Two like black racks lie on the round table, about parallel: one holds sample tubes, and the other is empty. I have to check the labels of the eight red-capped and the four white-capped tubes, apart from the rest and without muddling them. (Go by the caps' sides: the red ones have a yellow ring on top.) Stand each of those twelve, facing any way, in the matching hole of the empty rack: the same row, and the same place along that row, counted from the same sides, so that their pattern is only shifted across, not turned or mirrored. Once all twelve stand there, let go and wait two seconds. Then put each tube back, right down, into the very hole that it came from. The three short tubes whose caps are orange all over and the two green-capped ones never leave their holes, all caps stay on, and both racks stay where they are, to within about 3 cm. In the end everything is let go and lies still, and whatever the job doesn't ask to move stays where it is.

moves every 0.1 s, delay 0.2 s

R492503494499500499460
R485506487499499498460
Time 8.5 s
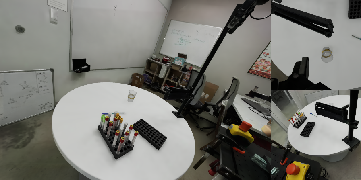C524 R595466385484598513433499426087e667404273

R474511479498499498460
R467514472498500498460
R468513473498500498460
R467513473499501499466
R466513473499501499475
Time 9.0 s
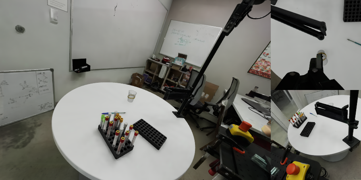C524 R587469378487599511435500424048e666404273

R464514472499501500484
R462515471499501500493
R461516471499501500500
R461516472
R461516472499501500500
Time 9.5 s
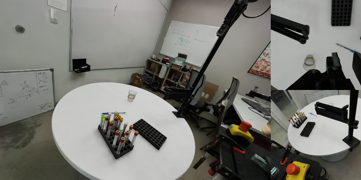C524 R575474368490599509435500424023e664403274

R461516472499500499500
R461515472
R461515472499501500500
R461516471498501500500
R461516471
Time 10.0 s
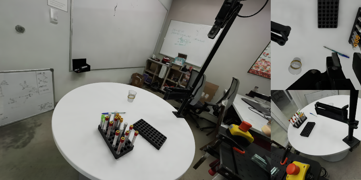C524 R561480357492599508436501423023e660402276

R460516472498501499500
R460515472
R459514472499501499500
R457513472498501499500
R457512472
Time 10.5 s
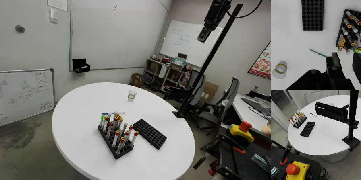C524 R548487345494600506437501423023e654401279

R456512473498501499500
R456512473
R455513473498500499500
R455513472
R455513472497501499500
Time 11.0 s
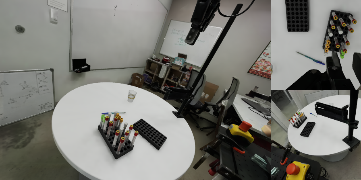C524 R535493334496600505437502422023e645400283

R455513472497501499500
R455513472
R456513473498501499500
R459512475498501499500
R463510479
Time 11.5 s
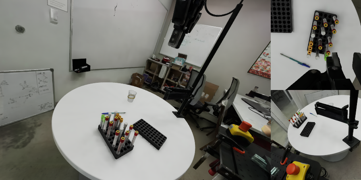C524 R522498323498600503438501421023e635400287

R473505488
R477504491499500499500
R480502493
R481502493
R485501494
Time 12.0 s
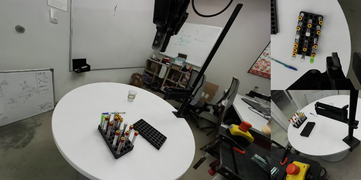C524 R513502317499600500439499421023e627402290

R489501496
R492501499
R494499501
R495498501
R495498501
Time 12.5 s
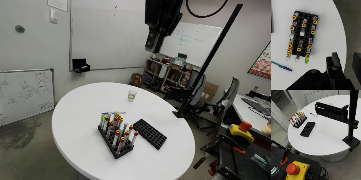C524 R510504315499600499439499421023e624402291

R496497501
R496500501
R496503501
R497505501
R498506501
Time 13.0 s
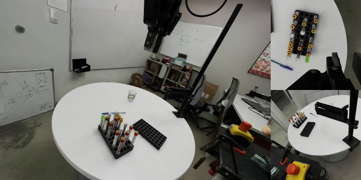C524 R510504315499600500438500421023e623403292

R498505501
R497505501
R498504501
R498503501
R498503500
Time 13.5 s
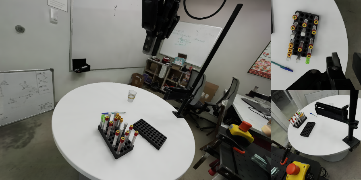C524 R509505315500600500438500421023e622403292

R499502500
R499502500
hold
hold
hold
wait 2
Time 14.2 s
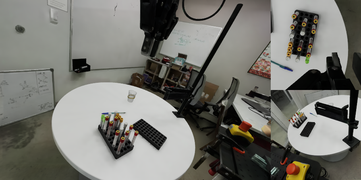C524 R509506315500600500438500421023e622403292

hold
hold
hold
hold
hold
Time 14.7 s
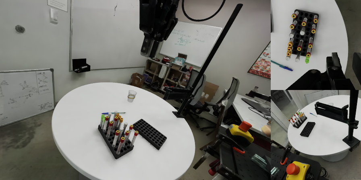C524 R509507315500600500438500421023e621403293

hold
R506510507499501498500
R511522513499503497500
R512532523499504497500
R510538531499505498500
R506535530499505499500
R504535530499505500500
R503536530500505500500
R503537530500505500500
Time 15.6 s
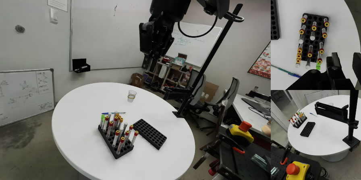C524 R513518324502600500434501425023e618404296

R503539530500505499500
R503541530499505499500
R503542530499505500500
R500542531500505500500
R497543532500504501500
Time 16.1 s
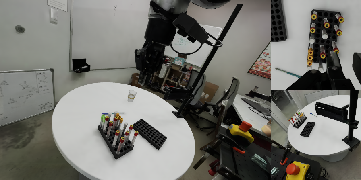C524 R515532334502600500429501430023e612408301

R495538529500504501500
R495540526500504501500
R495543525500503500500
R495544524500503500500
R495547522500503500500
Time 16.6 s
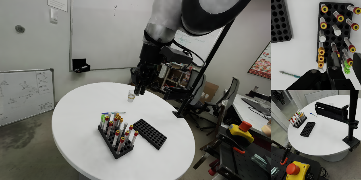C524 R516546342500600500426500433023e605413307

R495550520
R495550519500503500500
R495550516
R495546514
R494541512
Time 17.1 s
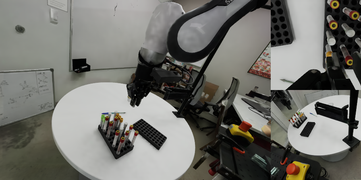C524 R516563347500600500424500435023e598420313

R494528510
R494523509
R495519509
R496518509
R496516508
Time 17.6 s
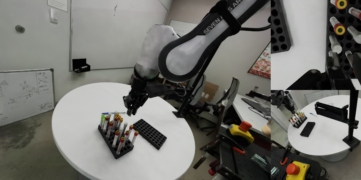C524 R516574348499600499424499435023e592426317

R497513508
R496511508
R497508508
R497506508
R497505507
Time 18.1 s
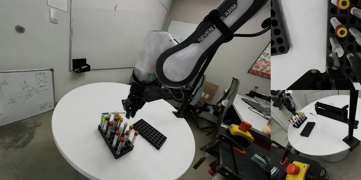C524 R516577348499600499424499435023e590429318

R497504507
R497506507
R498509506
R499510504
R499509503
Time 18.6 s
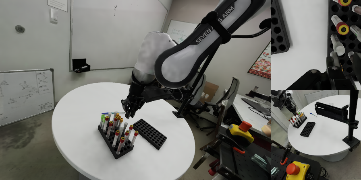C524 R515578349499600500423499436023e589430318

R499508502
R499506502
R499505502
R499504502
R499503502
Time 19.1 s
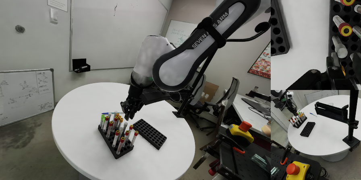C524 R515581349500600500423500436023e588431319

R499503502
R499502502
R499502502
R499501502
hold
hold
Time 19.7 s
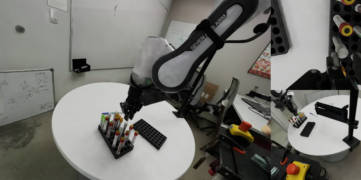C524 R515582350500600500423500436023e588432319

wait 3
R499502499
R498504499
R498504499
R498503500
R499502500
hold
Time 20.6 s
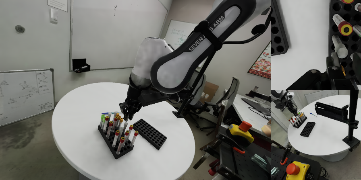C524 R514583349500600500423500436023e587433319

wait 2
R499503500
R499506500
R499507501
R499509501
R499510501
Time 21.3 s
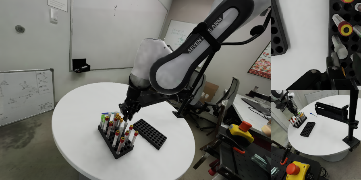C524 R514584350500600500423500436023e586434319

R499509500
R499510500
R499510500
R499509500
R499509500
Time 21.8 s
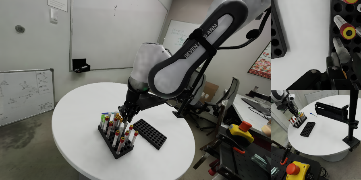C524 R514587350500600500423500436023e585436320

R499509500
R499509501
R499507501
R499505501
R499503500
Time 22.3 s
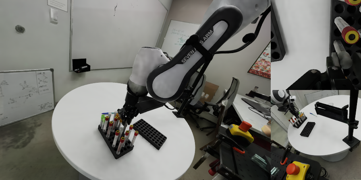C524 R514590350500600500423500436023e584438320

R500502500
hold
R500502500
hold
hold
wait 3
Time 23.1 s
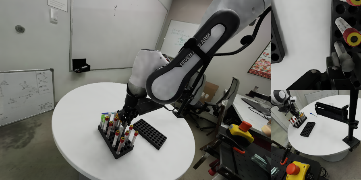C524 R514592350500600500423500436023e583439321

R500500500500500500477
R500500500500500500477
R500500500500500500479
R500500500500500500483
R500500500500500500483
R500500500500500500483
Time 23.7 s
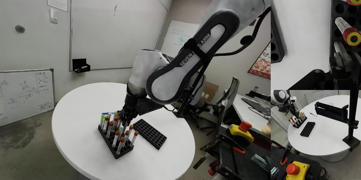C524 R514592350500600500423500436016e583439320

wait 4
R504493498500500499490
R507486496499500498490
R508479496
R508473496
R509465496
R511459495
R522458501499498499490
R534459507499496500490
R536469506499496499490
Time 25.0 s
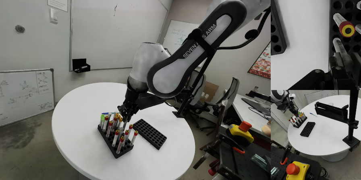C524 R513584351500600501423500436016e586434320

R544477510499495499490
R549484511498494499490
R550489511498493499490
R553490513499492500490
R553490513499492501490
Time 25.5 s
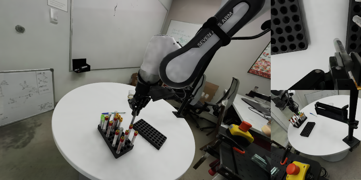C524 R525578357501600501425501433016e593427320

R551490511499492501490
R551490511499492501490
R551489512499492500490
R548489511499492500490
R547491510499492501490
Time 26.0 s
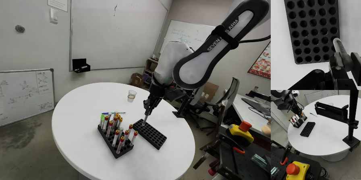C524 R542579364501600501430501429016e600424324

R543493509499492501490
R537494506499493501490
R528500503499494501490
R519503501499495501490
R513506499499496501490
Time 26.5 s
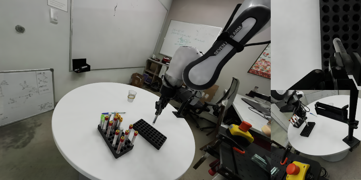C524 R555579370501600500434501425016e605423327

R509507499499496501490
R507507498499497501490
R506506498
R505503499
R504501499
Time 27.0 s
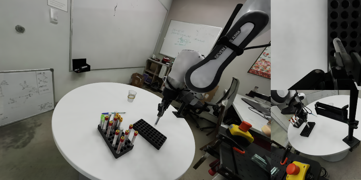C524 R558582370501600500435501424016e606423329

R504500500
R504499500
R504499500
R503499499
R502502498
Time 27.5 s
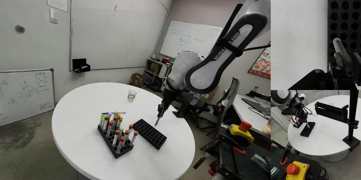C524 R558582370501600500436500423016e606424330

R501504497
R500505497
R499506497
R499506498
R499505498
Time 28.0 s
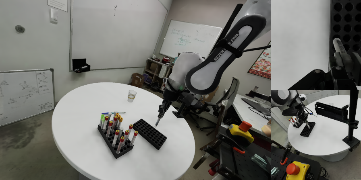C524 R559584370500600500437500423016e606424330

R498504499
R498504500
R498503500
R498503500
R498502501
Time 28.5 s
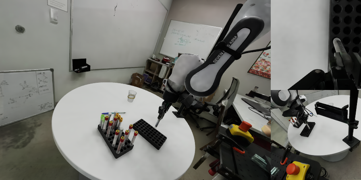C524 R559585370500600500437500423016e605425331

R498501501
R498501501
R498501501
R498501501
R498501501
R498501501
R498500501
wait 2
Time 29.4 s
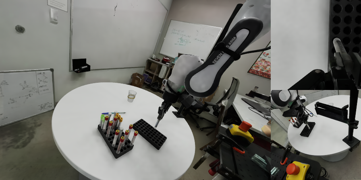C524 R559585370500600500437500423016e605426331

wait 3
R500502499
R500505500
R500507500
R499509501
R499508501
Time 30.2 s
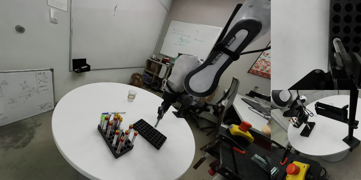C524 R559586370500600499437500423016e605426332

R499509501
R499509501
R500508501
R500507502
R500505502
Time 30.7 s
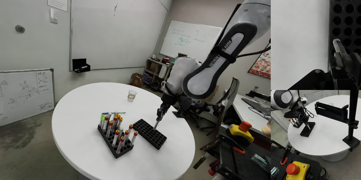C524 R559589370500600499437499423016e604428333

R500504502
R500503503
R500503503
R500503503
R500502502
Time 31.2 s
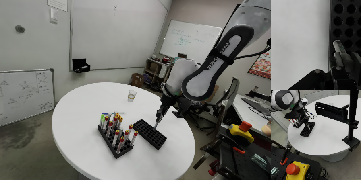C524 R559590370500600498437499423016e603430334

R501501502
R501501502
R501500502
R501500502
hold
hold
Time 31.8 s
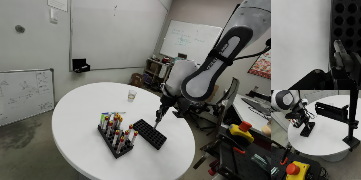C524 R559591370500600499437499422016e602430334

hold
hold
hold
R501500499500500499514
R501500499500500499507
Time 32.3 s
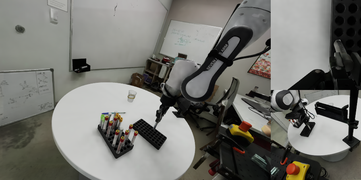C524 R559591370500600500437500422016e602430334

R500500499500500500507
hold
hold
hold
hold
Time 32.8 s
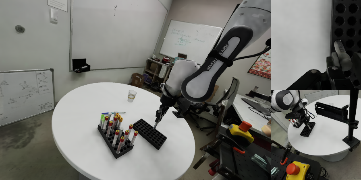C524 R559591370500600500437500422023e602430333

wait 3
R504494496499500499500
R507487493499500498500
R507481493
R506475494
R502467495
R499462494
R485464496499502499500
R473469497499503499500
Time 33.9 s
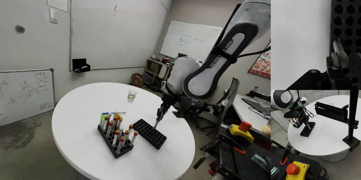C524 R558586370501600500437501422023e603427331

R468476498499504499500
R461486496498504498500
R456495494498505498500
R459500493497504498500
R456504494497505498500
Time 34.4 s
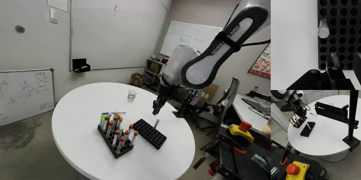C524 R547578370501600501435501424023e603424327

R453505496497505498500
R453505498498505498500
R450504499498505499500
R449504498498505499500
R452504499498505498500
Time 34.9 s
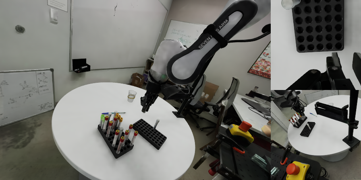C524 R532578368501600501431501427023e597428326

R451504499498505498500
R449504499498505498500
R452504499498504499500
R454506499498504499500
R458507499498504498500
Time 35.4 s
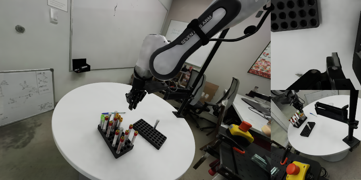C524 R515578367501600501428502431023e590434325

R463507500497504498500
R468508501498503499500
R473509502499503500500
R478509502
R484508501499502500500
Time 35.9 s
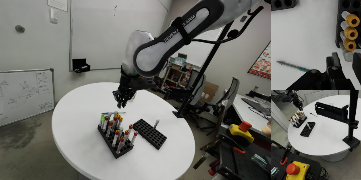C524 R502580367501600501426501433023e584441325

R489506501
R493505500
R495503499
R496502499
R496501498
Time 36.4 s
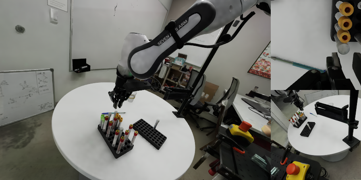C524 R499583368500600502425501434023e582445325

R496500498
R497500498
R497500498
R498502498
R498505498
R499507499
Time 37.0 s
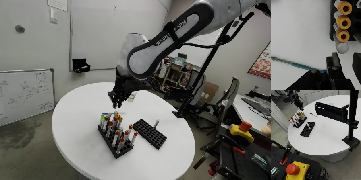C524 R498583368500600501424501435023e581446325

R500507500
R501506501
R500505501
R500503501
R500503501
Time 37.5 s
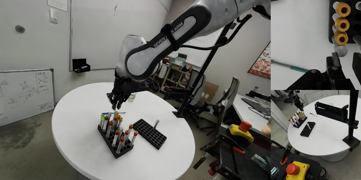C524 R498585367501600501424501435023e581447325

R500502501
R500502501
hold
hold
hold
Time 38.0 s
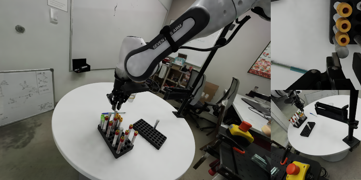C524 R498586368501600500424501435023e580448325

hold
R501503500
R502506499501498502500
R503508498502499502500
R503509498502499503500
R502508498503499503500
R501507499503499504500
R501507499503499503500
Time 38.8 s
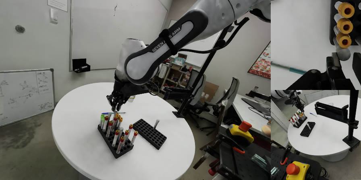C524 R498588368500600501424501434023e580449325

R502507499502500502500
R502506499
R502504499
R501503500
R501502500
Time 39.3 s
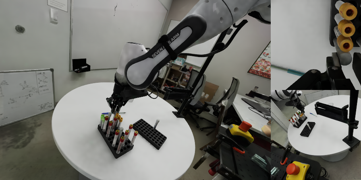C524 R498591368498600503425501434023e579450324

R501502500
R500502500
hold
hold
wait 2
R502500499
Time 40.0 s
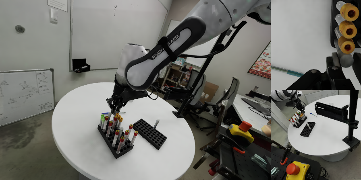C524 R498592368498600503425500434023e579451325

R502500499
R503500499
R502499499
R502498500
R501498500
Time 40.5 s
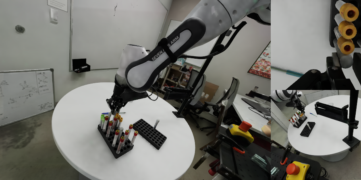C524 R498592367497600504425500434023e579451325

R501498500
R501498500
R501498500
R501498500
R501498500
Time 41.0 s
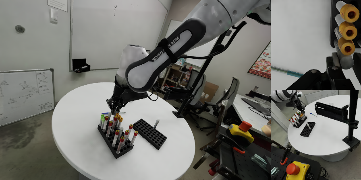C524 R498592368497600504425500434023e579451324

R501498500
R501498499
R501498499
hold
hold
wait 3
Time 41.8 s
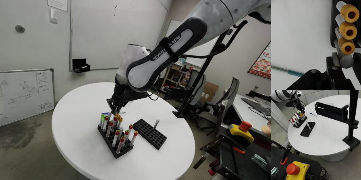C524 R499592367497600504425500434023e579450324

R499501500500499500477
R499501500500499500477
R499501500500500500479
R499501500500500500483
R499501500500500500483
R500501500500500500483
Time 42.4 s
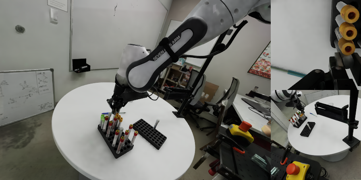C524 R499591367497600504425501434016e579449324

R500501501
R500501501
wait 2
R502492499
R505484498
R507477496499500499490
R509472495
R510464494
R510458494
R509445494498500498490
R509435494498500498490
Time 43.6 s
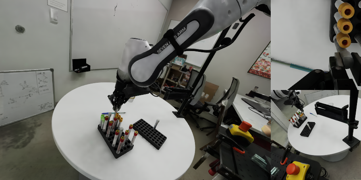C524 R499583367497600505425501434016e582443323

R511426494498499498490
R512421494498499498490
R525432499497497498490
R537444505496496498490
R547466511496494499490
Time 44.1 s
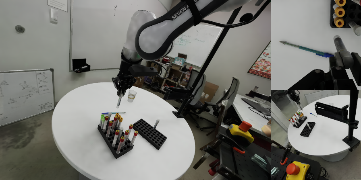C524 R500559369498600506425502434016e589431319

R551482516496493500490
R549493515497493501490
R546497513497493501490
R544497511497493502490
R543496511497493502490
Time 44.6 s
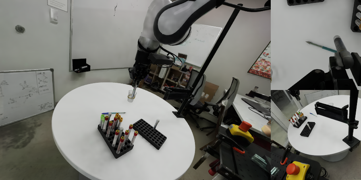C524 R517551376501600504429503430016e599421319

R530495506497494502490
R528505504497494501490
R526515502496494501490
R528525502496494500490
R523523503497496501490
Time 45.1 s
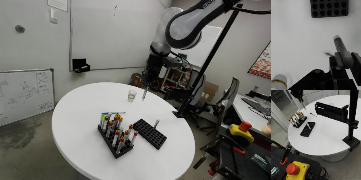C524 R531553380502600502433503426016e605419320

R518530505497496502490
R513537506498497502490
R511544506498497502490
R507539506499497502490
R500539509499497503490
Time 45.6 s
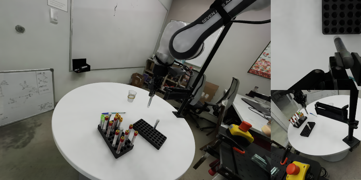C524 R541563381504600500435502424016e605421324

R494536512500498504490
R490532513501498504490
R489529512500498503490
R490526511500498503490
R490523510
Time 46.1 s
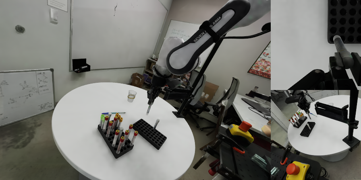C524 R543576382502600500436502423016e601427329

R491518509
R492514508
R492510508
R492507508
R493505508
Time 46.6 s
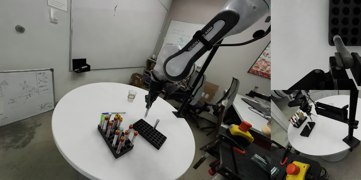C524 R542581383502600500436501423016e599430331

R493504508
R493504507
R494504506
R495504504
R497505501
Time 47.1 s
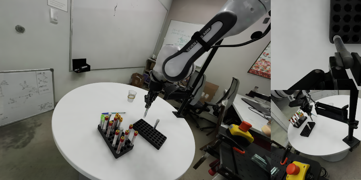C524 R541582385501600501437501422016e598432332

R498506499
R498506498
R499506498
R499504498
R499503498
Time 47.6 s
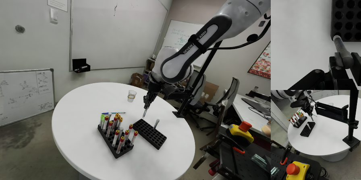C524 R541584385500600500438501422016e597434333

R499502498
R499501497
R499500497
R499500497
R499499497
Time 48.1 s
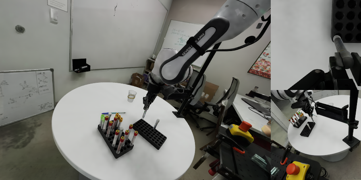C524 R541586386500600500438500422016e597435334

R499499497
R499499498
R500498498
R500498498
R500498498
R501498499
R501499499
R501499499
R501499499
R501499499
R501499499
R501499499
R501499499
R501499499
R501499499
R501499499
R501499499
R501499499
R501499499
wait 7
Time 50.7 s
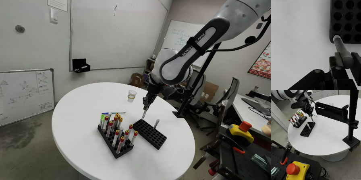C524 R540586385500600500437500422016e597435334

hold
R499502501
R499504501
R499504501
R499504501
R499504501
R498504501
R498504501
R498504501
R498504501
R498504501
R498506501
R498508502
R498507502
R498508502
R498509502
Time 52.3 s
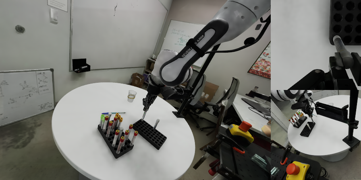C524 R541588385500600500437500422016e596436334

R498508503
R498506503
R498504503
R498503503
R498502503
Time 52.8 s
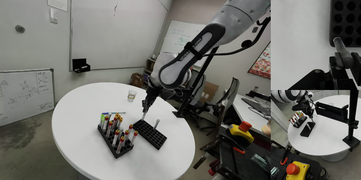C524 R541590384500600500437500422016e595438335

R498502503
R498502503
R498501503
R498501503
R498501503
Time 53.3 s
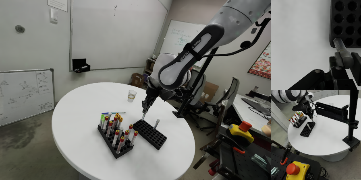C524 R540591385500600500437500422016e595438335

R498500503
R499500502
hold
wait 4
R501500500500500499514
R501500500500500499506
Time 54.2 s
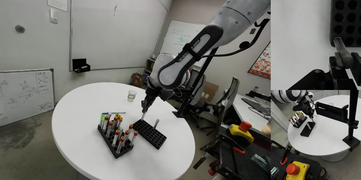C524 R540591385500600500437500422016e595439335

R501500500500500499506
hold
hold
hold
hold
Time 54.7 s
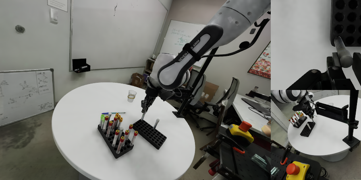C524 R540591385500600500437500422022e595439335

hold
hold
hold
R503492498499500499500
R506485495
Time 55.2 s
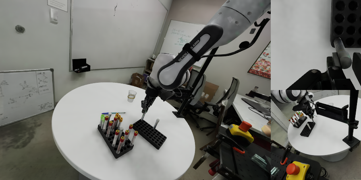C524 R540591385501600500437500422022e595438335

R505478495
R505472495
R503464494
R503458491499501500500
R485453486500503501500
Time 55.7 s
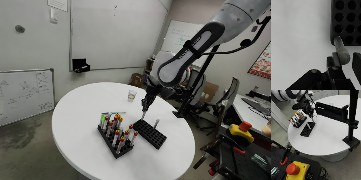C524 R540587386501600499437500422022e595436333

R468449481501505502500
R460465472501506502500
R460483466500507501500
R466500466499507500500
R467505471499508500500
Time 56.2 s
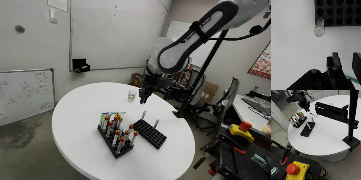C524 R529574380500600501433501425022e595430327

R464506476500508500500
R461504480501508501500
R458503480501508501500
R457503479501508501500
R458503480500508501500
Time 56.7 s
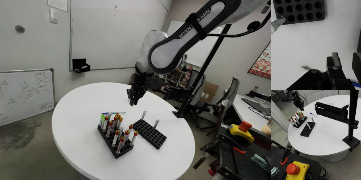C524 R515575369500600502427502432022e589432322

R459504481500508501500
R462505484500507501500
R467506487500506501500
R478506493500504501500
R482507496500504502500
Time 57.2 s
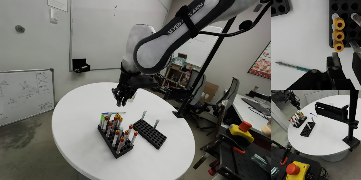C524 R501575361500600504421502438022e583437317

R484508499500503502500
R484508500500503503500
R486507500500502503500
R490507500
R493507500
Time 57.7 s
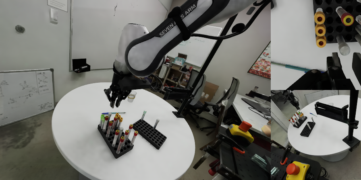C524 R495577360499600505420502441022e580440316

R495505501
R495504501
R495502501
R496502500
R496502500
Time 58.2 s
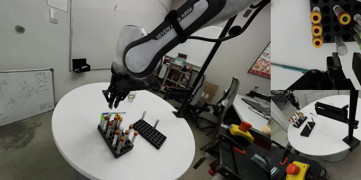C524 R494578360499600505419502441022e579442316

R496502500
R497504500
R498506501
R499507501
R499507501
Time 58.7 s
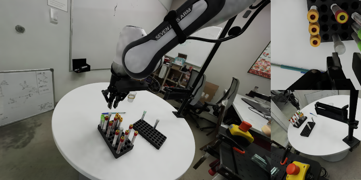C524 R494579360497600504419501442022e579442316

R499506500
R499505500
R499504500
R499503501
R499502501
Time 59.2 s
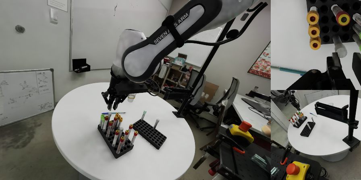C524 R494581360497600505419501442022e578444316

R499502501
hold
hold
hold
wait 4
R499503500
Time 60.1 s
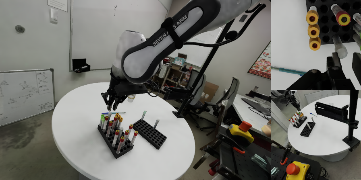C524 R493582360497600505419500442022e578445316

R499506501
R498508501
R498509501
R498509501
R499510501
R499509501499500499500
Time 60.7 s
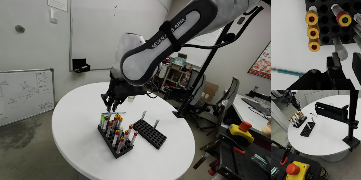C524 R493584360497600505419500441022e577446317

R499509501
R499509501
R500508501
R500509501
R500509501
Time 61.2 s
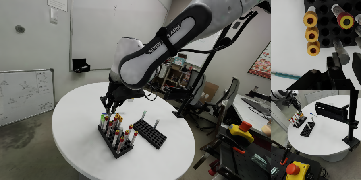C524 R493588360497600504419500442022e576449317

R500508501
R499506501
R499505501
R499503501
R499502501
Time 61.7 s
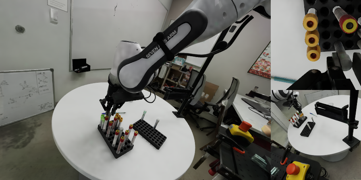C524 R493591360498600504419501442022e575451317

R499502501
R499502501
hold
hold
hold
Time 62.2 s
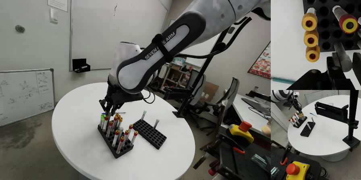C524 R493592361498600504419501442022e575452318

hold
hold
R500500500500500500478
R500500500500500500478
R500500499500500500480
R500500499500500500483
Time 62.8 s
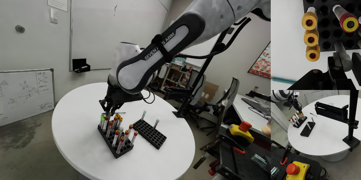C524 R492592361498600504419501441017e575452318

R500500499500500500483
R500500499500500500483
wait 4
R502492498
R505484497
R507478496499500499490
R510472494
R512464493
R513458493499500497490
R514446493498500497490
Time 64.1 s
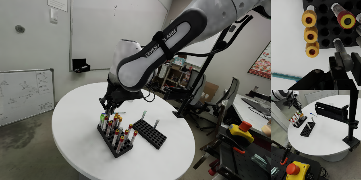C524 R492588361497600505419500441017e576449317

R516437493498500497490
R524431496498498497490
R532430498498497496490
R545447506498494497490
R554466512499493498490
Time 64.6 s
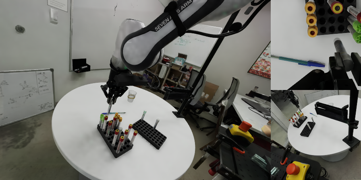C524 R492569362497600504420500441017e581439316

R555482513499493498490
R556492512499492498490
R554494510499492499490
R553494508499492499490
R554493508499491499490
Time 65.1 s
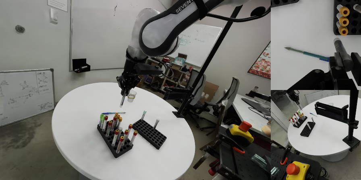C524 R507563369498600503425501434017e590429317

R554493508499491499490
R552493508499491499490
R549503505498492499490
R544514501498493498490
R541524498497494498490
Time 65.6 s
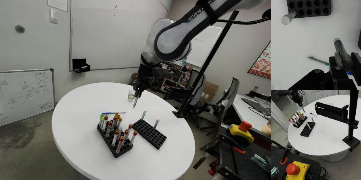C524 R524564375500600501432501427017e596425320

R532522496498495498490
R520526501499496500490
R511527505
R505526506501498502490
R503525505
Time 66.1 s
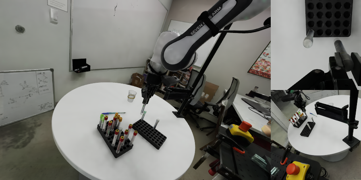C524 R534573376502600499436500423017e597426324

R501522503
R500518502
R499512502
R499507502
R499504502
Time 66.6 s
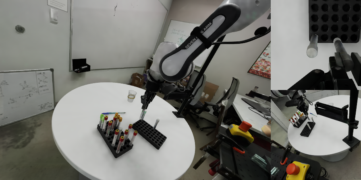C524 R536581377501600500437500422017e595430327

R499501502
hold
hold
hold
hold
hold
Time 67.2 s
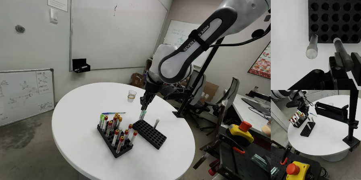C524 R535582377500600500437500422017e594432328

R500503500
R500505500
R500507500
R500508500
R500507500
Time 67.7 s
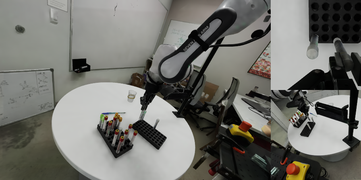C524 R535583377500600500437500422017e594432328

R500505500
R499504500
R499503500
R499502500
R500502501
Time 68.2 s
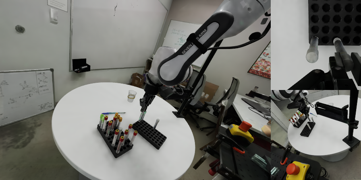C524 R535585377500600500437500422017e593434329

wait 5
R500503501
R499505501
R500508501
R500509501
R500508501
R500508501
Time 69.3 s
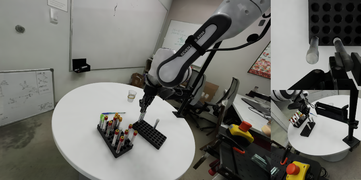C524 R535587377500600500437500422017e593435329

R500508501
R500507501
R500506501
R500504501
R499503501
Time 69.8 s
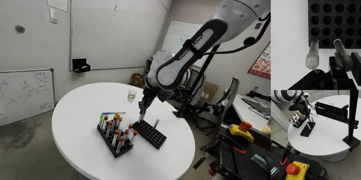C524 R535590377500600500437500422017e592437330

R500502501
R500502501
R500502501
hold
hold
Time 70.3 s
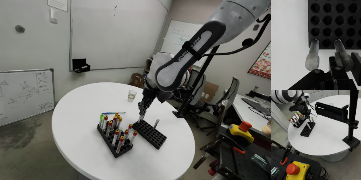C524 R535591378500600500437500422017e591438331

hold
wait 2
R500500500500500500514
R500500500500500500506
R500500500500500500506
hold
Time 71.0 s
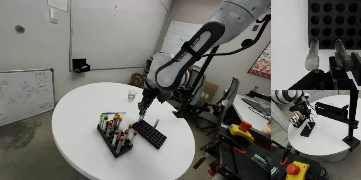C524 R535591378500600500437500422023e591438331

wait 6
R503493497499500499500
R506485494499500498500
R507479494
R507472494
R508463491
R508456487498501497500
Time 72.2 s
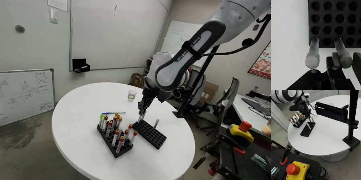C524 R535589378500600500437500422022e592436330

R506456473499502498500
R504458460499503498500
R504465454499505498500
R501474448499506498500
R499481447500508499500
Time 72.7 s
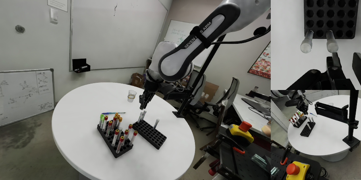C524 R532578373499600500437500422022e595429325

R497485449501508500500
R497488449501509501500
R498490449502509501500
R499491451502509500500
R500492452501509500500
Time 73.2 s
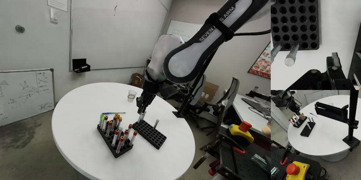C524 R527575355498600500433499426022e594425316

R500493456501508500500
R502493463501508500500
R503498472501507500500
R504502481501506500500
R504505487501505500500
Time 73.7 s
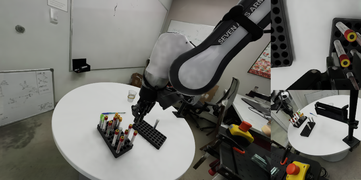C524 R524576340498600501429500430022e591423310

R504506491501505500500
R504506495501505499500
R505506497501504499500
R504503498501504499500
R503501499501503500500
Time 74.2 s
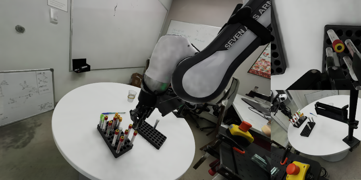C524 R524578336498600501427500431022e590424308

R503500499501503500500
R503500499501503500500
R503500499501503500500
R503500498
R503502498
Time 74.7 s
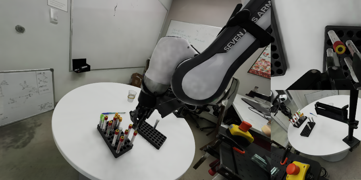C524 R524579336498600502426500432022e589424307

R503504498
R502505500
R501506501
R501506501
R500505501
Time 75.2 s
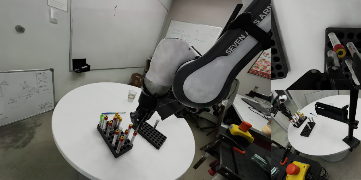C524 R525580336498600503425500433022e589425307

R499504501
R499503501
R499503501
R498503501
R498502501
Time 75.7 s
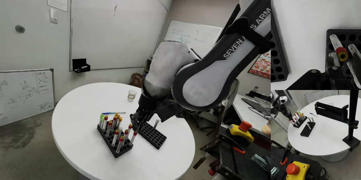C524 R525581336498600503425500433022e588425307

R498501501
R498501501
R498501501
R498501501
R498500501
R498500501
R498500501
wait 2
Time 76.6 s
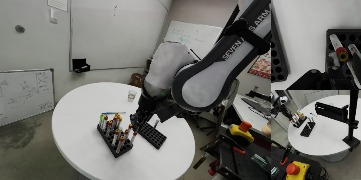C524 R525582336498600503425500433022e588426307

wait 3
R501503499
R502506499
R502508499500501500500
R501508499
R499509499
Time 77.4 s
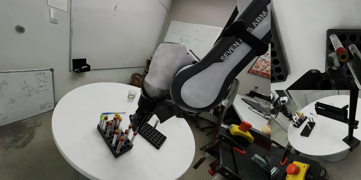C524 R525583336499600503425501434022e587427307

R498509500501501501500
R498508500
R498506500
R498504499
R500503499
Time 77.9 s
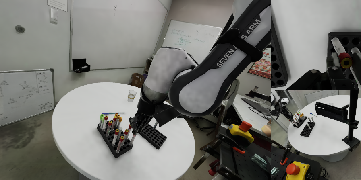C524 R525586336499600503425501434022e586428308

R502503499
R504503500
R506504500
R503502501
R500499502
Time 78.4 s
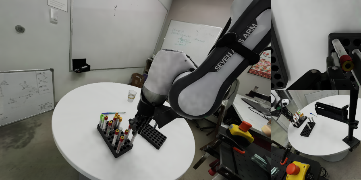C524 R526587336498600503425501434022e585429308

R499498502
R499498502
R499498501
R500499501
hold
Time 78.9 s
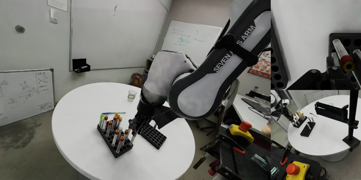C524 R525587336498600503425501434022e585430308

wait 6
R501499499500500500477
R501499499500500500477
R501499499500500500479
R501499499500500500485
R501499499500499500485
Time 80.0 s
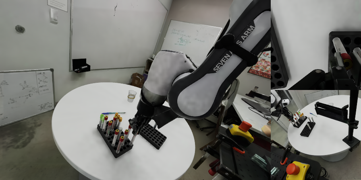C524 R525587336498600503424500435015e585429308

R501499499500499500485
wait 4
R506493497
R510486495499500498490
R509479495
R507474496
R507467497
R507462498
R518464507500498499490
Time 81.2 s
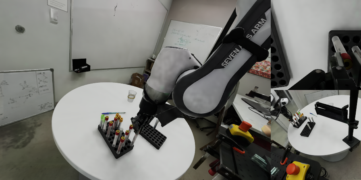C524 R527583335497600503424500435015e588425307

R528467516500496500490
R531476518500496499490
R538484521500495499490
R541490522499494499490
R543493521499494499490
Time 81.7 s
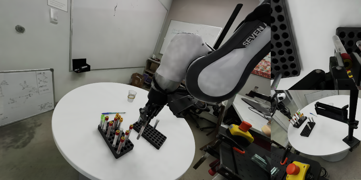C524 R534573339497600503426500433015e596418307

R544494522499494499490
R543494521499494500490
R541494520499493500490
R541494520499493500490
R541494521499493500490
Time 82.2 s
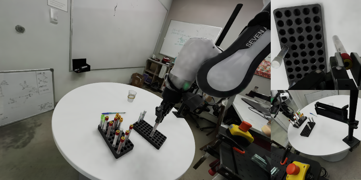C524 R551573347499600502429501429015e603415311

R539494520500493500490
R538497520500493500490
R534499517500494500490
R530501516499495501490
R518500511500496501490
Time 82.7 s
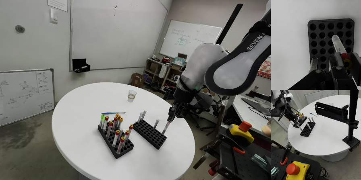C524 R567573354501600501434501425015e609413315

R510504510500496501490
R503507509500497501490
R501510509500497501490
R500511510
R499512509
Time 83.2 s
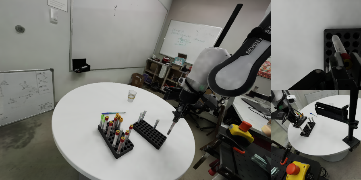C524 R573575357501600500436501423015e611413317

R497511508
R495508507
R494506507
R494505508
R494504508
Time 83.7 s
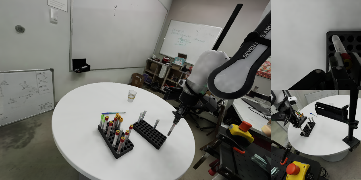C524 R574577357501600500436501423015e611414319

R494504508
R495504507
R497506505
R498508503
R499508501
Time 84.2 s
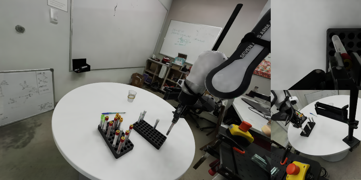C524 R573578359500600500437500423015e610415320

R499507500
R500506499
R500504499
R500503499
hold
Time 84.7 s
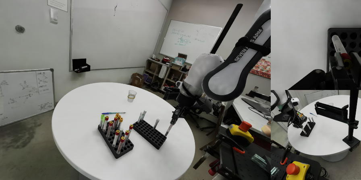C524 R572580359500600500437500422015e608417322

R500501500
hold
hold
hold
hold
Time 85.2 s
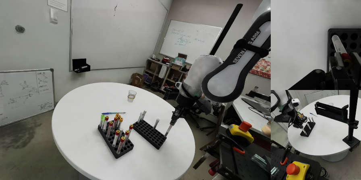C524 R572581359500600500437500422015e608418323

hold
R501501500
R501504500
R501507500
R501509500
R500509500
R500509501
R499510501
R500508501
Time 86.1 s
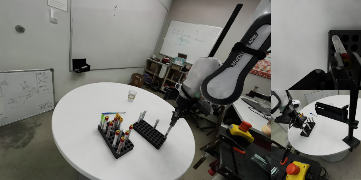C524 R573584359500600500437500422015e606420324

R500507501
R500505501
R499504501
R499503501
R500503500
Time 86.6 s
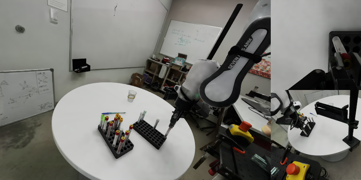C524 R573586359500600500437500422015e605421326

R500503500
R500502500
hold
hold
hold
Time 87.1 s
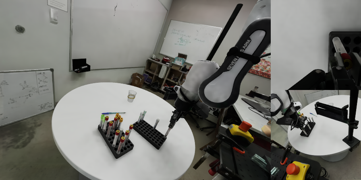C524 R573586359500600500437500422015e605422326

R500501501500500500514
R500501500500500500508
R500501500500500500508
hold
hold
hold
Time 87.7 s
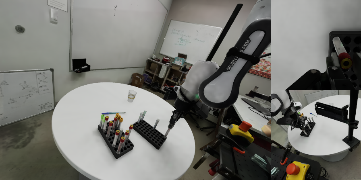C524 R573587359500600500437500422023e605422326

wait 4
R503493497499500499500
R507487494498500498500
R507481493
R507474493
R502466492
R498461490
R484463489500502499500
R472467487500503500500
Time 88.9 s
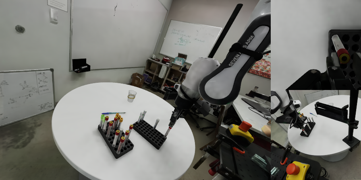C524 R572582359501600499437500422023e607419323

R463472486500505500500
R471480488500505499500
R470491485499506498500
R469499481498507496500
R470504480497507496500
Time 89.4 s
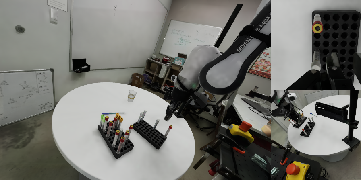C524 R560574357499600501436500423023e607416317

R464505480498507496500
R460505482499507497500
R458504484499508497500
R456503485499508497500
R455502486499508497500
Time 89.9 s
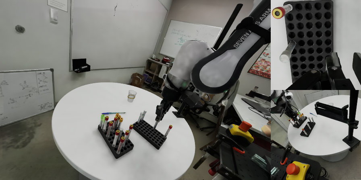C524 R546575350500600500433500426023e601418314

R457502486499508497500
R458503486499508497500
R462504487499508497500
R467505489499507497500
R472507492500506498500
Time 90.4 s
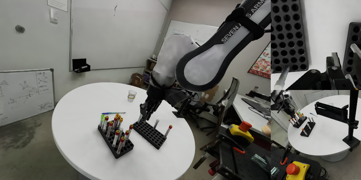C524 R529575345500600500429500430023e595422312

R478508495500506499500
R483508496500505499500
R488507497500505499500
R492505498500504499500
R495504498500504499500
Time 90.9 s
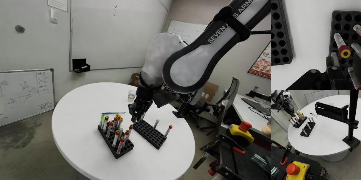C524 R521578344499600500427500431023e590426311

R497502497500504499500
R498501497500504499500
R499500497500504499500
R499500497500504499500
R499500497500504499500
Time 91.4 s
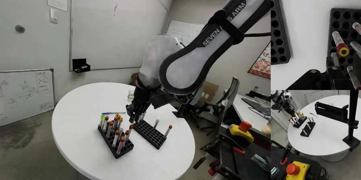C524 R520579344499600500427500432023e588427311

R499500496
R499502497
R500505498
R501506500
R502507501
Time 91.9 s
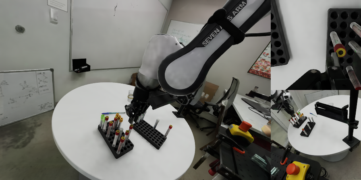C524 R519579343500600501425500434023e588427310

R501506502
R501505501
R500504501
R500503501
R500502501
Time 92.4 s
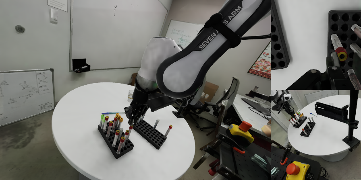C524 R520581343501600500425501434023e586429310

R500502501
hold
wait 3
R500503501
R500506501
R500509501
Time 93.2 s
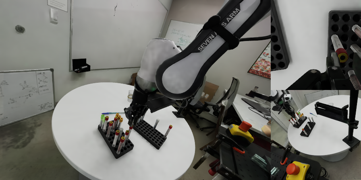C524 R520582343500600500425501434023e586429310

R500509501
R500509501
R499509501
R499507501
R499506500
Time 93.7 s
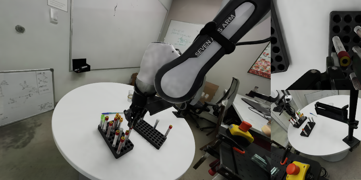C524 R520585343501600501424501435023e585431311

R499504500
R499503500
R499502500
R499502500
R499502500
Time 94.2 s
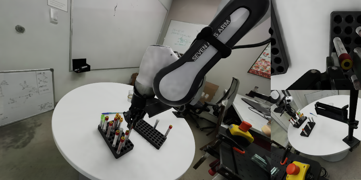C524 R520587343501600501424501435023e584432311

hold
hold
hold
hold
hold
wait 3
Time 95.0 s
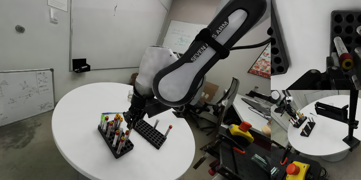C524 R520587344500600501424501435023e583433312

hold
hold
hold
hold
R501500500500500500477
R501500500500500500477
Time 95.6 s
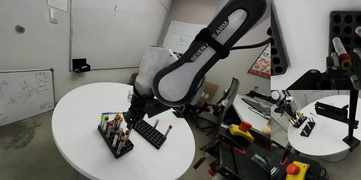C524 R520587343500600500424500434023e584433312

R501500500500500500479
R501500500500500500484
R501500500500500500484
R501500500500500500484
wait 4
R504493497499500499490
R508486496499500498490
R508480496
R509473495
R509464495
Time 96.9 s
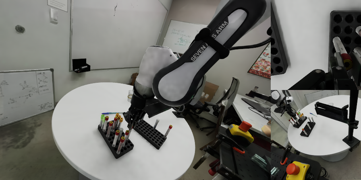C524 R520587343500600500425500434015e584432312

R510457495
R522458503499499498490
R534461511500497499490
R536470512500497499490
R544478515500496499490
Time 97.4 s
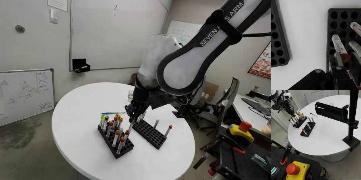C524 R521577344499600500425499434015e589426311

R547484515500496499490
R548488515501495499490
R549490516501495500490
R550490516501495500490
R548490516501495500490
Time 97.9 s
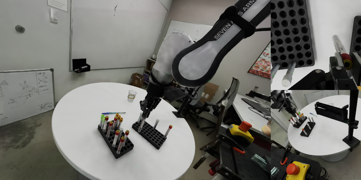C524 R536574352500600500428500430015e597420313

R549490516501495500490
R548489516501494500490
R546490515501494500490
R545492515501494500490
R541493513501495500490
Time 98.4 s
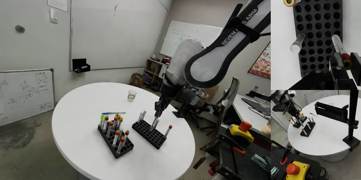C524 R552574359500600500433500426015e603418317

R535494510501496500490
R525500507501496500490
R516503504500497500490
R510506503
R506507502
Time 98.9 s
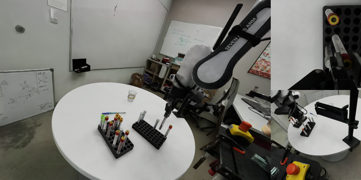C524 R564575364500600500436500423015e608417320

R503507501
R501507500
R500504500
R499502501
hold
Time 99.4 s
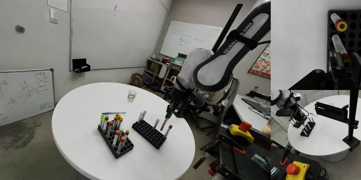C524 R566578364500600499436500423015e607418322

R499499502
R499499502
R499499501
R499502501
R499504501
R499506501
R499507501
R499507501
R499506502
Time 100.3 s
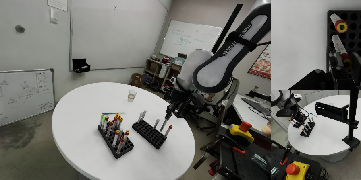C524 R566579364500600500437500423015e607418323

R499505502
R500505502
R500504501
R500504501
R499503501
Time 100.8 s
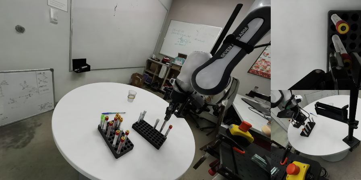C524 R566580364500600500436500423015e606420323

R499502501
hold
hold
hold
hold
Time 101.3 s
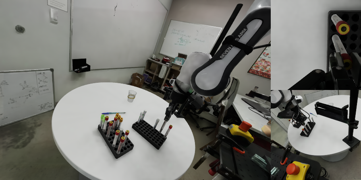C524 R566581364500600500437500422015e606420324

hold
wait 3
R500502501
R499504501
R499507501
R499509501
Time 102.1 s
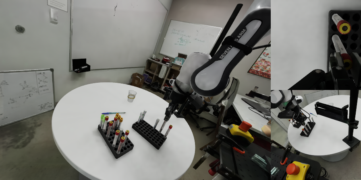C524 R566581365500600500437500422015e605421324

R500508500
R500509500
R499509500
R499508500
R499506500
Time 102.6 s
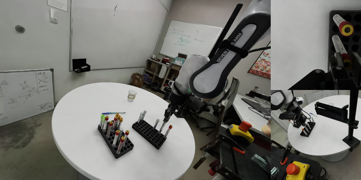C524 R566584365500600500437500422015e604422326

R499504500
R499503500
R499502500
R499502500
R499502500
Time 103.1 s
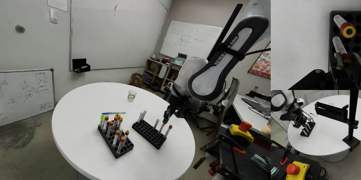C524 R566586365500600500437500422015e603424327

hold
hold
hold
hold
hold
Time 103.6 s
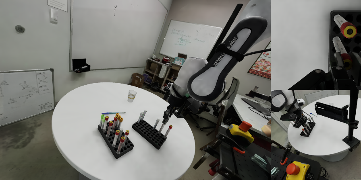C524 R565587365500600500437500422015e603424327

R500500500500500500514
R500500500500500500507
R500500500500500500507
hold
hold
hold
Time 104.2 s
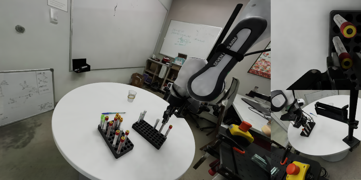C524 R565587365500600500437500422022e603424327

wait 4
R504494496499500499500
R507487493
R507480493
R507473493
R502466489499500498500
R497461485498501498500
R484463481499502498500
R473468478500503499500
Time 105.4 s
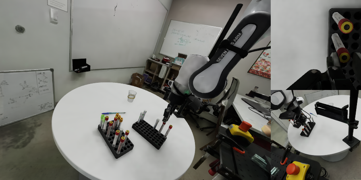C524 R564582365500600500437500423022e604421324

R465473476500503499500
R475481481
R477491479499503497500
R479499476499504496500
R476504472498504496500
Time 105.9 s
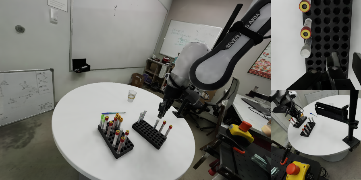C524 R552574358499600500434499425022e604417317

R470505470498504496500
R465504471499504496500
R463503473499505497500
R461502474499505497500
R461501475500505497500
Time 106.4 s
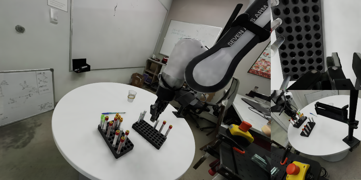C524 R540575347500600499431500428022e598419313

R462501476500505497500
R463502476500504497500
R466504478499504497500
R471504482499504497500
R482504489499503497500
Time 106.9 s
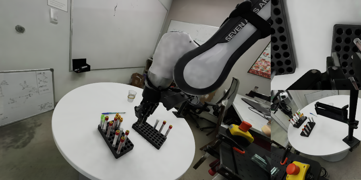C524 R525575338500600500427500432022e592422308

R485505493500502498500
R487506495500502499500
R487507495
R489506495
R493505496
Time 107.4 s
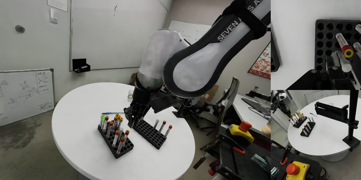C524 R518577335500600500426500433022e588425307

R496505497
R499503497
R500501498
R500500497
R500499497
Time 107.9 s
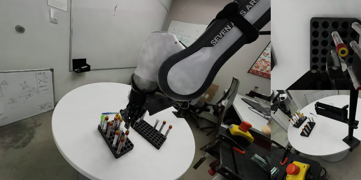C524 R516579335500600500425500433022e586427307

R500499497
R500499497
R501502498
R501505499
R501506500
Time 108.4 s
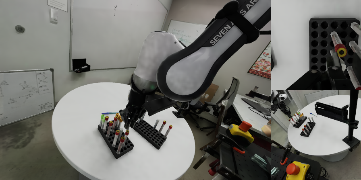C524 R516579334500600500425500434022e586427306

R501507501
R501506501
R500505501
R500504501
R500503501
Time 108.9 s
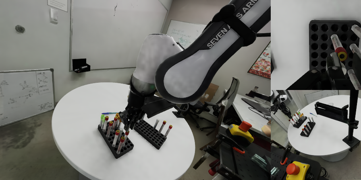C524 R516581334501600500425501434022e585428306

R500503501
R499503501
R499502502
R499501502
hold
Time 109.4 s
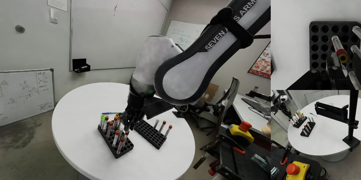C524 R516582334502600500425501434022e584429306

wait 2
R500504501
R500507501
R499509501500500502500
R499509501
R498509501
R498510501
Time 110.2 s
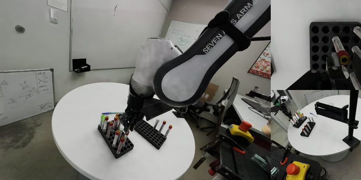C524 R516584334501600500424501435022e583430306

R498508501
R498506501
R498504501
R498503500
R498503500
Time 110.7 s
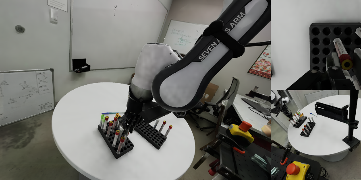C524 R517586334501600500424501435022e582432306

R498503500
R498503500
R498502500
R498501500
R498501500
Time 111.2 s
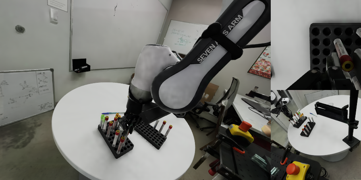C524 R517587334501600500424501435022e582432307

R498500500
hold
hold
hold
hold
hold
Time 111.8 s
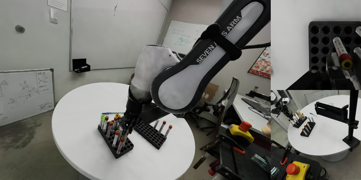C524 R516587334500600500424500435022e582433307

hold
hold
hold
R501500500500500500477
R501500500500500499477
R501500500500500499480
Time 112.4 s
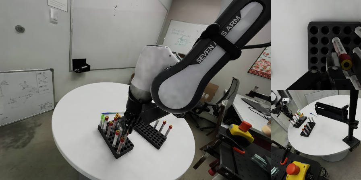C524 R516587334500600500424500434020e582433307

R501500500500500499484
R501500500500500500484
R501500500500500500484
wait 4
R505493498500500498490
R509486497
R509479497
R509473497
R509464497
R509457498
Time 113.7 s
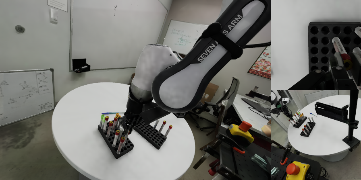C524 R516586334500600499424500434015e583431307

R521459506500498499490
R533462513501496500490
R535471514501496500490
R542479516501496500490
R545485516501496500490
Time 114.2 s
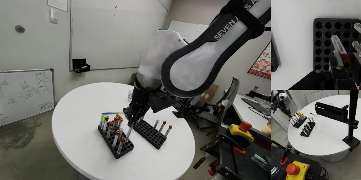C524 R521575336500600499426499433015e590424306

R546489517501495500490
R548491518501495500490
R549491519501494501490
R547490518502494501490
R547490518502494501490
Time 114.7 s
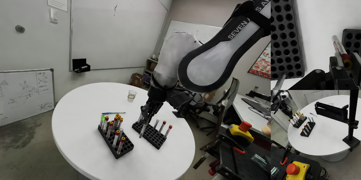C524 R536574343501600499429500430015e597419309

R547489517502494501490
R545489517502494501490
R544491518501494501490
R541493517501495501490
R534494514501495501490
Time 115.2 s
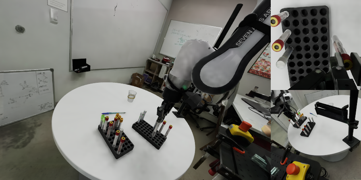C524 R553574350501600499433500425015e603416313

R524500510501496501490
R514504506501497501490
R507507504501497501490
R503508503
R501508503
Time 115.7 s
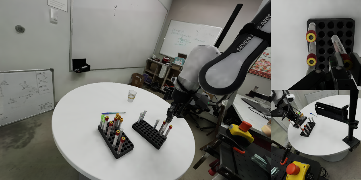C524 R563576354501600499436500423015e606415316

R500507502
R498504502
R497502503
R497500503
R497499503
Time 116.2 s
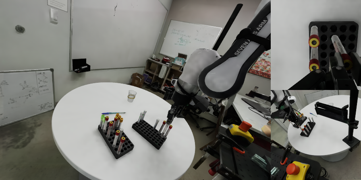C524 R564578354501600499437500423015e606416317

R497499503
R497500503
R498502502
R499505502
R499507501
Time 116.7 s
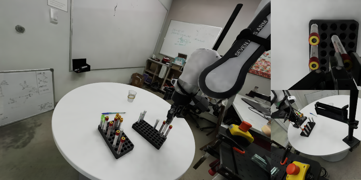C524 R564578354501600500437500422015e605417318

R499508501
R498507501
R498506501
R498505501
R498504501
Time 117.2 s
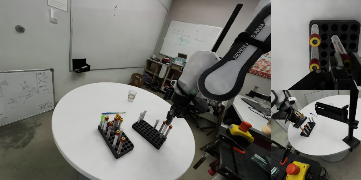C524 R564580354500600500438500422015e605418319

R498504501
R498503501
R499503501
R499502501
R499502501
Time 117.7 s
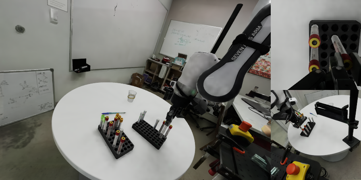C524 R564581354500600500438500422015e604418319

R498501501
R498501501
hold
hold
hold
hold
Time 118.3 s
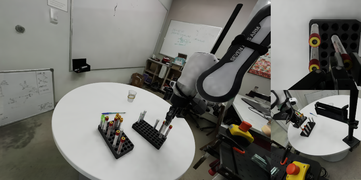C524 R563581355500600500438500422015e603419320

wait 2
R500502499
R500504499
R500507499
R499509500
R499508500
R499509501
R499509501
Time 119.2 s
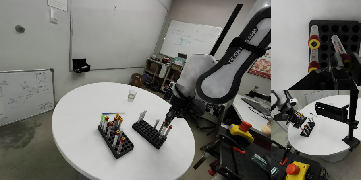C524 R563583355501600499438500422015e602420321

R499508500
R499507500
R499505500
R500503501
R500503501
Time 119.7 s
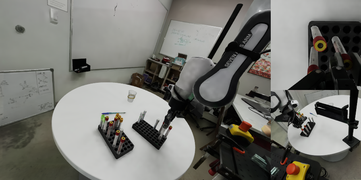C524 R563586354501600499438500422015e601422322

R500502501
R499502501
hold
hold
hold
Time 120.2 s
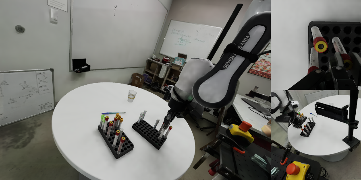C524 R563586355501600499438500422015e600423322

hold
hold
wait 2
R500500500500501500514
R500500500500500500508
R500500500500500500508
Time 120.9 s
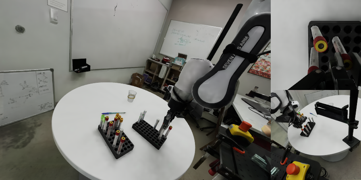C524 R563587355501600500437500422015e600423323

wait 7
R504494496
R508488493499500499500
R508481493
R508475493
R503467494
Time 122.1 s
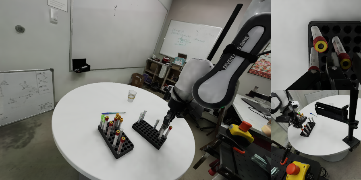C524 R563586355501600500437500422023e601422322

R499462493
R485466494499502498500
R473472493499503498500
R468479494500503498500
R462487495500503498500
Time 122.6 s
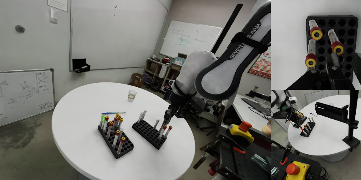C524 R559578354500600499436499423023e603418318

R460493495499504497500
R463498496499504497500
R460501497499504497500
R458503498500504497500
R458504498500504497500
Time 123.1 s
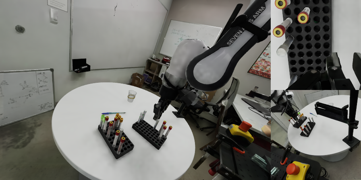C524 R544574352500600499433499426023e600419314

R455504498500504497500
R454503498500504497500
R456503499500504497500
R455503499500505497500
R453503499500505497500
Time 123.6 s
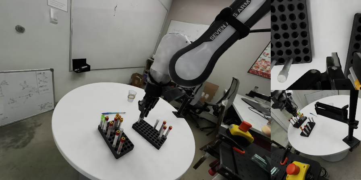C524 R527575351500600499430500428023e593423313

R456503499500504497500
R457504499500504497500
R460505499500504497500
R466505499500504498500
R471507500500503499500
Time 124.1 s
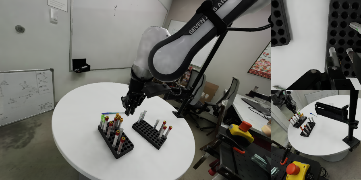C524 R511575350501600499427500432023e587430312

R477508501
R481508501500502499500
R486506501
R491505499
R495503498
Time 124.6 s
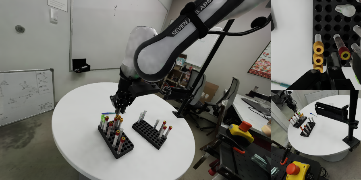C524 R503578351499600500425499433023e582435313

R498502498
R499500497
R500499497
R500498497
R500498497
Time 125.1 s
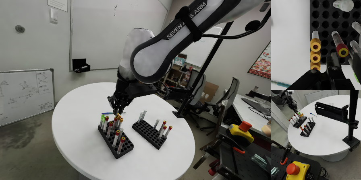C524 R501579351499600500425499434023e581437313

R500498497
R500501498
R500505499
R501507501
R501508502
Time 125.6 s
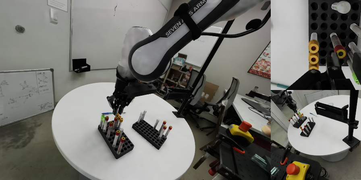C524 R501579350501600500425500434023e580437312

R500507502
R499506502
R499504501
R499504501
R499503501
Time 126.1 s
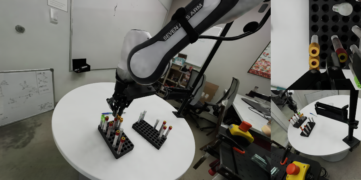C524 R502581350502600500425501434023e579438312

R499503501
R499502501
R499502501
R499501501
R499501501
R499501501
R499501501
R499501501
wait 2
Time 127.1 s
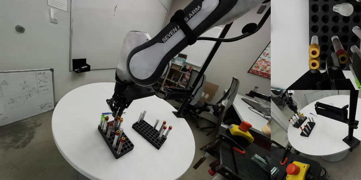C524 R501582350501600500425501434023e579439312

hold
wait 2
R501503500
R501506501
R500508501
R500508500
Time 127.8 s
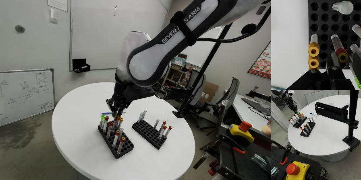C524 R501582351501600500425501434023e579439312

R499509500
R498509500
R497508500
R497506500
R497504500
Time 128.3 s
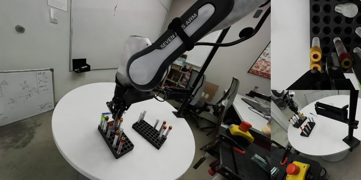C524 R502586351501600500425501434023e578441312

R497503500
R497502500
R497502500
R497502500
R497502500
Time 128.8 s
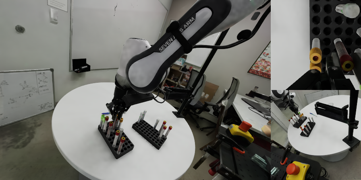C524 R502587351501600500425501434023e578442313

R498501500
R498501500
R498501500
R498501499
hold
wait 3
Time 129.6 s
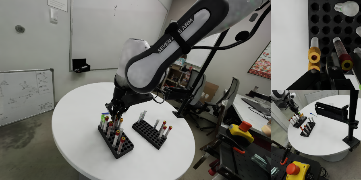C524 R501587351501600500425501434023e577443313

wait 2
R501499500500500500477
R501499500500500500477
R501499500500500500479
R501499500500500500484
R501499500500500500484
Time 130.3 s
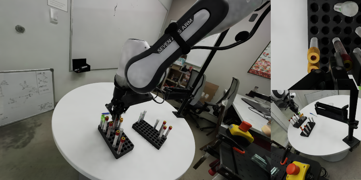C524 R501587351501600500424500434016e577442313

R501499500500500500484
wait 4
R505492498
R509484496499500498490
R509477496
R510471496
R510463496
R511458496
R512446496
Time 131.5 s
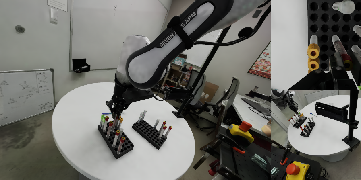C524 R501582351500600500424500435016e580439312

R514436496
R524432500500499498490
R533432504500498498490
R545451511501496498490
R553470516501494499490
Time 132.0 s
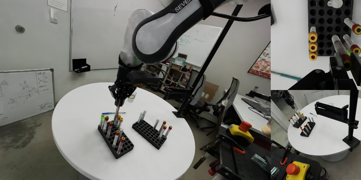C524 R502563351500600499424499435016e587428310

R554486517502494499490
R555495517502494499490
R553497516502494500490
R553497516502493500490
R553496516502493500490
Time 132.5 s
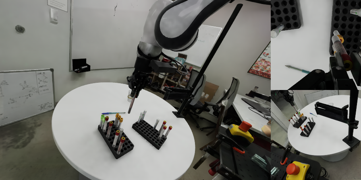C524 R518556358500600498428499430016e597419310

R553496517502493500490
R553496516502493500490
R548507512502494500490
R543518508501495499490
R539527505500495498490
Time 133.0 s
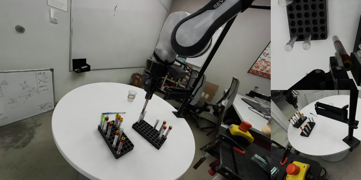C524 R535558365500600499433499426016e603416312

R529525503500496498490
R517530507501497500490
R508532510502498501490
R503533511502498502490
R500525508
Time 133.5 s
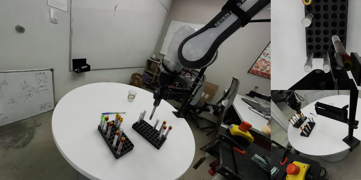C524 R546567367502600499436500423016e604417316

R498523505
R496519504
R495518504
R495515504
R495512504
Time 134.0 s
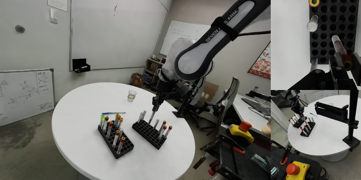C524 R547575368501600499437500422016e600421319

R495509504
R496506504
R496504504
R496503504
R496503504
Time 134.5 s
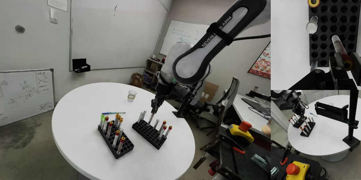C524 R547577368501600499437500422016e599423320

R496503504
R497503503
R498505502
R499507501
R499507500
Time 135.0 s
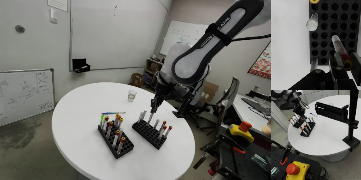C524 R546578369500600500437500422016e598424321

R500507500
R500505500
R500504500
R500503500
hold
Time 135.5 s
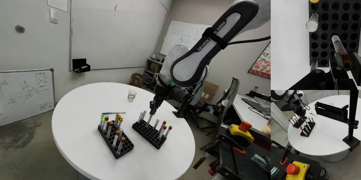C524 R546581369500600500437500422016e597425322

R500501500
R500501500
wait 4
R500502500
R500504500
R500507500
R500509500
R499508500
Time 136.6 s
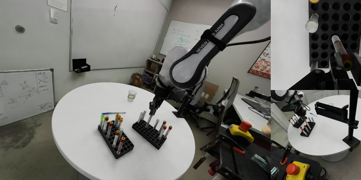C524 R546582369500600500437500422016e596426323

R499509500
R499509501
R499508501
R500507501
R500505501
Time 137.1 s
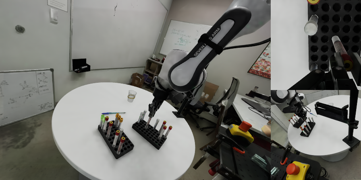C524 R546585369500600500437500422016e595428324

R500503501
R499502500
R499502500
R499502500
R500502500
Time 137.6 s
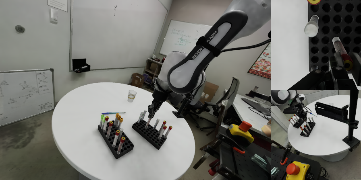C524 R546586369500600500437500422016e594429324

hold
hold
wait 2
R500500500500500500514
R500500500500500500507
R500500500500500500507
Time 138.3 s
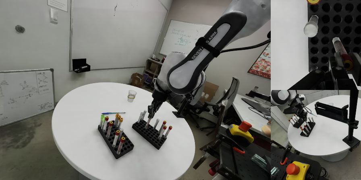C524 R546587369500600500437500422016e594429325

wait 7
R503493497500500499500
R507487495499500498500
R507480495
R507473494
R505466489
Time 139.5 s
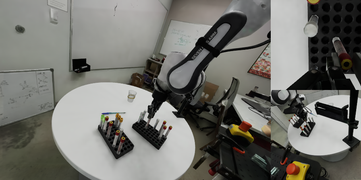C524 R546586369500600500437500422022e595429324

R503461484
R496464472499502497500
R490470462499504497500
R489477461500505497500
R485485459500506497500
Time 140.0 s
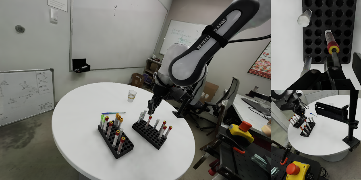C524 R542578365499600499437499422022e596424320

R483490461500506497500
R481493462500507497500
R481495461500507497500
R481497460500507497500
R481498461500507496500
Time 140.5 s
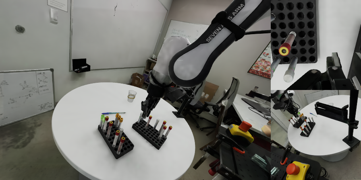C524 R532576351499600499434499425022e594423312

R480499461500507496500
R478499462500507496500
R477500465501507496500
R478501467501507497500
R480503471501507497500
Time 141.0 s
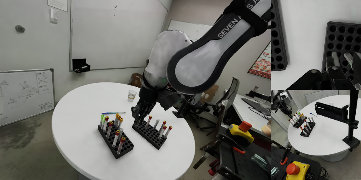C524 R522575335500600499430499429022e590423306

R483503475501506497500
R490503485501505496500
R491504490501505497500
R492505494501504498500
R492506495501504499500
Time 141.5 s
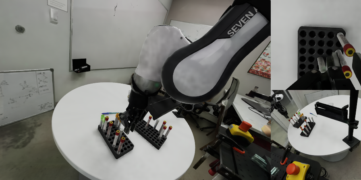C524 R515576326500600499427499431022e587425301

R494505496501504499500
R496505497501503499500
R498504498501503499500
R499503499501503499500
R500501499501503499500
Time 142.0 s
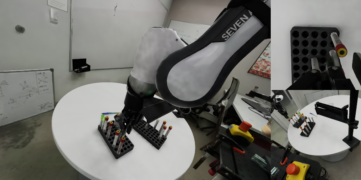C524 R512578324500600499427499432022e585427300

R500500499501503499500
hold
hold
hold
R500503500
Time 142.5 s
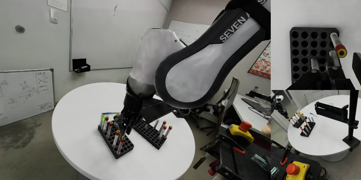C524 R512579324500600499425499433022e584427300

R501505501
R501507502
R501507502
R500506502
R500505502
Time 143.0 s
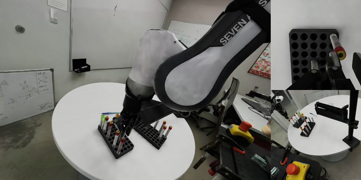C524 R512580324501600499425500434022e584428299

R499504502
R499503502
R499503502
R499503502
R499502501
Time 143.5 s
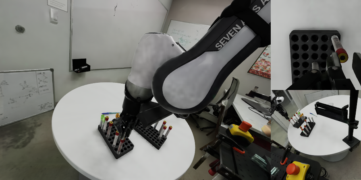C524 R512581324501600499425500434022e583429300

R499501501
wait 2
R499504501
R500507501
R500509501
R500509501
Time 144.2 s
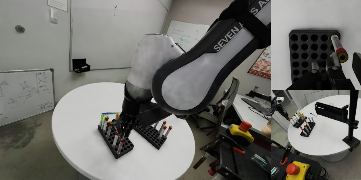C524 R512582324501600500425500434022e582430300

R499509501
R499509500
R499508500
R499506500
R499504500
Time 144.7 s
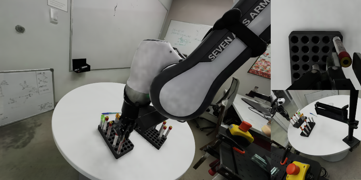C524 R513585324501600500425501434022e581432300

R499503499
R499502499
R499502499
R499502499
R499502499
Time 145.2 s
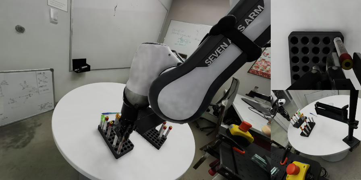C524 R513587325501600500425501434022e580433300

hold
hold
hold
hold
hold
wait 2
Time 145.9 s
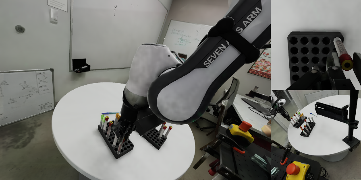C524 R512587324501600500425501434022e580433300

hold
hold
hold
hold
hold
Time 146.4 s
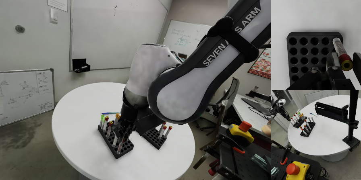C524 R512587324501600500424500435022e580433301

R500500500501499500477
R500500500501499500477
R500500500501499500480
R501500500500499500484
R501500500500500500484
R501500500500500500484
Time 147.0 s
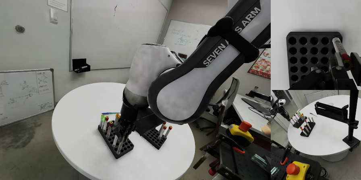C524 R512587324500600500425500434015e580433301

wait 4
R505493499500500499490
R509486498500500498490
R509479498
R510472498
R511463498
R512456498
R525458505500499498490
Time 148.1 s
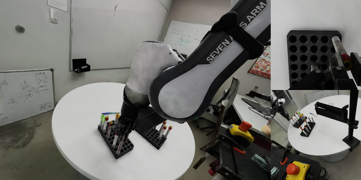C524 R512584324500600500425500434015e582430300

R537462512500497499490
R541471514500496499490
R547479516500496499490
R550485517500495500490
R552489517501495500490
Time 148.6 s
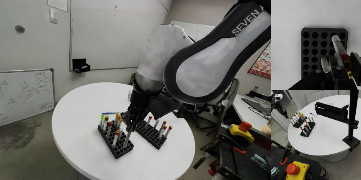C524 R519574328500600500426500432015e589423300

R553490517501495500490
R553490517500495500490
R552489517500494500490
R552489517500494500490
R552489517500494501490
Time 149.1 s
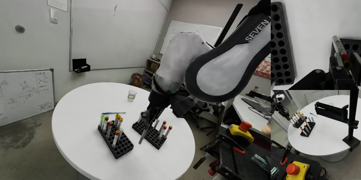C524 R536574335500600500430500429015e596418304

R550489515500494501490
R548491514500494501490
R543493512500495501490
R537494509500495501490
R526500506500496500490
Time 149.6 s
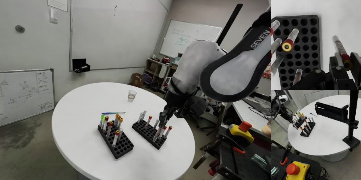C524 R554575342500600500434500425015e602415308

R517504504500497500490
R510506503
R507507502
R505507501
R503506501
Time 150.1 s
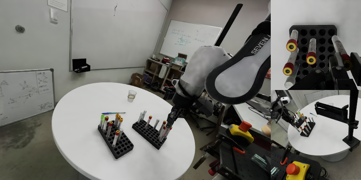C524 R560576345501600500436501423015e604415311

R502504500
hold
hold
hold
hold
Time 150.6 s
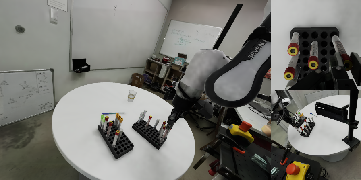C524 R561578345501600500437501423015e603416312

hold
R500502501
R500504500
R500506500
R500507499
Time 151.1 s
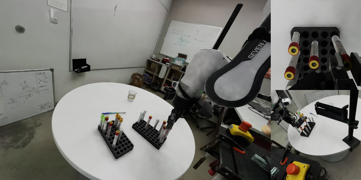C524 R561578345500600500437500422015e603416313

R500507500
R499506500
R498505501
R498504501
R498504501
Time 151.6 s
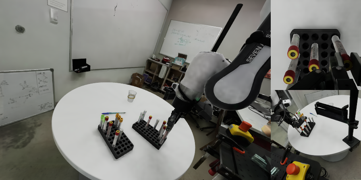C524 R562580344500600500437500422015e602417313

R497503502
R497503502
R497502502
R497502502
R498501501
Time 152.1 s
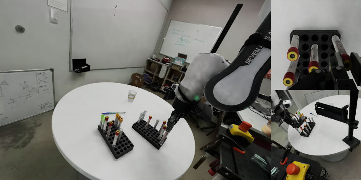C524 R562581344500600500437500422015e601417314

hold
hold
hold
hold
hold
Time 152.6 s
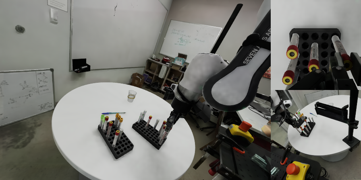C524 R561581345500600500437500422015e601418314

R500502500
R500504500
R500507500
R500510500
R500509500
R500509501
R499509501
R499508501
R499507501
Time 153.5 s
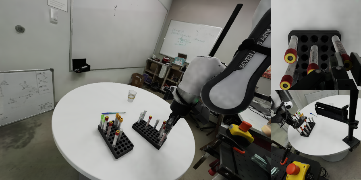C524 R561584344501600500437500422015e599420316

R500505501
R500504501
R500503501
R500502501
R500502501
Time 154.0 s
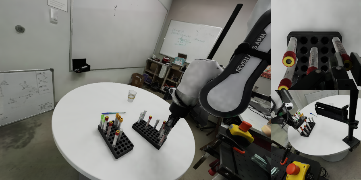C524 R561586344501600500437500422015e597422317

R500502501
hold
hold
hold
hold
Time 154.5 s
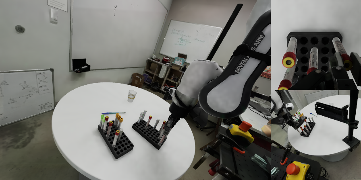C524 R562587345501600500437500422015e597422317

hold
hold
R500499500500500500514
R500499500500500500507
R500499500500500500507
hold
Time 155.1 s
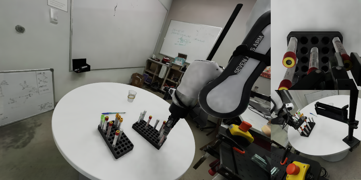C524 R561587345500600500437500422022e597422317

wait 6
R503493497499500499500
R507487494
R507480494
R508474494
R499466495
R490461496499501499500
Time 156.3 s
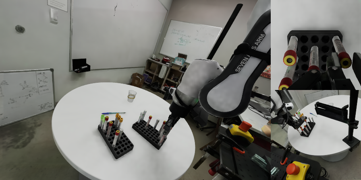C524 R561585345500600500437500422022e599420316

R478468491499502498500
R468478485499504497500
R469489484499505497500
R465496484499506497500
R463499487499507497500
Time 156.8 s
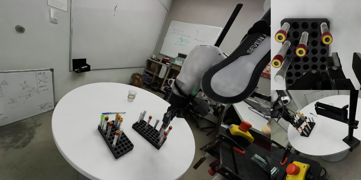C524 R552575342500600499437499422022e602416310

R460502490500507497500
R457504491500507497500
R455506491500507497500
R455507491500507496500
R455507491500508496500
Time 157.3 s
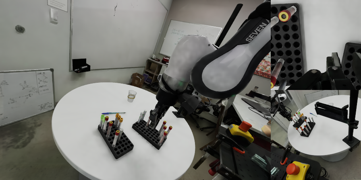C524 R537574337499600499433499426022e597418306

R454507491501508496500
R455507492501507497500
R456508492501507497500
R460509493501507497500
R465509495501506496500
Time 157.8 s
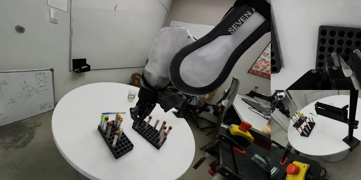C524 R519574332500600499429499430022e590423303

R471511498501505497500
R477512500501505498500
R482513502502505499500
R487512502502504499500
R492510502501503498500
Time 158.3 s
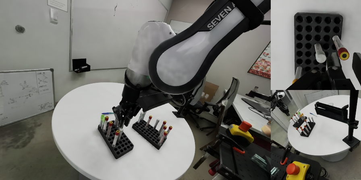C524 R508576331499600499426498432022e585428302

R496509502501503498500
R498507502501503498500
R500505502501503498500
R500504501501503498500
R501503501501502498500
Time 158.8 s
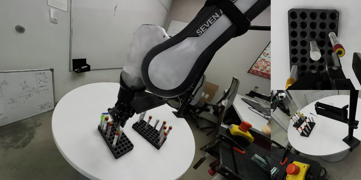C524 R506578331499600499426498433022e582430302

R501503501501502498500
R501503501
R501505501
R501506501
R501507501
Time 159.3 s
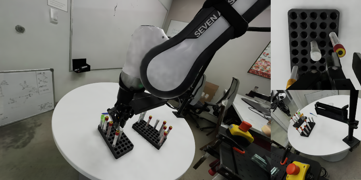C524 R506579331500600499425499434022e582431302

R501507501
R501505501
R500504501
R500503501
R499502501
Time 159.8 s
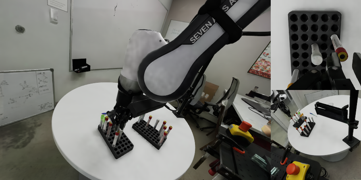C524 R506581331501600499424500435022e581432302

R499502501
R499502501
hold
hold
hold
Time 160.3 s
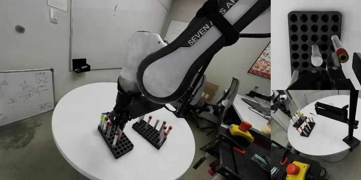C524 R506582331501600499424500435022e580433302

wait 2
R500502501
R500505501
R500508501
R500509501
R499510501
R498510500
R498508500
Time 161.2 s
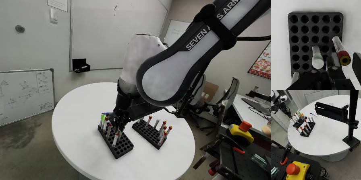C524 R507584331501600500424501435022e579434302

R498506500
R498505500
R498504500
R498503500
R498503499
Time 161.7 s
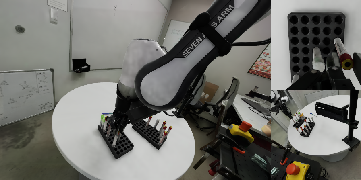C524 R507586331501600500424501434022e578436302

R498503499
R498502499
R498502499
R498501499
R498501499
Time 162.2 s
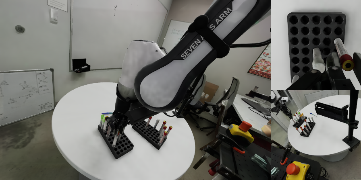C524 R507587331501600500424501434022e578436303

R498501499
hold
hold
hold
hold
hold
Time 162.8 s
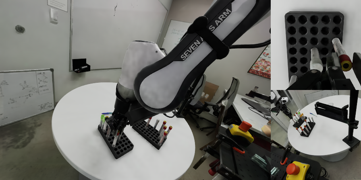C524 R506587331501600500424500434022e578437303

hold
hold
hold
R501500500500500500477
R501500500500500500477
R501500500500500500480
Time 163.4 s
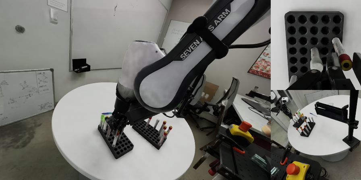C524 R506587331500600500424500435020e578436303

R501499500500500500484
R501500500500500500484
R501500500500500500484
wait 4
R505493499
R509486498500500498490
R509479497
R510473497
R510464497
R511459497
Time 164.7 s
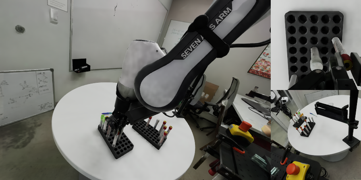C524 R506586331500600500424500435016e579435303

R512447497
R513438497500500497490
R518429498500499497490
R522424499500499497490
R535440506501498498490
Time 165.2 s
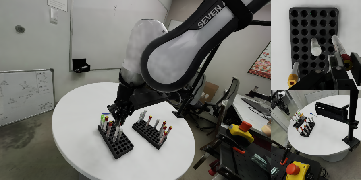C524 R505571331500600499425499434016e586426301

R547459512501497499490
R549477512501496499490
R553489513501495499490
R552493514501495500490
R550494514501494500490
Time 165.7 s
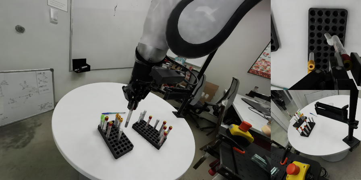C524 R516557336500600500426500432016e597416300

R551492514500494500490
R552491514500494500490
R550490514501494501490
R551492514501494501490
R551494514501494501490
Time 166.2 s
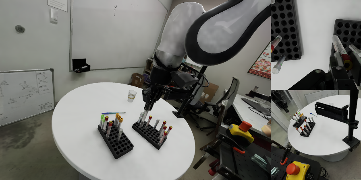C524 R532558342501600500430500428016e605412302

R549496512500495501490
R544507509500495500490
R539518506499496499490
R535527503499496499490
R526525501499497499490
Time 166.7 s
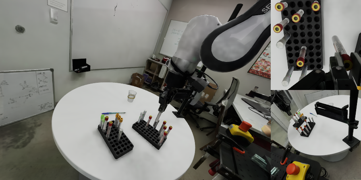C524 R549560348501600500435500424016e610410304

R514529504
R503529506500499501490
R497528508501499502490
R496527507
R496524505
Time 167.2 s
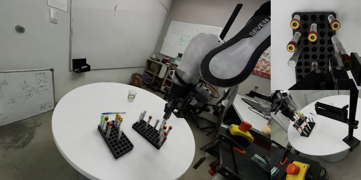C524 R555570349501600500436501423016e606413308

R495520504
R495514503
R495509503
R496506503
R496503503
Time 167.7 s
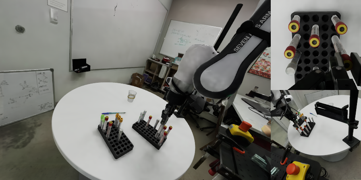C524 R555577350501600500437501422016e601417311

R496502502
R496501502
R496500502
R497500502
R497500502
R498503502
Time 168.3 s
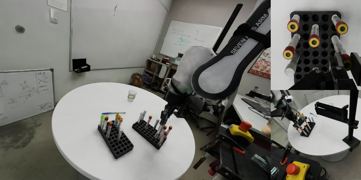C524 R555578350501600500437501422016e600418312

R498506501
R499507500
R499508500
R500507500
R500505501
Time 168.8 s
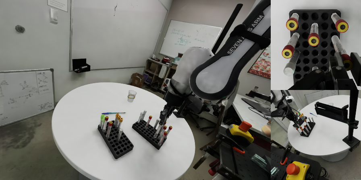C524 R555579350501600500437500423016e599419313

R500504501
R499503501
R499502500
R499502500
hold
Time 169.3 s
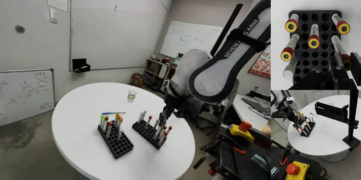C524 R555581350501600500437501423016e598420314

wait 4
R500502500
R500504499
R500507499
R500509500
R500508500
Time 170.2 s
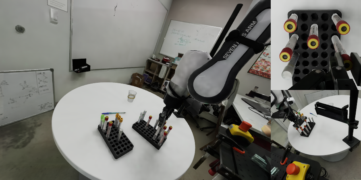C524 R554582350500600500437500423016e597421314

R500509501
R500509501
R500508500
R500506500
R499505500
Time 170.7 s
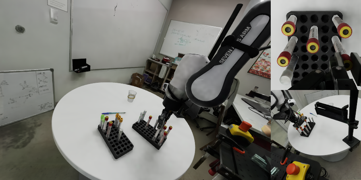C524 R555585350500600500437500423016e596422316

R499503500
R499503500
R500502500
R500502500
hold
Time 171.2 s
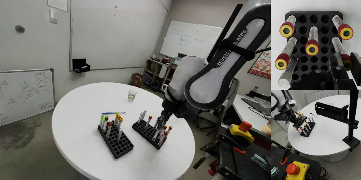C524 R554586350500600500437500423016e595424316

hold
hold
hold
R500500500500500500514
R500500500500500500507
R500500500500500500507
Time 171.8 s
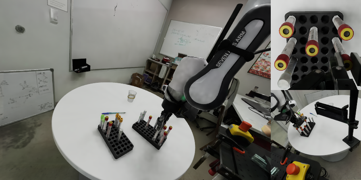C524 R554587350500600500437500423016e594424316

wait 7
R504494498499500499500
R508487495
R508481495
R508474495
R495469496499501499500
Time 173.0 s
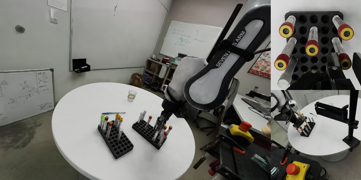C524 R554586350500600500437500423022e595423316

R482466497500502500500
R484471496
R477484488500504499500
R473496481499506497500
R477501482499506497500
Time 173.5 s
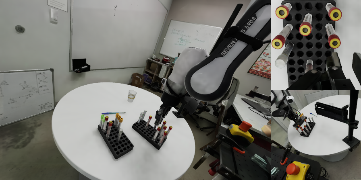C524 R548579350498600501437499423022e597420313

R470503484500507497500
R466503487501507498500
R462502489501508498500
R458502488501508498500
R456502488501508498500
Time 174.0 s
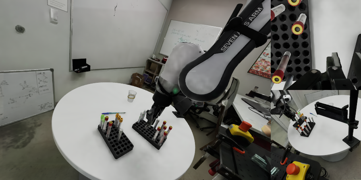C524 R536579344497600501433499426022e592422308

R457502489502508498500
R458504490502508498500
R462505491502508498500
R468505493502507498500
R474507497502506499500
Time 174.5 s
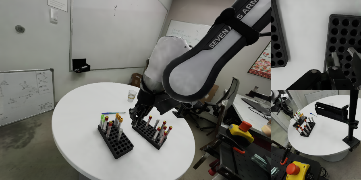C524 R519579339496600503428499431022e586426304

R479508499502505499500
R484508501501504500500
R488506502501504499500
R493505501501503499500
R496504500501503499500
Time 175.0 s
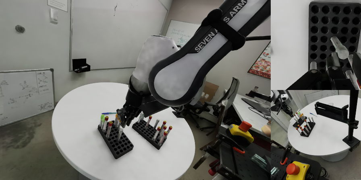C524 R511581338495600504425499433022e582431302

R498502499501503499500
R499501499501503499500
hold
hold
hold
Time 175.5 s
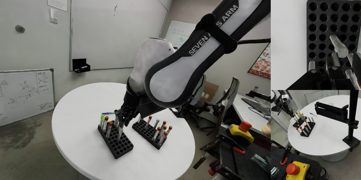C524 R510583339495600505425499434022e581432302

hold
R500502500
R501505501
R501506501
R501507502
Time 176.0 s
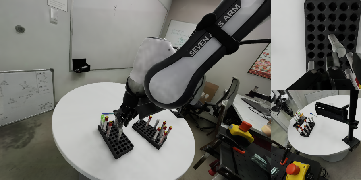C524 R510583338495600506424500435022e580432301

R501506502
R500505502
R500504501
R500503501
R500502501
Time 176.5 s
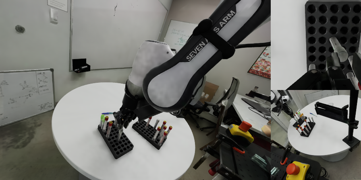C524 R510585338496600506424501436022e579434301

R499502501
R499501501
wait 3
R499504501
R499507500
R499509500
R499510500
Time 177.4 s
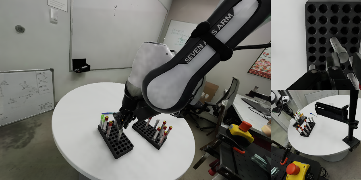C524 R510586338496600506424501436022e578435301

R498510499500500501500
R498510499
R498510499
R498507499
R498505499
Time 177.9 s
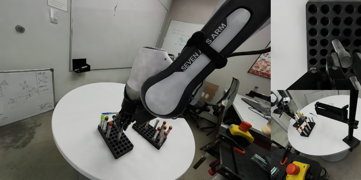C524 R510590339496600507424501435022e577437301

R500504499
R503503498
R505504498
R508504498499500500500
R510504497498500499500
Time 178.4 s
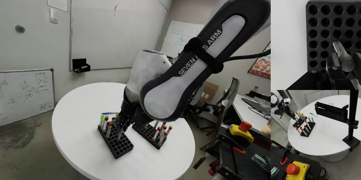C524 R510591339496600507424501435022e576438301

R511504497
R506501498
R502498499499499501500
R498496500
R495495500
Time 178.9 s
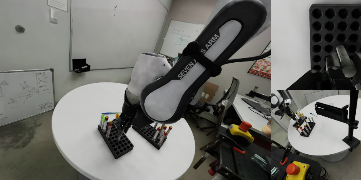C524 R512593339497600507423502436022e576439302

R496495500
R497496499
R499497499
R501498499
R501498499
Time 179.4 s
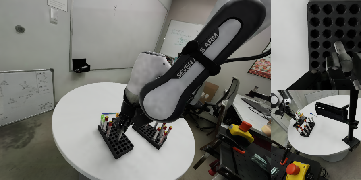C524 R510592340496600507423501436022e576439302

R501498499
R501497499
R501497499
R501497499
R501497499
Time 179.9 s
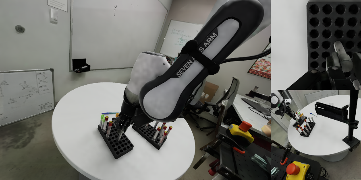C524 R510592339495600506424501435022e576439303

R502498499
R502498499
R503499499
R503500499
R503500499
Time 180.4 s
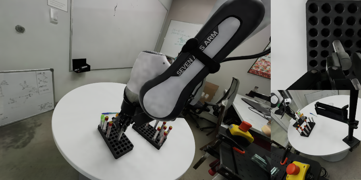C524 R510592339495600506424500435022e576439303

R502500500
R502500500
hold
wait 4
R500500500500500501477
R500500500500500501477
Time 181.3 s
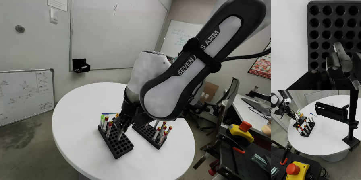C524 R511591339496600506424501435022e576438303

R500500500500500501480
R499500500501500501483
R499500500501500501483
R499500500501500501483
hold
hold
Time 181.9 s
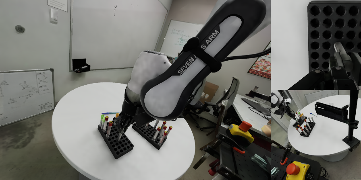C524 R511591339495600506424500435016e577438303

hold
hold
R503493498500500499490
R507486497499500498490
R507480497
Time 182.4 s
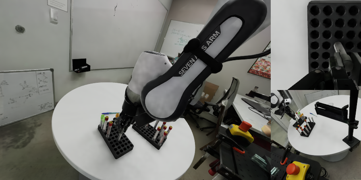C524 R511591339495600506424500435016e577437303

R508476497
R508471498
R509467498500501497490
R519468507500499498490
R529471515499498498490
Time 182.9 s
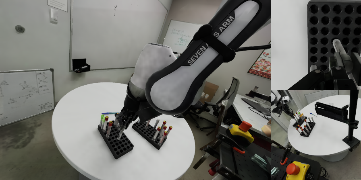C524 R511584338494600506425499434016e581432302

R530479515499498498490
R537487519498497497490
R541493519498496497490
R544496519498495497490
R545498519498494498490
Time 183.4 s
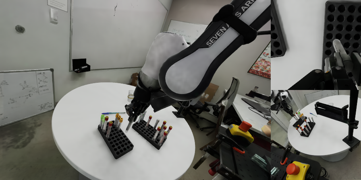C524 R521576344495600506426500432016e587425303

R545497519498494498490
R543497518498494499490
R542497519498495499490
R542497519498495499490
R540497519498495499490
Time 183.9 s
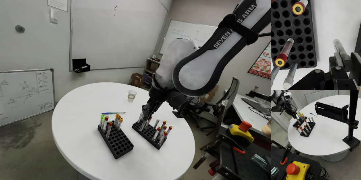C524 R538577351498600504431501428016e594421309

R539499518498495499490
R535501517498495499490
R529502514498496500490
R520507512499497500490
R512511509
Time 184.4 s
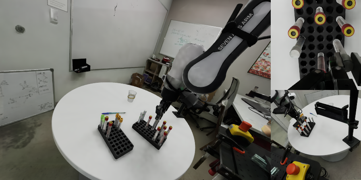C524 R553577357500600501435501424016e599419314

R506513507499498500490
R502515506
R500515506
R499514507
R497512507
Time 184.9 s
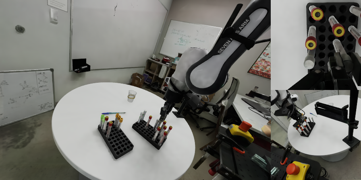C524 R557579359500600500437500422016e601419317

R496509507
R495508507
R495507507
R495507507
R496507507
R497508506
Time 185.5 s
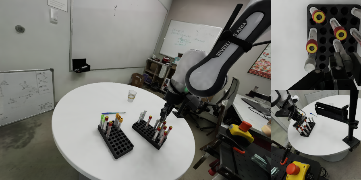C524 R557581359500600500437500422016e600421318

R498509503
R499508501
R499507500
R499505499
R499504499
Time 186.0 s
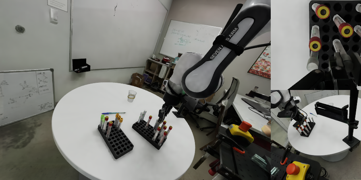C524 R557584360500600500437500422016e598423320

R499502499
R499501499
R500501500
hold
hold
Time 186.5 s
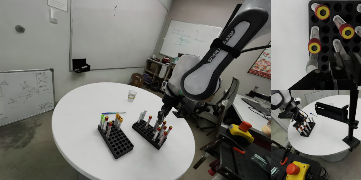C524 R557586360500600500438500422016e597424321

hold
hold
R499499499
hold
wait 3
R501501499
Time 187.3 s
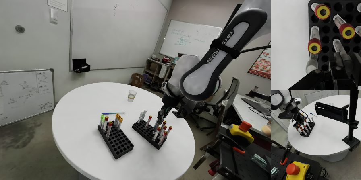C524 R557586360500600500437500422016e597425321

R501503498
R501506498
R501509499
R502509499
R501511500
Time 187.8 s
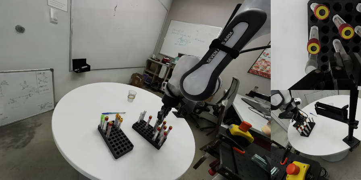C524 R557586360500600500437500422016e597425322

R501511500
R500510501
R500508501
R500507501
R500505501
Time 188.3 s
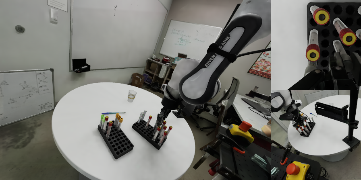C524 R557589360500600500437500422016e595427323

R500505501
R500505501
R500505501
R500504501
R500503501
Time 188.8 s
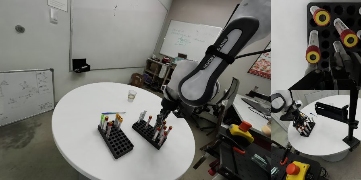C524 R557590360500600500437500422016e595428323

R499502501
R499502501
R500502501
hold
hold
hold
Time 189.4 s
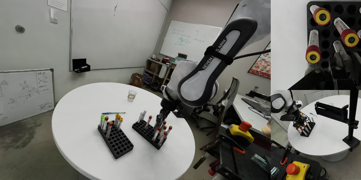C524 R557591360500600500437500422016e594428324

hold
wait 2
R500500500500500500514
R500500500500500500506
R500500500500500500506
hold
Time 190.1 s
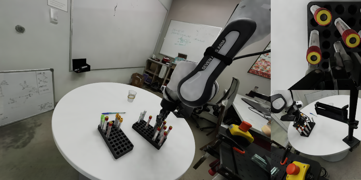C524 R557591360500600500437500422023e594429324

hold
hold
hold
hold
hold
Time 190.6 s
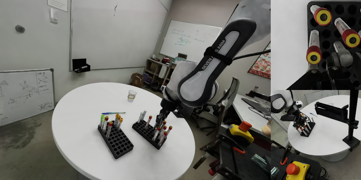C524 R557591360500600500437500422022e595428324

hold
R503493497500500499500
R507486494499500498500
R507480494
R507473494
R508463493
R508456493
R489451491500501499500
R470449489500503500500
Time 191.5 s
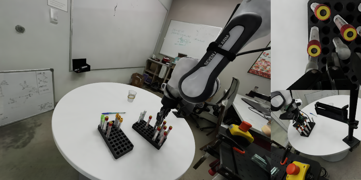C524 R556586361500600500437500422022e596425321

R460464481500504498500
R458481475499505497500
R465496476498505495500
R467502480499506495500
R465504486500506495500
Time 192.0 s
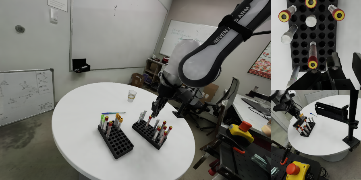C524 R542574355498600499436498424022e598420313

R462504489500506496500
R459503489500506496500
R457503489501506496500
R458502489501506496500
R457503488501506496500
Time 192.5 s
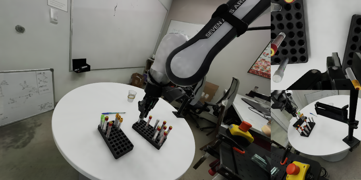C524 R527575349499600498431498427022e592423310

R457503488501506496500
R458503490501506496500
R459504491502506496500
R462505492502506496500
R467505493502505496500
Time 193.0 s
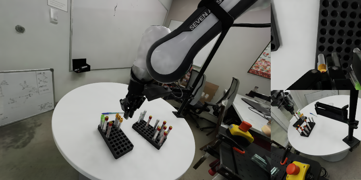C524 R510575343499600498428497431022e585429307

R473507496502505497500
R478508500502504497500
R483508502502503498500
R488507502502503498500
R494506501502503497500
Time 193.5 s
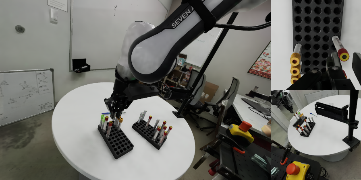C524 R499577341498600498425497433022e580434305

R497505500502502497500
R500503500502502497500
R501501500502502497500
R501500500502502497500
R501499500502502497500
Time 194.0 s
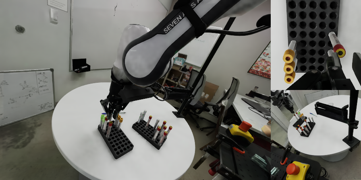C524 R497579341498600499425497434022e578437305

R502499500502502497500
R502499500501501497500
R502502500
R501505501
R501507502
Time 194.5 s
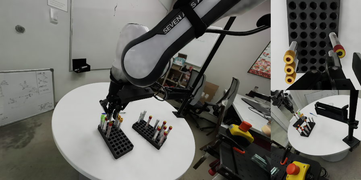C524 R497579341500600500424500435022e578437304

R501507502
R501506501
R500505501
R500504501
R499503501
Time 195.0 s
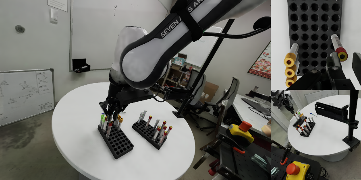C524 R497581341501600500424501435022e577438304

R499502501
R499502501
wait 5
R499503501
R499506501
R499509501
R499509500
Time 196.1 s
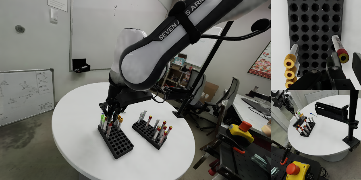C524 R497582341501600500424501435022e576440305

R498510499
R498510499
R497508499
R497506499
R497504498
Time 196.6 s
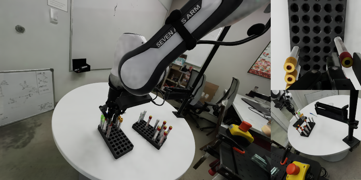C524 R498586342501600500424501435022e575441305

R497503498
R498503498
R498503498
R498503498
R498502498
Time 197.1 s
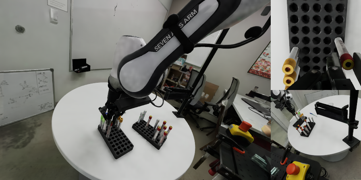C524 R498587342502600500424501435022e575442305

R498501498
R498500498
R498500498
R498500499
hold
hold
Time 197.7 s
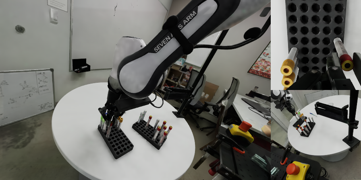C524 R497587341501600500424501435022e575443305

hold
hold
hold
R500500500500500500478
R500500500500500500478
R500500500500500500480
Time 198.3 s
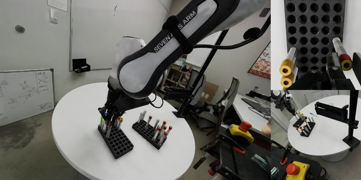C524 R497587341500600500424500435020e575443306

R500500500500500500484
R500500500500500500484
R500500500500500500484
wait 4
R504493498
R508486497500500498490
R509479497
R509473496
R511464496
R513458496
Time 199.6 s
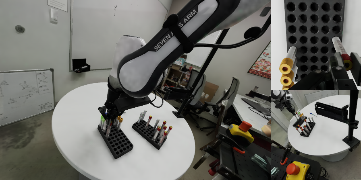C524 R496585341500600500424500435015e576441305

R526459502500498498490
R539461509500497499490
R540471509500496499490
R548480510500495499490
R552486511500495499490
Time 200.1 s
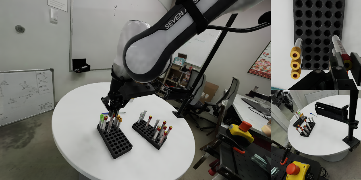C524 R500575344499600500425499434015e580434305

R554490511501494499490
R557491512501494499490
R558491512501493500490
R556490511500493500490
R557489511500493500490
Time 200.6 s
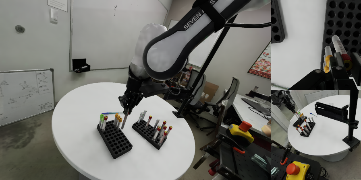C524 R515574350500600500428500430015e587428308

R556489511500493500490
R553489509500493500490
R551492508500493500490
R547493506500494500490
R540494503500495500490
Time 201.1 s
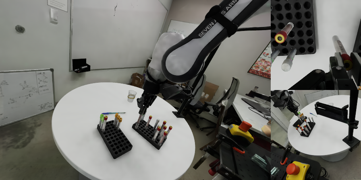C524 R532574357500600500433500426015e593423311

R530500501500495500490
R521504499500496500490
R515506498500497500490
R512507498
R509506498
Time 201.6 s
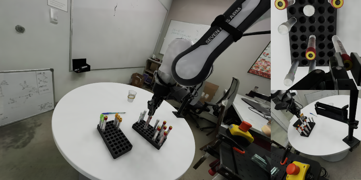C524 R542576359501600500436501423015e596422314

R507506498
R505504498
R505502498
R504500498
R504499498
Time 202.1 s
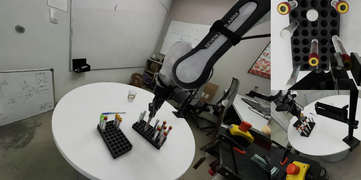C524 R543578359501600500436501423015e595422315

R504499498
R504499498
R504502498
R504504499
R503505499
R502506499
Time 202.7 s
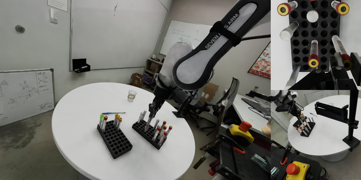C524 R544579359501600500437501422015e595423315

R501506499
R501505500
R500505500
R500504500
R500503500
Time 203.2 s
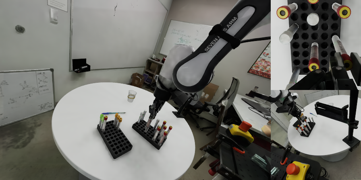C524 R544580359501600500437501422015e595423316

R500503501
R499502501
R499502501
hold
hold
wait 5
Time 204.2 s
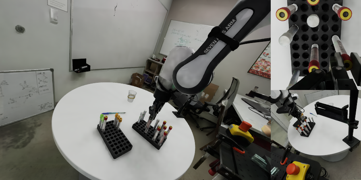C524 R544581359501600500437501422015e594424316

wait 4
R501502500
R500504500
R500507500
R500509500
R500508500
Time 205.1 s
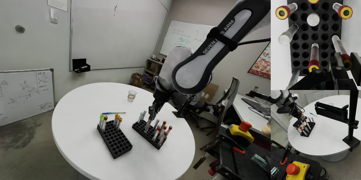C524 R544582359501600500437501422015e594425317

R499508501
R499509501
R499508501
R499506501
R499505501
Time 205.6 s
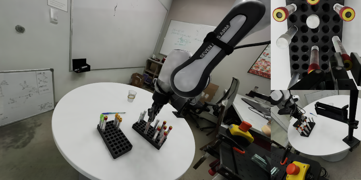C524 R544585359501600500437501422015e592426318

R499503500
R499502500
R500502500
R500502500
hold
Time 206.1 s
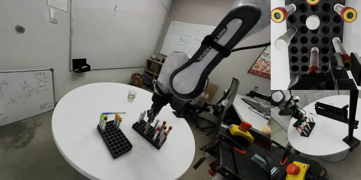C524 R544586359501600500437501422015e592428318

hold
hold
hold
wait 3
R500500500499500501514
R500500500499500501507
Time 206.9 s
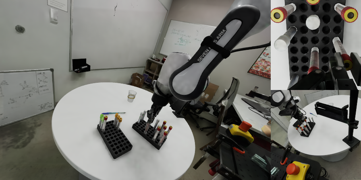C524 R544587359501600501437501422015e591428319

R500500500500500500507
hold
hold
hold
hold
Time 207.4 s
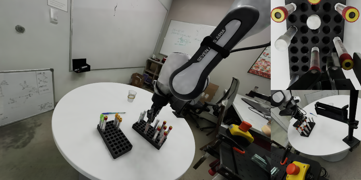C524 R544587359500600500438500422022e592428319

hold
hold
hold
R505493499499500499500
R509487496
R508480495
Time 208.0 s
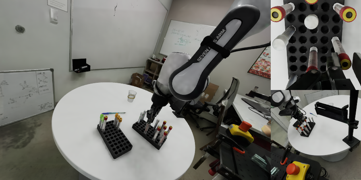C524 R544587359500600500438501422022e592428318

R508474494
R498464496499501499500
R488456498499501500500
R476465491498503499500
R467477484497506497500
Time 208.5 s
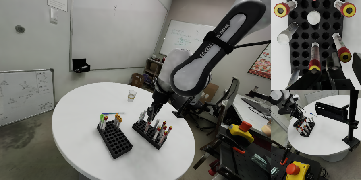C524 R542581360500600501438501422022e593425316

R474489484498505496500
R470496486498506497500
R467500490499506497500
R463502493499507497500
R458503494500507497500
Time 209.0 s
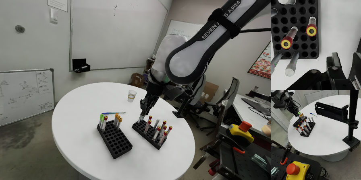C524 R530575354500600499434499424022e592424311

R455503494500507497500
R455503494500507497500
R454503494500507497500
R454503495500508497500
R456504495500508497500
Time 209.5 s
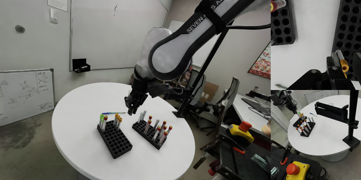C524 R513575351500600499430500429022e586429309

R457505496500507497500
R460506497500507497500
R466506498500506498500
R471508501500505499500
R477509502500505499500
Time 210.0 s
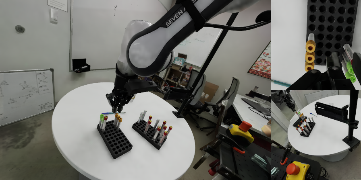C524 R497575348500600500425500434022e579436307

R482509503500504499500
R487508503500504499500
R493506502499503499500
R497505502499503498500
R500503502499503498500
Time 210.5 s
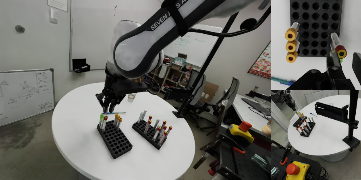C524 R490578348499600501424499435022e576441307

R501501501499503498500
R501500501499503498500
R502499501499502498500
R502500501499502498500
R502500501
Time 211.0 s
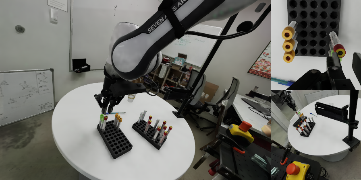C524 R490579348499600501424499436022e575442307

R501503502
R501505502
R501507502
R500507501
R500506501
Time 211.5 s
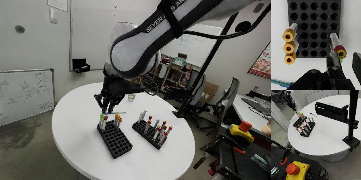C524 R490580348500600500422500437022e575443307

R499505500
R499504500
R499503500
R499502500
R499502501
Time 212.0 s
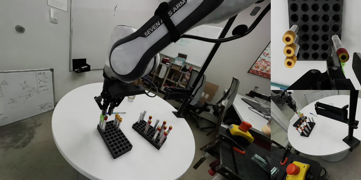C524 R491581348501600500422501437022e574444308

R499501501
R499501500
hold
hold
hold
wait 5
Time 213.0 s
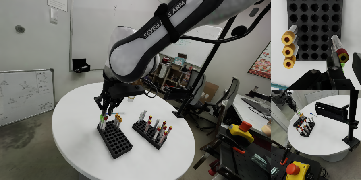C524 R490582348500600500422500437022e574445308

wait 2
R501503501
R501506501
R500509500
R500508500
R499509500
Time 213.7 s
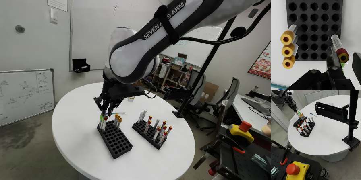C524 R490583348500600500422500437022e574445308

R498509501
R498507501
R497505502
R497504502
R497503502
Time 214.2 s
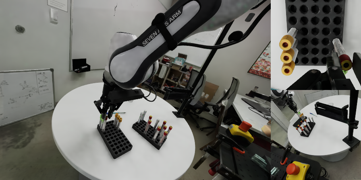C524 R491586348500600500423500437022e573447308

R497502501
R497502501
R497502501
R497502501
R498501501
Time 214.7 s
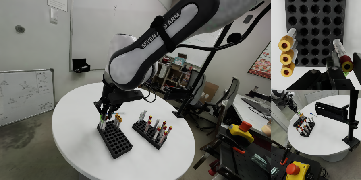C524 R491587348500600500423500437022e573448308

R498501501
hold
hold
hold
hold
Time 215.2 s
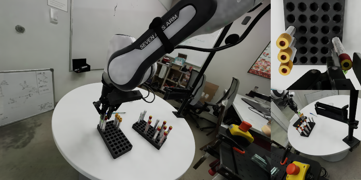C524 R490587349500600500423500437022e573449309

hold
R501499499500500500477
R501499499500500500477
R501499499500500500480
R501499499500500500484
R502499499500500500484
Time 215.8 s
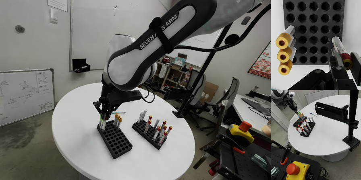C524 R490587348500600500423500437015e573448309

R501499499500500500484
R502499499
R502499500
R502499500
R502499499
R505491498
R508484497500500499490
R510478497499500498490
R511473496
R511467496
R511462497
R511452497
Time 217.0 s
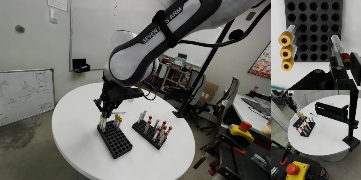C524 R490582348500600499422500437015e575444308

R511442498
R512433498
R514427499
R523430501500499497490
R531436504501498497490
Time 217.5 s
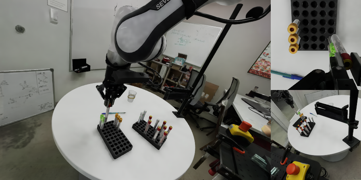C524 R490564348500600499423499436015e581434307

R542457509501497499490
R549475514501495500490
R548489513501494501490
R548496514501494501490
R548497514501494501490
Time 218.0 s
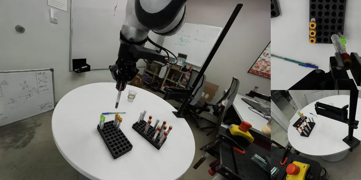C524 R501548352501600499425500433015e591422305

R547496513501493501490
R549495514501493501490
R550495514501493502490
R548495514501493502490
R545505511500494501490
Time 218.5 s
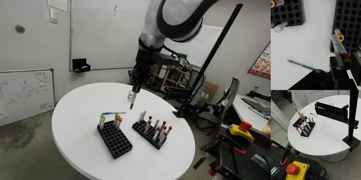C524 R518549358501600500430501428015e599417306

R541515508500495500490
R538524506499495500490
R529522505500496500490
R522528505500497501490
R515535506
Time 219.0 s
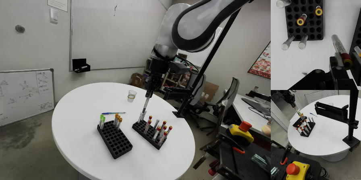C524 R533555361503600499435501424015e603414308

R513542506500498501490
R504545509500499502490
R496542511501499503490
R491533512501500504490
R489528511501500503490
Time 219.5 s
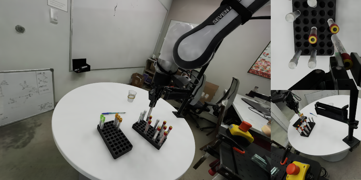C524 R539568362503600499437501422015e599418312

R489522510
R490519508
R491515507
R492511507
R492509507
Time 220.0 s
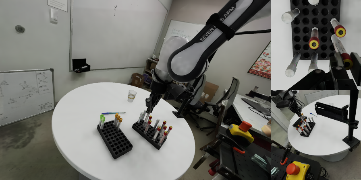C524 R539576362502600500438501422015e595423315

R493506508
R493504507
R493503507
R493503507
R493503507
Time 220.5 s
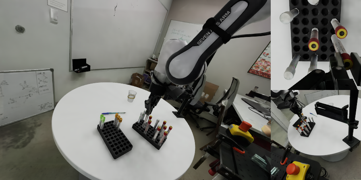C524 R539577363502600500438501422015e594424316

R494503506
R496506504
R498507502
R499507500
R500507500
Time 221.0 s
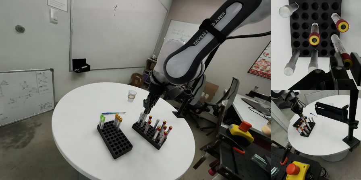C524 R537578364500600500437500422015e593425316

R500505500
R500504500
R500502500
R500502499
hold
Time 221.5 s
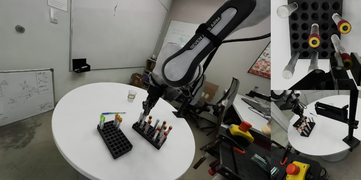C524 R537581364500600500437500422015e592427317

R500501499
hold
hold
hold
hold
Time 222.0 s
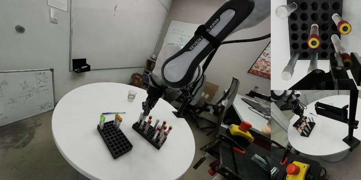C524 R537582364500600500437500422015e591428318

R499501500
R498503500
R498506500
R499509500
R500508500
R500509500
R500509501
R499508501
R499506501
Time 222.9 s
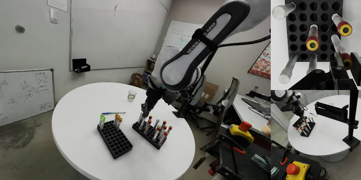C524 R537584364500600500437500422015e590430318

R499505500
R499503500
R500503500
R500502500
R500502500
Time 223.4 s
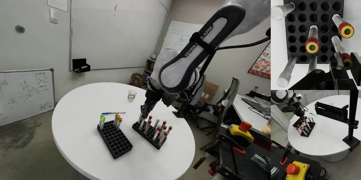C524 R536586364500600500437500422015e589431319

hold
hold
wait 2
R500500500500500500514
R500500500500500500508
R500500500500500500508
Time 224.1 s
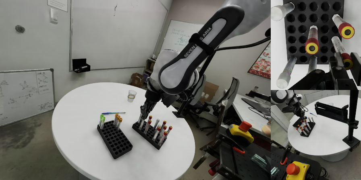C524 R536587364500600500437500422015e589431319

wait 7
R504494498499500499500
R507488495
R507482495
R507477495
R508470494
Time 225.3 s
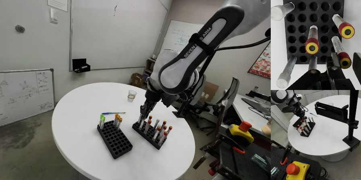C524 R536586364500600500437500422023e589431319

R510466494498500497500
R509470495499500498500
R508476497
R506482497
R507488496500499498500
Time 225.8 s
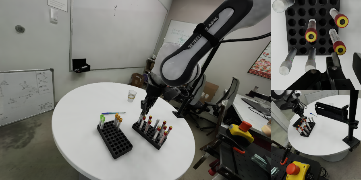C524 R535579365498600500437499422023e592427318

R508491496
R509491496
R509491496
R509491496
R509491496
R508492496
R507493496
R504496497
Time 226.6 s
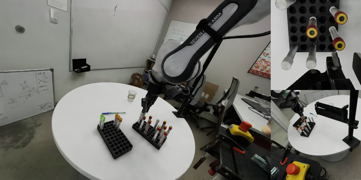C524 R535577365499600500437499422023e593426317

R502498498
hold
R500502501
R499502501
R499502501
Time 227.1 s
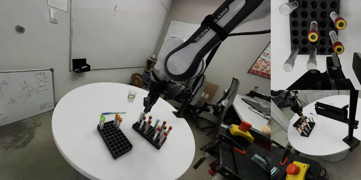C524 R537576364500600500438500421023e594424316

R498502501
R498502501
R498502501
R498502501
R498502501
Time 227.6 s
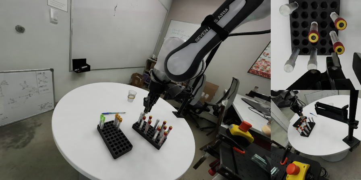C524 R537576364500600500438500422023e594424316

R498502501
R498502501
R498502501
R498502501
R498502501
R498502501
R499501501
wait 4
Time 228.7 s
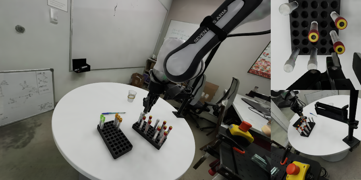C524 R536576364500600500438500422023e594424316

hold
hold
hold
hold
hold
hold
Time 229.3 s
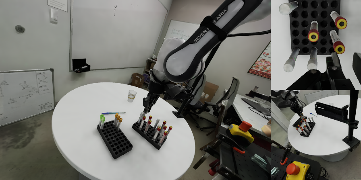C524 R536576364500600500438500422023e594424316

hold
hold
hold
hold
hold
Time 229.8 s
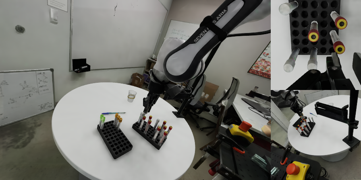C524 R536576364500600500438500422023e594424316

hold
hold
hold
hold
hold
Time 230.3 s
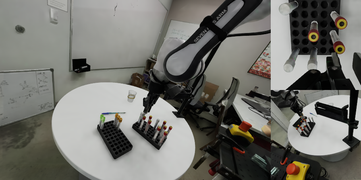C524 R536576364500600500438500422023e594424316

hold
hold
hold
hold
hold
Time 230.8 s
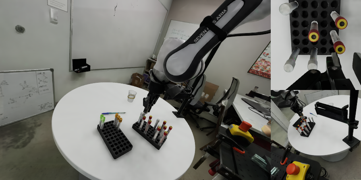C524 R536576364500600500437500422023e594424316

hold
R501503499
R503506499
R503508499
R503509500
R502508500
R501506500
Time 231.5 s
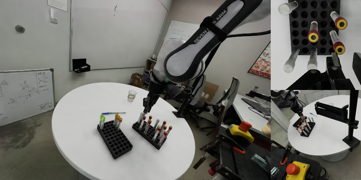C524 R537577364500600500437500422023e593425316

R500504500
R500503500
R500503500
R500503500
hold
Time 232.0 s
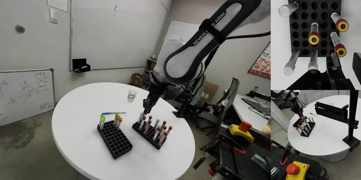C524 R537578364500600500437500422023e593425317

hold
R499502501
R499504501
R499506501
R499507501
R498506501
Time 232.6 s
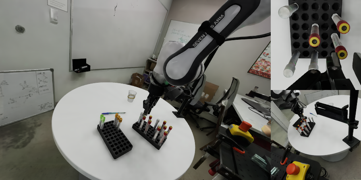C524 R537579364500600500438500422023e592426317

R498505501
R497504501
R497503502
R497503502
R498502502
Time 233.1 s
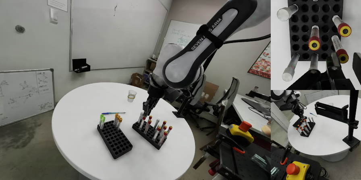C524 R538581364501600500438501422023e592427317

R498502502
R498501501
R497500501
R497500501
R497500501
R498500501
hold
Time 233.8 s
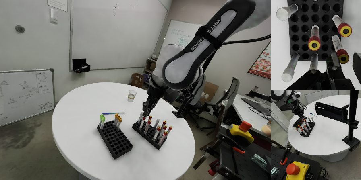C524 R537582364500600500438501422023e591428318

hold
hold
hold
hold
R500503499
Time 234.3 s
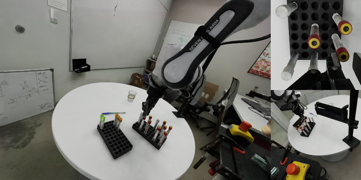C524 R537582364500600500438500422023e591428318

R500506499
R500509500
R500508500
R500509501
R499509501
R499508502
R499506502
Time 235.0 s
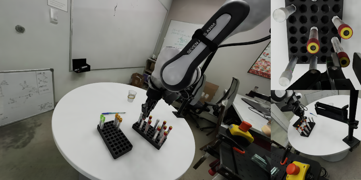C524 R537585364501600499438500422023e590430319

R499504502
R498503502
R498502501
R499502501
R499502501
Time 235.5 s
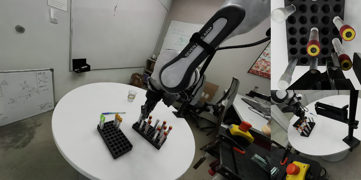C524 R537587364501600499438500422023e589431320

R500502501
hold
hold
hold
hold
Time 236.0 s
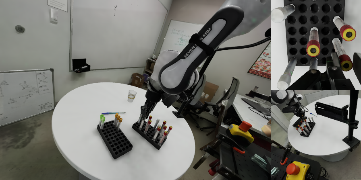C524 R537587364500600500438500422023e589431320

hold
hold
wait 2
R500500499500500500477
R500500499500500500476
R500500499500500500479
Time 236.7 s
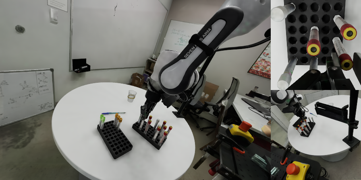C524 R537587364500600500438500422020e589431320

R501500500500500500484
R501500500500500500485
R501500500500500500485
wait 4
R504492497499500499490
R508485494
R508478494
R508471494
R507461495
R507453494499500497490
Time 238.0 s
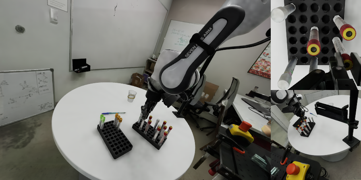C524 R537585364500600500437500422015e590429319

R500440493499501497490
R493430490499501497490
R481440485500504497490
R473454480500506497490
R469470480500506496490
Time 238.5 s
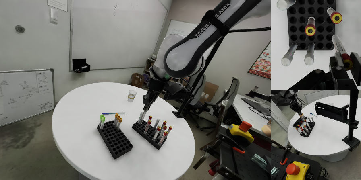C524 R533569363499600499437498422015e595422314

R465485481500507496490
R463493483501507495490
R460498485501508495490
R458501486501508495490
R455502487502508495490
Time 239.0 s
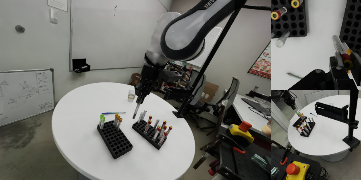C524 R519561355498600498432497426015e595420308

R454502487502508496490
R467502493502506496490
R468506493502506496490
R467510492502507495490
R464513491501507496490
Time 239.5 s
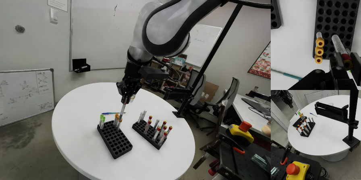C524 R504562349499600498428498431015e588426306

R466522494502506497490
R471529499502505498490
R477532503502504498490
R483524505502503499490
R486521505502503499490
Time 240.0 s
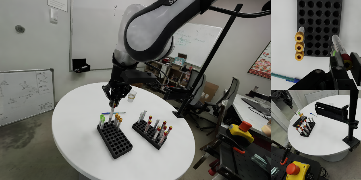C524 R494569346500600498425499434015e581433306

R488517505501503500490
R489514504501503500490
R491511504501503500490
R492508503
R493505501
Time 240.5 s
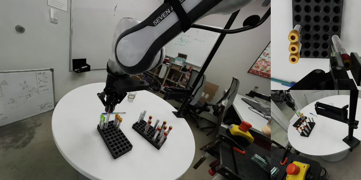C524 R492577348500600499424500435015e577440307

R494502501
R494500500
R495499500
R495499500
R495499500
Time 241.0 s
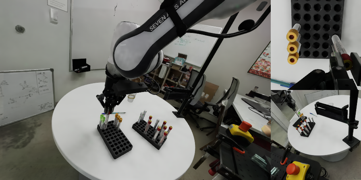C524 R492578348500600500424500435015e576441307

R496500500
R498503500
R500505500
R501507500
R501507500
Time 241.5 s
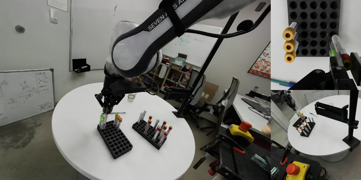C524 R490579348499600500423499437015e575442307

R501505501
R500504501
R500503501
R500502501
R500502501
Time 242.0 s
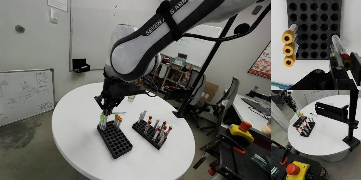C524 R490581348500600500423500437015e575444308

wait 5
R500502501
R499505502
R500508501
R500510501
R500508501
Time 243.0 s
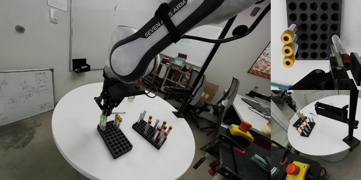C524 R490582348500600500423500437015e574445308

R499508501
R499508501
R499507501
R499506501
R499504501
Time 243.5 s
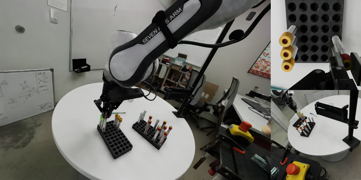C524 R490585348500600500423500437015e573447308

R499503501
R499502500
R499502500
R500502500
hold
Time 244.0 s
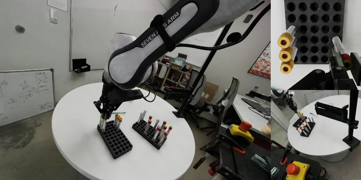C524 R490587348500600500423500437015e573448308

hold
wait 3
R500500501500500500514
R500500500500500500508
R500500500500500500508
hold
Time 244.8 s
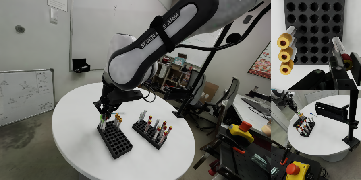C524 R490587348500600500423500437022e573448308

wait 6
R503493499500500499500
R507486498499500498500
R507480498
R507474497
R513471502499499498500
R518470506
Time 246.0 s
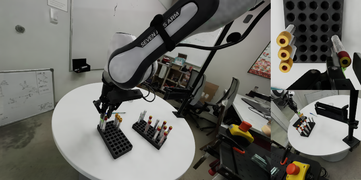C524 R489585348499600500423499437023e574447309

R532475515500497498500
R543480522500495498500
R541485519500495498500
R544488520499494499500
R545490520499494499500
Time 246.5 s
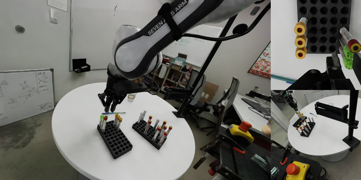C524 R495579355500600500423500436023e577442311

R545491519499493499500
R547490520499493499500
R547490521499493499500
R545490519499493499500
R546490519499493500500
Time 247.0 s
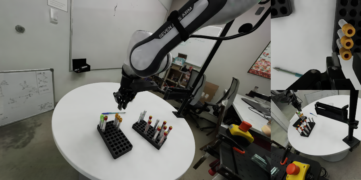C524 R508579365501600500427500432023e582438316

R546490519499493500500
R544490517499493500500
R545490518499493500500
R545490519499493500500
R542490517499493500500
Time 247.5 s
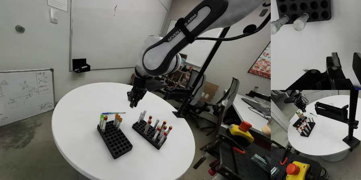C524 R522579376502600499431501428023e587435321

R541492517499494500500
R538493514499494500500
R532494510499494500500
R525499506499495500500
R518503502499496500500
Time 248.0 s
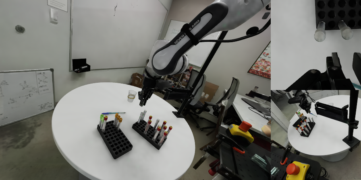C524 R535580385502600499435500424023e592433326

R514506500500496500500
R510507500500497500500
R508507499
R506506498
R505503498
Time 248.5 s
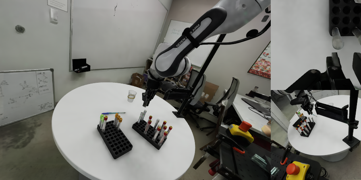C524 R539582386502600498436500423023e593433328

R504501498
R504500499
R504499499
R504499499
R504499498
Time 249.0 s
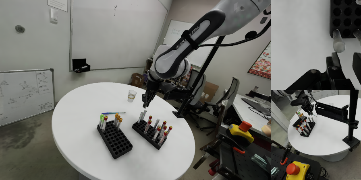C524 R539583386502600498437500423023e593434329

R503501498
R502503498
R501504499
R500505499
R500506500
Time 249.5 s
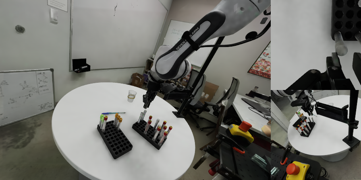C524 R540583386502600498438500422023e593434329

R499506500
R499505500
R499505501
R498504501
R498504501
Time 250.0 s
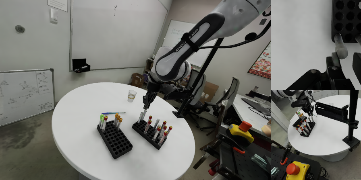C524 R541585386502600498438500422023e592435329

R498503501
R498503501
R498502502
R498502502
R498502502
R498501502
R498501501
R498501501
R498500501
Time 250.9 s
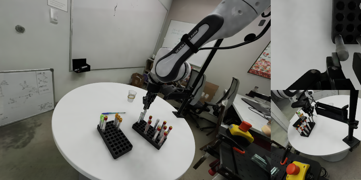C524 R541586386502600498438500422023e592435329

hold
hold
hold
hold
hold
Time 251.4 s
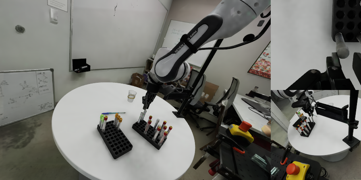C524 R540586386502600499438500422023e592436330

R500503499
R500506500
R499509500
R499510500499500499500
R499510501
R499510501
R499509501
R499507500
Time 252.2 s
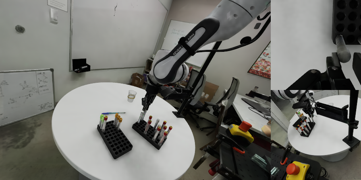C524 R540589386503600498438500422023e591438330

R499505500
R498503499
R498502499
R497501498
R497501498
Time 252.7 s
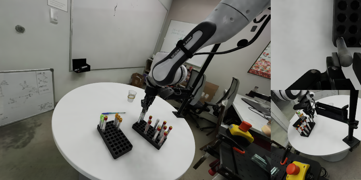C524 R540591386503600497438500422023e590440331

R498501498
R499501499
hold
R499501500
hold
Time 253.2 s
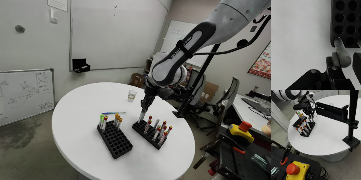C524 R540591385503600497438500422023e590440331

hold
hold
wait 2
R500500499500500500477
R500500499500500500477
R500500499500500500479
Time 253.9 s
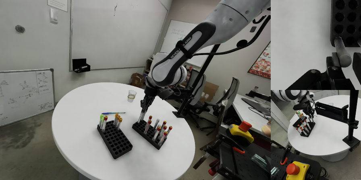C524 R540592385503600497438500422020e590440331

R500500499500500500484
R500500499500500500484
R500500499500500500484
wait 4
R504493497500500499490
R507485494499500498490
R507479494
R507472495
R508462495
R509455495
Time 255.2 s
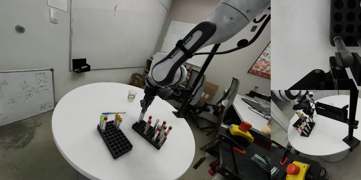C524 R539590385503600498438500421016e591438330

R510442494
R511432493499501497490
R501423494500502498490
R491417494501502499490
R482442487500504498490
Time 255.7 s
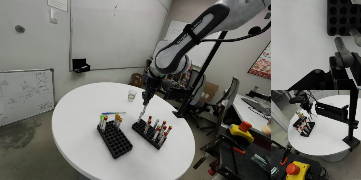C524 R537574385502600497437499422016e594430325

R478470479499505497490
R476495477499506495490
R471506480500506495490
R465506484500506496490
R462504489501506497490
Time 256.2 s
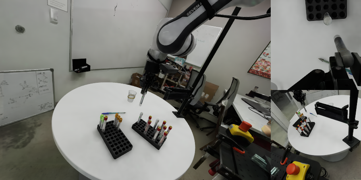C524 R526561378501600497433498426016e596424319

R460502490501507497490
R459502490501507497490
R459503490501507497490
R461513493501506498490
R464523495501506498490
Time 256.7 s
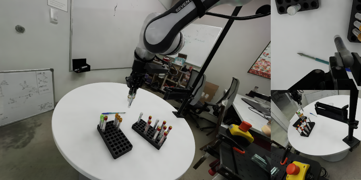C524 R510562371500600498427499432016e589429316

R468529497501505498490
R476536499501504499490
R482537501
R487535502
R492529503
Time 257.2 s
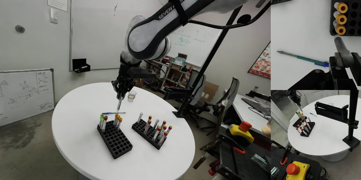C524 R499572367500600499424500435016e582438316

R495523503
R497517502
R498511502
R497506502
R497503503
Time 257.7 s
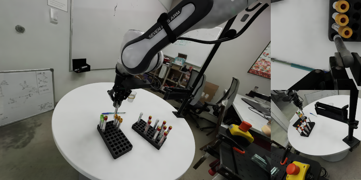C524 R498582367501600500423500436016e578445317

R497501503
R498500503
R498500503
R498500503
R498500503
R499500503
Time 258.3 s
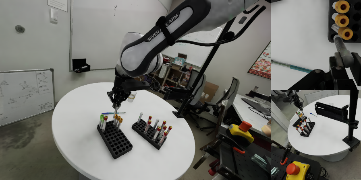C524 R498582367500600500423500436016e577446317

R500503502
R501505502
R502506501
R501507500
R500506499
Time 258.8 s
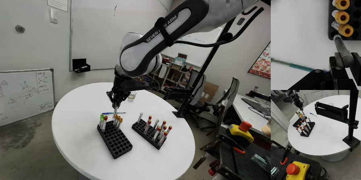C524 R498583368500600500423500436016e577447317

R500504499
R500503500
R500502500
R500502500
hold
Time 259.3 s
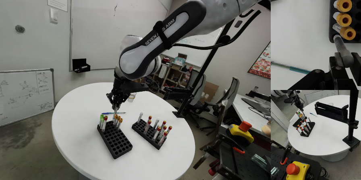C524 R498585367501600500423501436016e576448318

hold
hold
hold
hold
hold
hold
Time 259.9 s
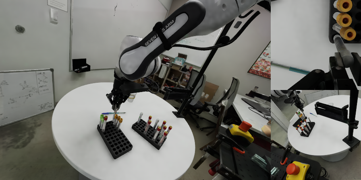C524 R498586367501600500423500436016e576449318

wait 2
R500502501
R500505502
R500508502
R500510502
R499508502
R498508502
R498508501
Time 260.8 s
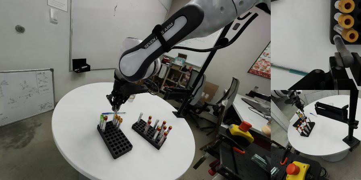C524 R498588368501600500423500437016e576450319

R498507501
R498506501
R498504502
R499503502
R499502502
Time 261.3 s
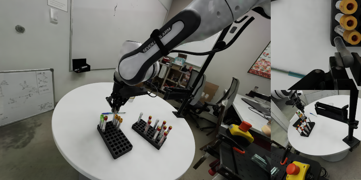C524 R498590368501600500423500437016e575451319

R499502501
R499502501
R498502501
R498501501
R498501501
hold
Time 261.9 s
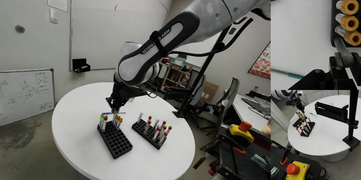C524 R498591368501600500423500437016e575452319

hold
hold
hold
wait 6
R501500500500500500514
R501500500500500500507
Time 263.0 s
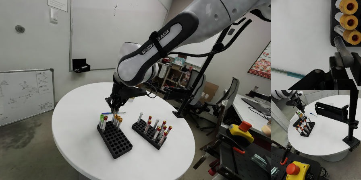C524 R497591368500600500423500437016e575453319

R501500500500500500507
hold
hold
hold
hold
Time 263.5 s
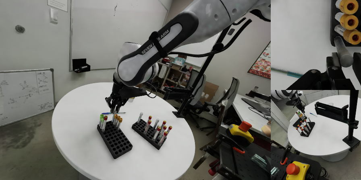C524 R497591368500600500423500437023e575452319

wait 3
R504492498
R507485497499500498500
R507479497
R508474496
R511468497
R515464497
R528465502500496499500
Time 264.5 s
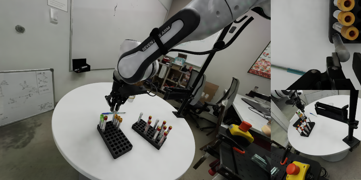C524 R497587368500600500423500437023e576450319

R540466506500494500500
R552474508500492499500
R558481509500492499500
R555487506500492499500
R554490504501492500500
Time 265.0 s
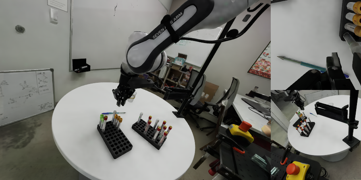C524 R507579372500600499427500432023e581441320

R553491503501491500500
R549491501500492500500
R547492501500492500500
R543493501500492500500
R536493500500493501500
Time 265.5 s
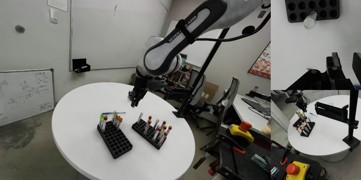C524 R524580376501600499434500425023e588435323

R527499499500495500500
R519502498500496500500
R514505498
R509505498
R506504498
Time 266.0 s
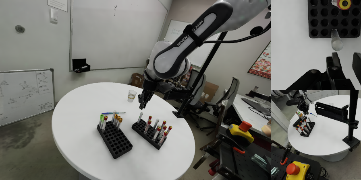C524 R534581378502600498438500421023e591432325

R504504499
R502503499
R502502499
hold
hold
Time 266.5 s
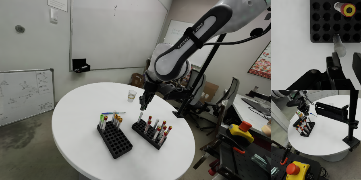C524 R535582377502600498439500421023e592433325

hold
hold
R502502500
R502504500
R501506500
R500507500
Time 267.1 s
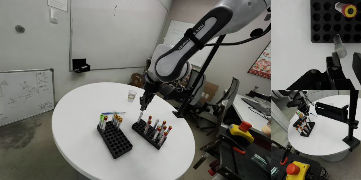C524 R535583377502600499439500420023e592433326

R499506500
R499505500
R499504501
R498503501
R498503501
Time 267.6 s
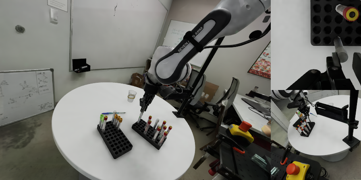C524 R536585377502600499439500420023e591434326

R498503501
R498502502
R498502502
R498501502
R498501502
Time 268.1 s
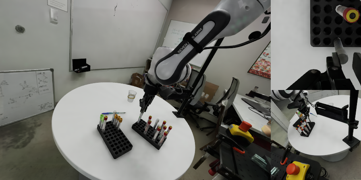C524 R536586377502600499439500420023e591434326

R498501502
R498501502
R498501502
R498500501
hold
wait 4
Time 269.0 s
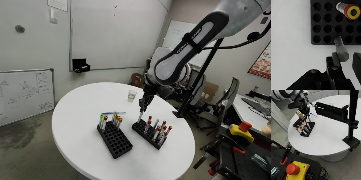C524 R535586377501600499439500420023e591435327

R500503500
R500506500
R499509500
R499508500
R499508501
R499508501
R499508501
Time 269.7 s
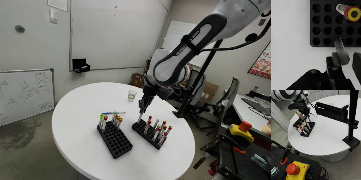C524 R535588377502600499439500421023e590436327

R499509501
R498507501
R498505502
R498504501
R498502500
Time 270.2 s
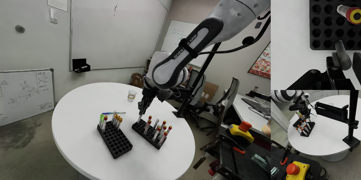C524 R535591377502600498439500421023e589438328

R497502499
R497502499
R498501499
R499501499
hold
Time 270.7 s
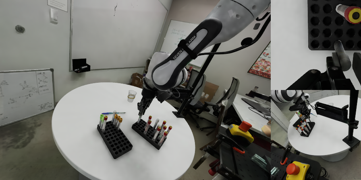C524 R535591377502600498439500421023e589438328

hold
hold
hold
hold
hold
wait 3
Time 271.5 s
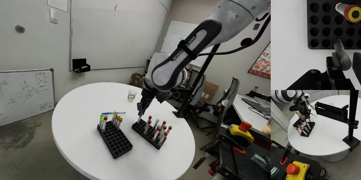C524 R534592377502600499439500421023e588439328

R501500499500500499477
R501500499500500499477
R501500499500500499479
R502500499500500499483
R502500500500500499483
R502500500500500499483
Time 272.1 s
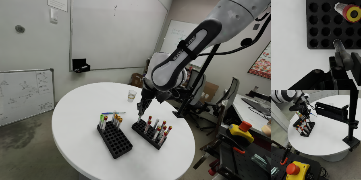C524 R534592376502600499439500421017e588439328

R502500500
R502500500
R502500500
hold
R505492498499500499490
R508485495498500498490
R508478495
R506472495
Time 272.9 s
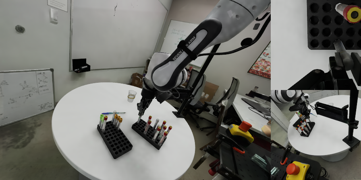C524 R535591376503600499439501421016e588438327

R504462495
R504455495
R501442494
R499432493
R483425492501502501490
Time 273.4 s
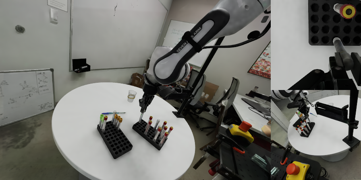C524 R535582376504600498439500421016e592432324

R470423490502504502490
R462445484501506501490
R459469479500506500490
R460490479499506499490
R458500483500506499490
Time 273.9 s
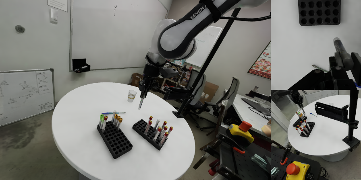C524 R525560372502600498435500424016e596423317

R454503487500507499490
R450503489500507499490
R448502489500507500490
R446502489501507500490
R446502489501507500490
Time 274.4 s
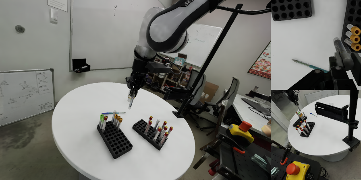C524 R510560364503600498428501430016e591426314

R452515493501506501490
R459528498501504502490
R467536502501503502490
R475542505501502502490
R479542505500502503490
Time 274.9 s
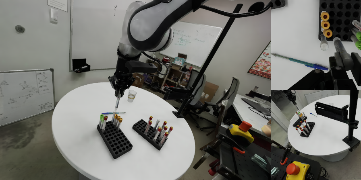C524 R497565360503600500424502435016e583434312

R483538504500501503490
R484526503500501503490
R485520503499501503490
R485516502499501504490
R486514502499500504490
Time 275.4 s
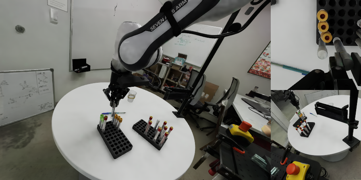C524 R495578360504600501423503436016e577443314

R487512501499500504490
R488509501499500503490
R488507501499500503490
R488504500499501504490
R488502500499501504490
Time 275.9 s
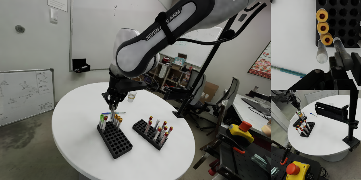C524 R495582361504600501423503436016e576446315

R488501500499501504490
R489500500498500503490
R489500500498500503490
R489500500498500503490
R491503500499500503490
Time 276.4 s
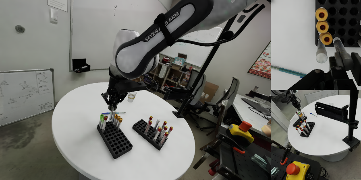C524 R494582361503600501423503436016e576447315

R494506500
R497508501
R498508501
R498507501
R498505501
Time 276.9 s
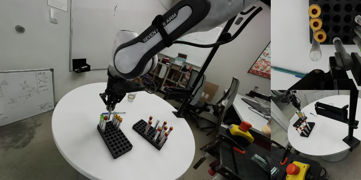C524 R492584361501600501423501437016e575448315

R499503501
R499502501
R499502501
R499502500
hold
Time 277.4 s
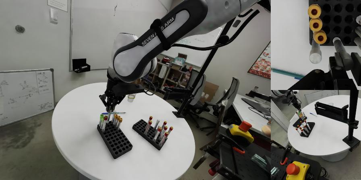C524 R492585361501600501423501437016e575449315

hold
hold
hold
hold
hold
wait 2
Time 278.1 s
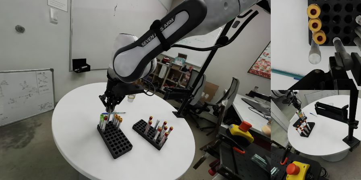C524 R492586361500600501423501437016e575450316

hold
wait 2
R499502501
R499504502
R499507502
R499509502
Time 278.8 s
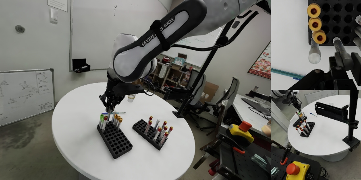C524 R491586361500600500423500436016e575450316

R499508502
R499508501
R499509501
R499507501
R499506501
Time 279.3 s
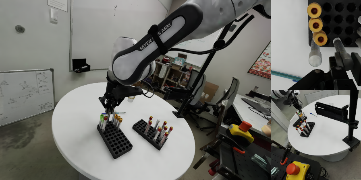C524 R491589361500600500423500436016e574452316

R499504501
R499503501
R499502500
R500502500
hold
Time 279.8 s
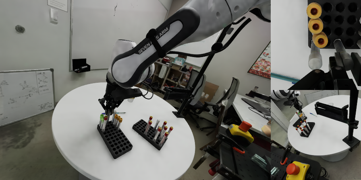C524 R491591361500600500423500436016e573454317

hold
hold
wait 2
R500500500499500500514
R500500500499500500506
R500500500500500500506
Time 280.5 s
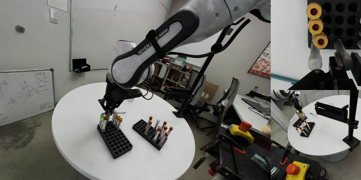C524 R491591361500600500423500436017e573454317

hold
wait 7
R503492499500500498500
R506485498
R507479498
R508473498499500497500
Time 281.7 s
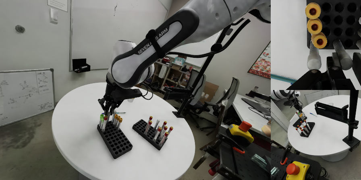C524 R491591361500600500423500436022e574453317

R510466498499500497500
R511460498499500497500
R523456501500499498500
R535454503500498499500
R550464504500497499500
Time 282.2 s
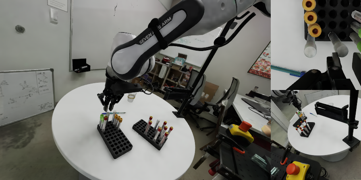C524 R489582362499600500423499436022e576448316

R560473503500496498500
R562482502500496499500
R564488502500495499500
R564491501500495499500
R561491501500495499500
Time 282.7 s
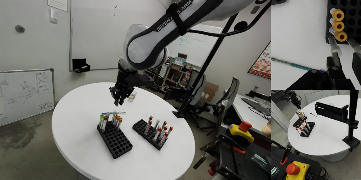C524 R504575365500600500426500433022e582437316

R560490501500495499500
R560489501500494500500
R558489500500494500500
R558489500500495500500
R558489500500495500500
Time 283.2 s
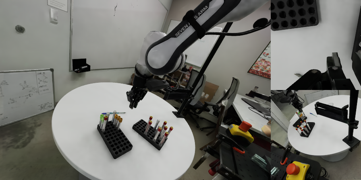C524 R522576367501600499430500429022e589430318

R556489499500495500500
R556489499500494500500
R557489499500494500500
R554489499500494500500
R552490499500495500500
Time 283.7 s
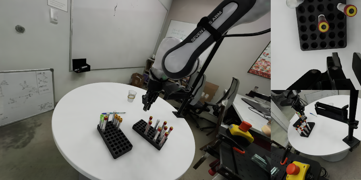C524 R540576369502600499433500425022e596425320

R547491499500495501500
R541492498501495501500
R532498497500496501500
R524502496500497500500
R517504497
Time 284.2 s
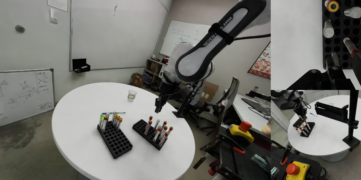C524 R555577371502600498437500422022e601421322

R512503497
R508503498
R506504498
R505503498
R505502498
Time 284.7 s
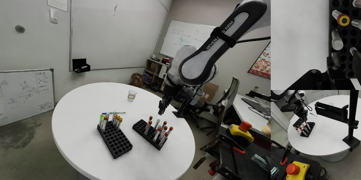C524 R558578371502600498438500422022e603421323

R505500498
R505499499
R505499499
R504498499
R502500499
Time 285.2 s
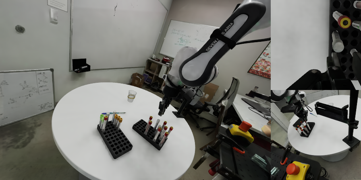C524 R559579371502600498438500421022e602422323

R500502498
R500504499
R500505499
R500506500
R499506501
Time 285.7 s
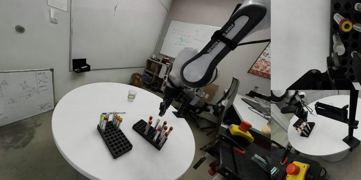C524 R559580370502600499438500421022e603422324

R499506501
R499506501
R499505501
R498505502
R498504502
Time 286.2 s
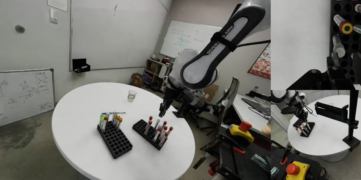C524 R560581370502600499438500421022e602422324

R498504502
R498503502
R498503502
R498503502
R498502502
R498502502
R498501502
hold
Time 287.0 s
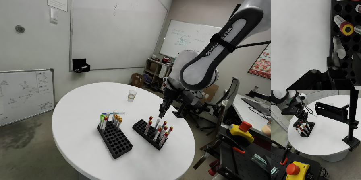C524 R560582370502600499439500421022e602423325

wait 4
R501502499
R500505499
R500508500
R500509500
R499511501
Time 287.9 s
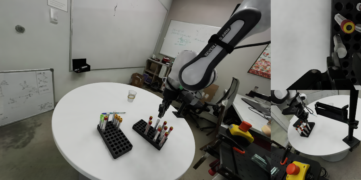C524 R560583370502600498439500421022e601424325

R499511501
R498510501
R498510500
R498510500
R498509500
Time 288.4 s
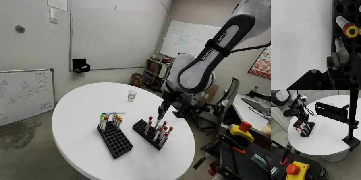C524 R560586370503600498439500421022e600426327

R499510501
R498510501
R498510501
R498507500
R498505500
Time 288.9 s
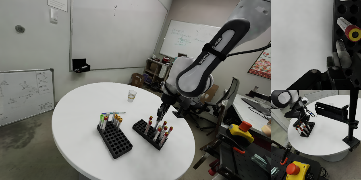C524 R560589370503600498439501421022e598428328

R498503499
R497502499
R497502498
R496502497
R497502498
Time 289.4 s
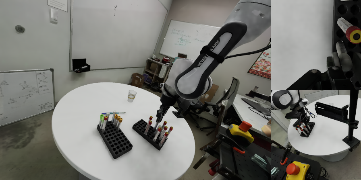C524 R560591370503600498439500421022e597430329

R498502498
R498501499
R498501499
R498501499
R498501499
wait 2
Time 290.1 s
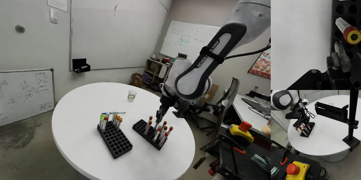C524 R559591370502600498439500421022e597430329

hold
hold
hold
R500499500500499500478
R500500500500499500478
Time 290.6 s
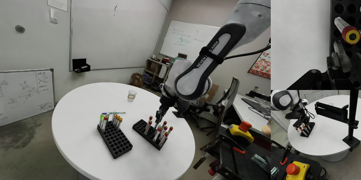C524 R559592370502600498438500421022e597430329

R500500500500499500480
R500499500500499500484
R500500500500499500484
R500500500500499500484
hold
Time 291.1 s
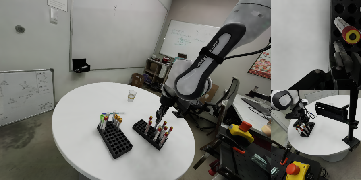C524 R559592369502600498439500421016e597430329

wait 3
R503493498499500499490
R506486495
R506480495
R506473495
R507465495
R507458494
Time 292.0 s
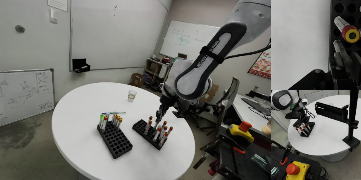C524 R558590370502600499439500421016e598428328

R508446493
R509436492498500497490
R508427490499501497490
R506421488
R494439483500504498490
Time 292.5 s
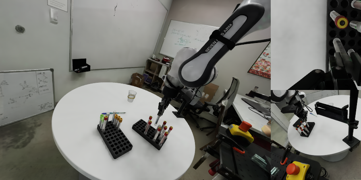C524 R557575370501600498440499420016e604420322

R482460477500506498490
R478480476500507497490
R472494475499507497490
R468498478500508496490
R465499482500508497490
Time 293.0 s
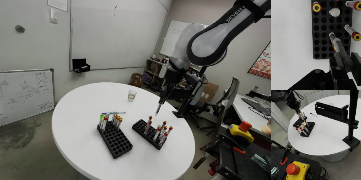C524 R548560364500600498437499423016e609412313

R462500482500508497490
R460501483500509497490
R462502483500509497490
R461505483500509497490
R460508483500509496490
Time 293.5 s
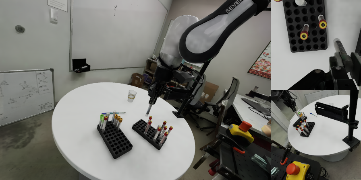C524 R533559357500600498431499428016e604415310

R462510485500508496490
R464520488501507497490
R467529492501507499490
R471535495502506499490
R478540498502505499490
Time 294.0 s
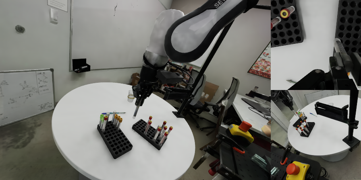C524 R519563350500600499426499433016e596420310

R484540500501505499490
R489537501501504499490
R492525502501504500490
R494520502501503500490
R495516501501503500490
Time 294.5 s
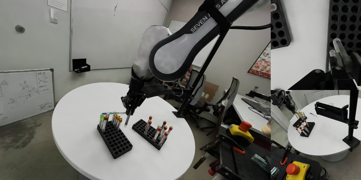C524 R514577349500600499424500434016e587428311

R496514501
R497511501500503500490
R497509500
R497507500
R498504500500503500490
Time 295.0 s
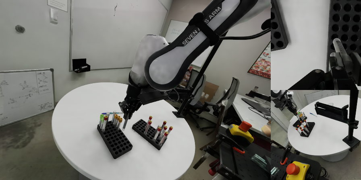C524 R513581349500600500424500435016e584432313

R498502500500503500490
R498501500500503500490
R498501500500503499490
R499501500500503499490
hold
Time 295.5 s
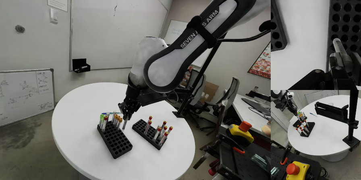C524 R513582349500600500424500435016e584433313

R500503500
R501505500
R501506500
R501507500
R501506500
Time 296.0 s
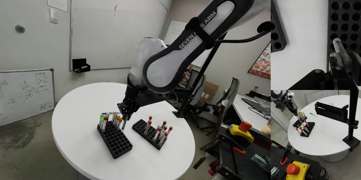C524 R513583349500600500423500437016e583434313

R500504500
R500503500
R499502500
R500502500
hold
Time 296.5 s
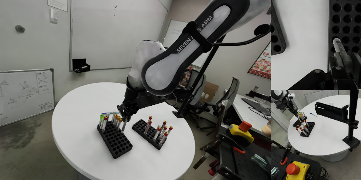C524 R513585349501600500423500437016e582435313

hold
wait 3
R500502501
R500505502
R500508502
R500510502
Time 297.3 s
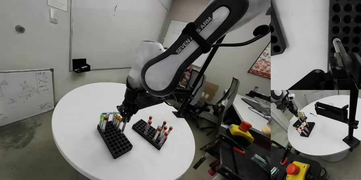C524 R513586349501600500423500437016e582436314

R500508501
R500509501
R499509501
R499507501
R499506501
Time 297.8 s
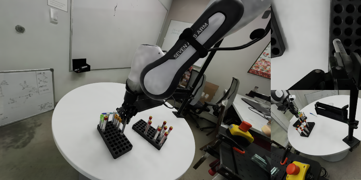C524 R513589349501600500423501437016e581438314

R499504501
R499503501
R500503501
R500502501
R500502501
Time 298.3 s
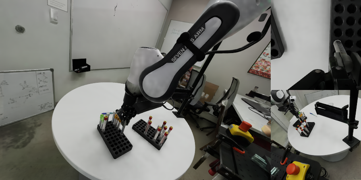C524 R513591349501600500423501437016e580439314

hold
hold
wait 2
R500501501500500501514
R500501501500500501507
R500501500500500500507
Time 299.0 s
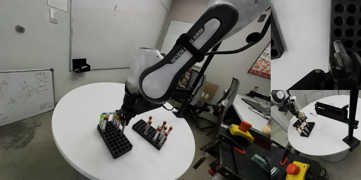C524 R513591349501600500423501437016e580439314

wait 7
R504492498
R508485497499500498500
R508478497
R509471496
R512462497
R516456497499499498500
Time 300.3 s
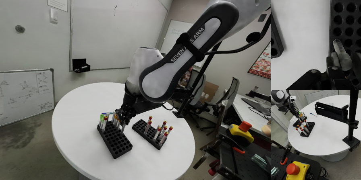C524 R512589350500600500423500437023e581438314

R531454503500495499500
R545454509501491500500
R558465512501489500500
R564475512500488500500
R563484510500487500500
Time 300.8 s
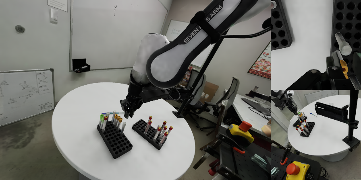C524 R518577352500600500425500433023e588429314

R559490507500487501500
R552493504501488501500
R545494502501489501500
R531493498501492501500
R522497498501493501500
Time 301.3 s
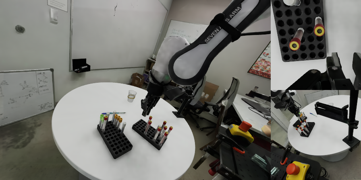C524 R537576358501600500434500425023e596423317

R516501498501494501500
R514504499501494501500
R512505500500495500500
R509505501500496500500
R506504501501497500500
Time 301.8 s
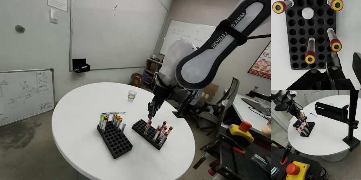C524 R543577358501600499437500422023e598422318

R505503500501497501500
R503502500501497501500
R503501500
R504500500
R504500500
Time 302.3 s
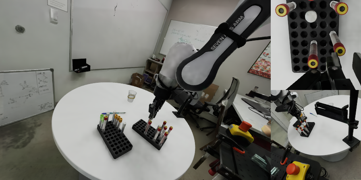C524 R543579358501600499438500422023e598422319

R504500500
R503502499
R502504499
R501505499
R500506500
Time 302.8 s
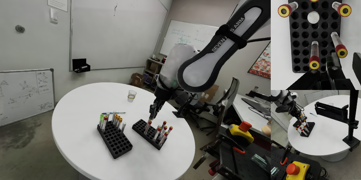C524 R544579358500600500440500420023e598422319

R499506500
R499506500
R499505501
R498504501
R498503502
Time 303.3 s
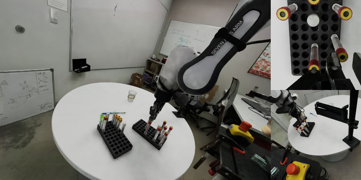C524 R545581357500600500440500420023e597423319

R498503502
R498502502
R498502502
R497502502
R497501502
R497501502
R497501502
R498501501
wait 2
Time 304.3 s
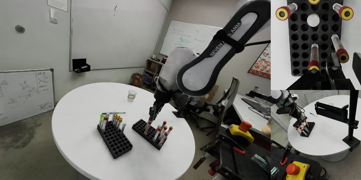C524 R544582358500600500440500420023e597424320

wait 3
R500502499
R500505499
R500508499
R500508500
R500509500
R499510501
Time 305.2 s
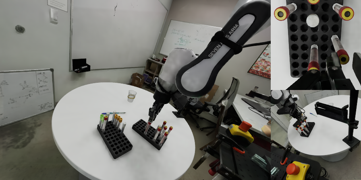C524 R544583358500600500440500420023e596425321

R499509501
R499507501
R498505501
R498503501
R498502501
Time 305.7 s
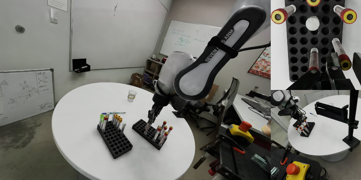C524 R545586357501600500440500420023e594427321

R499502501
R499502501
R499502501
hold
hold
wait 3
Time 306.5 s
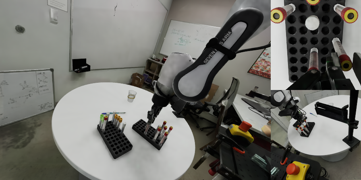C524 R544587358500600500440500420023e594428322

hold
hold
R500500499500501500477
R500500499500501500477
R500500499500501500479
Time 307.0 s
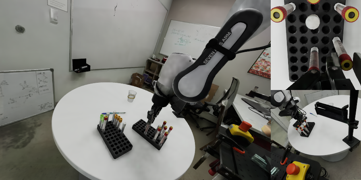C524 R544587358500600500440500420020e594428322

R500500499500501500484
R500500499500501500484
R501500499500501500484
hold
hold
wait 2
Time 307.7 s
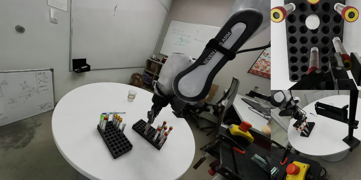C524 R544587358500600500440500420015e594428322

R504493497499500499490
R508487494499500498490
R507481494
R507474495
R507465495
R507458495
R504447493
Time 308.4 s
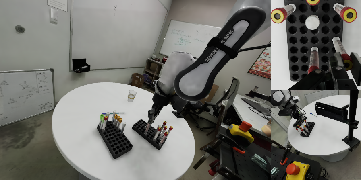C524 R544584358500600500439500421015e596425320

R502439492
R484434489500502499490
R467433488500504500490
R460454482500506498490
R459476479499506497490
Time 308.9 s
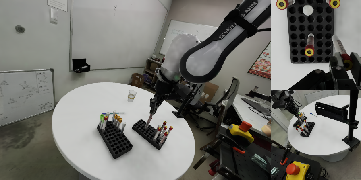C524 R539567357499600500438499422015e601418315

R465495480498506496490
R465503483499506496490
R462505487499506496490
R459503489499506496490
R456502489499506496490
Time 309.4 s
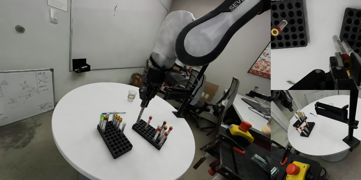C524 R524561348499600500432499427015e600417309

R454501489500506497490
R455501489500506497490
R456508489500506497490
R458516490500506497490
R464518493500505497490
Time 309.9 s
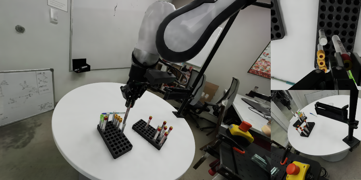C524 R508562343500600499426499432015e592423308

R472526498500503498490
R478529502500502499490
R483529504
R487526505
R490522504
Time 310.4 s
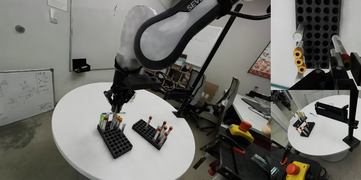C524 R498571340500600499423500436015e584431308

R492518503
R493511503
R494506503
R495503503
R495501502
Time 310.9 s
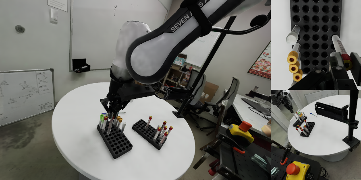C524 R497578341500600499423500436015e580436310

R496500502
R496499502
R496499502
R496499502
R496499502
R497502502
R499504501
R500506501
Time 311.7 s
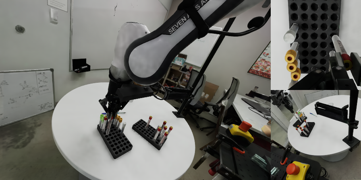C524 R496578341500600499423499436015e579437310

R501507501
R501506502
R500505502
R500503502
R500502502
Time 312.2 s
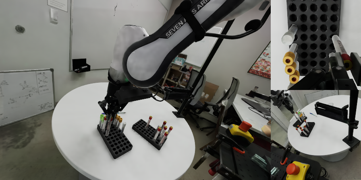C524 R496580341501600499423500436015e579438310

R500502502
R500502502
R500501502
R500500502
R500500502
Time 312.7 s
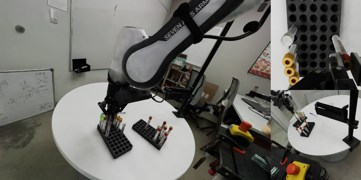C524 R496581341501600499423500436015e578439310

R500500502
hold
hold
hold
hold
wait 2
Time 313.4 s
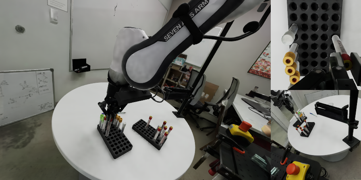C524 R496581341501600500423500436015e578439310

R500502501
R500504501
R500507501
R499509501
R499508500
R499508500
R499508500
R499507500
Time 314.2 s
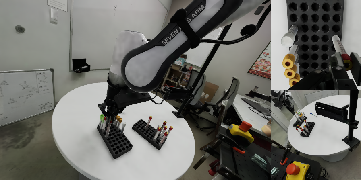C524 R496584341501600500423500436015e577441310

R499506500
R499504500
R499503500
R499502500
hold
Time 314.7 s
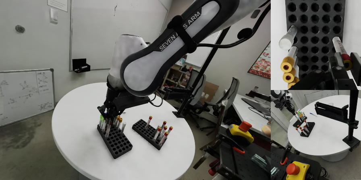C524 R496586341501600500423500436015e576442310

R500502500
hold
hold
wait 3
R499500500500500500514
R500500500500500500508
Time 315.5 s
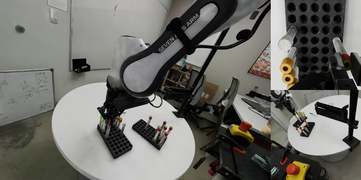C524 R496587341501600500423500436015e576443310

R500500500500500500508
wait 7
R504492499
R507484497499500498500
R507477497
R508471497
R516464498500499498500
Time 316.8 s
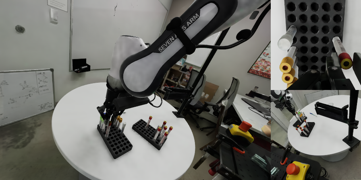C524 R495586342500600500423500436023e577442310

R524461499
R540466501500497499500
R553472502500495499500
R555478503500494500500
R558484503500493500500
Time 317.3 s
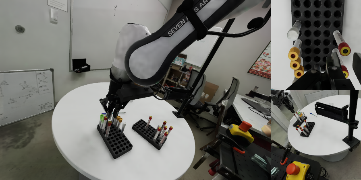C524 R499577343500600500424500436023e581435310

R560487503500492500500
R562489502500492500500
R548489499500493500500
R548489499500493500500
R549489499500493500500
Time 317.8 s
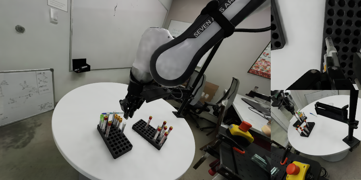C524 R517576346500600500427500431023e588427311

R554489500500492500500
R544489500500493500500
R545489500500493500500
R547489500500493501500
R552490500500492501500
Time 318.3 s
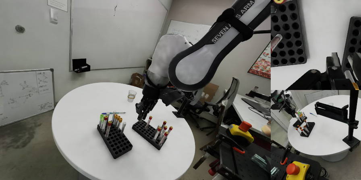C524 R531576348500600500431500428023e594422312

R542490498500493501500
R542490498500493500500
R540491497500493500500
R539492497500493501500
R531492497500494501500
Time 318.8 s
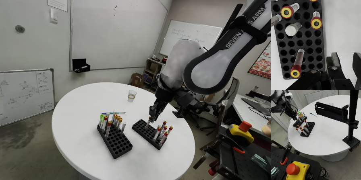C524 R545576350501600500434500425023e599419314

R524497498500494501500
R518500497500495500500
R515503497500495500500
R512504497500495500500
R510504498500496501500
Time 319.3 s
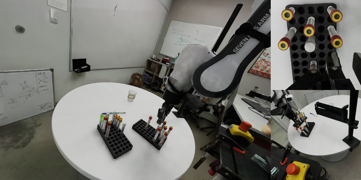C524 R553577350501600500437500423023e602418315

R507504498500496501500
R506503497500497501500
R504501497500497500500
R504500496500497500500
R503499496500497500500
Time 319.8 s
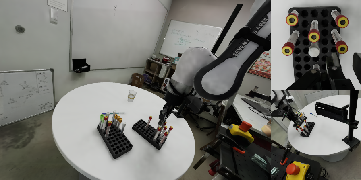C524 R554579351500600500437500422023e602418316

R503499496500497500500
R503499497
R503501498
R503503499
R502504500
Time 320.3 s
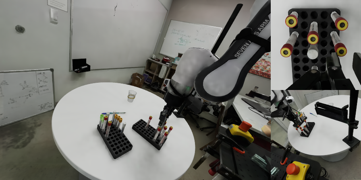C524 R555579350501600500439500421023e602419317

R500505500
R500506500
R499506500
R499506501
R499505501
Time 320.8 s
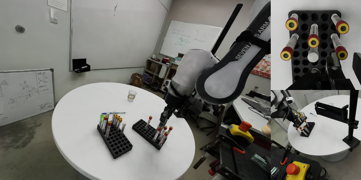C524 R555580349500600500439500421023e601419317

R499504502
R498504502
R498503502
R498503502
R498502502
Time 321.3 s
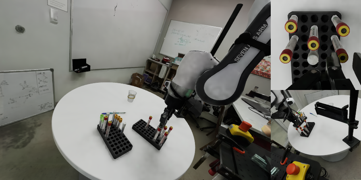C524 R555581349500600500439500421023e601420318

R498502502
R497502502
R498501502
R498501501
hold
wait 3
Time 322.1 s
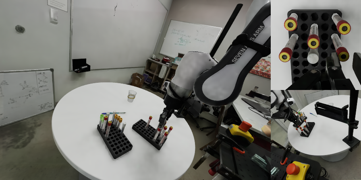C524 R555582350500600500439500421023e600421318

R501502500
R500505500
R500508500
R500509500
R499510501
R499510501
R499509501
R499507501
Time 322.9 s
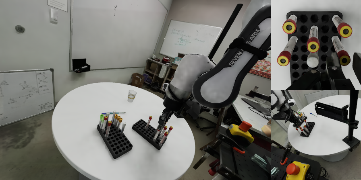C524 R555585350501600500439500420023e598422319

R499505501
R499503501
R500502500
R500502500
hold
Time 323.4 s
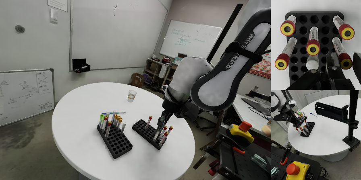C524 R555587350501600500439500420023e597424320

hold
hold
hold
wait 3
R500500500500500500477
R500500500500500500477
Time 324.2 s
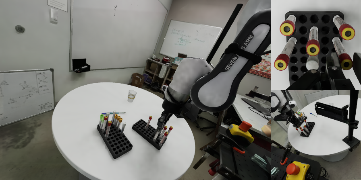C524 R555587350500600500439500420023e597424320

R500500500500500500479
R500500500500500500484
R500500500500500500484
R500500500500500500484
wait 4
R504494498
R507487495499500498490
R507480495
R507473495
R506463495
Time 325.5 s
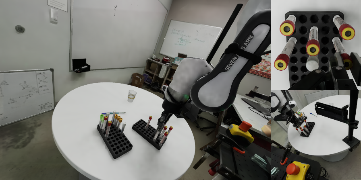C524 R555587350500600500439500420015e598423320

R506456494
R492458491499502499490
R479462488500503500490
R468468484500505500490
R472477485500505500490
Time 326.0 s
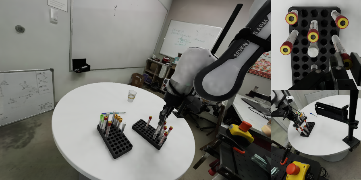C524 R552577350500600500440500420015e602418316

R470489481499507498490
R469499478498508496490
R468504477498509495490
R462506477498509496490
R458506479498509497490
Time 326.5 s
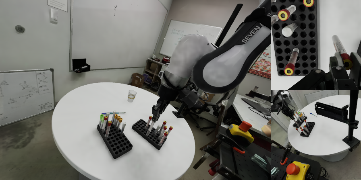C524 R540572344499600500436500423015e601417311

R456504481499509497490
R454503482499510497490
R453502482499510497490
R454502482499510497490
R456504483500509497490
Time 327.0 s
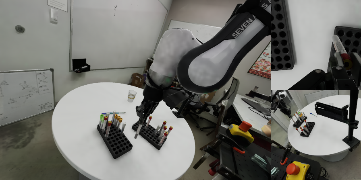C524 R524573337500600500430500428015e593421308

R460506484500509497490
R465507486500508497490
R471509491500507498490
R477510495500506499490
R482510498500505499490
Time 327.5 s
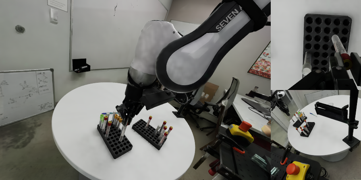C524 R509574332500600500426500433015e587426306

R487508498500505499490
R491506498500504499490
R495505497500504499490
R497503497500503499490
R497501497500503499490
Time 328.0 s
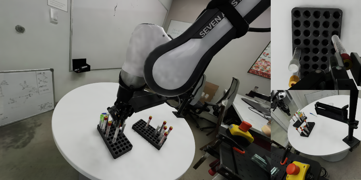C524 R505578332499600500425499434015e583430306

R497500497500503499490
R497499497501503499490
R498499497500503499490
R498499497500503499490
R499502497
R500505498
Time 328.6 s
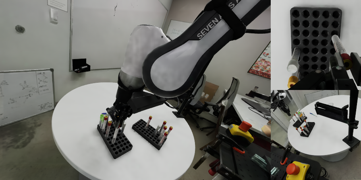C524 R504578331499600500424499435015e583431306

R501506499
R501507500
R501506501
R500505501
R500503501
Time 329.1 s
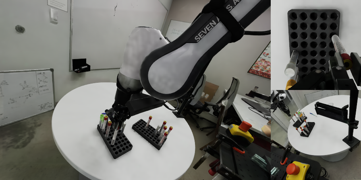C524 R504580331500600500423500436015e582432305

R500503500
R500502500
hold
hold
hold
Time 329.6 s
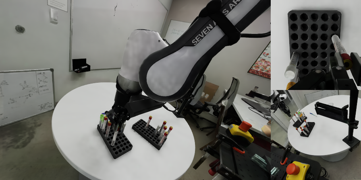C524 R505581331500600500423500436015e581433305

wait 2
R499503501
R499505501
R499508501
R499510501
R499508501
R499508501
R499509501
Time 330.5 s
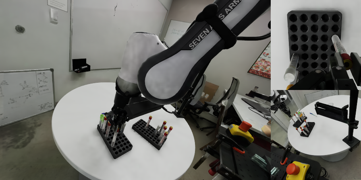C524 R505583331500600500423500436015e580434305

R499508501
R499506501
R499504500
R499503500
R499502500
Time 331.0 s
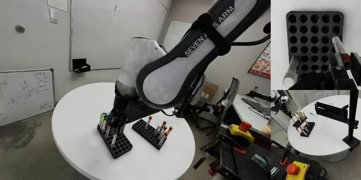C524 R505586331501600500423500436015e579436306

R499502500
R499502500
R499502500
hold
hold
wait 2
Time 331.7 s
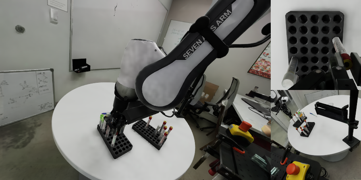C524 R505587331500600500423500436015e578437306

hold
hold
R500500500500500500514
R500500500500500500507
R500500500500500500507
hold
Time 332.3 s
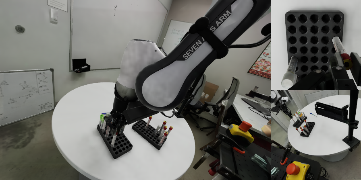C524 R504587331500600500423500436022e579437306

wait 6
R504492499500500499500
R508485497500500498500
R508478497
R508471497
R517464501
R526461505500499497500
R539465512501497499500
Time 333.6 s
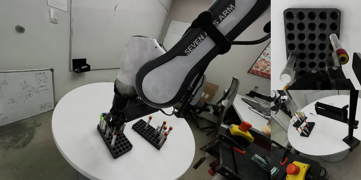C524 R503583331499600500423499436022e580434306

R549471518501495500500
R550477519501493501500
R553484520501493502500
R554488520502492502500
R556490518502492501500
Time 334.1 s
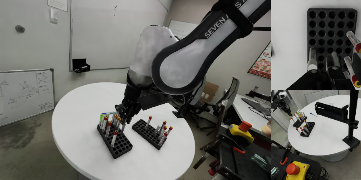C524 R514576338498600501424500435022e587427307

R543490511501493501500
R543489512501493501500
R544489513502492501500
R549489516502491501500
R540490511501493501500
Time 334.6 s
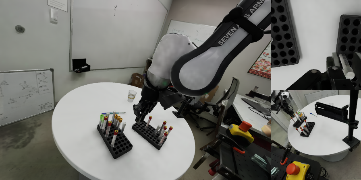C524 R528576345497600503428499431022e593422310

R542490513501493501500
R543490513501492501500
R547490515502491501500
R537490509501493501500
R537491509501493502500
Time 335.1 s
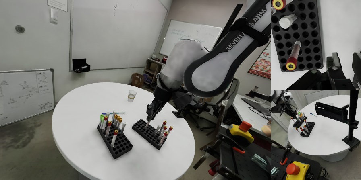C524 R542576352496600504432500427022e598419314

R535491508501493502500
R536492509501492502500
R528492505501494501500
R522497503500494501500
R515501501500495501500
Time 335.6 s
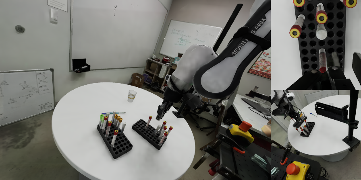C524 R554576357494600505435500424022e603418317

R512504500500495501500
R511505501500495500500
R508506500500496500500
R506505498500496500500
R504503498500496500500
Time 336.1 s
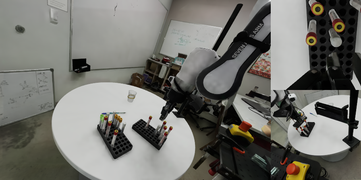C524 R557578359494600505437500423022e604418320

R503501498500496500500
R502500499500496501500
R502500499501497501500
R502500499500497501500
R503500498
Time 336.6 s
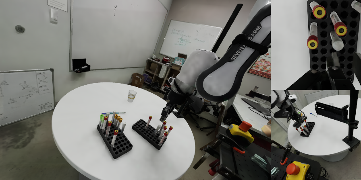C524 R557579359494600505437500422022e604419320

R503502498
R503504499
R501505499
R500506499
R499506499
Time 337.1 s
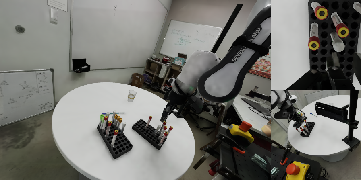C524 R558579359493600505439500421022e605419322

R499505499
R499504500
R498504501
R498503501
R498503501
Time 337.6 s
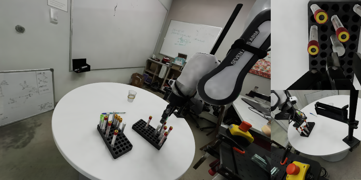C524 R559581358493600504439499421022e604420322

R498502501
R498501502
R497501502
R497501502
R497501502
R498501502
hold
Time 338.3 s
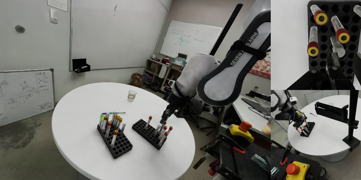C524 R559582358493600505439499421022e603421323

hold
hold
hold
hold
hold
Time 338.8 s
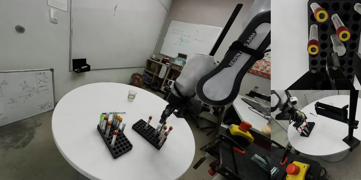C524 R558582358493600504439499421022e603422323

R500502499
R500505500
R500508500501500500500
R500510500
R500511501
R499511501502500501500
R499510502
R499510502
R499510503
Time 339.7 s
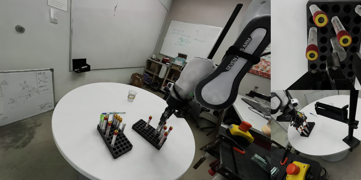C524 R558586358492600505439499421022e601424325

R499509503
R499510503
R499510503
R499509503
R499507503
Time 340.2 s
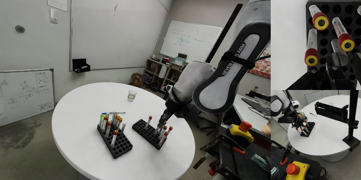C524 R558589358492600505439499421022e599427326

R499505503
R500504502
R501502501
R501502501
R501502501
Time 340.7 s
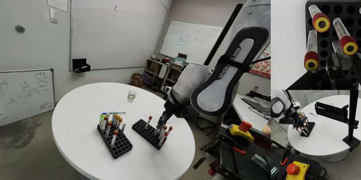C524 R558591358492600505439499421022e598428327

R501501502
hold
hold
hold
hold
hold
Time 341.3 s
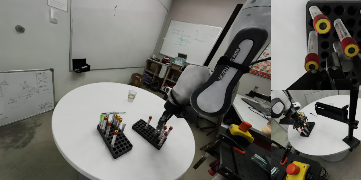C524 R558591359492600506439500420022e597429328

hold
hold
hold
hold
R500500499499501500477
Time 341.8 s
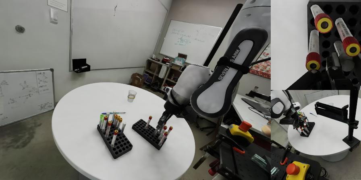C524 R558591359492600506440500420022e597429327

R500500499499501500477
R500500499499501500480
R500500499499500500483
R500500499499500500483
R500500499499500500483
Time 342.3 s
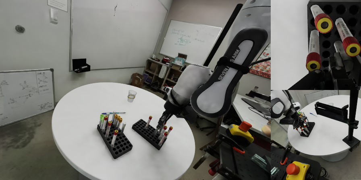C524 R558591359492600506439500421016e597429327

hold
hold
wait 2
R503493496499499499490
R507487493499499498490
R507480493
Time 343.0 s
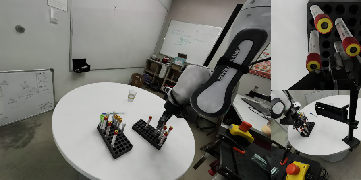C524 R558591359492600506439500421016e598428327

R507473494
R506464494
R506457494
R492458492500501499490
R478462490500503499490
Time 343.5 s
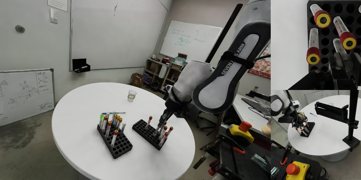C524 R558586358493600505439500421016e600425325

R466468489500504500490
R469477490500504500490
R469489486499505498490
R469500483498507496490
R469505481498507495490
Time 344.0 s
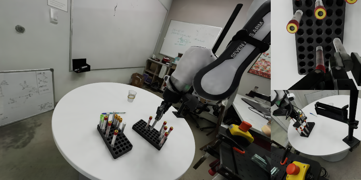C524 R548577355493600504437499422016e601419318

R462506481498508496490
R458506483498508497490
R456505486499508497490
R454504487499508497490
R453504487499508497490
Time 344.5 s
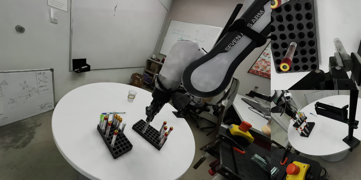C524 R535577347498600501432500427016e596422313

R454504486499507497490
R455506486499507497490
R458508488499507498490
R463509490499506498490
R469511494500505499490
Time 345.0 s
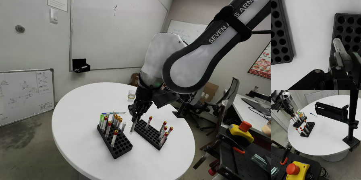C524 R519577342501600500427501432016e589426310

R475512497500504500490
R480513498500504501490
R485511499500503501490
R489508499
R492506499
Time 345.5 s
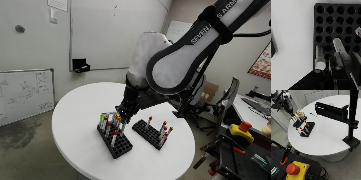C524 R511581340501600499424500435016e584431310

R494504498
R495502497
R495502497
R495501497
R496501498
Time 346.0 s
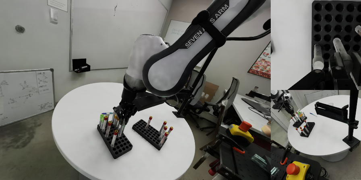C524 R510582341501600499424500435016e582433310

R498501500
R499503501
R500506502
R500507502
R500507501
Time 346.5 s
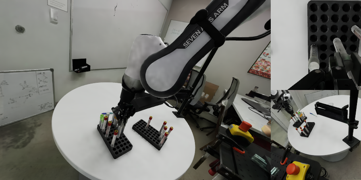C524 R509583340500600499423500436016e582434309

R499506501
R499505501
R499504501
R499503501
R499502501
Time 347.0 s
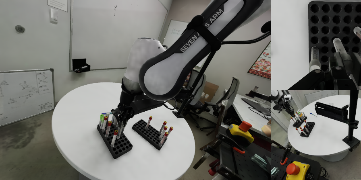C524 R509585340501600499423500436016e581435309

R499502501
hold
hold
hold
hold
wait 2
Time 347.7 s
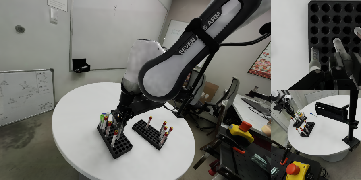C524 R509586340500600500423500436016e580436309

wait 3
R501502500
R501504501
R501507501
R500509501
R500508501
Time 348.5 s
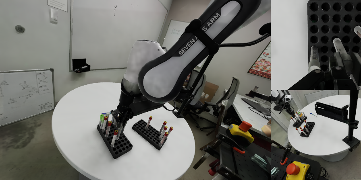C524 R509586340500600500423500436016e580436309

R499508501
R498508501
R498507501
R498506500
R498505500
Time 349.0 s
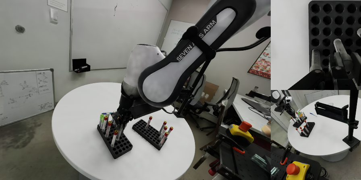C524 R509589340500600500423500436016e579438309

R498504500
R498503500
R498503500
R498503500
R498502500
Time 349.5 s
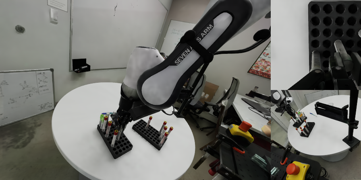C524 R509591340500600500423500436016e578439310

R498501500
R498501500
R498501500
R498501500
hold
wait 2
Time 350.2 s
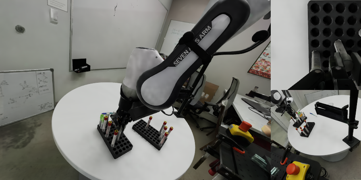C524 R509591341500600500423500436016e578439310

hold
hold
hold
R500499500500500499514
R500499500500500499506
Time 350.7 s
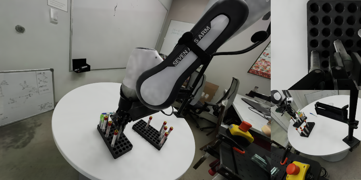C524 R509591340500600500423500436016e578440310

R500499500500500499506
hold
R502500499
R502500499
hold
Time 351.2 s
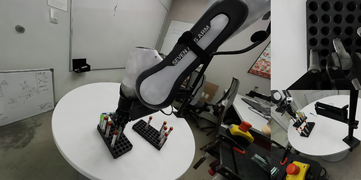C524 R508591341500600500423500436022e578440310

hold
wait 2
R504493498
R508485497500500498500
R508478497
R508472498
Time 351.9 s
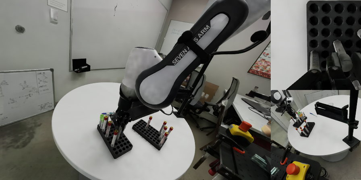C524 R509591340501600499423500436022e578439310

R508462499
R510457499
R526455501501499501500
R542456503502496502500
R556467503502495502500
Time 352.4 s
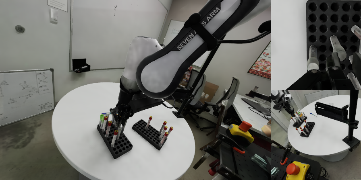C524 R508582340501600499423500436022e582433309

R562477503501494502500
R563485503501493502500
R562490503501493502500
R560491502502493502500
R558491501502492502500
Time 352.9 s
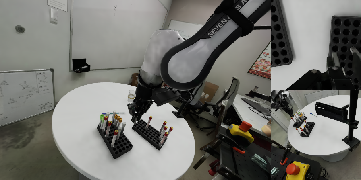C524 R526576342502600499427501431022e591423308

R557490500502492503500
R557490500501492503500
R557489501501493503500
R554490500501493503500
R549491500502493503500
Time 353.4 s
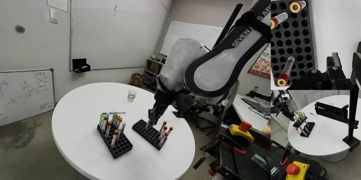C524 R545576343502600499433501426022e598418310

R542492498502494503500
R529492497502495503500
R521497498501496503500
R515500500501496503500
R512504501501497503500
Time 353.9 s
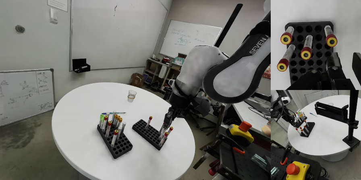C524 R559577344502600499437501422022e603415312

R510504501502497502500
R507504500502498502500
R504504500502498502500
R503503500502498502500
R502501501502498502500
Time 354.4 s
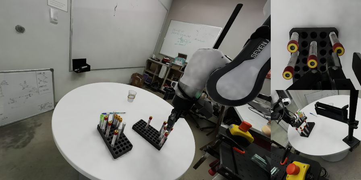C524 R562578344502600499438500421022e604415313

R502500501501498502500
R502500501501499502500
R502500501501499503500
hold
R502502499
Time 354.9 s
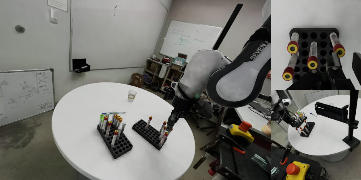C524 R562579344501600499439500421022e604416314

R502504499
R500506499
R499507499
R499506500
R498505500
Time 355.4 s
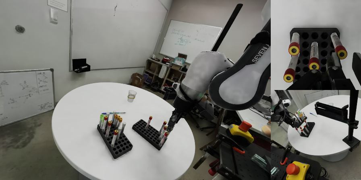C524 R563580344500600500439500421022e604416315

R498504501
R497504501
R497503502
R497503502
R497502502
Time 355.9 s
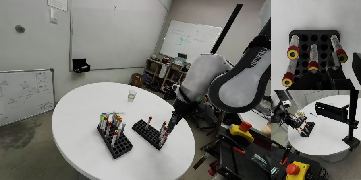C524 R563581343500600500439500421022e603417316

R497502502
R496501502
R496501502
R497501502
R498501502
R499501501
hold
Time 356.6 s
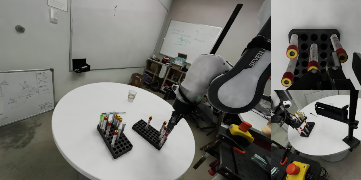C524 R562582344500600500439500421022e602418316

hold
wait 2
R500503500
R500506500
R500508500
R500508500
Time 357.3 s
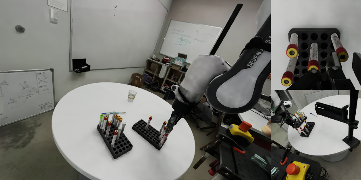C524 R562582344500600500439500421022e602419317

R499509500
R499510501
R499509501
R499507501
R499505501
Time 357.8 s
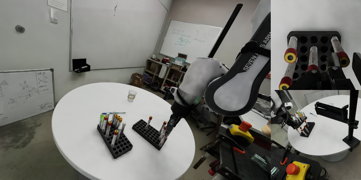C524 R562585344500600499439500421022e600420318

R499503501
R499502501
R499502501
R499502501
R499502501
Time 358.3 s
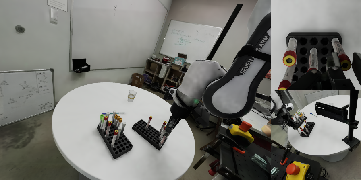C524 R562587344500600499439500421022e599422319

hold
hold
hold
hold
hold
hold
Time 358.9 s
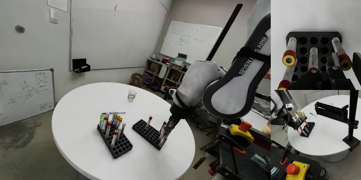C524 R562587344500600499439500421022e598422319

hold
R501500499501500500478
R501500499500500500478
R501500499500500499480
R501500499500500499484
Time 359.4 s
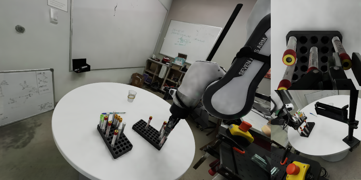C524 R562587344500600500439500421015e598422319

R501500499500500499485
R501500499500500499485
hold
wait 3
R505493498
R508487495499501498490
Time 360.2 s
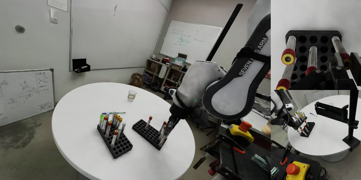C524 R562587344500600500440500420015e598422318

R508480496
R506473496
R503463496
R501455495
R487457493500503501490
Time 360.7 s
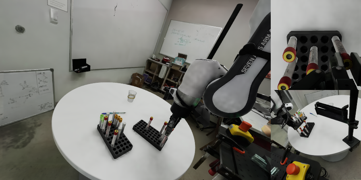C524 R563584344502600499440501420015e600419316

R474462490501504502490
R463469487501506502490
R468478489501505501490
R466489487500506500490
R466498485499507498490
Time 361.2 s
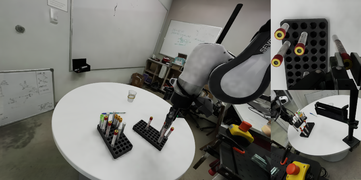C524 R554573340500600500438500422015e604414309

R465504484499508498490
R459506484499508498490
R456506485500508498490
R453505486500508499490
R451503486500508499490
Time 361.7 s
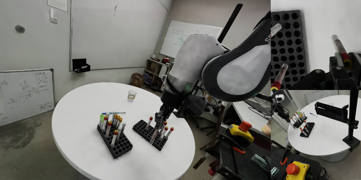C524 R541573333502600499433500426015e600415305

R450503487500508499490
R450502487500508499490
R451504488501508499490
R455506490501508499490
R461508492501507499490
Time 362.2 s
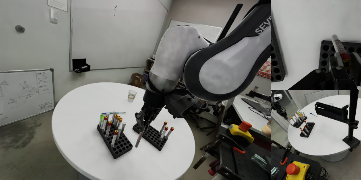C524 R524573327502600499428501431015e593420302

R473507496500505499490
R478509500500504500490
R481509502500504501490
R482509503501504502490
R484508502501504502490
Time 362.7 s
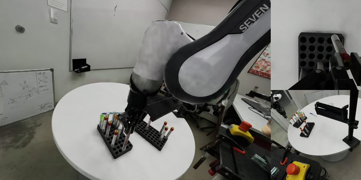C524 R514575324502600499425501434015e587424300

R487507501501503502490
R490506502501503502490
R492504503
R493503503
R494501503
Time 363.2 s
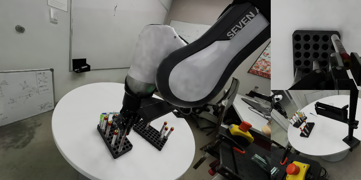C524 R512578323502600500424501435015e585427300

R494501503
R494500503
R494500503
R495503503
R496506502
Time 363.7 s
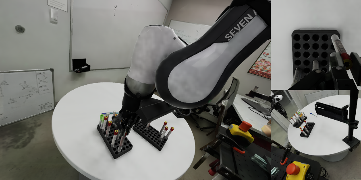C524 R511578323501600500423501436015e584427300

R498507501
R499508501
R499506501
R499505501
R499503500
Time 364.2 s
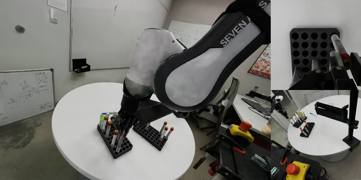C524 R511580324500600501423500437015e583428300

R499503500
R499502500
R499502500
hold
hold
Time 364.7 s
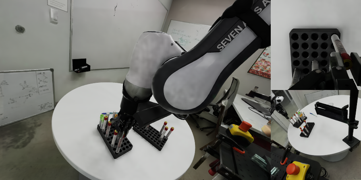C524 R511581324500600501423501437015e582429300

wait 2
R499502500
R498505501
R499507501
R499510501
R499508500
R499509500
R499509500
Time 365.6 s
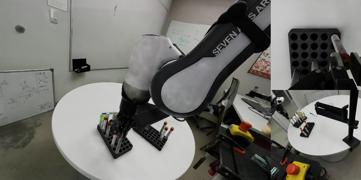C524 R510583324500600501423501437015e581431301

R499507500
R499506500
R499504500
R499503500
R499502499
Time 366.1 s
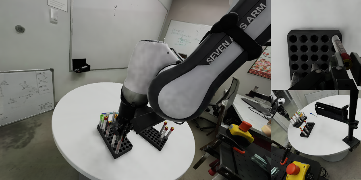C524 R510586324500600501423501437015e580433301

R499502499
R499502499
hold
hold
hold
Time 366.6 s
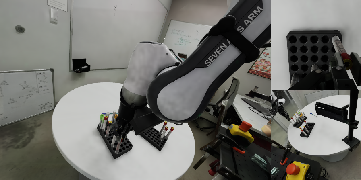C524 R510587324500600501423501437015e580433301

hold
hold
hold
hold
hold
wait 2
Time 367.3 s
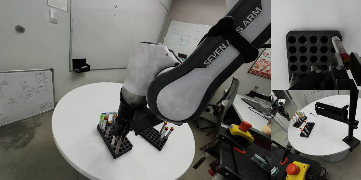C524 R510587324500600501422500437015e579433301

hold
hold
R501500500500499500514
R501500501500499500508
R501500501500499500508
hold
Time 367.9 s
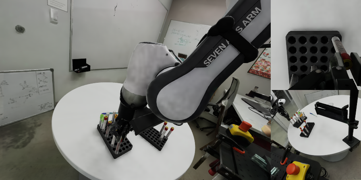C524 R510587324500600500422500437022e580433301

hold
hold
hold
hold
hold
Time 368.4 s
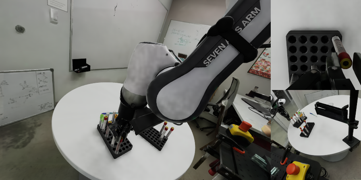C524 R510587324500600500423500436023e580433302

hold
R505493498499500498500
R509486497
R509479497
R509472497
R514465501499499497500
R518461506499499497500
R526464518500497498500
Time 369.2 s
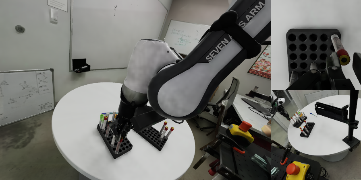C524 R509583324500600500423500436023e582431302

R533469529500495499500
R534476531501495499500
R538483533501495499500
R538488532501494499500
R538490532501493499500
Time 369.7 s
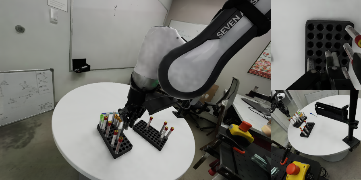C524 R516576334499600500426499433023e588425305

R539491533501493500500
R539491534501493500500
R538491533501493500500
R537491532501493500500
R537491532500493500500
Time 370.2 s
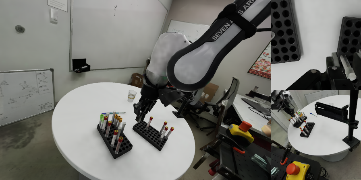C524 R529576348500600500431500427023e593423311

R535491530500493500500
R535495528500493500500
R533498524500494499500
R530500518500494499500
R521499510500496499500
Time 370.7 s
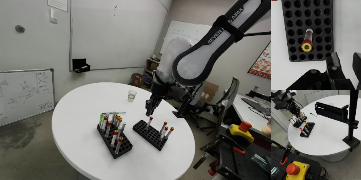C524 R541576361500600499437500422023e598422317

R512501509501497500500
R506502508
R504504509501497501500
R503505508
R502505506
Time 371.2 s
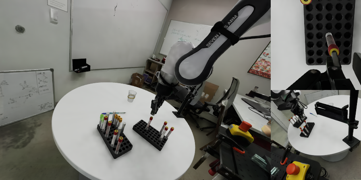C524 R546577365500600499440500420023e600422321

R501505504
R499503502
R498502502
R498501502
R499500503
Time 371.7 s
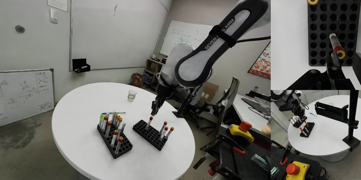C524 R547579366500600499441499420023e600423322

R499500503
R499500503
R499503503
R499506502
R500507501
R500508501
R500506501
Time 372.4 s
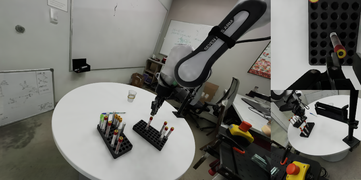C524 R547579367500600500441500419023e599424323

R499505501
R499504500
R499503500
R500502500
R500502500
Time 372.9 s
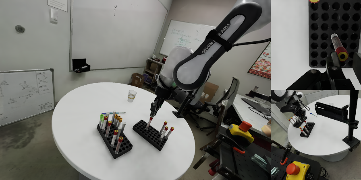C524 R547581367500600500441500419023e598425323

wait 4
R499503500
R499506500
R499509500
R499509500
R500510500
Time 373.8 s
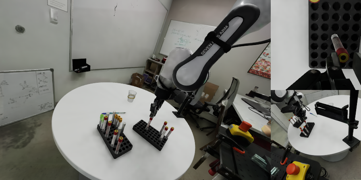C524 R547583367500600500442500419023e597426324

R499510500
R499508500
R499506500
R499504500
R500502500
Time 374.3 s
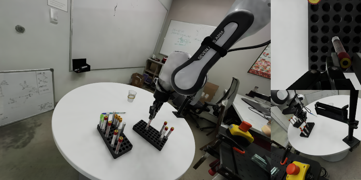C524 R547586367500600500442500419023e596428325

R500502500
hold
R500502500
hold
hold
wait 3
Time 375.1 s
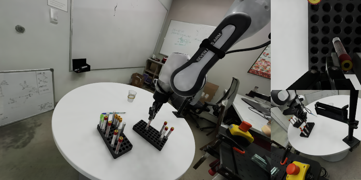C524 R547587367500600500441500419023e595429326

R500500499500501500477
R500500499500501500477
R500500499500501500479
R500500500500501500484
R500500500500501500484
R500500500500500500484
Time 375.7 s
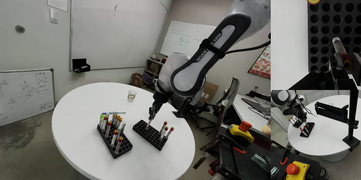C524 R547587367500600500441500419016e596429326

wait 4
R503493498500500499490
R505486496499500498490
R506480496
R506474496
R507465495
R508459494
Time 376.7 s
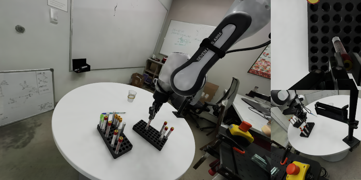C524 R546586367500600500441500420015e597427325

R508447493
R508437491
R496427490500502498490
R484421490501503499490
R475439481500505498490
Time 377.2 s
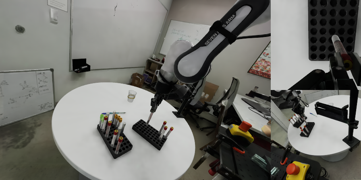C524 R544571368500600500440499420015e602420320

R470460475499506497490
R475480476498506496490
R472493479498506496490
R468498482499507496490
R464500485499507497490
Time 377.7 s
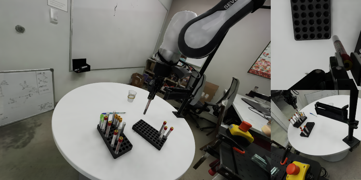C524 R533556361499600500435499424015e605414312

R459501485499507497490
R457502485499507497490
R458501485499507497490
R456502484499507497490
R455502484499507497490
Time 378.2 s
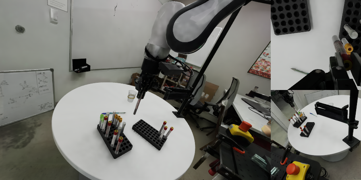C524 R518555356500600500429500430015e599418311

R457503484499506497490
R465517489500505498490
R473530493500503499490
R481538497
R486542500500502500490
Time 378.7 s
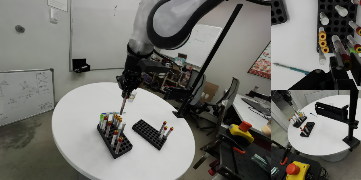C524 R504558351500600500424500435015e591424310

R489540500
R491535499
R493522499
R494517498
R494513498
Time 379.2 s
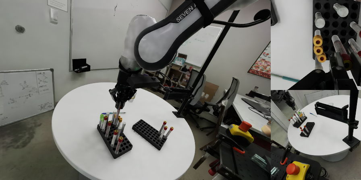C524 R502573351500600500423500436015e584432313

R495512498
R495509497
R496507497
R496505497
R496502497
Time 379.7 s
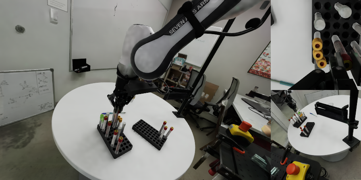C524 R501578351500600500423500436015e582436313

R496500497
R496499497
R497499497
R498499497
R499500497
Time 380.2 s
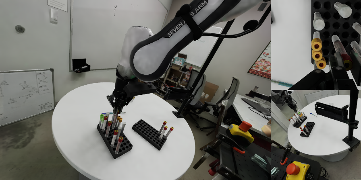C524 R500578351500600500423500436015e581437314

R500503498
R500505499
R501507501
R501507502
R500506502
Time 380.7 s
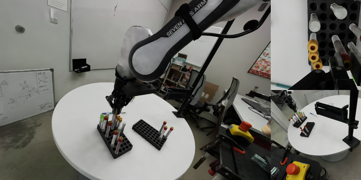C524 R500579350500600500423500436015e581437313

R500505502
R500504502
R500503502
R500502502
R500502502
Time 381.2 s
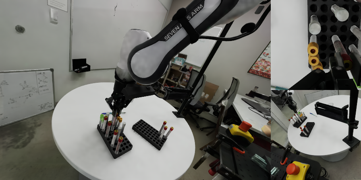C524 R500581350500600499423500436015e580438314

R500501502
R500501502
R500500502
R500500502
hold
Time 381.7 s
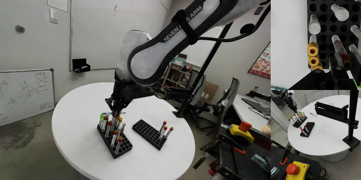C524 R500581350500600500423500436015e580439314

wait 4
R500502501
R499505501
R499507502
R499510501
R499508501
R499508501
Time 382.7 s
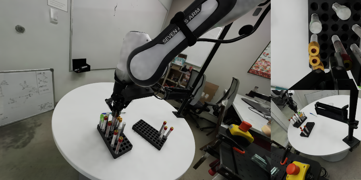C524 R500583351500600500423500436015e579440314

R499508501
R499507501
R500506500
R500504500
R500503500
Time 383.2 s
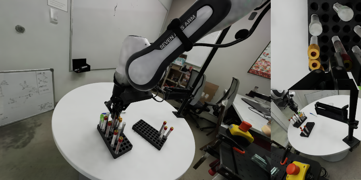C524 R500586351500600500423500436015e578442314

hold
R499502501
hold
hold
hold
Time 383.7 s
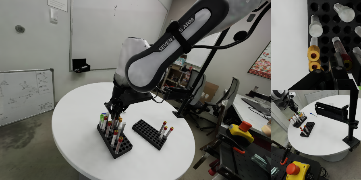C524 R500587351500600500423500436015e578443314

hold
hold
hold
R500500500500500500514
R500500500500500500507
R500500500500500500507
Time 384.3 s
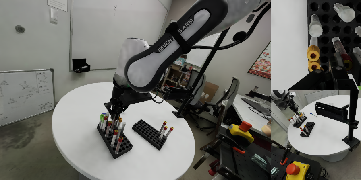C524 R500587351500600500423500436015e578443314

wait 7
R504492498500500499500
R508485497499500498500
R508478497
R508472497
R515466496
R521463496499499497500
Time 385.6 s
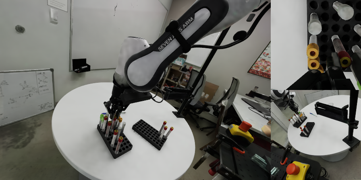C524 R499585351500600500423500436022e579441314

R536465497499497498500
R549469498500495499500
R547476498500496500500
R551482498500496500500
R554487496500495500500
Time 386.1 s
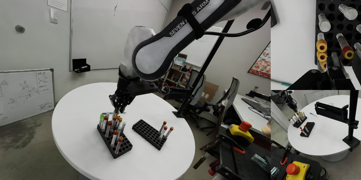C524 R506576352500600500425500434022e584434314

R556489495500495500500
R558490495500494500500
R559490496500494500500
R558489496500494500500
R558488495500494500500
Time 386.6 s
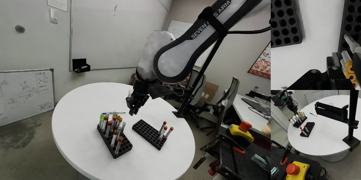C524 R522576354500600500429500430022e591426314

R558488495500494500500
R556488494500494500500
R556489494500494501500
R556489494501493501500
R554489494501493501500
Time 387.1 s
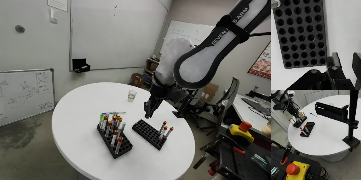C524 R541576355501600500433500426022e598421316

R551490494500494500500
R547491494500494500500
R540491494500495501500
R531497494500495501500
R522501494500496501500
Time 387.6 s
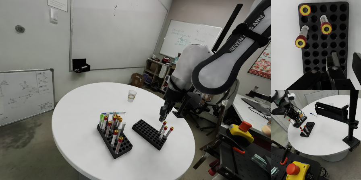C524 R558576355501600500438500422022e604417317

R516504495500497500500
R510503495
R506503496
R504503496
R504502497
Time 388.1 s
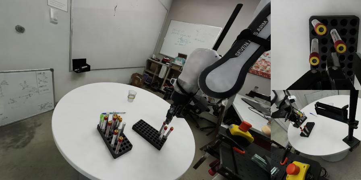C524 R563578355501600500439500421022e606417318

R504501497
R503500497
R503500497
R503500497
R503500497
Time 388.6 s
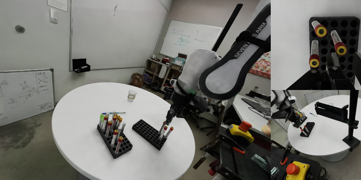C524 R563579355501600500440500420022e605417319

R502502497
R501504498
R500505499
R499506499
R499506499
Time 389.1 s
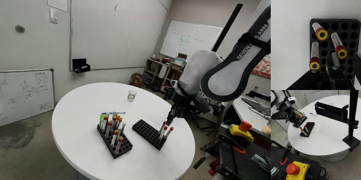C524 R564579354501600500441500419022e606417319

R498506500
R498505500
R498504501
R498503501
R497503501
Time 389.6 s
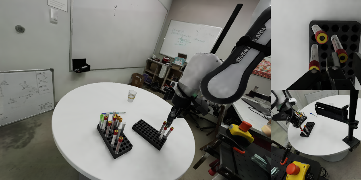C524 R565581354501600500441500419022e605418320

R497502501
R497502501
R497502502
R497501502
R497501502
R498501501
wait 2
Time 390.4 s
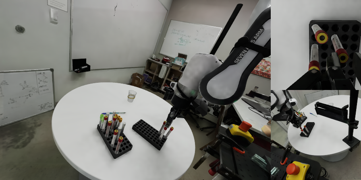C524 R564582354500600500441500420022e604419321

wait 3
R500502500
R500505500
R500508499
R500509500
R500510500
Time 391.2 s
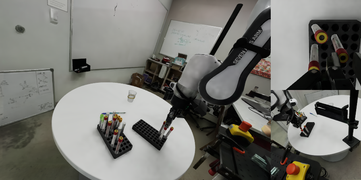C524 R564583354501600500440500420022e603420321

R499510501
R499509501
R499507501
R499505501
R499503501
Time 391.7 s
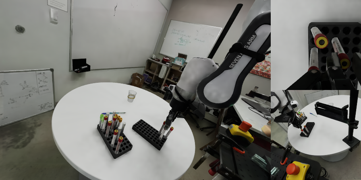C524 R565586354501600499440500420022e602422323

R499502501
R499502501
R499502501
R499502501
hold
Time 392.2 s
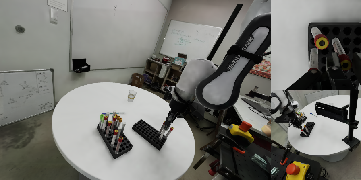C524 R564587354501600500440500420022e601423323

hold
hold
hold
R500500500500500501477
R501500500500500500477
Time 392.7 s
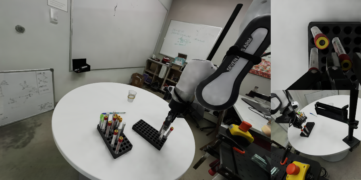C524 R564587354501600500440500420022e601423323

R501500499500500500479
R501500499500500500485
R501500499500500500485
R501500499500500500485
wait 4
R504494497
R508487494499500498490
R507480494
R506474495
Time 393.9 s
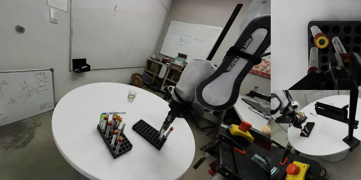C524 R564587354500600500440500420015e601422323

R504463496
R503455495
R489457492500502499490
R476461489500503500490
R465467486500504500490
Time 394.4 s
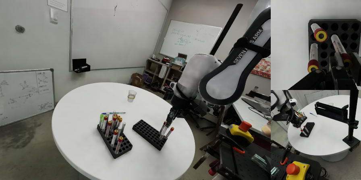C524 R564579354500600500440500420015e604418319

R471477488500504500490
R469488484499505498490
R468497481498506497490
R467503479498507496490
R461504479498507496490
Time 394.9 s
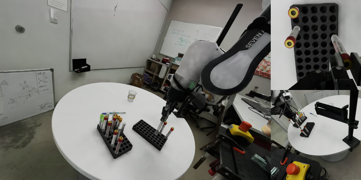C524 R552573349499600501436500423015e605415313

R457504481498507497490
R455503483499507497490
R453501484499508497490
R452501484499508497490
R453501484499508497490
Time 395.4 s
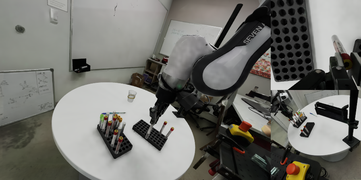C524 R537573341500600500431500428015e599418310

R455503485499508498490
R459505486499507498490
R464505488499506497490
R475504493499504497490
R479506497500504498490
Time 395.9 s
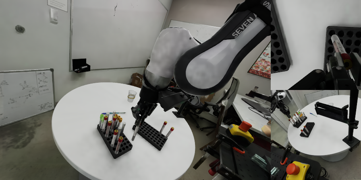C524 R522574334500600500425500434015e592422307

R482507499500503499490
R484508500500503500490
R485506499
R488505500
R491504500
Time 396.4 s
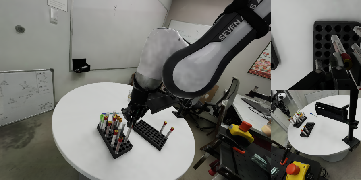C524 R516577333500600500424500435015e588425307

R493502500
R494500499
R494499499
R494498499
R495499500
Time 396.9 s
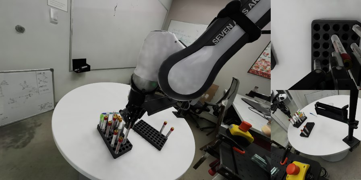C524 R515578333500600500423500436015e587427307

R498499500
R500503500
R501505500
R502506500
R501507500
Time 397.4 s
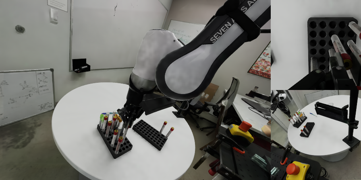C524 R514578333500600500423500437015e586427306

R501506501
R500505501
R500503501
R500503501
R500502500
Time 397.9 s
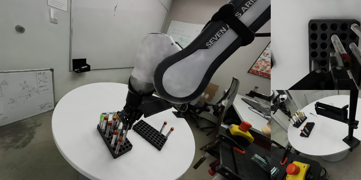C524 R514581333501600500422500437015e585429306

hold
hold
hold
hold
hold
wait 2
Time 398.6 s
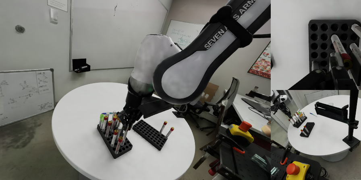C524 R514581333501600500422500437015e584429306

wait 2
R500503500
R500505500
R500507500
R500509500
R499508500
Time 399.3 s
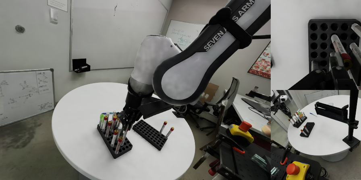C524 R514582333500600500422500437015e584430306

R498508501
R498509501
R498508501
R498506500
R498505500
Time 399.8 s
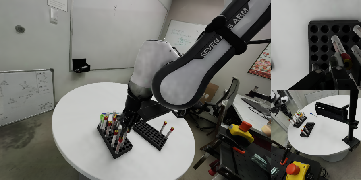C524 R515585333500600500423500437015e583431307

R497503500
R497503500
R497502500
R498502500
R498502500
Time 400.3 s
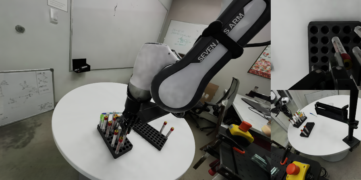C524 R515586333500600500423500437015e582433307

R498501500
R498501500
R498500500
R498500500
hold
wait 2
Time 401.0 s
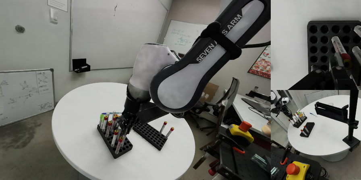C524 R514587333500600500423500436015e582433307

hold
hold
hold
hold
hold
R500500500500500500514
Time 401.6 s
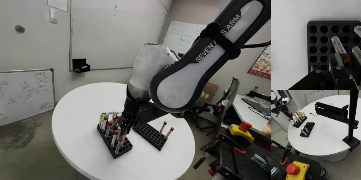C524 R514587333500600500423500436015e582433307

R500500500500500500508
R500500500500500500508
hold
hold
hold
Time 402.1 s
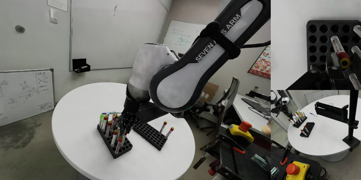C524 R514587333500600500423500436023e582433307

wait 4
R505493498500500499500
R509485497500500497500
R509478497
R508471497
R514464502500499499500
R522461505
R535466514501496500500
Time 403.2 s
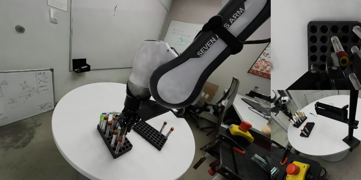C524 R514583333501600499423500436023e584430307

R545472521501495500500
R546478523501495501500
R548484523501494501500
R548488522502494501500
R549490521502494501500
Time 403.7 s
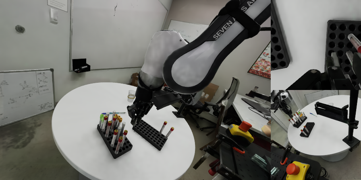C524 R525576341501600499426500433023e591424309

R537491513502495501500
R537491514502495501500
R539490516502494501500
R544490519502493502500
R535490515502495502500
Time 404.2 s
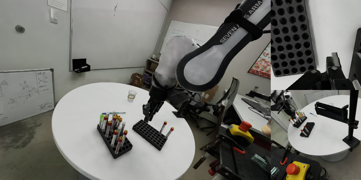C524 R538576348501600499430500429023e597420313

R537490515502494501500
R537490515502494501500
R542491517502493501500
R533491513502495501500
R534492514502495501500
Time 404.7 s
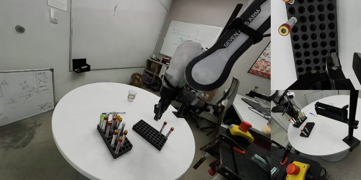C524 R551576355501600499434500425023e602418316

R532493512502494502500
R531493512502494502500
R524493508502496501500
R518498506501497501500
R512501504501497501500
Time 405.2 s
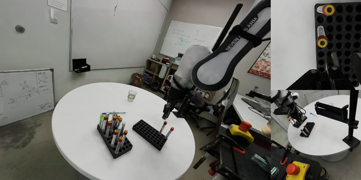C524 R563576362501600499438500421023e607417320

R510504504501497501500
R508506504502497501500
R506507503
R503506501
R502504500
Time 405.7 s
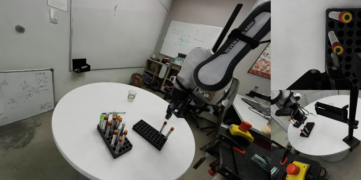C524 R566578364501600499440499420023e608417322

R501502500
hold
hold
hold
R502500499
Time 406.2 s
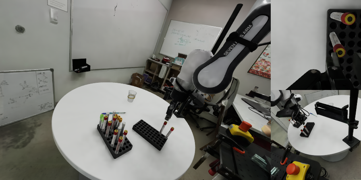C524 R566579364500600499441500419023e607418323

R503502499
R502504500
R501506500
R500507500
R500506500
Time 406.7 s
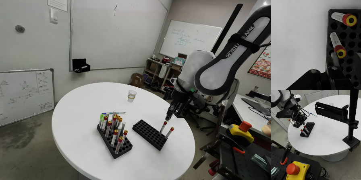C524 R566579363500600500442500419023e607419323

R499505501
R499504501
R498504502
R498503502
R498503502
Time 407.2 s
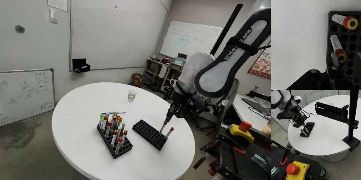C524 R567581363500600500442500419023e606420324

R498502502
R498502502
R497501503
R497501503
R497501503
R498501502
R499501501
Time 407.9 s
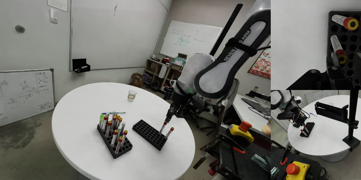C524 R567582363500600500441500419023e606420324

hold
hold
hold
hold
R500502500
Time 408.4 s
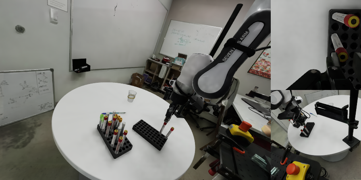C524 R566582364500600500441500419023e606421325

R499503501
R499503501
R499503501
hold
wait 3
R500503500
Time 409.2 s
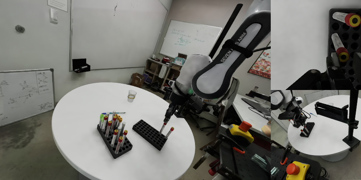C524 R566583364500600500441500419023e605421325

R501506500
R501507500
R500508500
R499509501
R499508501
R499507502
R499505502
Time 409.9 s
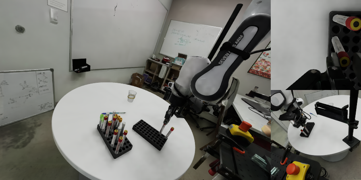C524 R566585364501600499441500419023e604423326

R499503501
R500502500
hold
R500502500
hold
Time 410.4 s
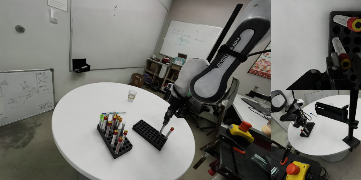C524 R566587364501600500441500419023e603424327

hold
hold
hold
hold
hold
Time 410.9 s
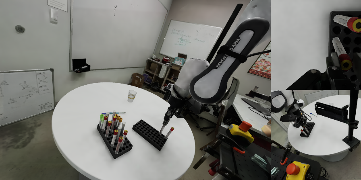C524 R566587364500600500441500419023e603424327

hold
hold
R501499499500500500477
R501499499500500500477
R501499499500500500479
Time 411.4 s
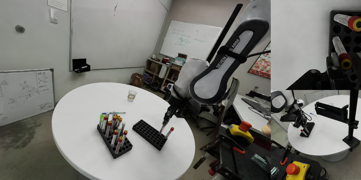C524 R566587364500600500441500419020e603424327

R501499499500500500484
R501499499500500500484
R501499499500500500484
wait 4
R504493496499500499490
R507486493498500498490
R506480494
R504473496
R502465497
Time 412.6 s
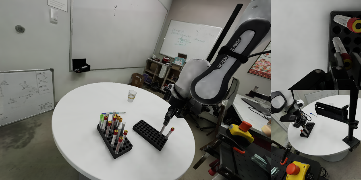C524 R567586363500600500441500419015e604423326

R501459497
R488461494499502500490
R475465491500504500490
R463471488500505500490
R458484480499506499490
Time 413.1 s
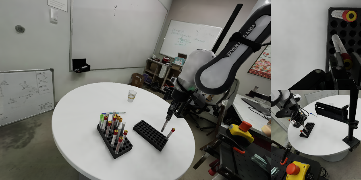C524 R565576363500600500440500420015e608417321

R456496476498506498490
R460504476498507497490
R458506479498507497490
R455506482498508497490
R453506485499508497490
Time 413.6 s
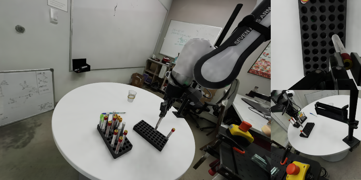C524 R551572354500600500435500424015e605416315

R451505485499508498490
R450505485499508498490
R452505485499508498490
R453507485499508498490
R457509486499507498490
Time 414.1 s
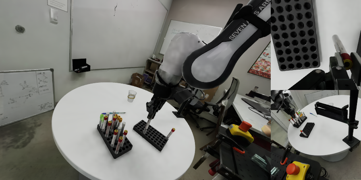C524 R535572347500600500428500430015e598419312

R461510488499506498490
R473509493499505498490
R477511497499504498490
R480512500499503499490
R481512500
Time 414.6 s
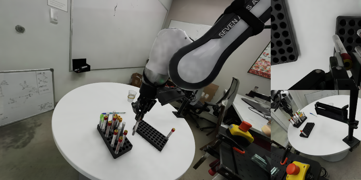C524 R524574342500600500424500435015e592423310

R483511500499502500490
R486510499
R489509499
R490507499
R491505499
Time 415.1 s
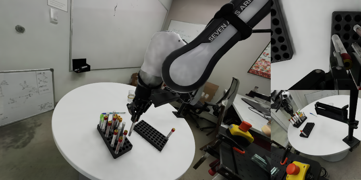C524 R521577343500600500424500435015e590425310

R491504499
R491503498
R491503498
R492503499
R495506499
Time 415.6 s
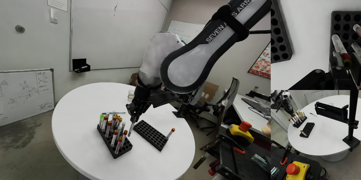C524 R520577343500600500423500436015e589426310

R498507500
R501507501
R501507501
R501505502
R501504502
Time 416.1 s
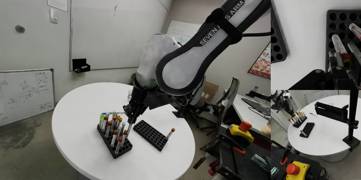C524 R518580342500600500423500436015e587428310

R501502502
R501502501
hold
R500501501
hold
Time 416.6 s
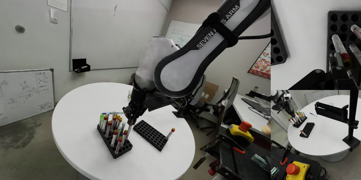C524 R518581342501600499423500437015e586429311

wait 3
R500500502
R500501503
R500502502
R500504501
R500503501
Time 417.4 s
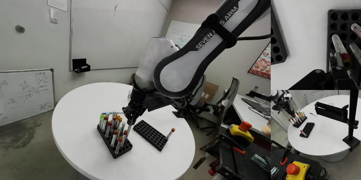C524 R518582343500600500423500437015e586430311

R500502501
R499504501
R499506501
R499506501
R499508501
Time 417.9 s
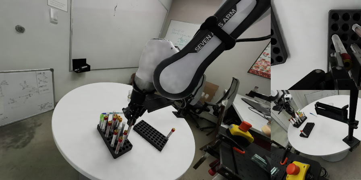C524 R518583343500600500423500437015e585430311

R499509501
R499508501
R499507501
R499505501
R499503501
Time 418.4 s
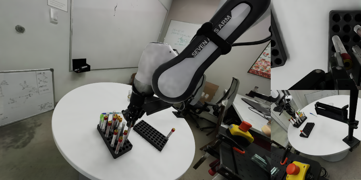C524 R518586343500600500423500437015e584432311

R499502500
R499502500
R499502500
hold
hold
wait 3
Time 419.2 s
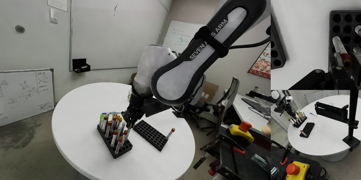C524 R518587343500600500423500437015e583433312

hold
hold
R500500500500500500514
R500500500500500500508
R500500500500500500508
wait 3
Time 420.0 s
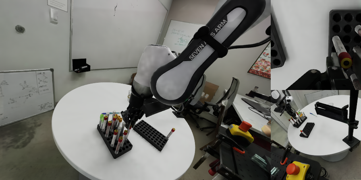C524 R518587343500600500423500436023e584432312

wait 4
R504493498500500499500
R508486496499500498500
R508479496
R508472496
R516465497
R524461498499498498500
R539464502501497499500
R551469506502495501500
R551476506502495501500
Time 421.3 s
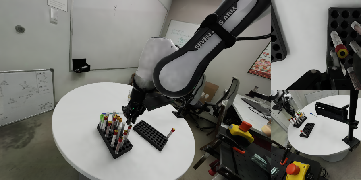C524 R519579344500600500424500436023e587428311

R554482506502495502500
R555486505502494501500
R557489505502494501500
R559490505502493501500
R559490505502493502500
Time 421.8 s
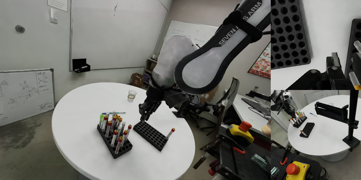C524 R535576347498600502427500431023e596421312

R558489505502493502500
R558489504502493502500
R556488502502493502500
R554488501502493502500
R552490501502493502500
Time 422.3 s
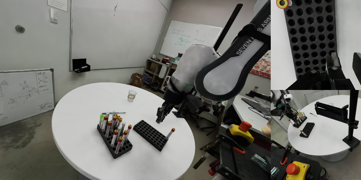C524 R554576352496600504432500426023e603417315

R548491500501494502500
R542492499501494502500
R529492497501496501500
R520496497501497501500
R514500497500497501500
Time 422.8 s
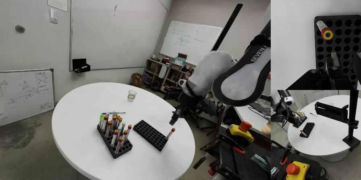C524 R571577354494600505437500423023e609415318

R512503498500497501500
R511504499
R508505499
R505505497
R503503496
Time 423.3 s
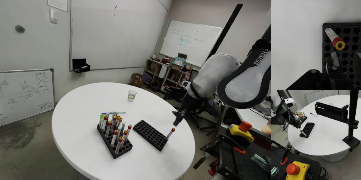C524 R574578355494600505438500422023e611415320

R502501496
R502500496
R502499497
R502499497
R502499497
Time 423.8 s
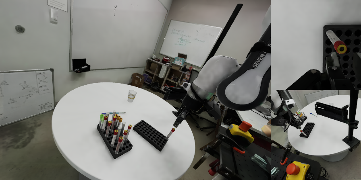C524 R574579355493600505439500421023e611416321

R501502498
R500504498
R500506499
R500507499
R499507500
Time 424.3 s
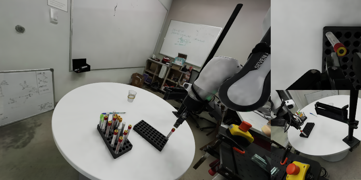C524 R575579354493600505440500420023e611416322

R499506500
R498505501
R498505502
R498504502
R497504502
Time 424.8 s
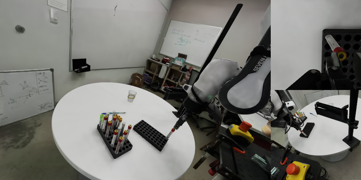C524 R575581353493600505440500420023e610417323

R497503503
R497503503
R497502503
R497502503
R497502503
R498502502
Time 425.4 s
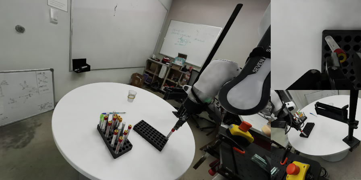C524 R575581353493600505440500420023e609418324

R499501501
hold
hold
hold
hold
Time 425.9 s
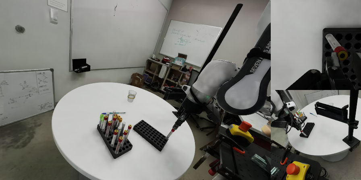C524 R575582354493600505439500421023e608419324

R501502500
R501505500
R501508500501500500500
R501509500
R500510501
R499511501
R499509502
R499507502
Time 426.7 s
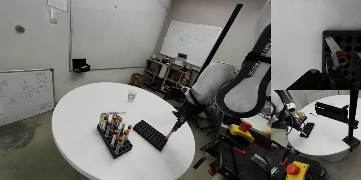C524 R575584353493600505439500421023e607420325

R500504502
R501503504
R503502506
R504502508
R505502509
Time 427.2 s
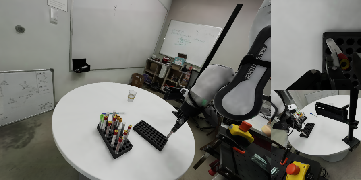C524 R575586354493600505439500421023e605422327

R504502507
R504502505
R503502504
R502501503
R502501503
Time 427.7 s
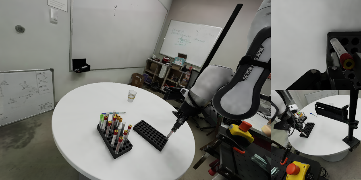C524 R576587355493600506438500421023e605422327

R502501503
R502501502
R501500502
hold
hold
hold
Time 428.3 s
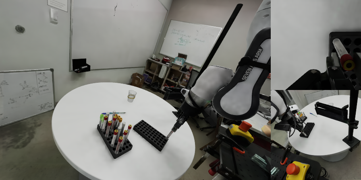C524 R577587356493600506438500421023e606423328

hold
hold
hold
hold
hold
hold
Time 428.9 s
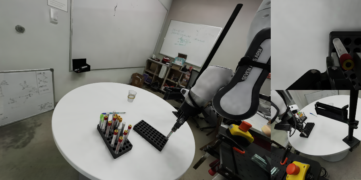C524 R576587356493600506439500421023e606423328

hold
R501500500500500501477
R500500500500500501477
R501500499500500500479
R501500499500500500485
R501500499500500500485
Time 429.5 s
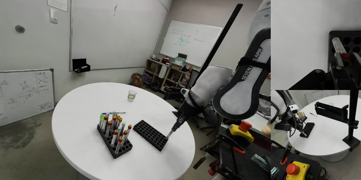C524 R576587356492600506439500421015e606423329

R501500499500500500485
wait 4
R503494496
R506487493499500498490
R505480494
R504473495
R501464495
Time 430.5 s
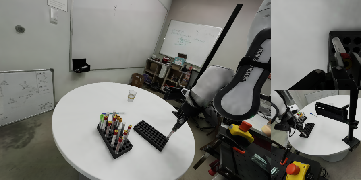C524 R577586355492600506439500421015e607421327

R499457495
R485459492499502499490
R472464489499504499490
R462471487499506499490
R467479488499506498490
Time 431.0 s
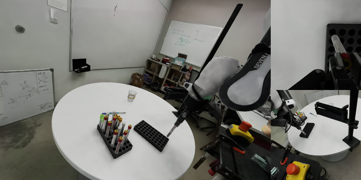C524 R574576355492600506439500421015e611415321

R465490485497507497490
R466498483496508495490
R464503481496508495490
R459504481497509495490
R455505482497509495490
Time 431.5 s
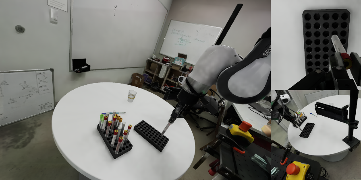C524 R561572349494600504436499423015e609413313

R453505484497509495490
R451504485497509495490
R451503486498510496490
R451503486498510496490
R452505485498509496490
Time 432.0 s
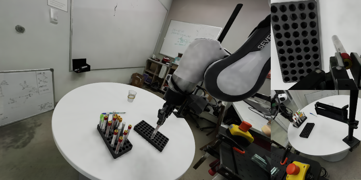C524 R545573341497600502431500428015e602415309

R455507486498509495490
R461508488498508496490
R473507493498507496490
R478509496499506498490
R481510498499505498490
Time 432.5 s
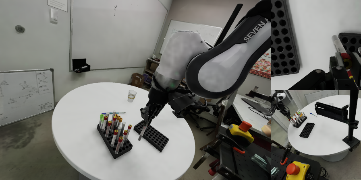C524 R530574336499600501426500432015e595419307

R482510498499505499490
R483509497499505499490
R487508497499504499490
R490506496500504499490
R493504496500503499490
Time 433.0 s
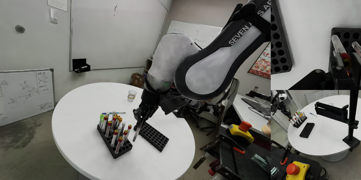C524 R526577337499600500425500434015e592422307

R493502497500503499490
R494501498500503499490
R494500499500503499490
R494500499500504499490
R495500498500503499490
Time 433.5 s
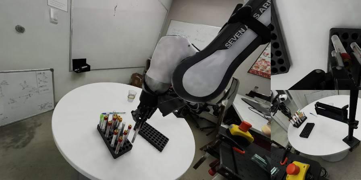C524 R525578336500600500425500434015e590423307

R498503498
R500506499
R501507500
R501507501
R501506501
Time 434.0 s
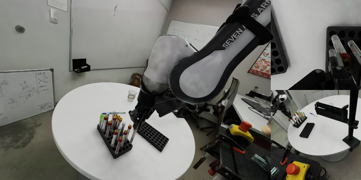C524 R524579336500600501423500436015e589424307

R501504501
R501503501
R500502501
R500502501
hold
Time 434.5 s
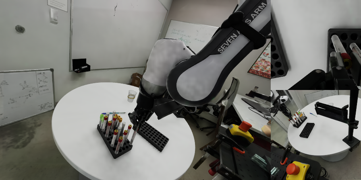C524 R524581336501600500423501436015e588426307

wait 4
R500502501
R499504501
R499507501
R499510501
R499509501
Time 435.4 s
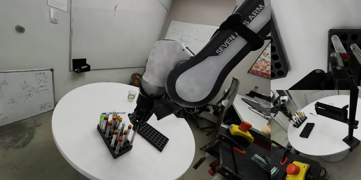C524 R524582336501600500423501436015e587427307

R499509501
R498510501
R498508500
R498507500
R499505500
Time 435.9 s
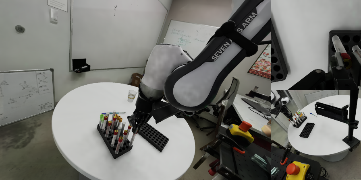C524 R524585336501600501423501436015e586428308

R499504500
R499503500
R499503500
R499503500
R499502500
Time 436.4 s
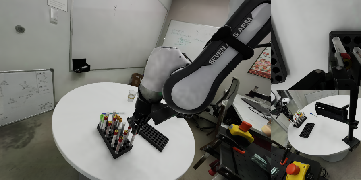C524 R524586336501600501423501436015e585429308

R499502500
hold
hold
hold
hold
hold
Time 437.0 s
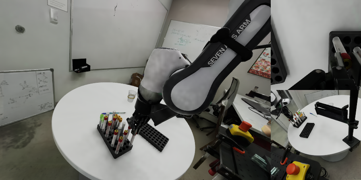C524 R524587336501600501423501436015e584430308

hold
hold
hold
hold
hold
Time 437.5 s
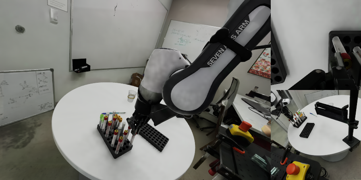C524 R524587336500600500423501437015e584430308

hold
hold
hold
R500499500500500500514
R500499500500500500508
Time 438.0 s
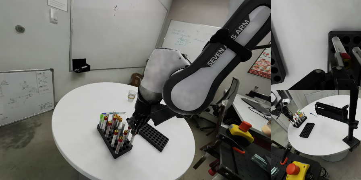C524 R524587336500600500423501436015e585430309

R500499500500500500508
hold
hold
hold
hold
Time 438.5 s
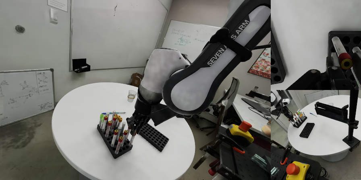C524 R524587336500600500423501436023e585430308

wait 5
R504493498499500499500
R508487497499500498500
R509480496
R510476496
R510469496
R511465496
R509454496
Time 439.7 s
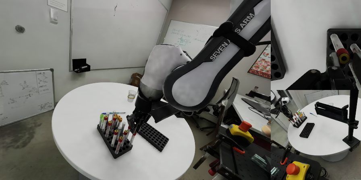C524 R523583336500600500423500436023e587427308

R508446496
R497434499500500499540
R488426502501500500540
R483424502501500499540
R480426501501500498540
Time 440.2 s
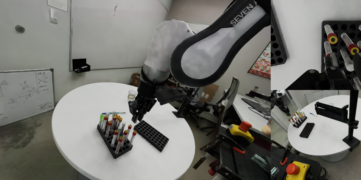C524 R520565336499600499423498436034e595418305

R478433501501500497540
R477440502501501497536
R478453503502502497527
R480463504502502496518
R486479504502502496510
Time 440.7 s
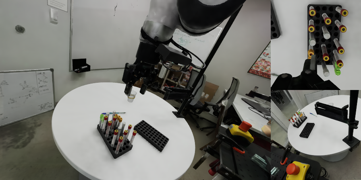C524 R509540336497600498424496435077e604412301

R490492504502502496500
R493501505503502496500
R497505504503502496500
R499506504503502496500
R500505504502503496500
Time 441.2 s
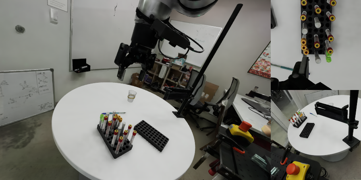C524 R504534337497600498425496434087e604411300

R501504504502503496500
R501503504503503497500
R501502503502502497500
R500502501
hold
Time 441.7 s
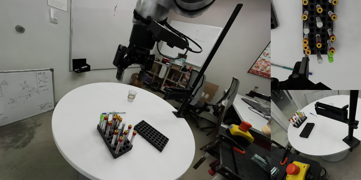C524 R504535337499600499423499436087e603412301

hold
hold
hold
hold
hold
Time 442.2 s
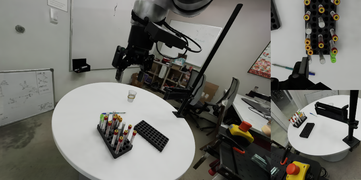C524 R504535338501600500423500436087e602413300

hold
hold
hold
hold
hold
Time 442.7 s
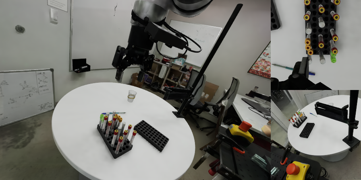C524 R504535338501600500423500436087e602413300

hold
hold
hold
hold
hold
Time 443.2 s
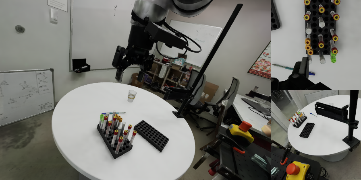C524 R504535338501600500423500436087e602413300

done
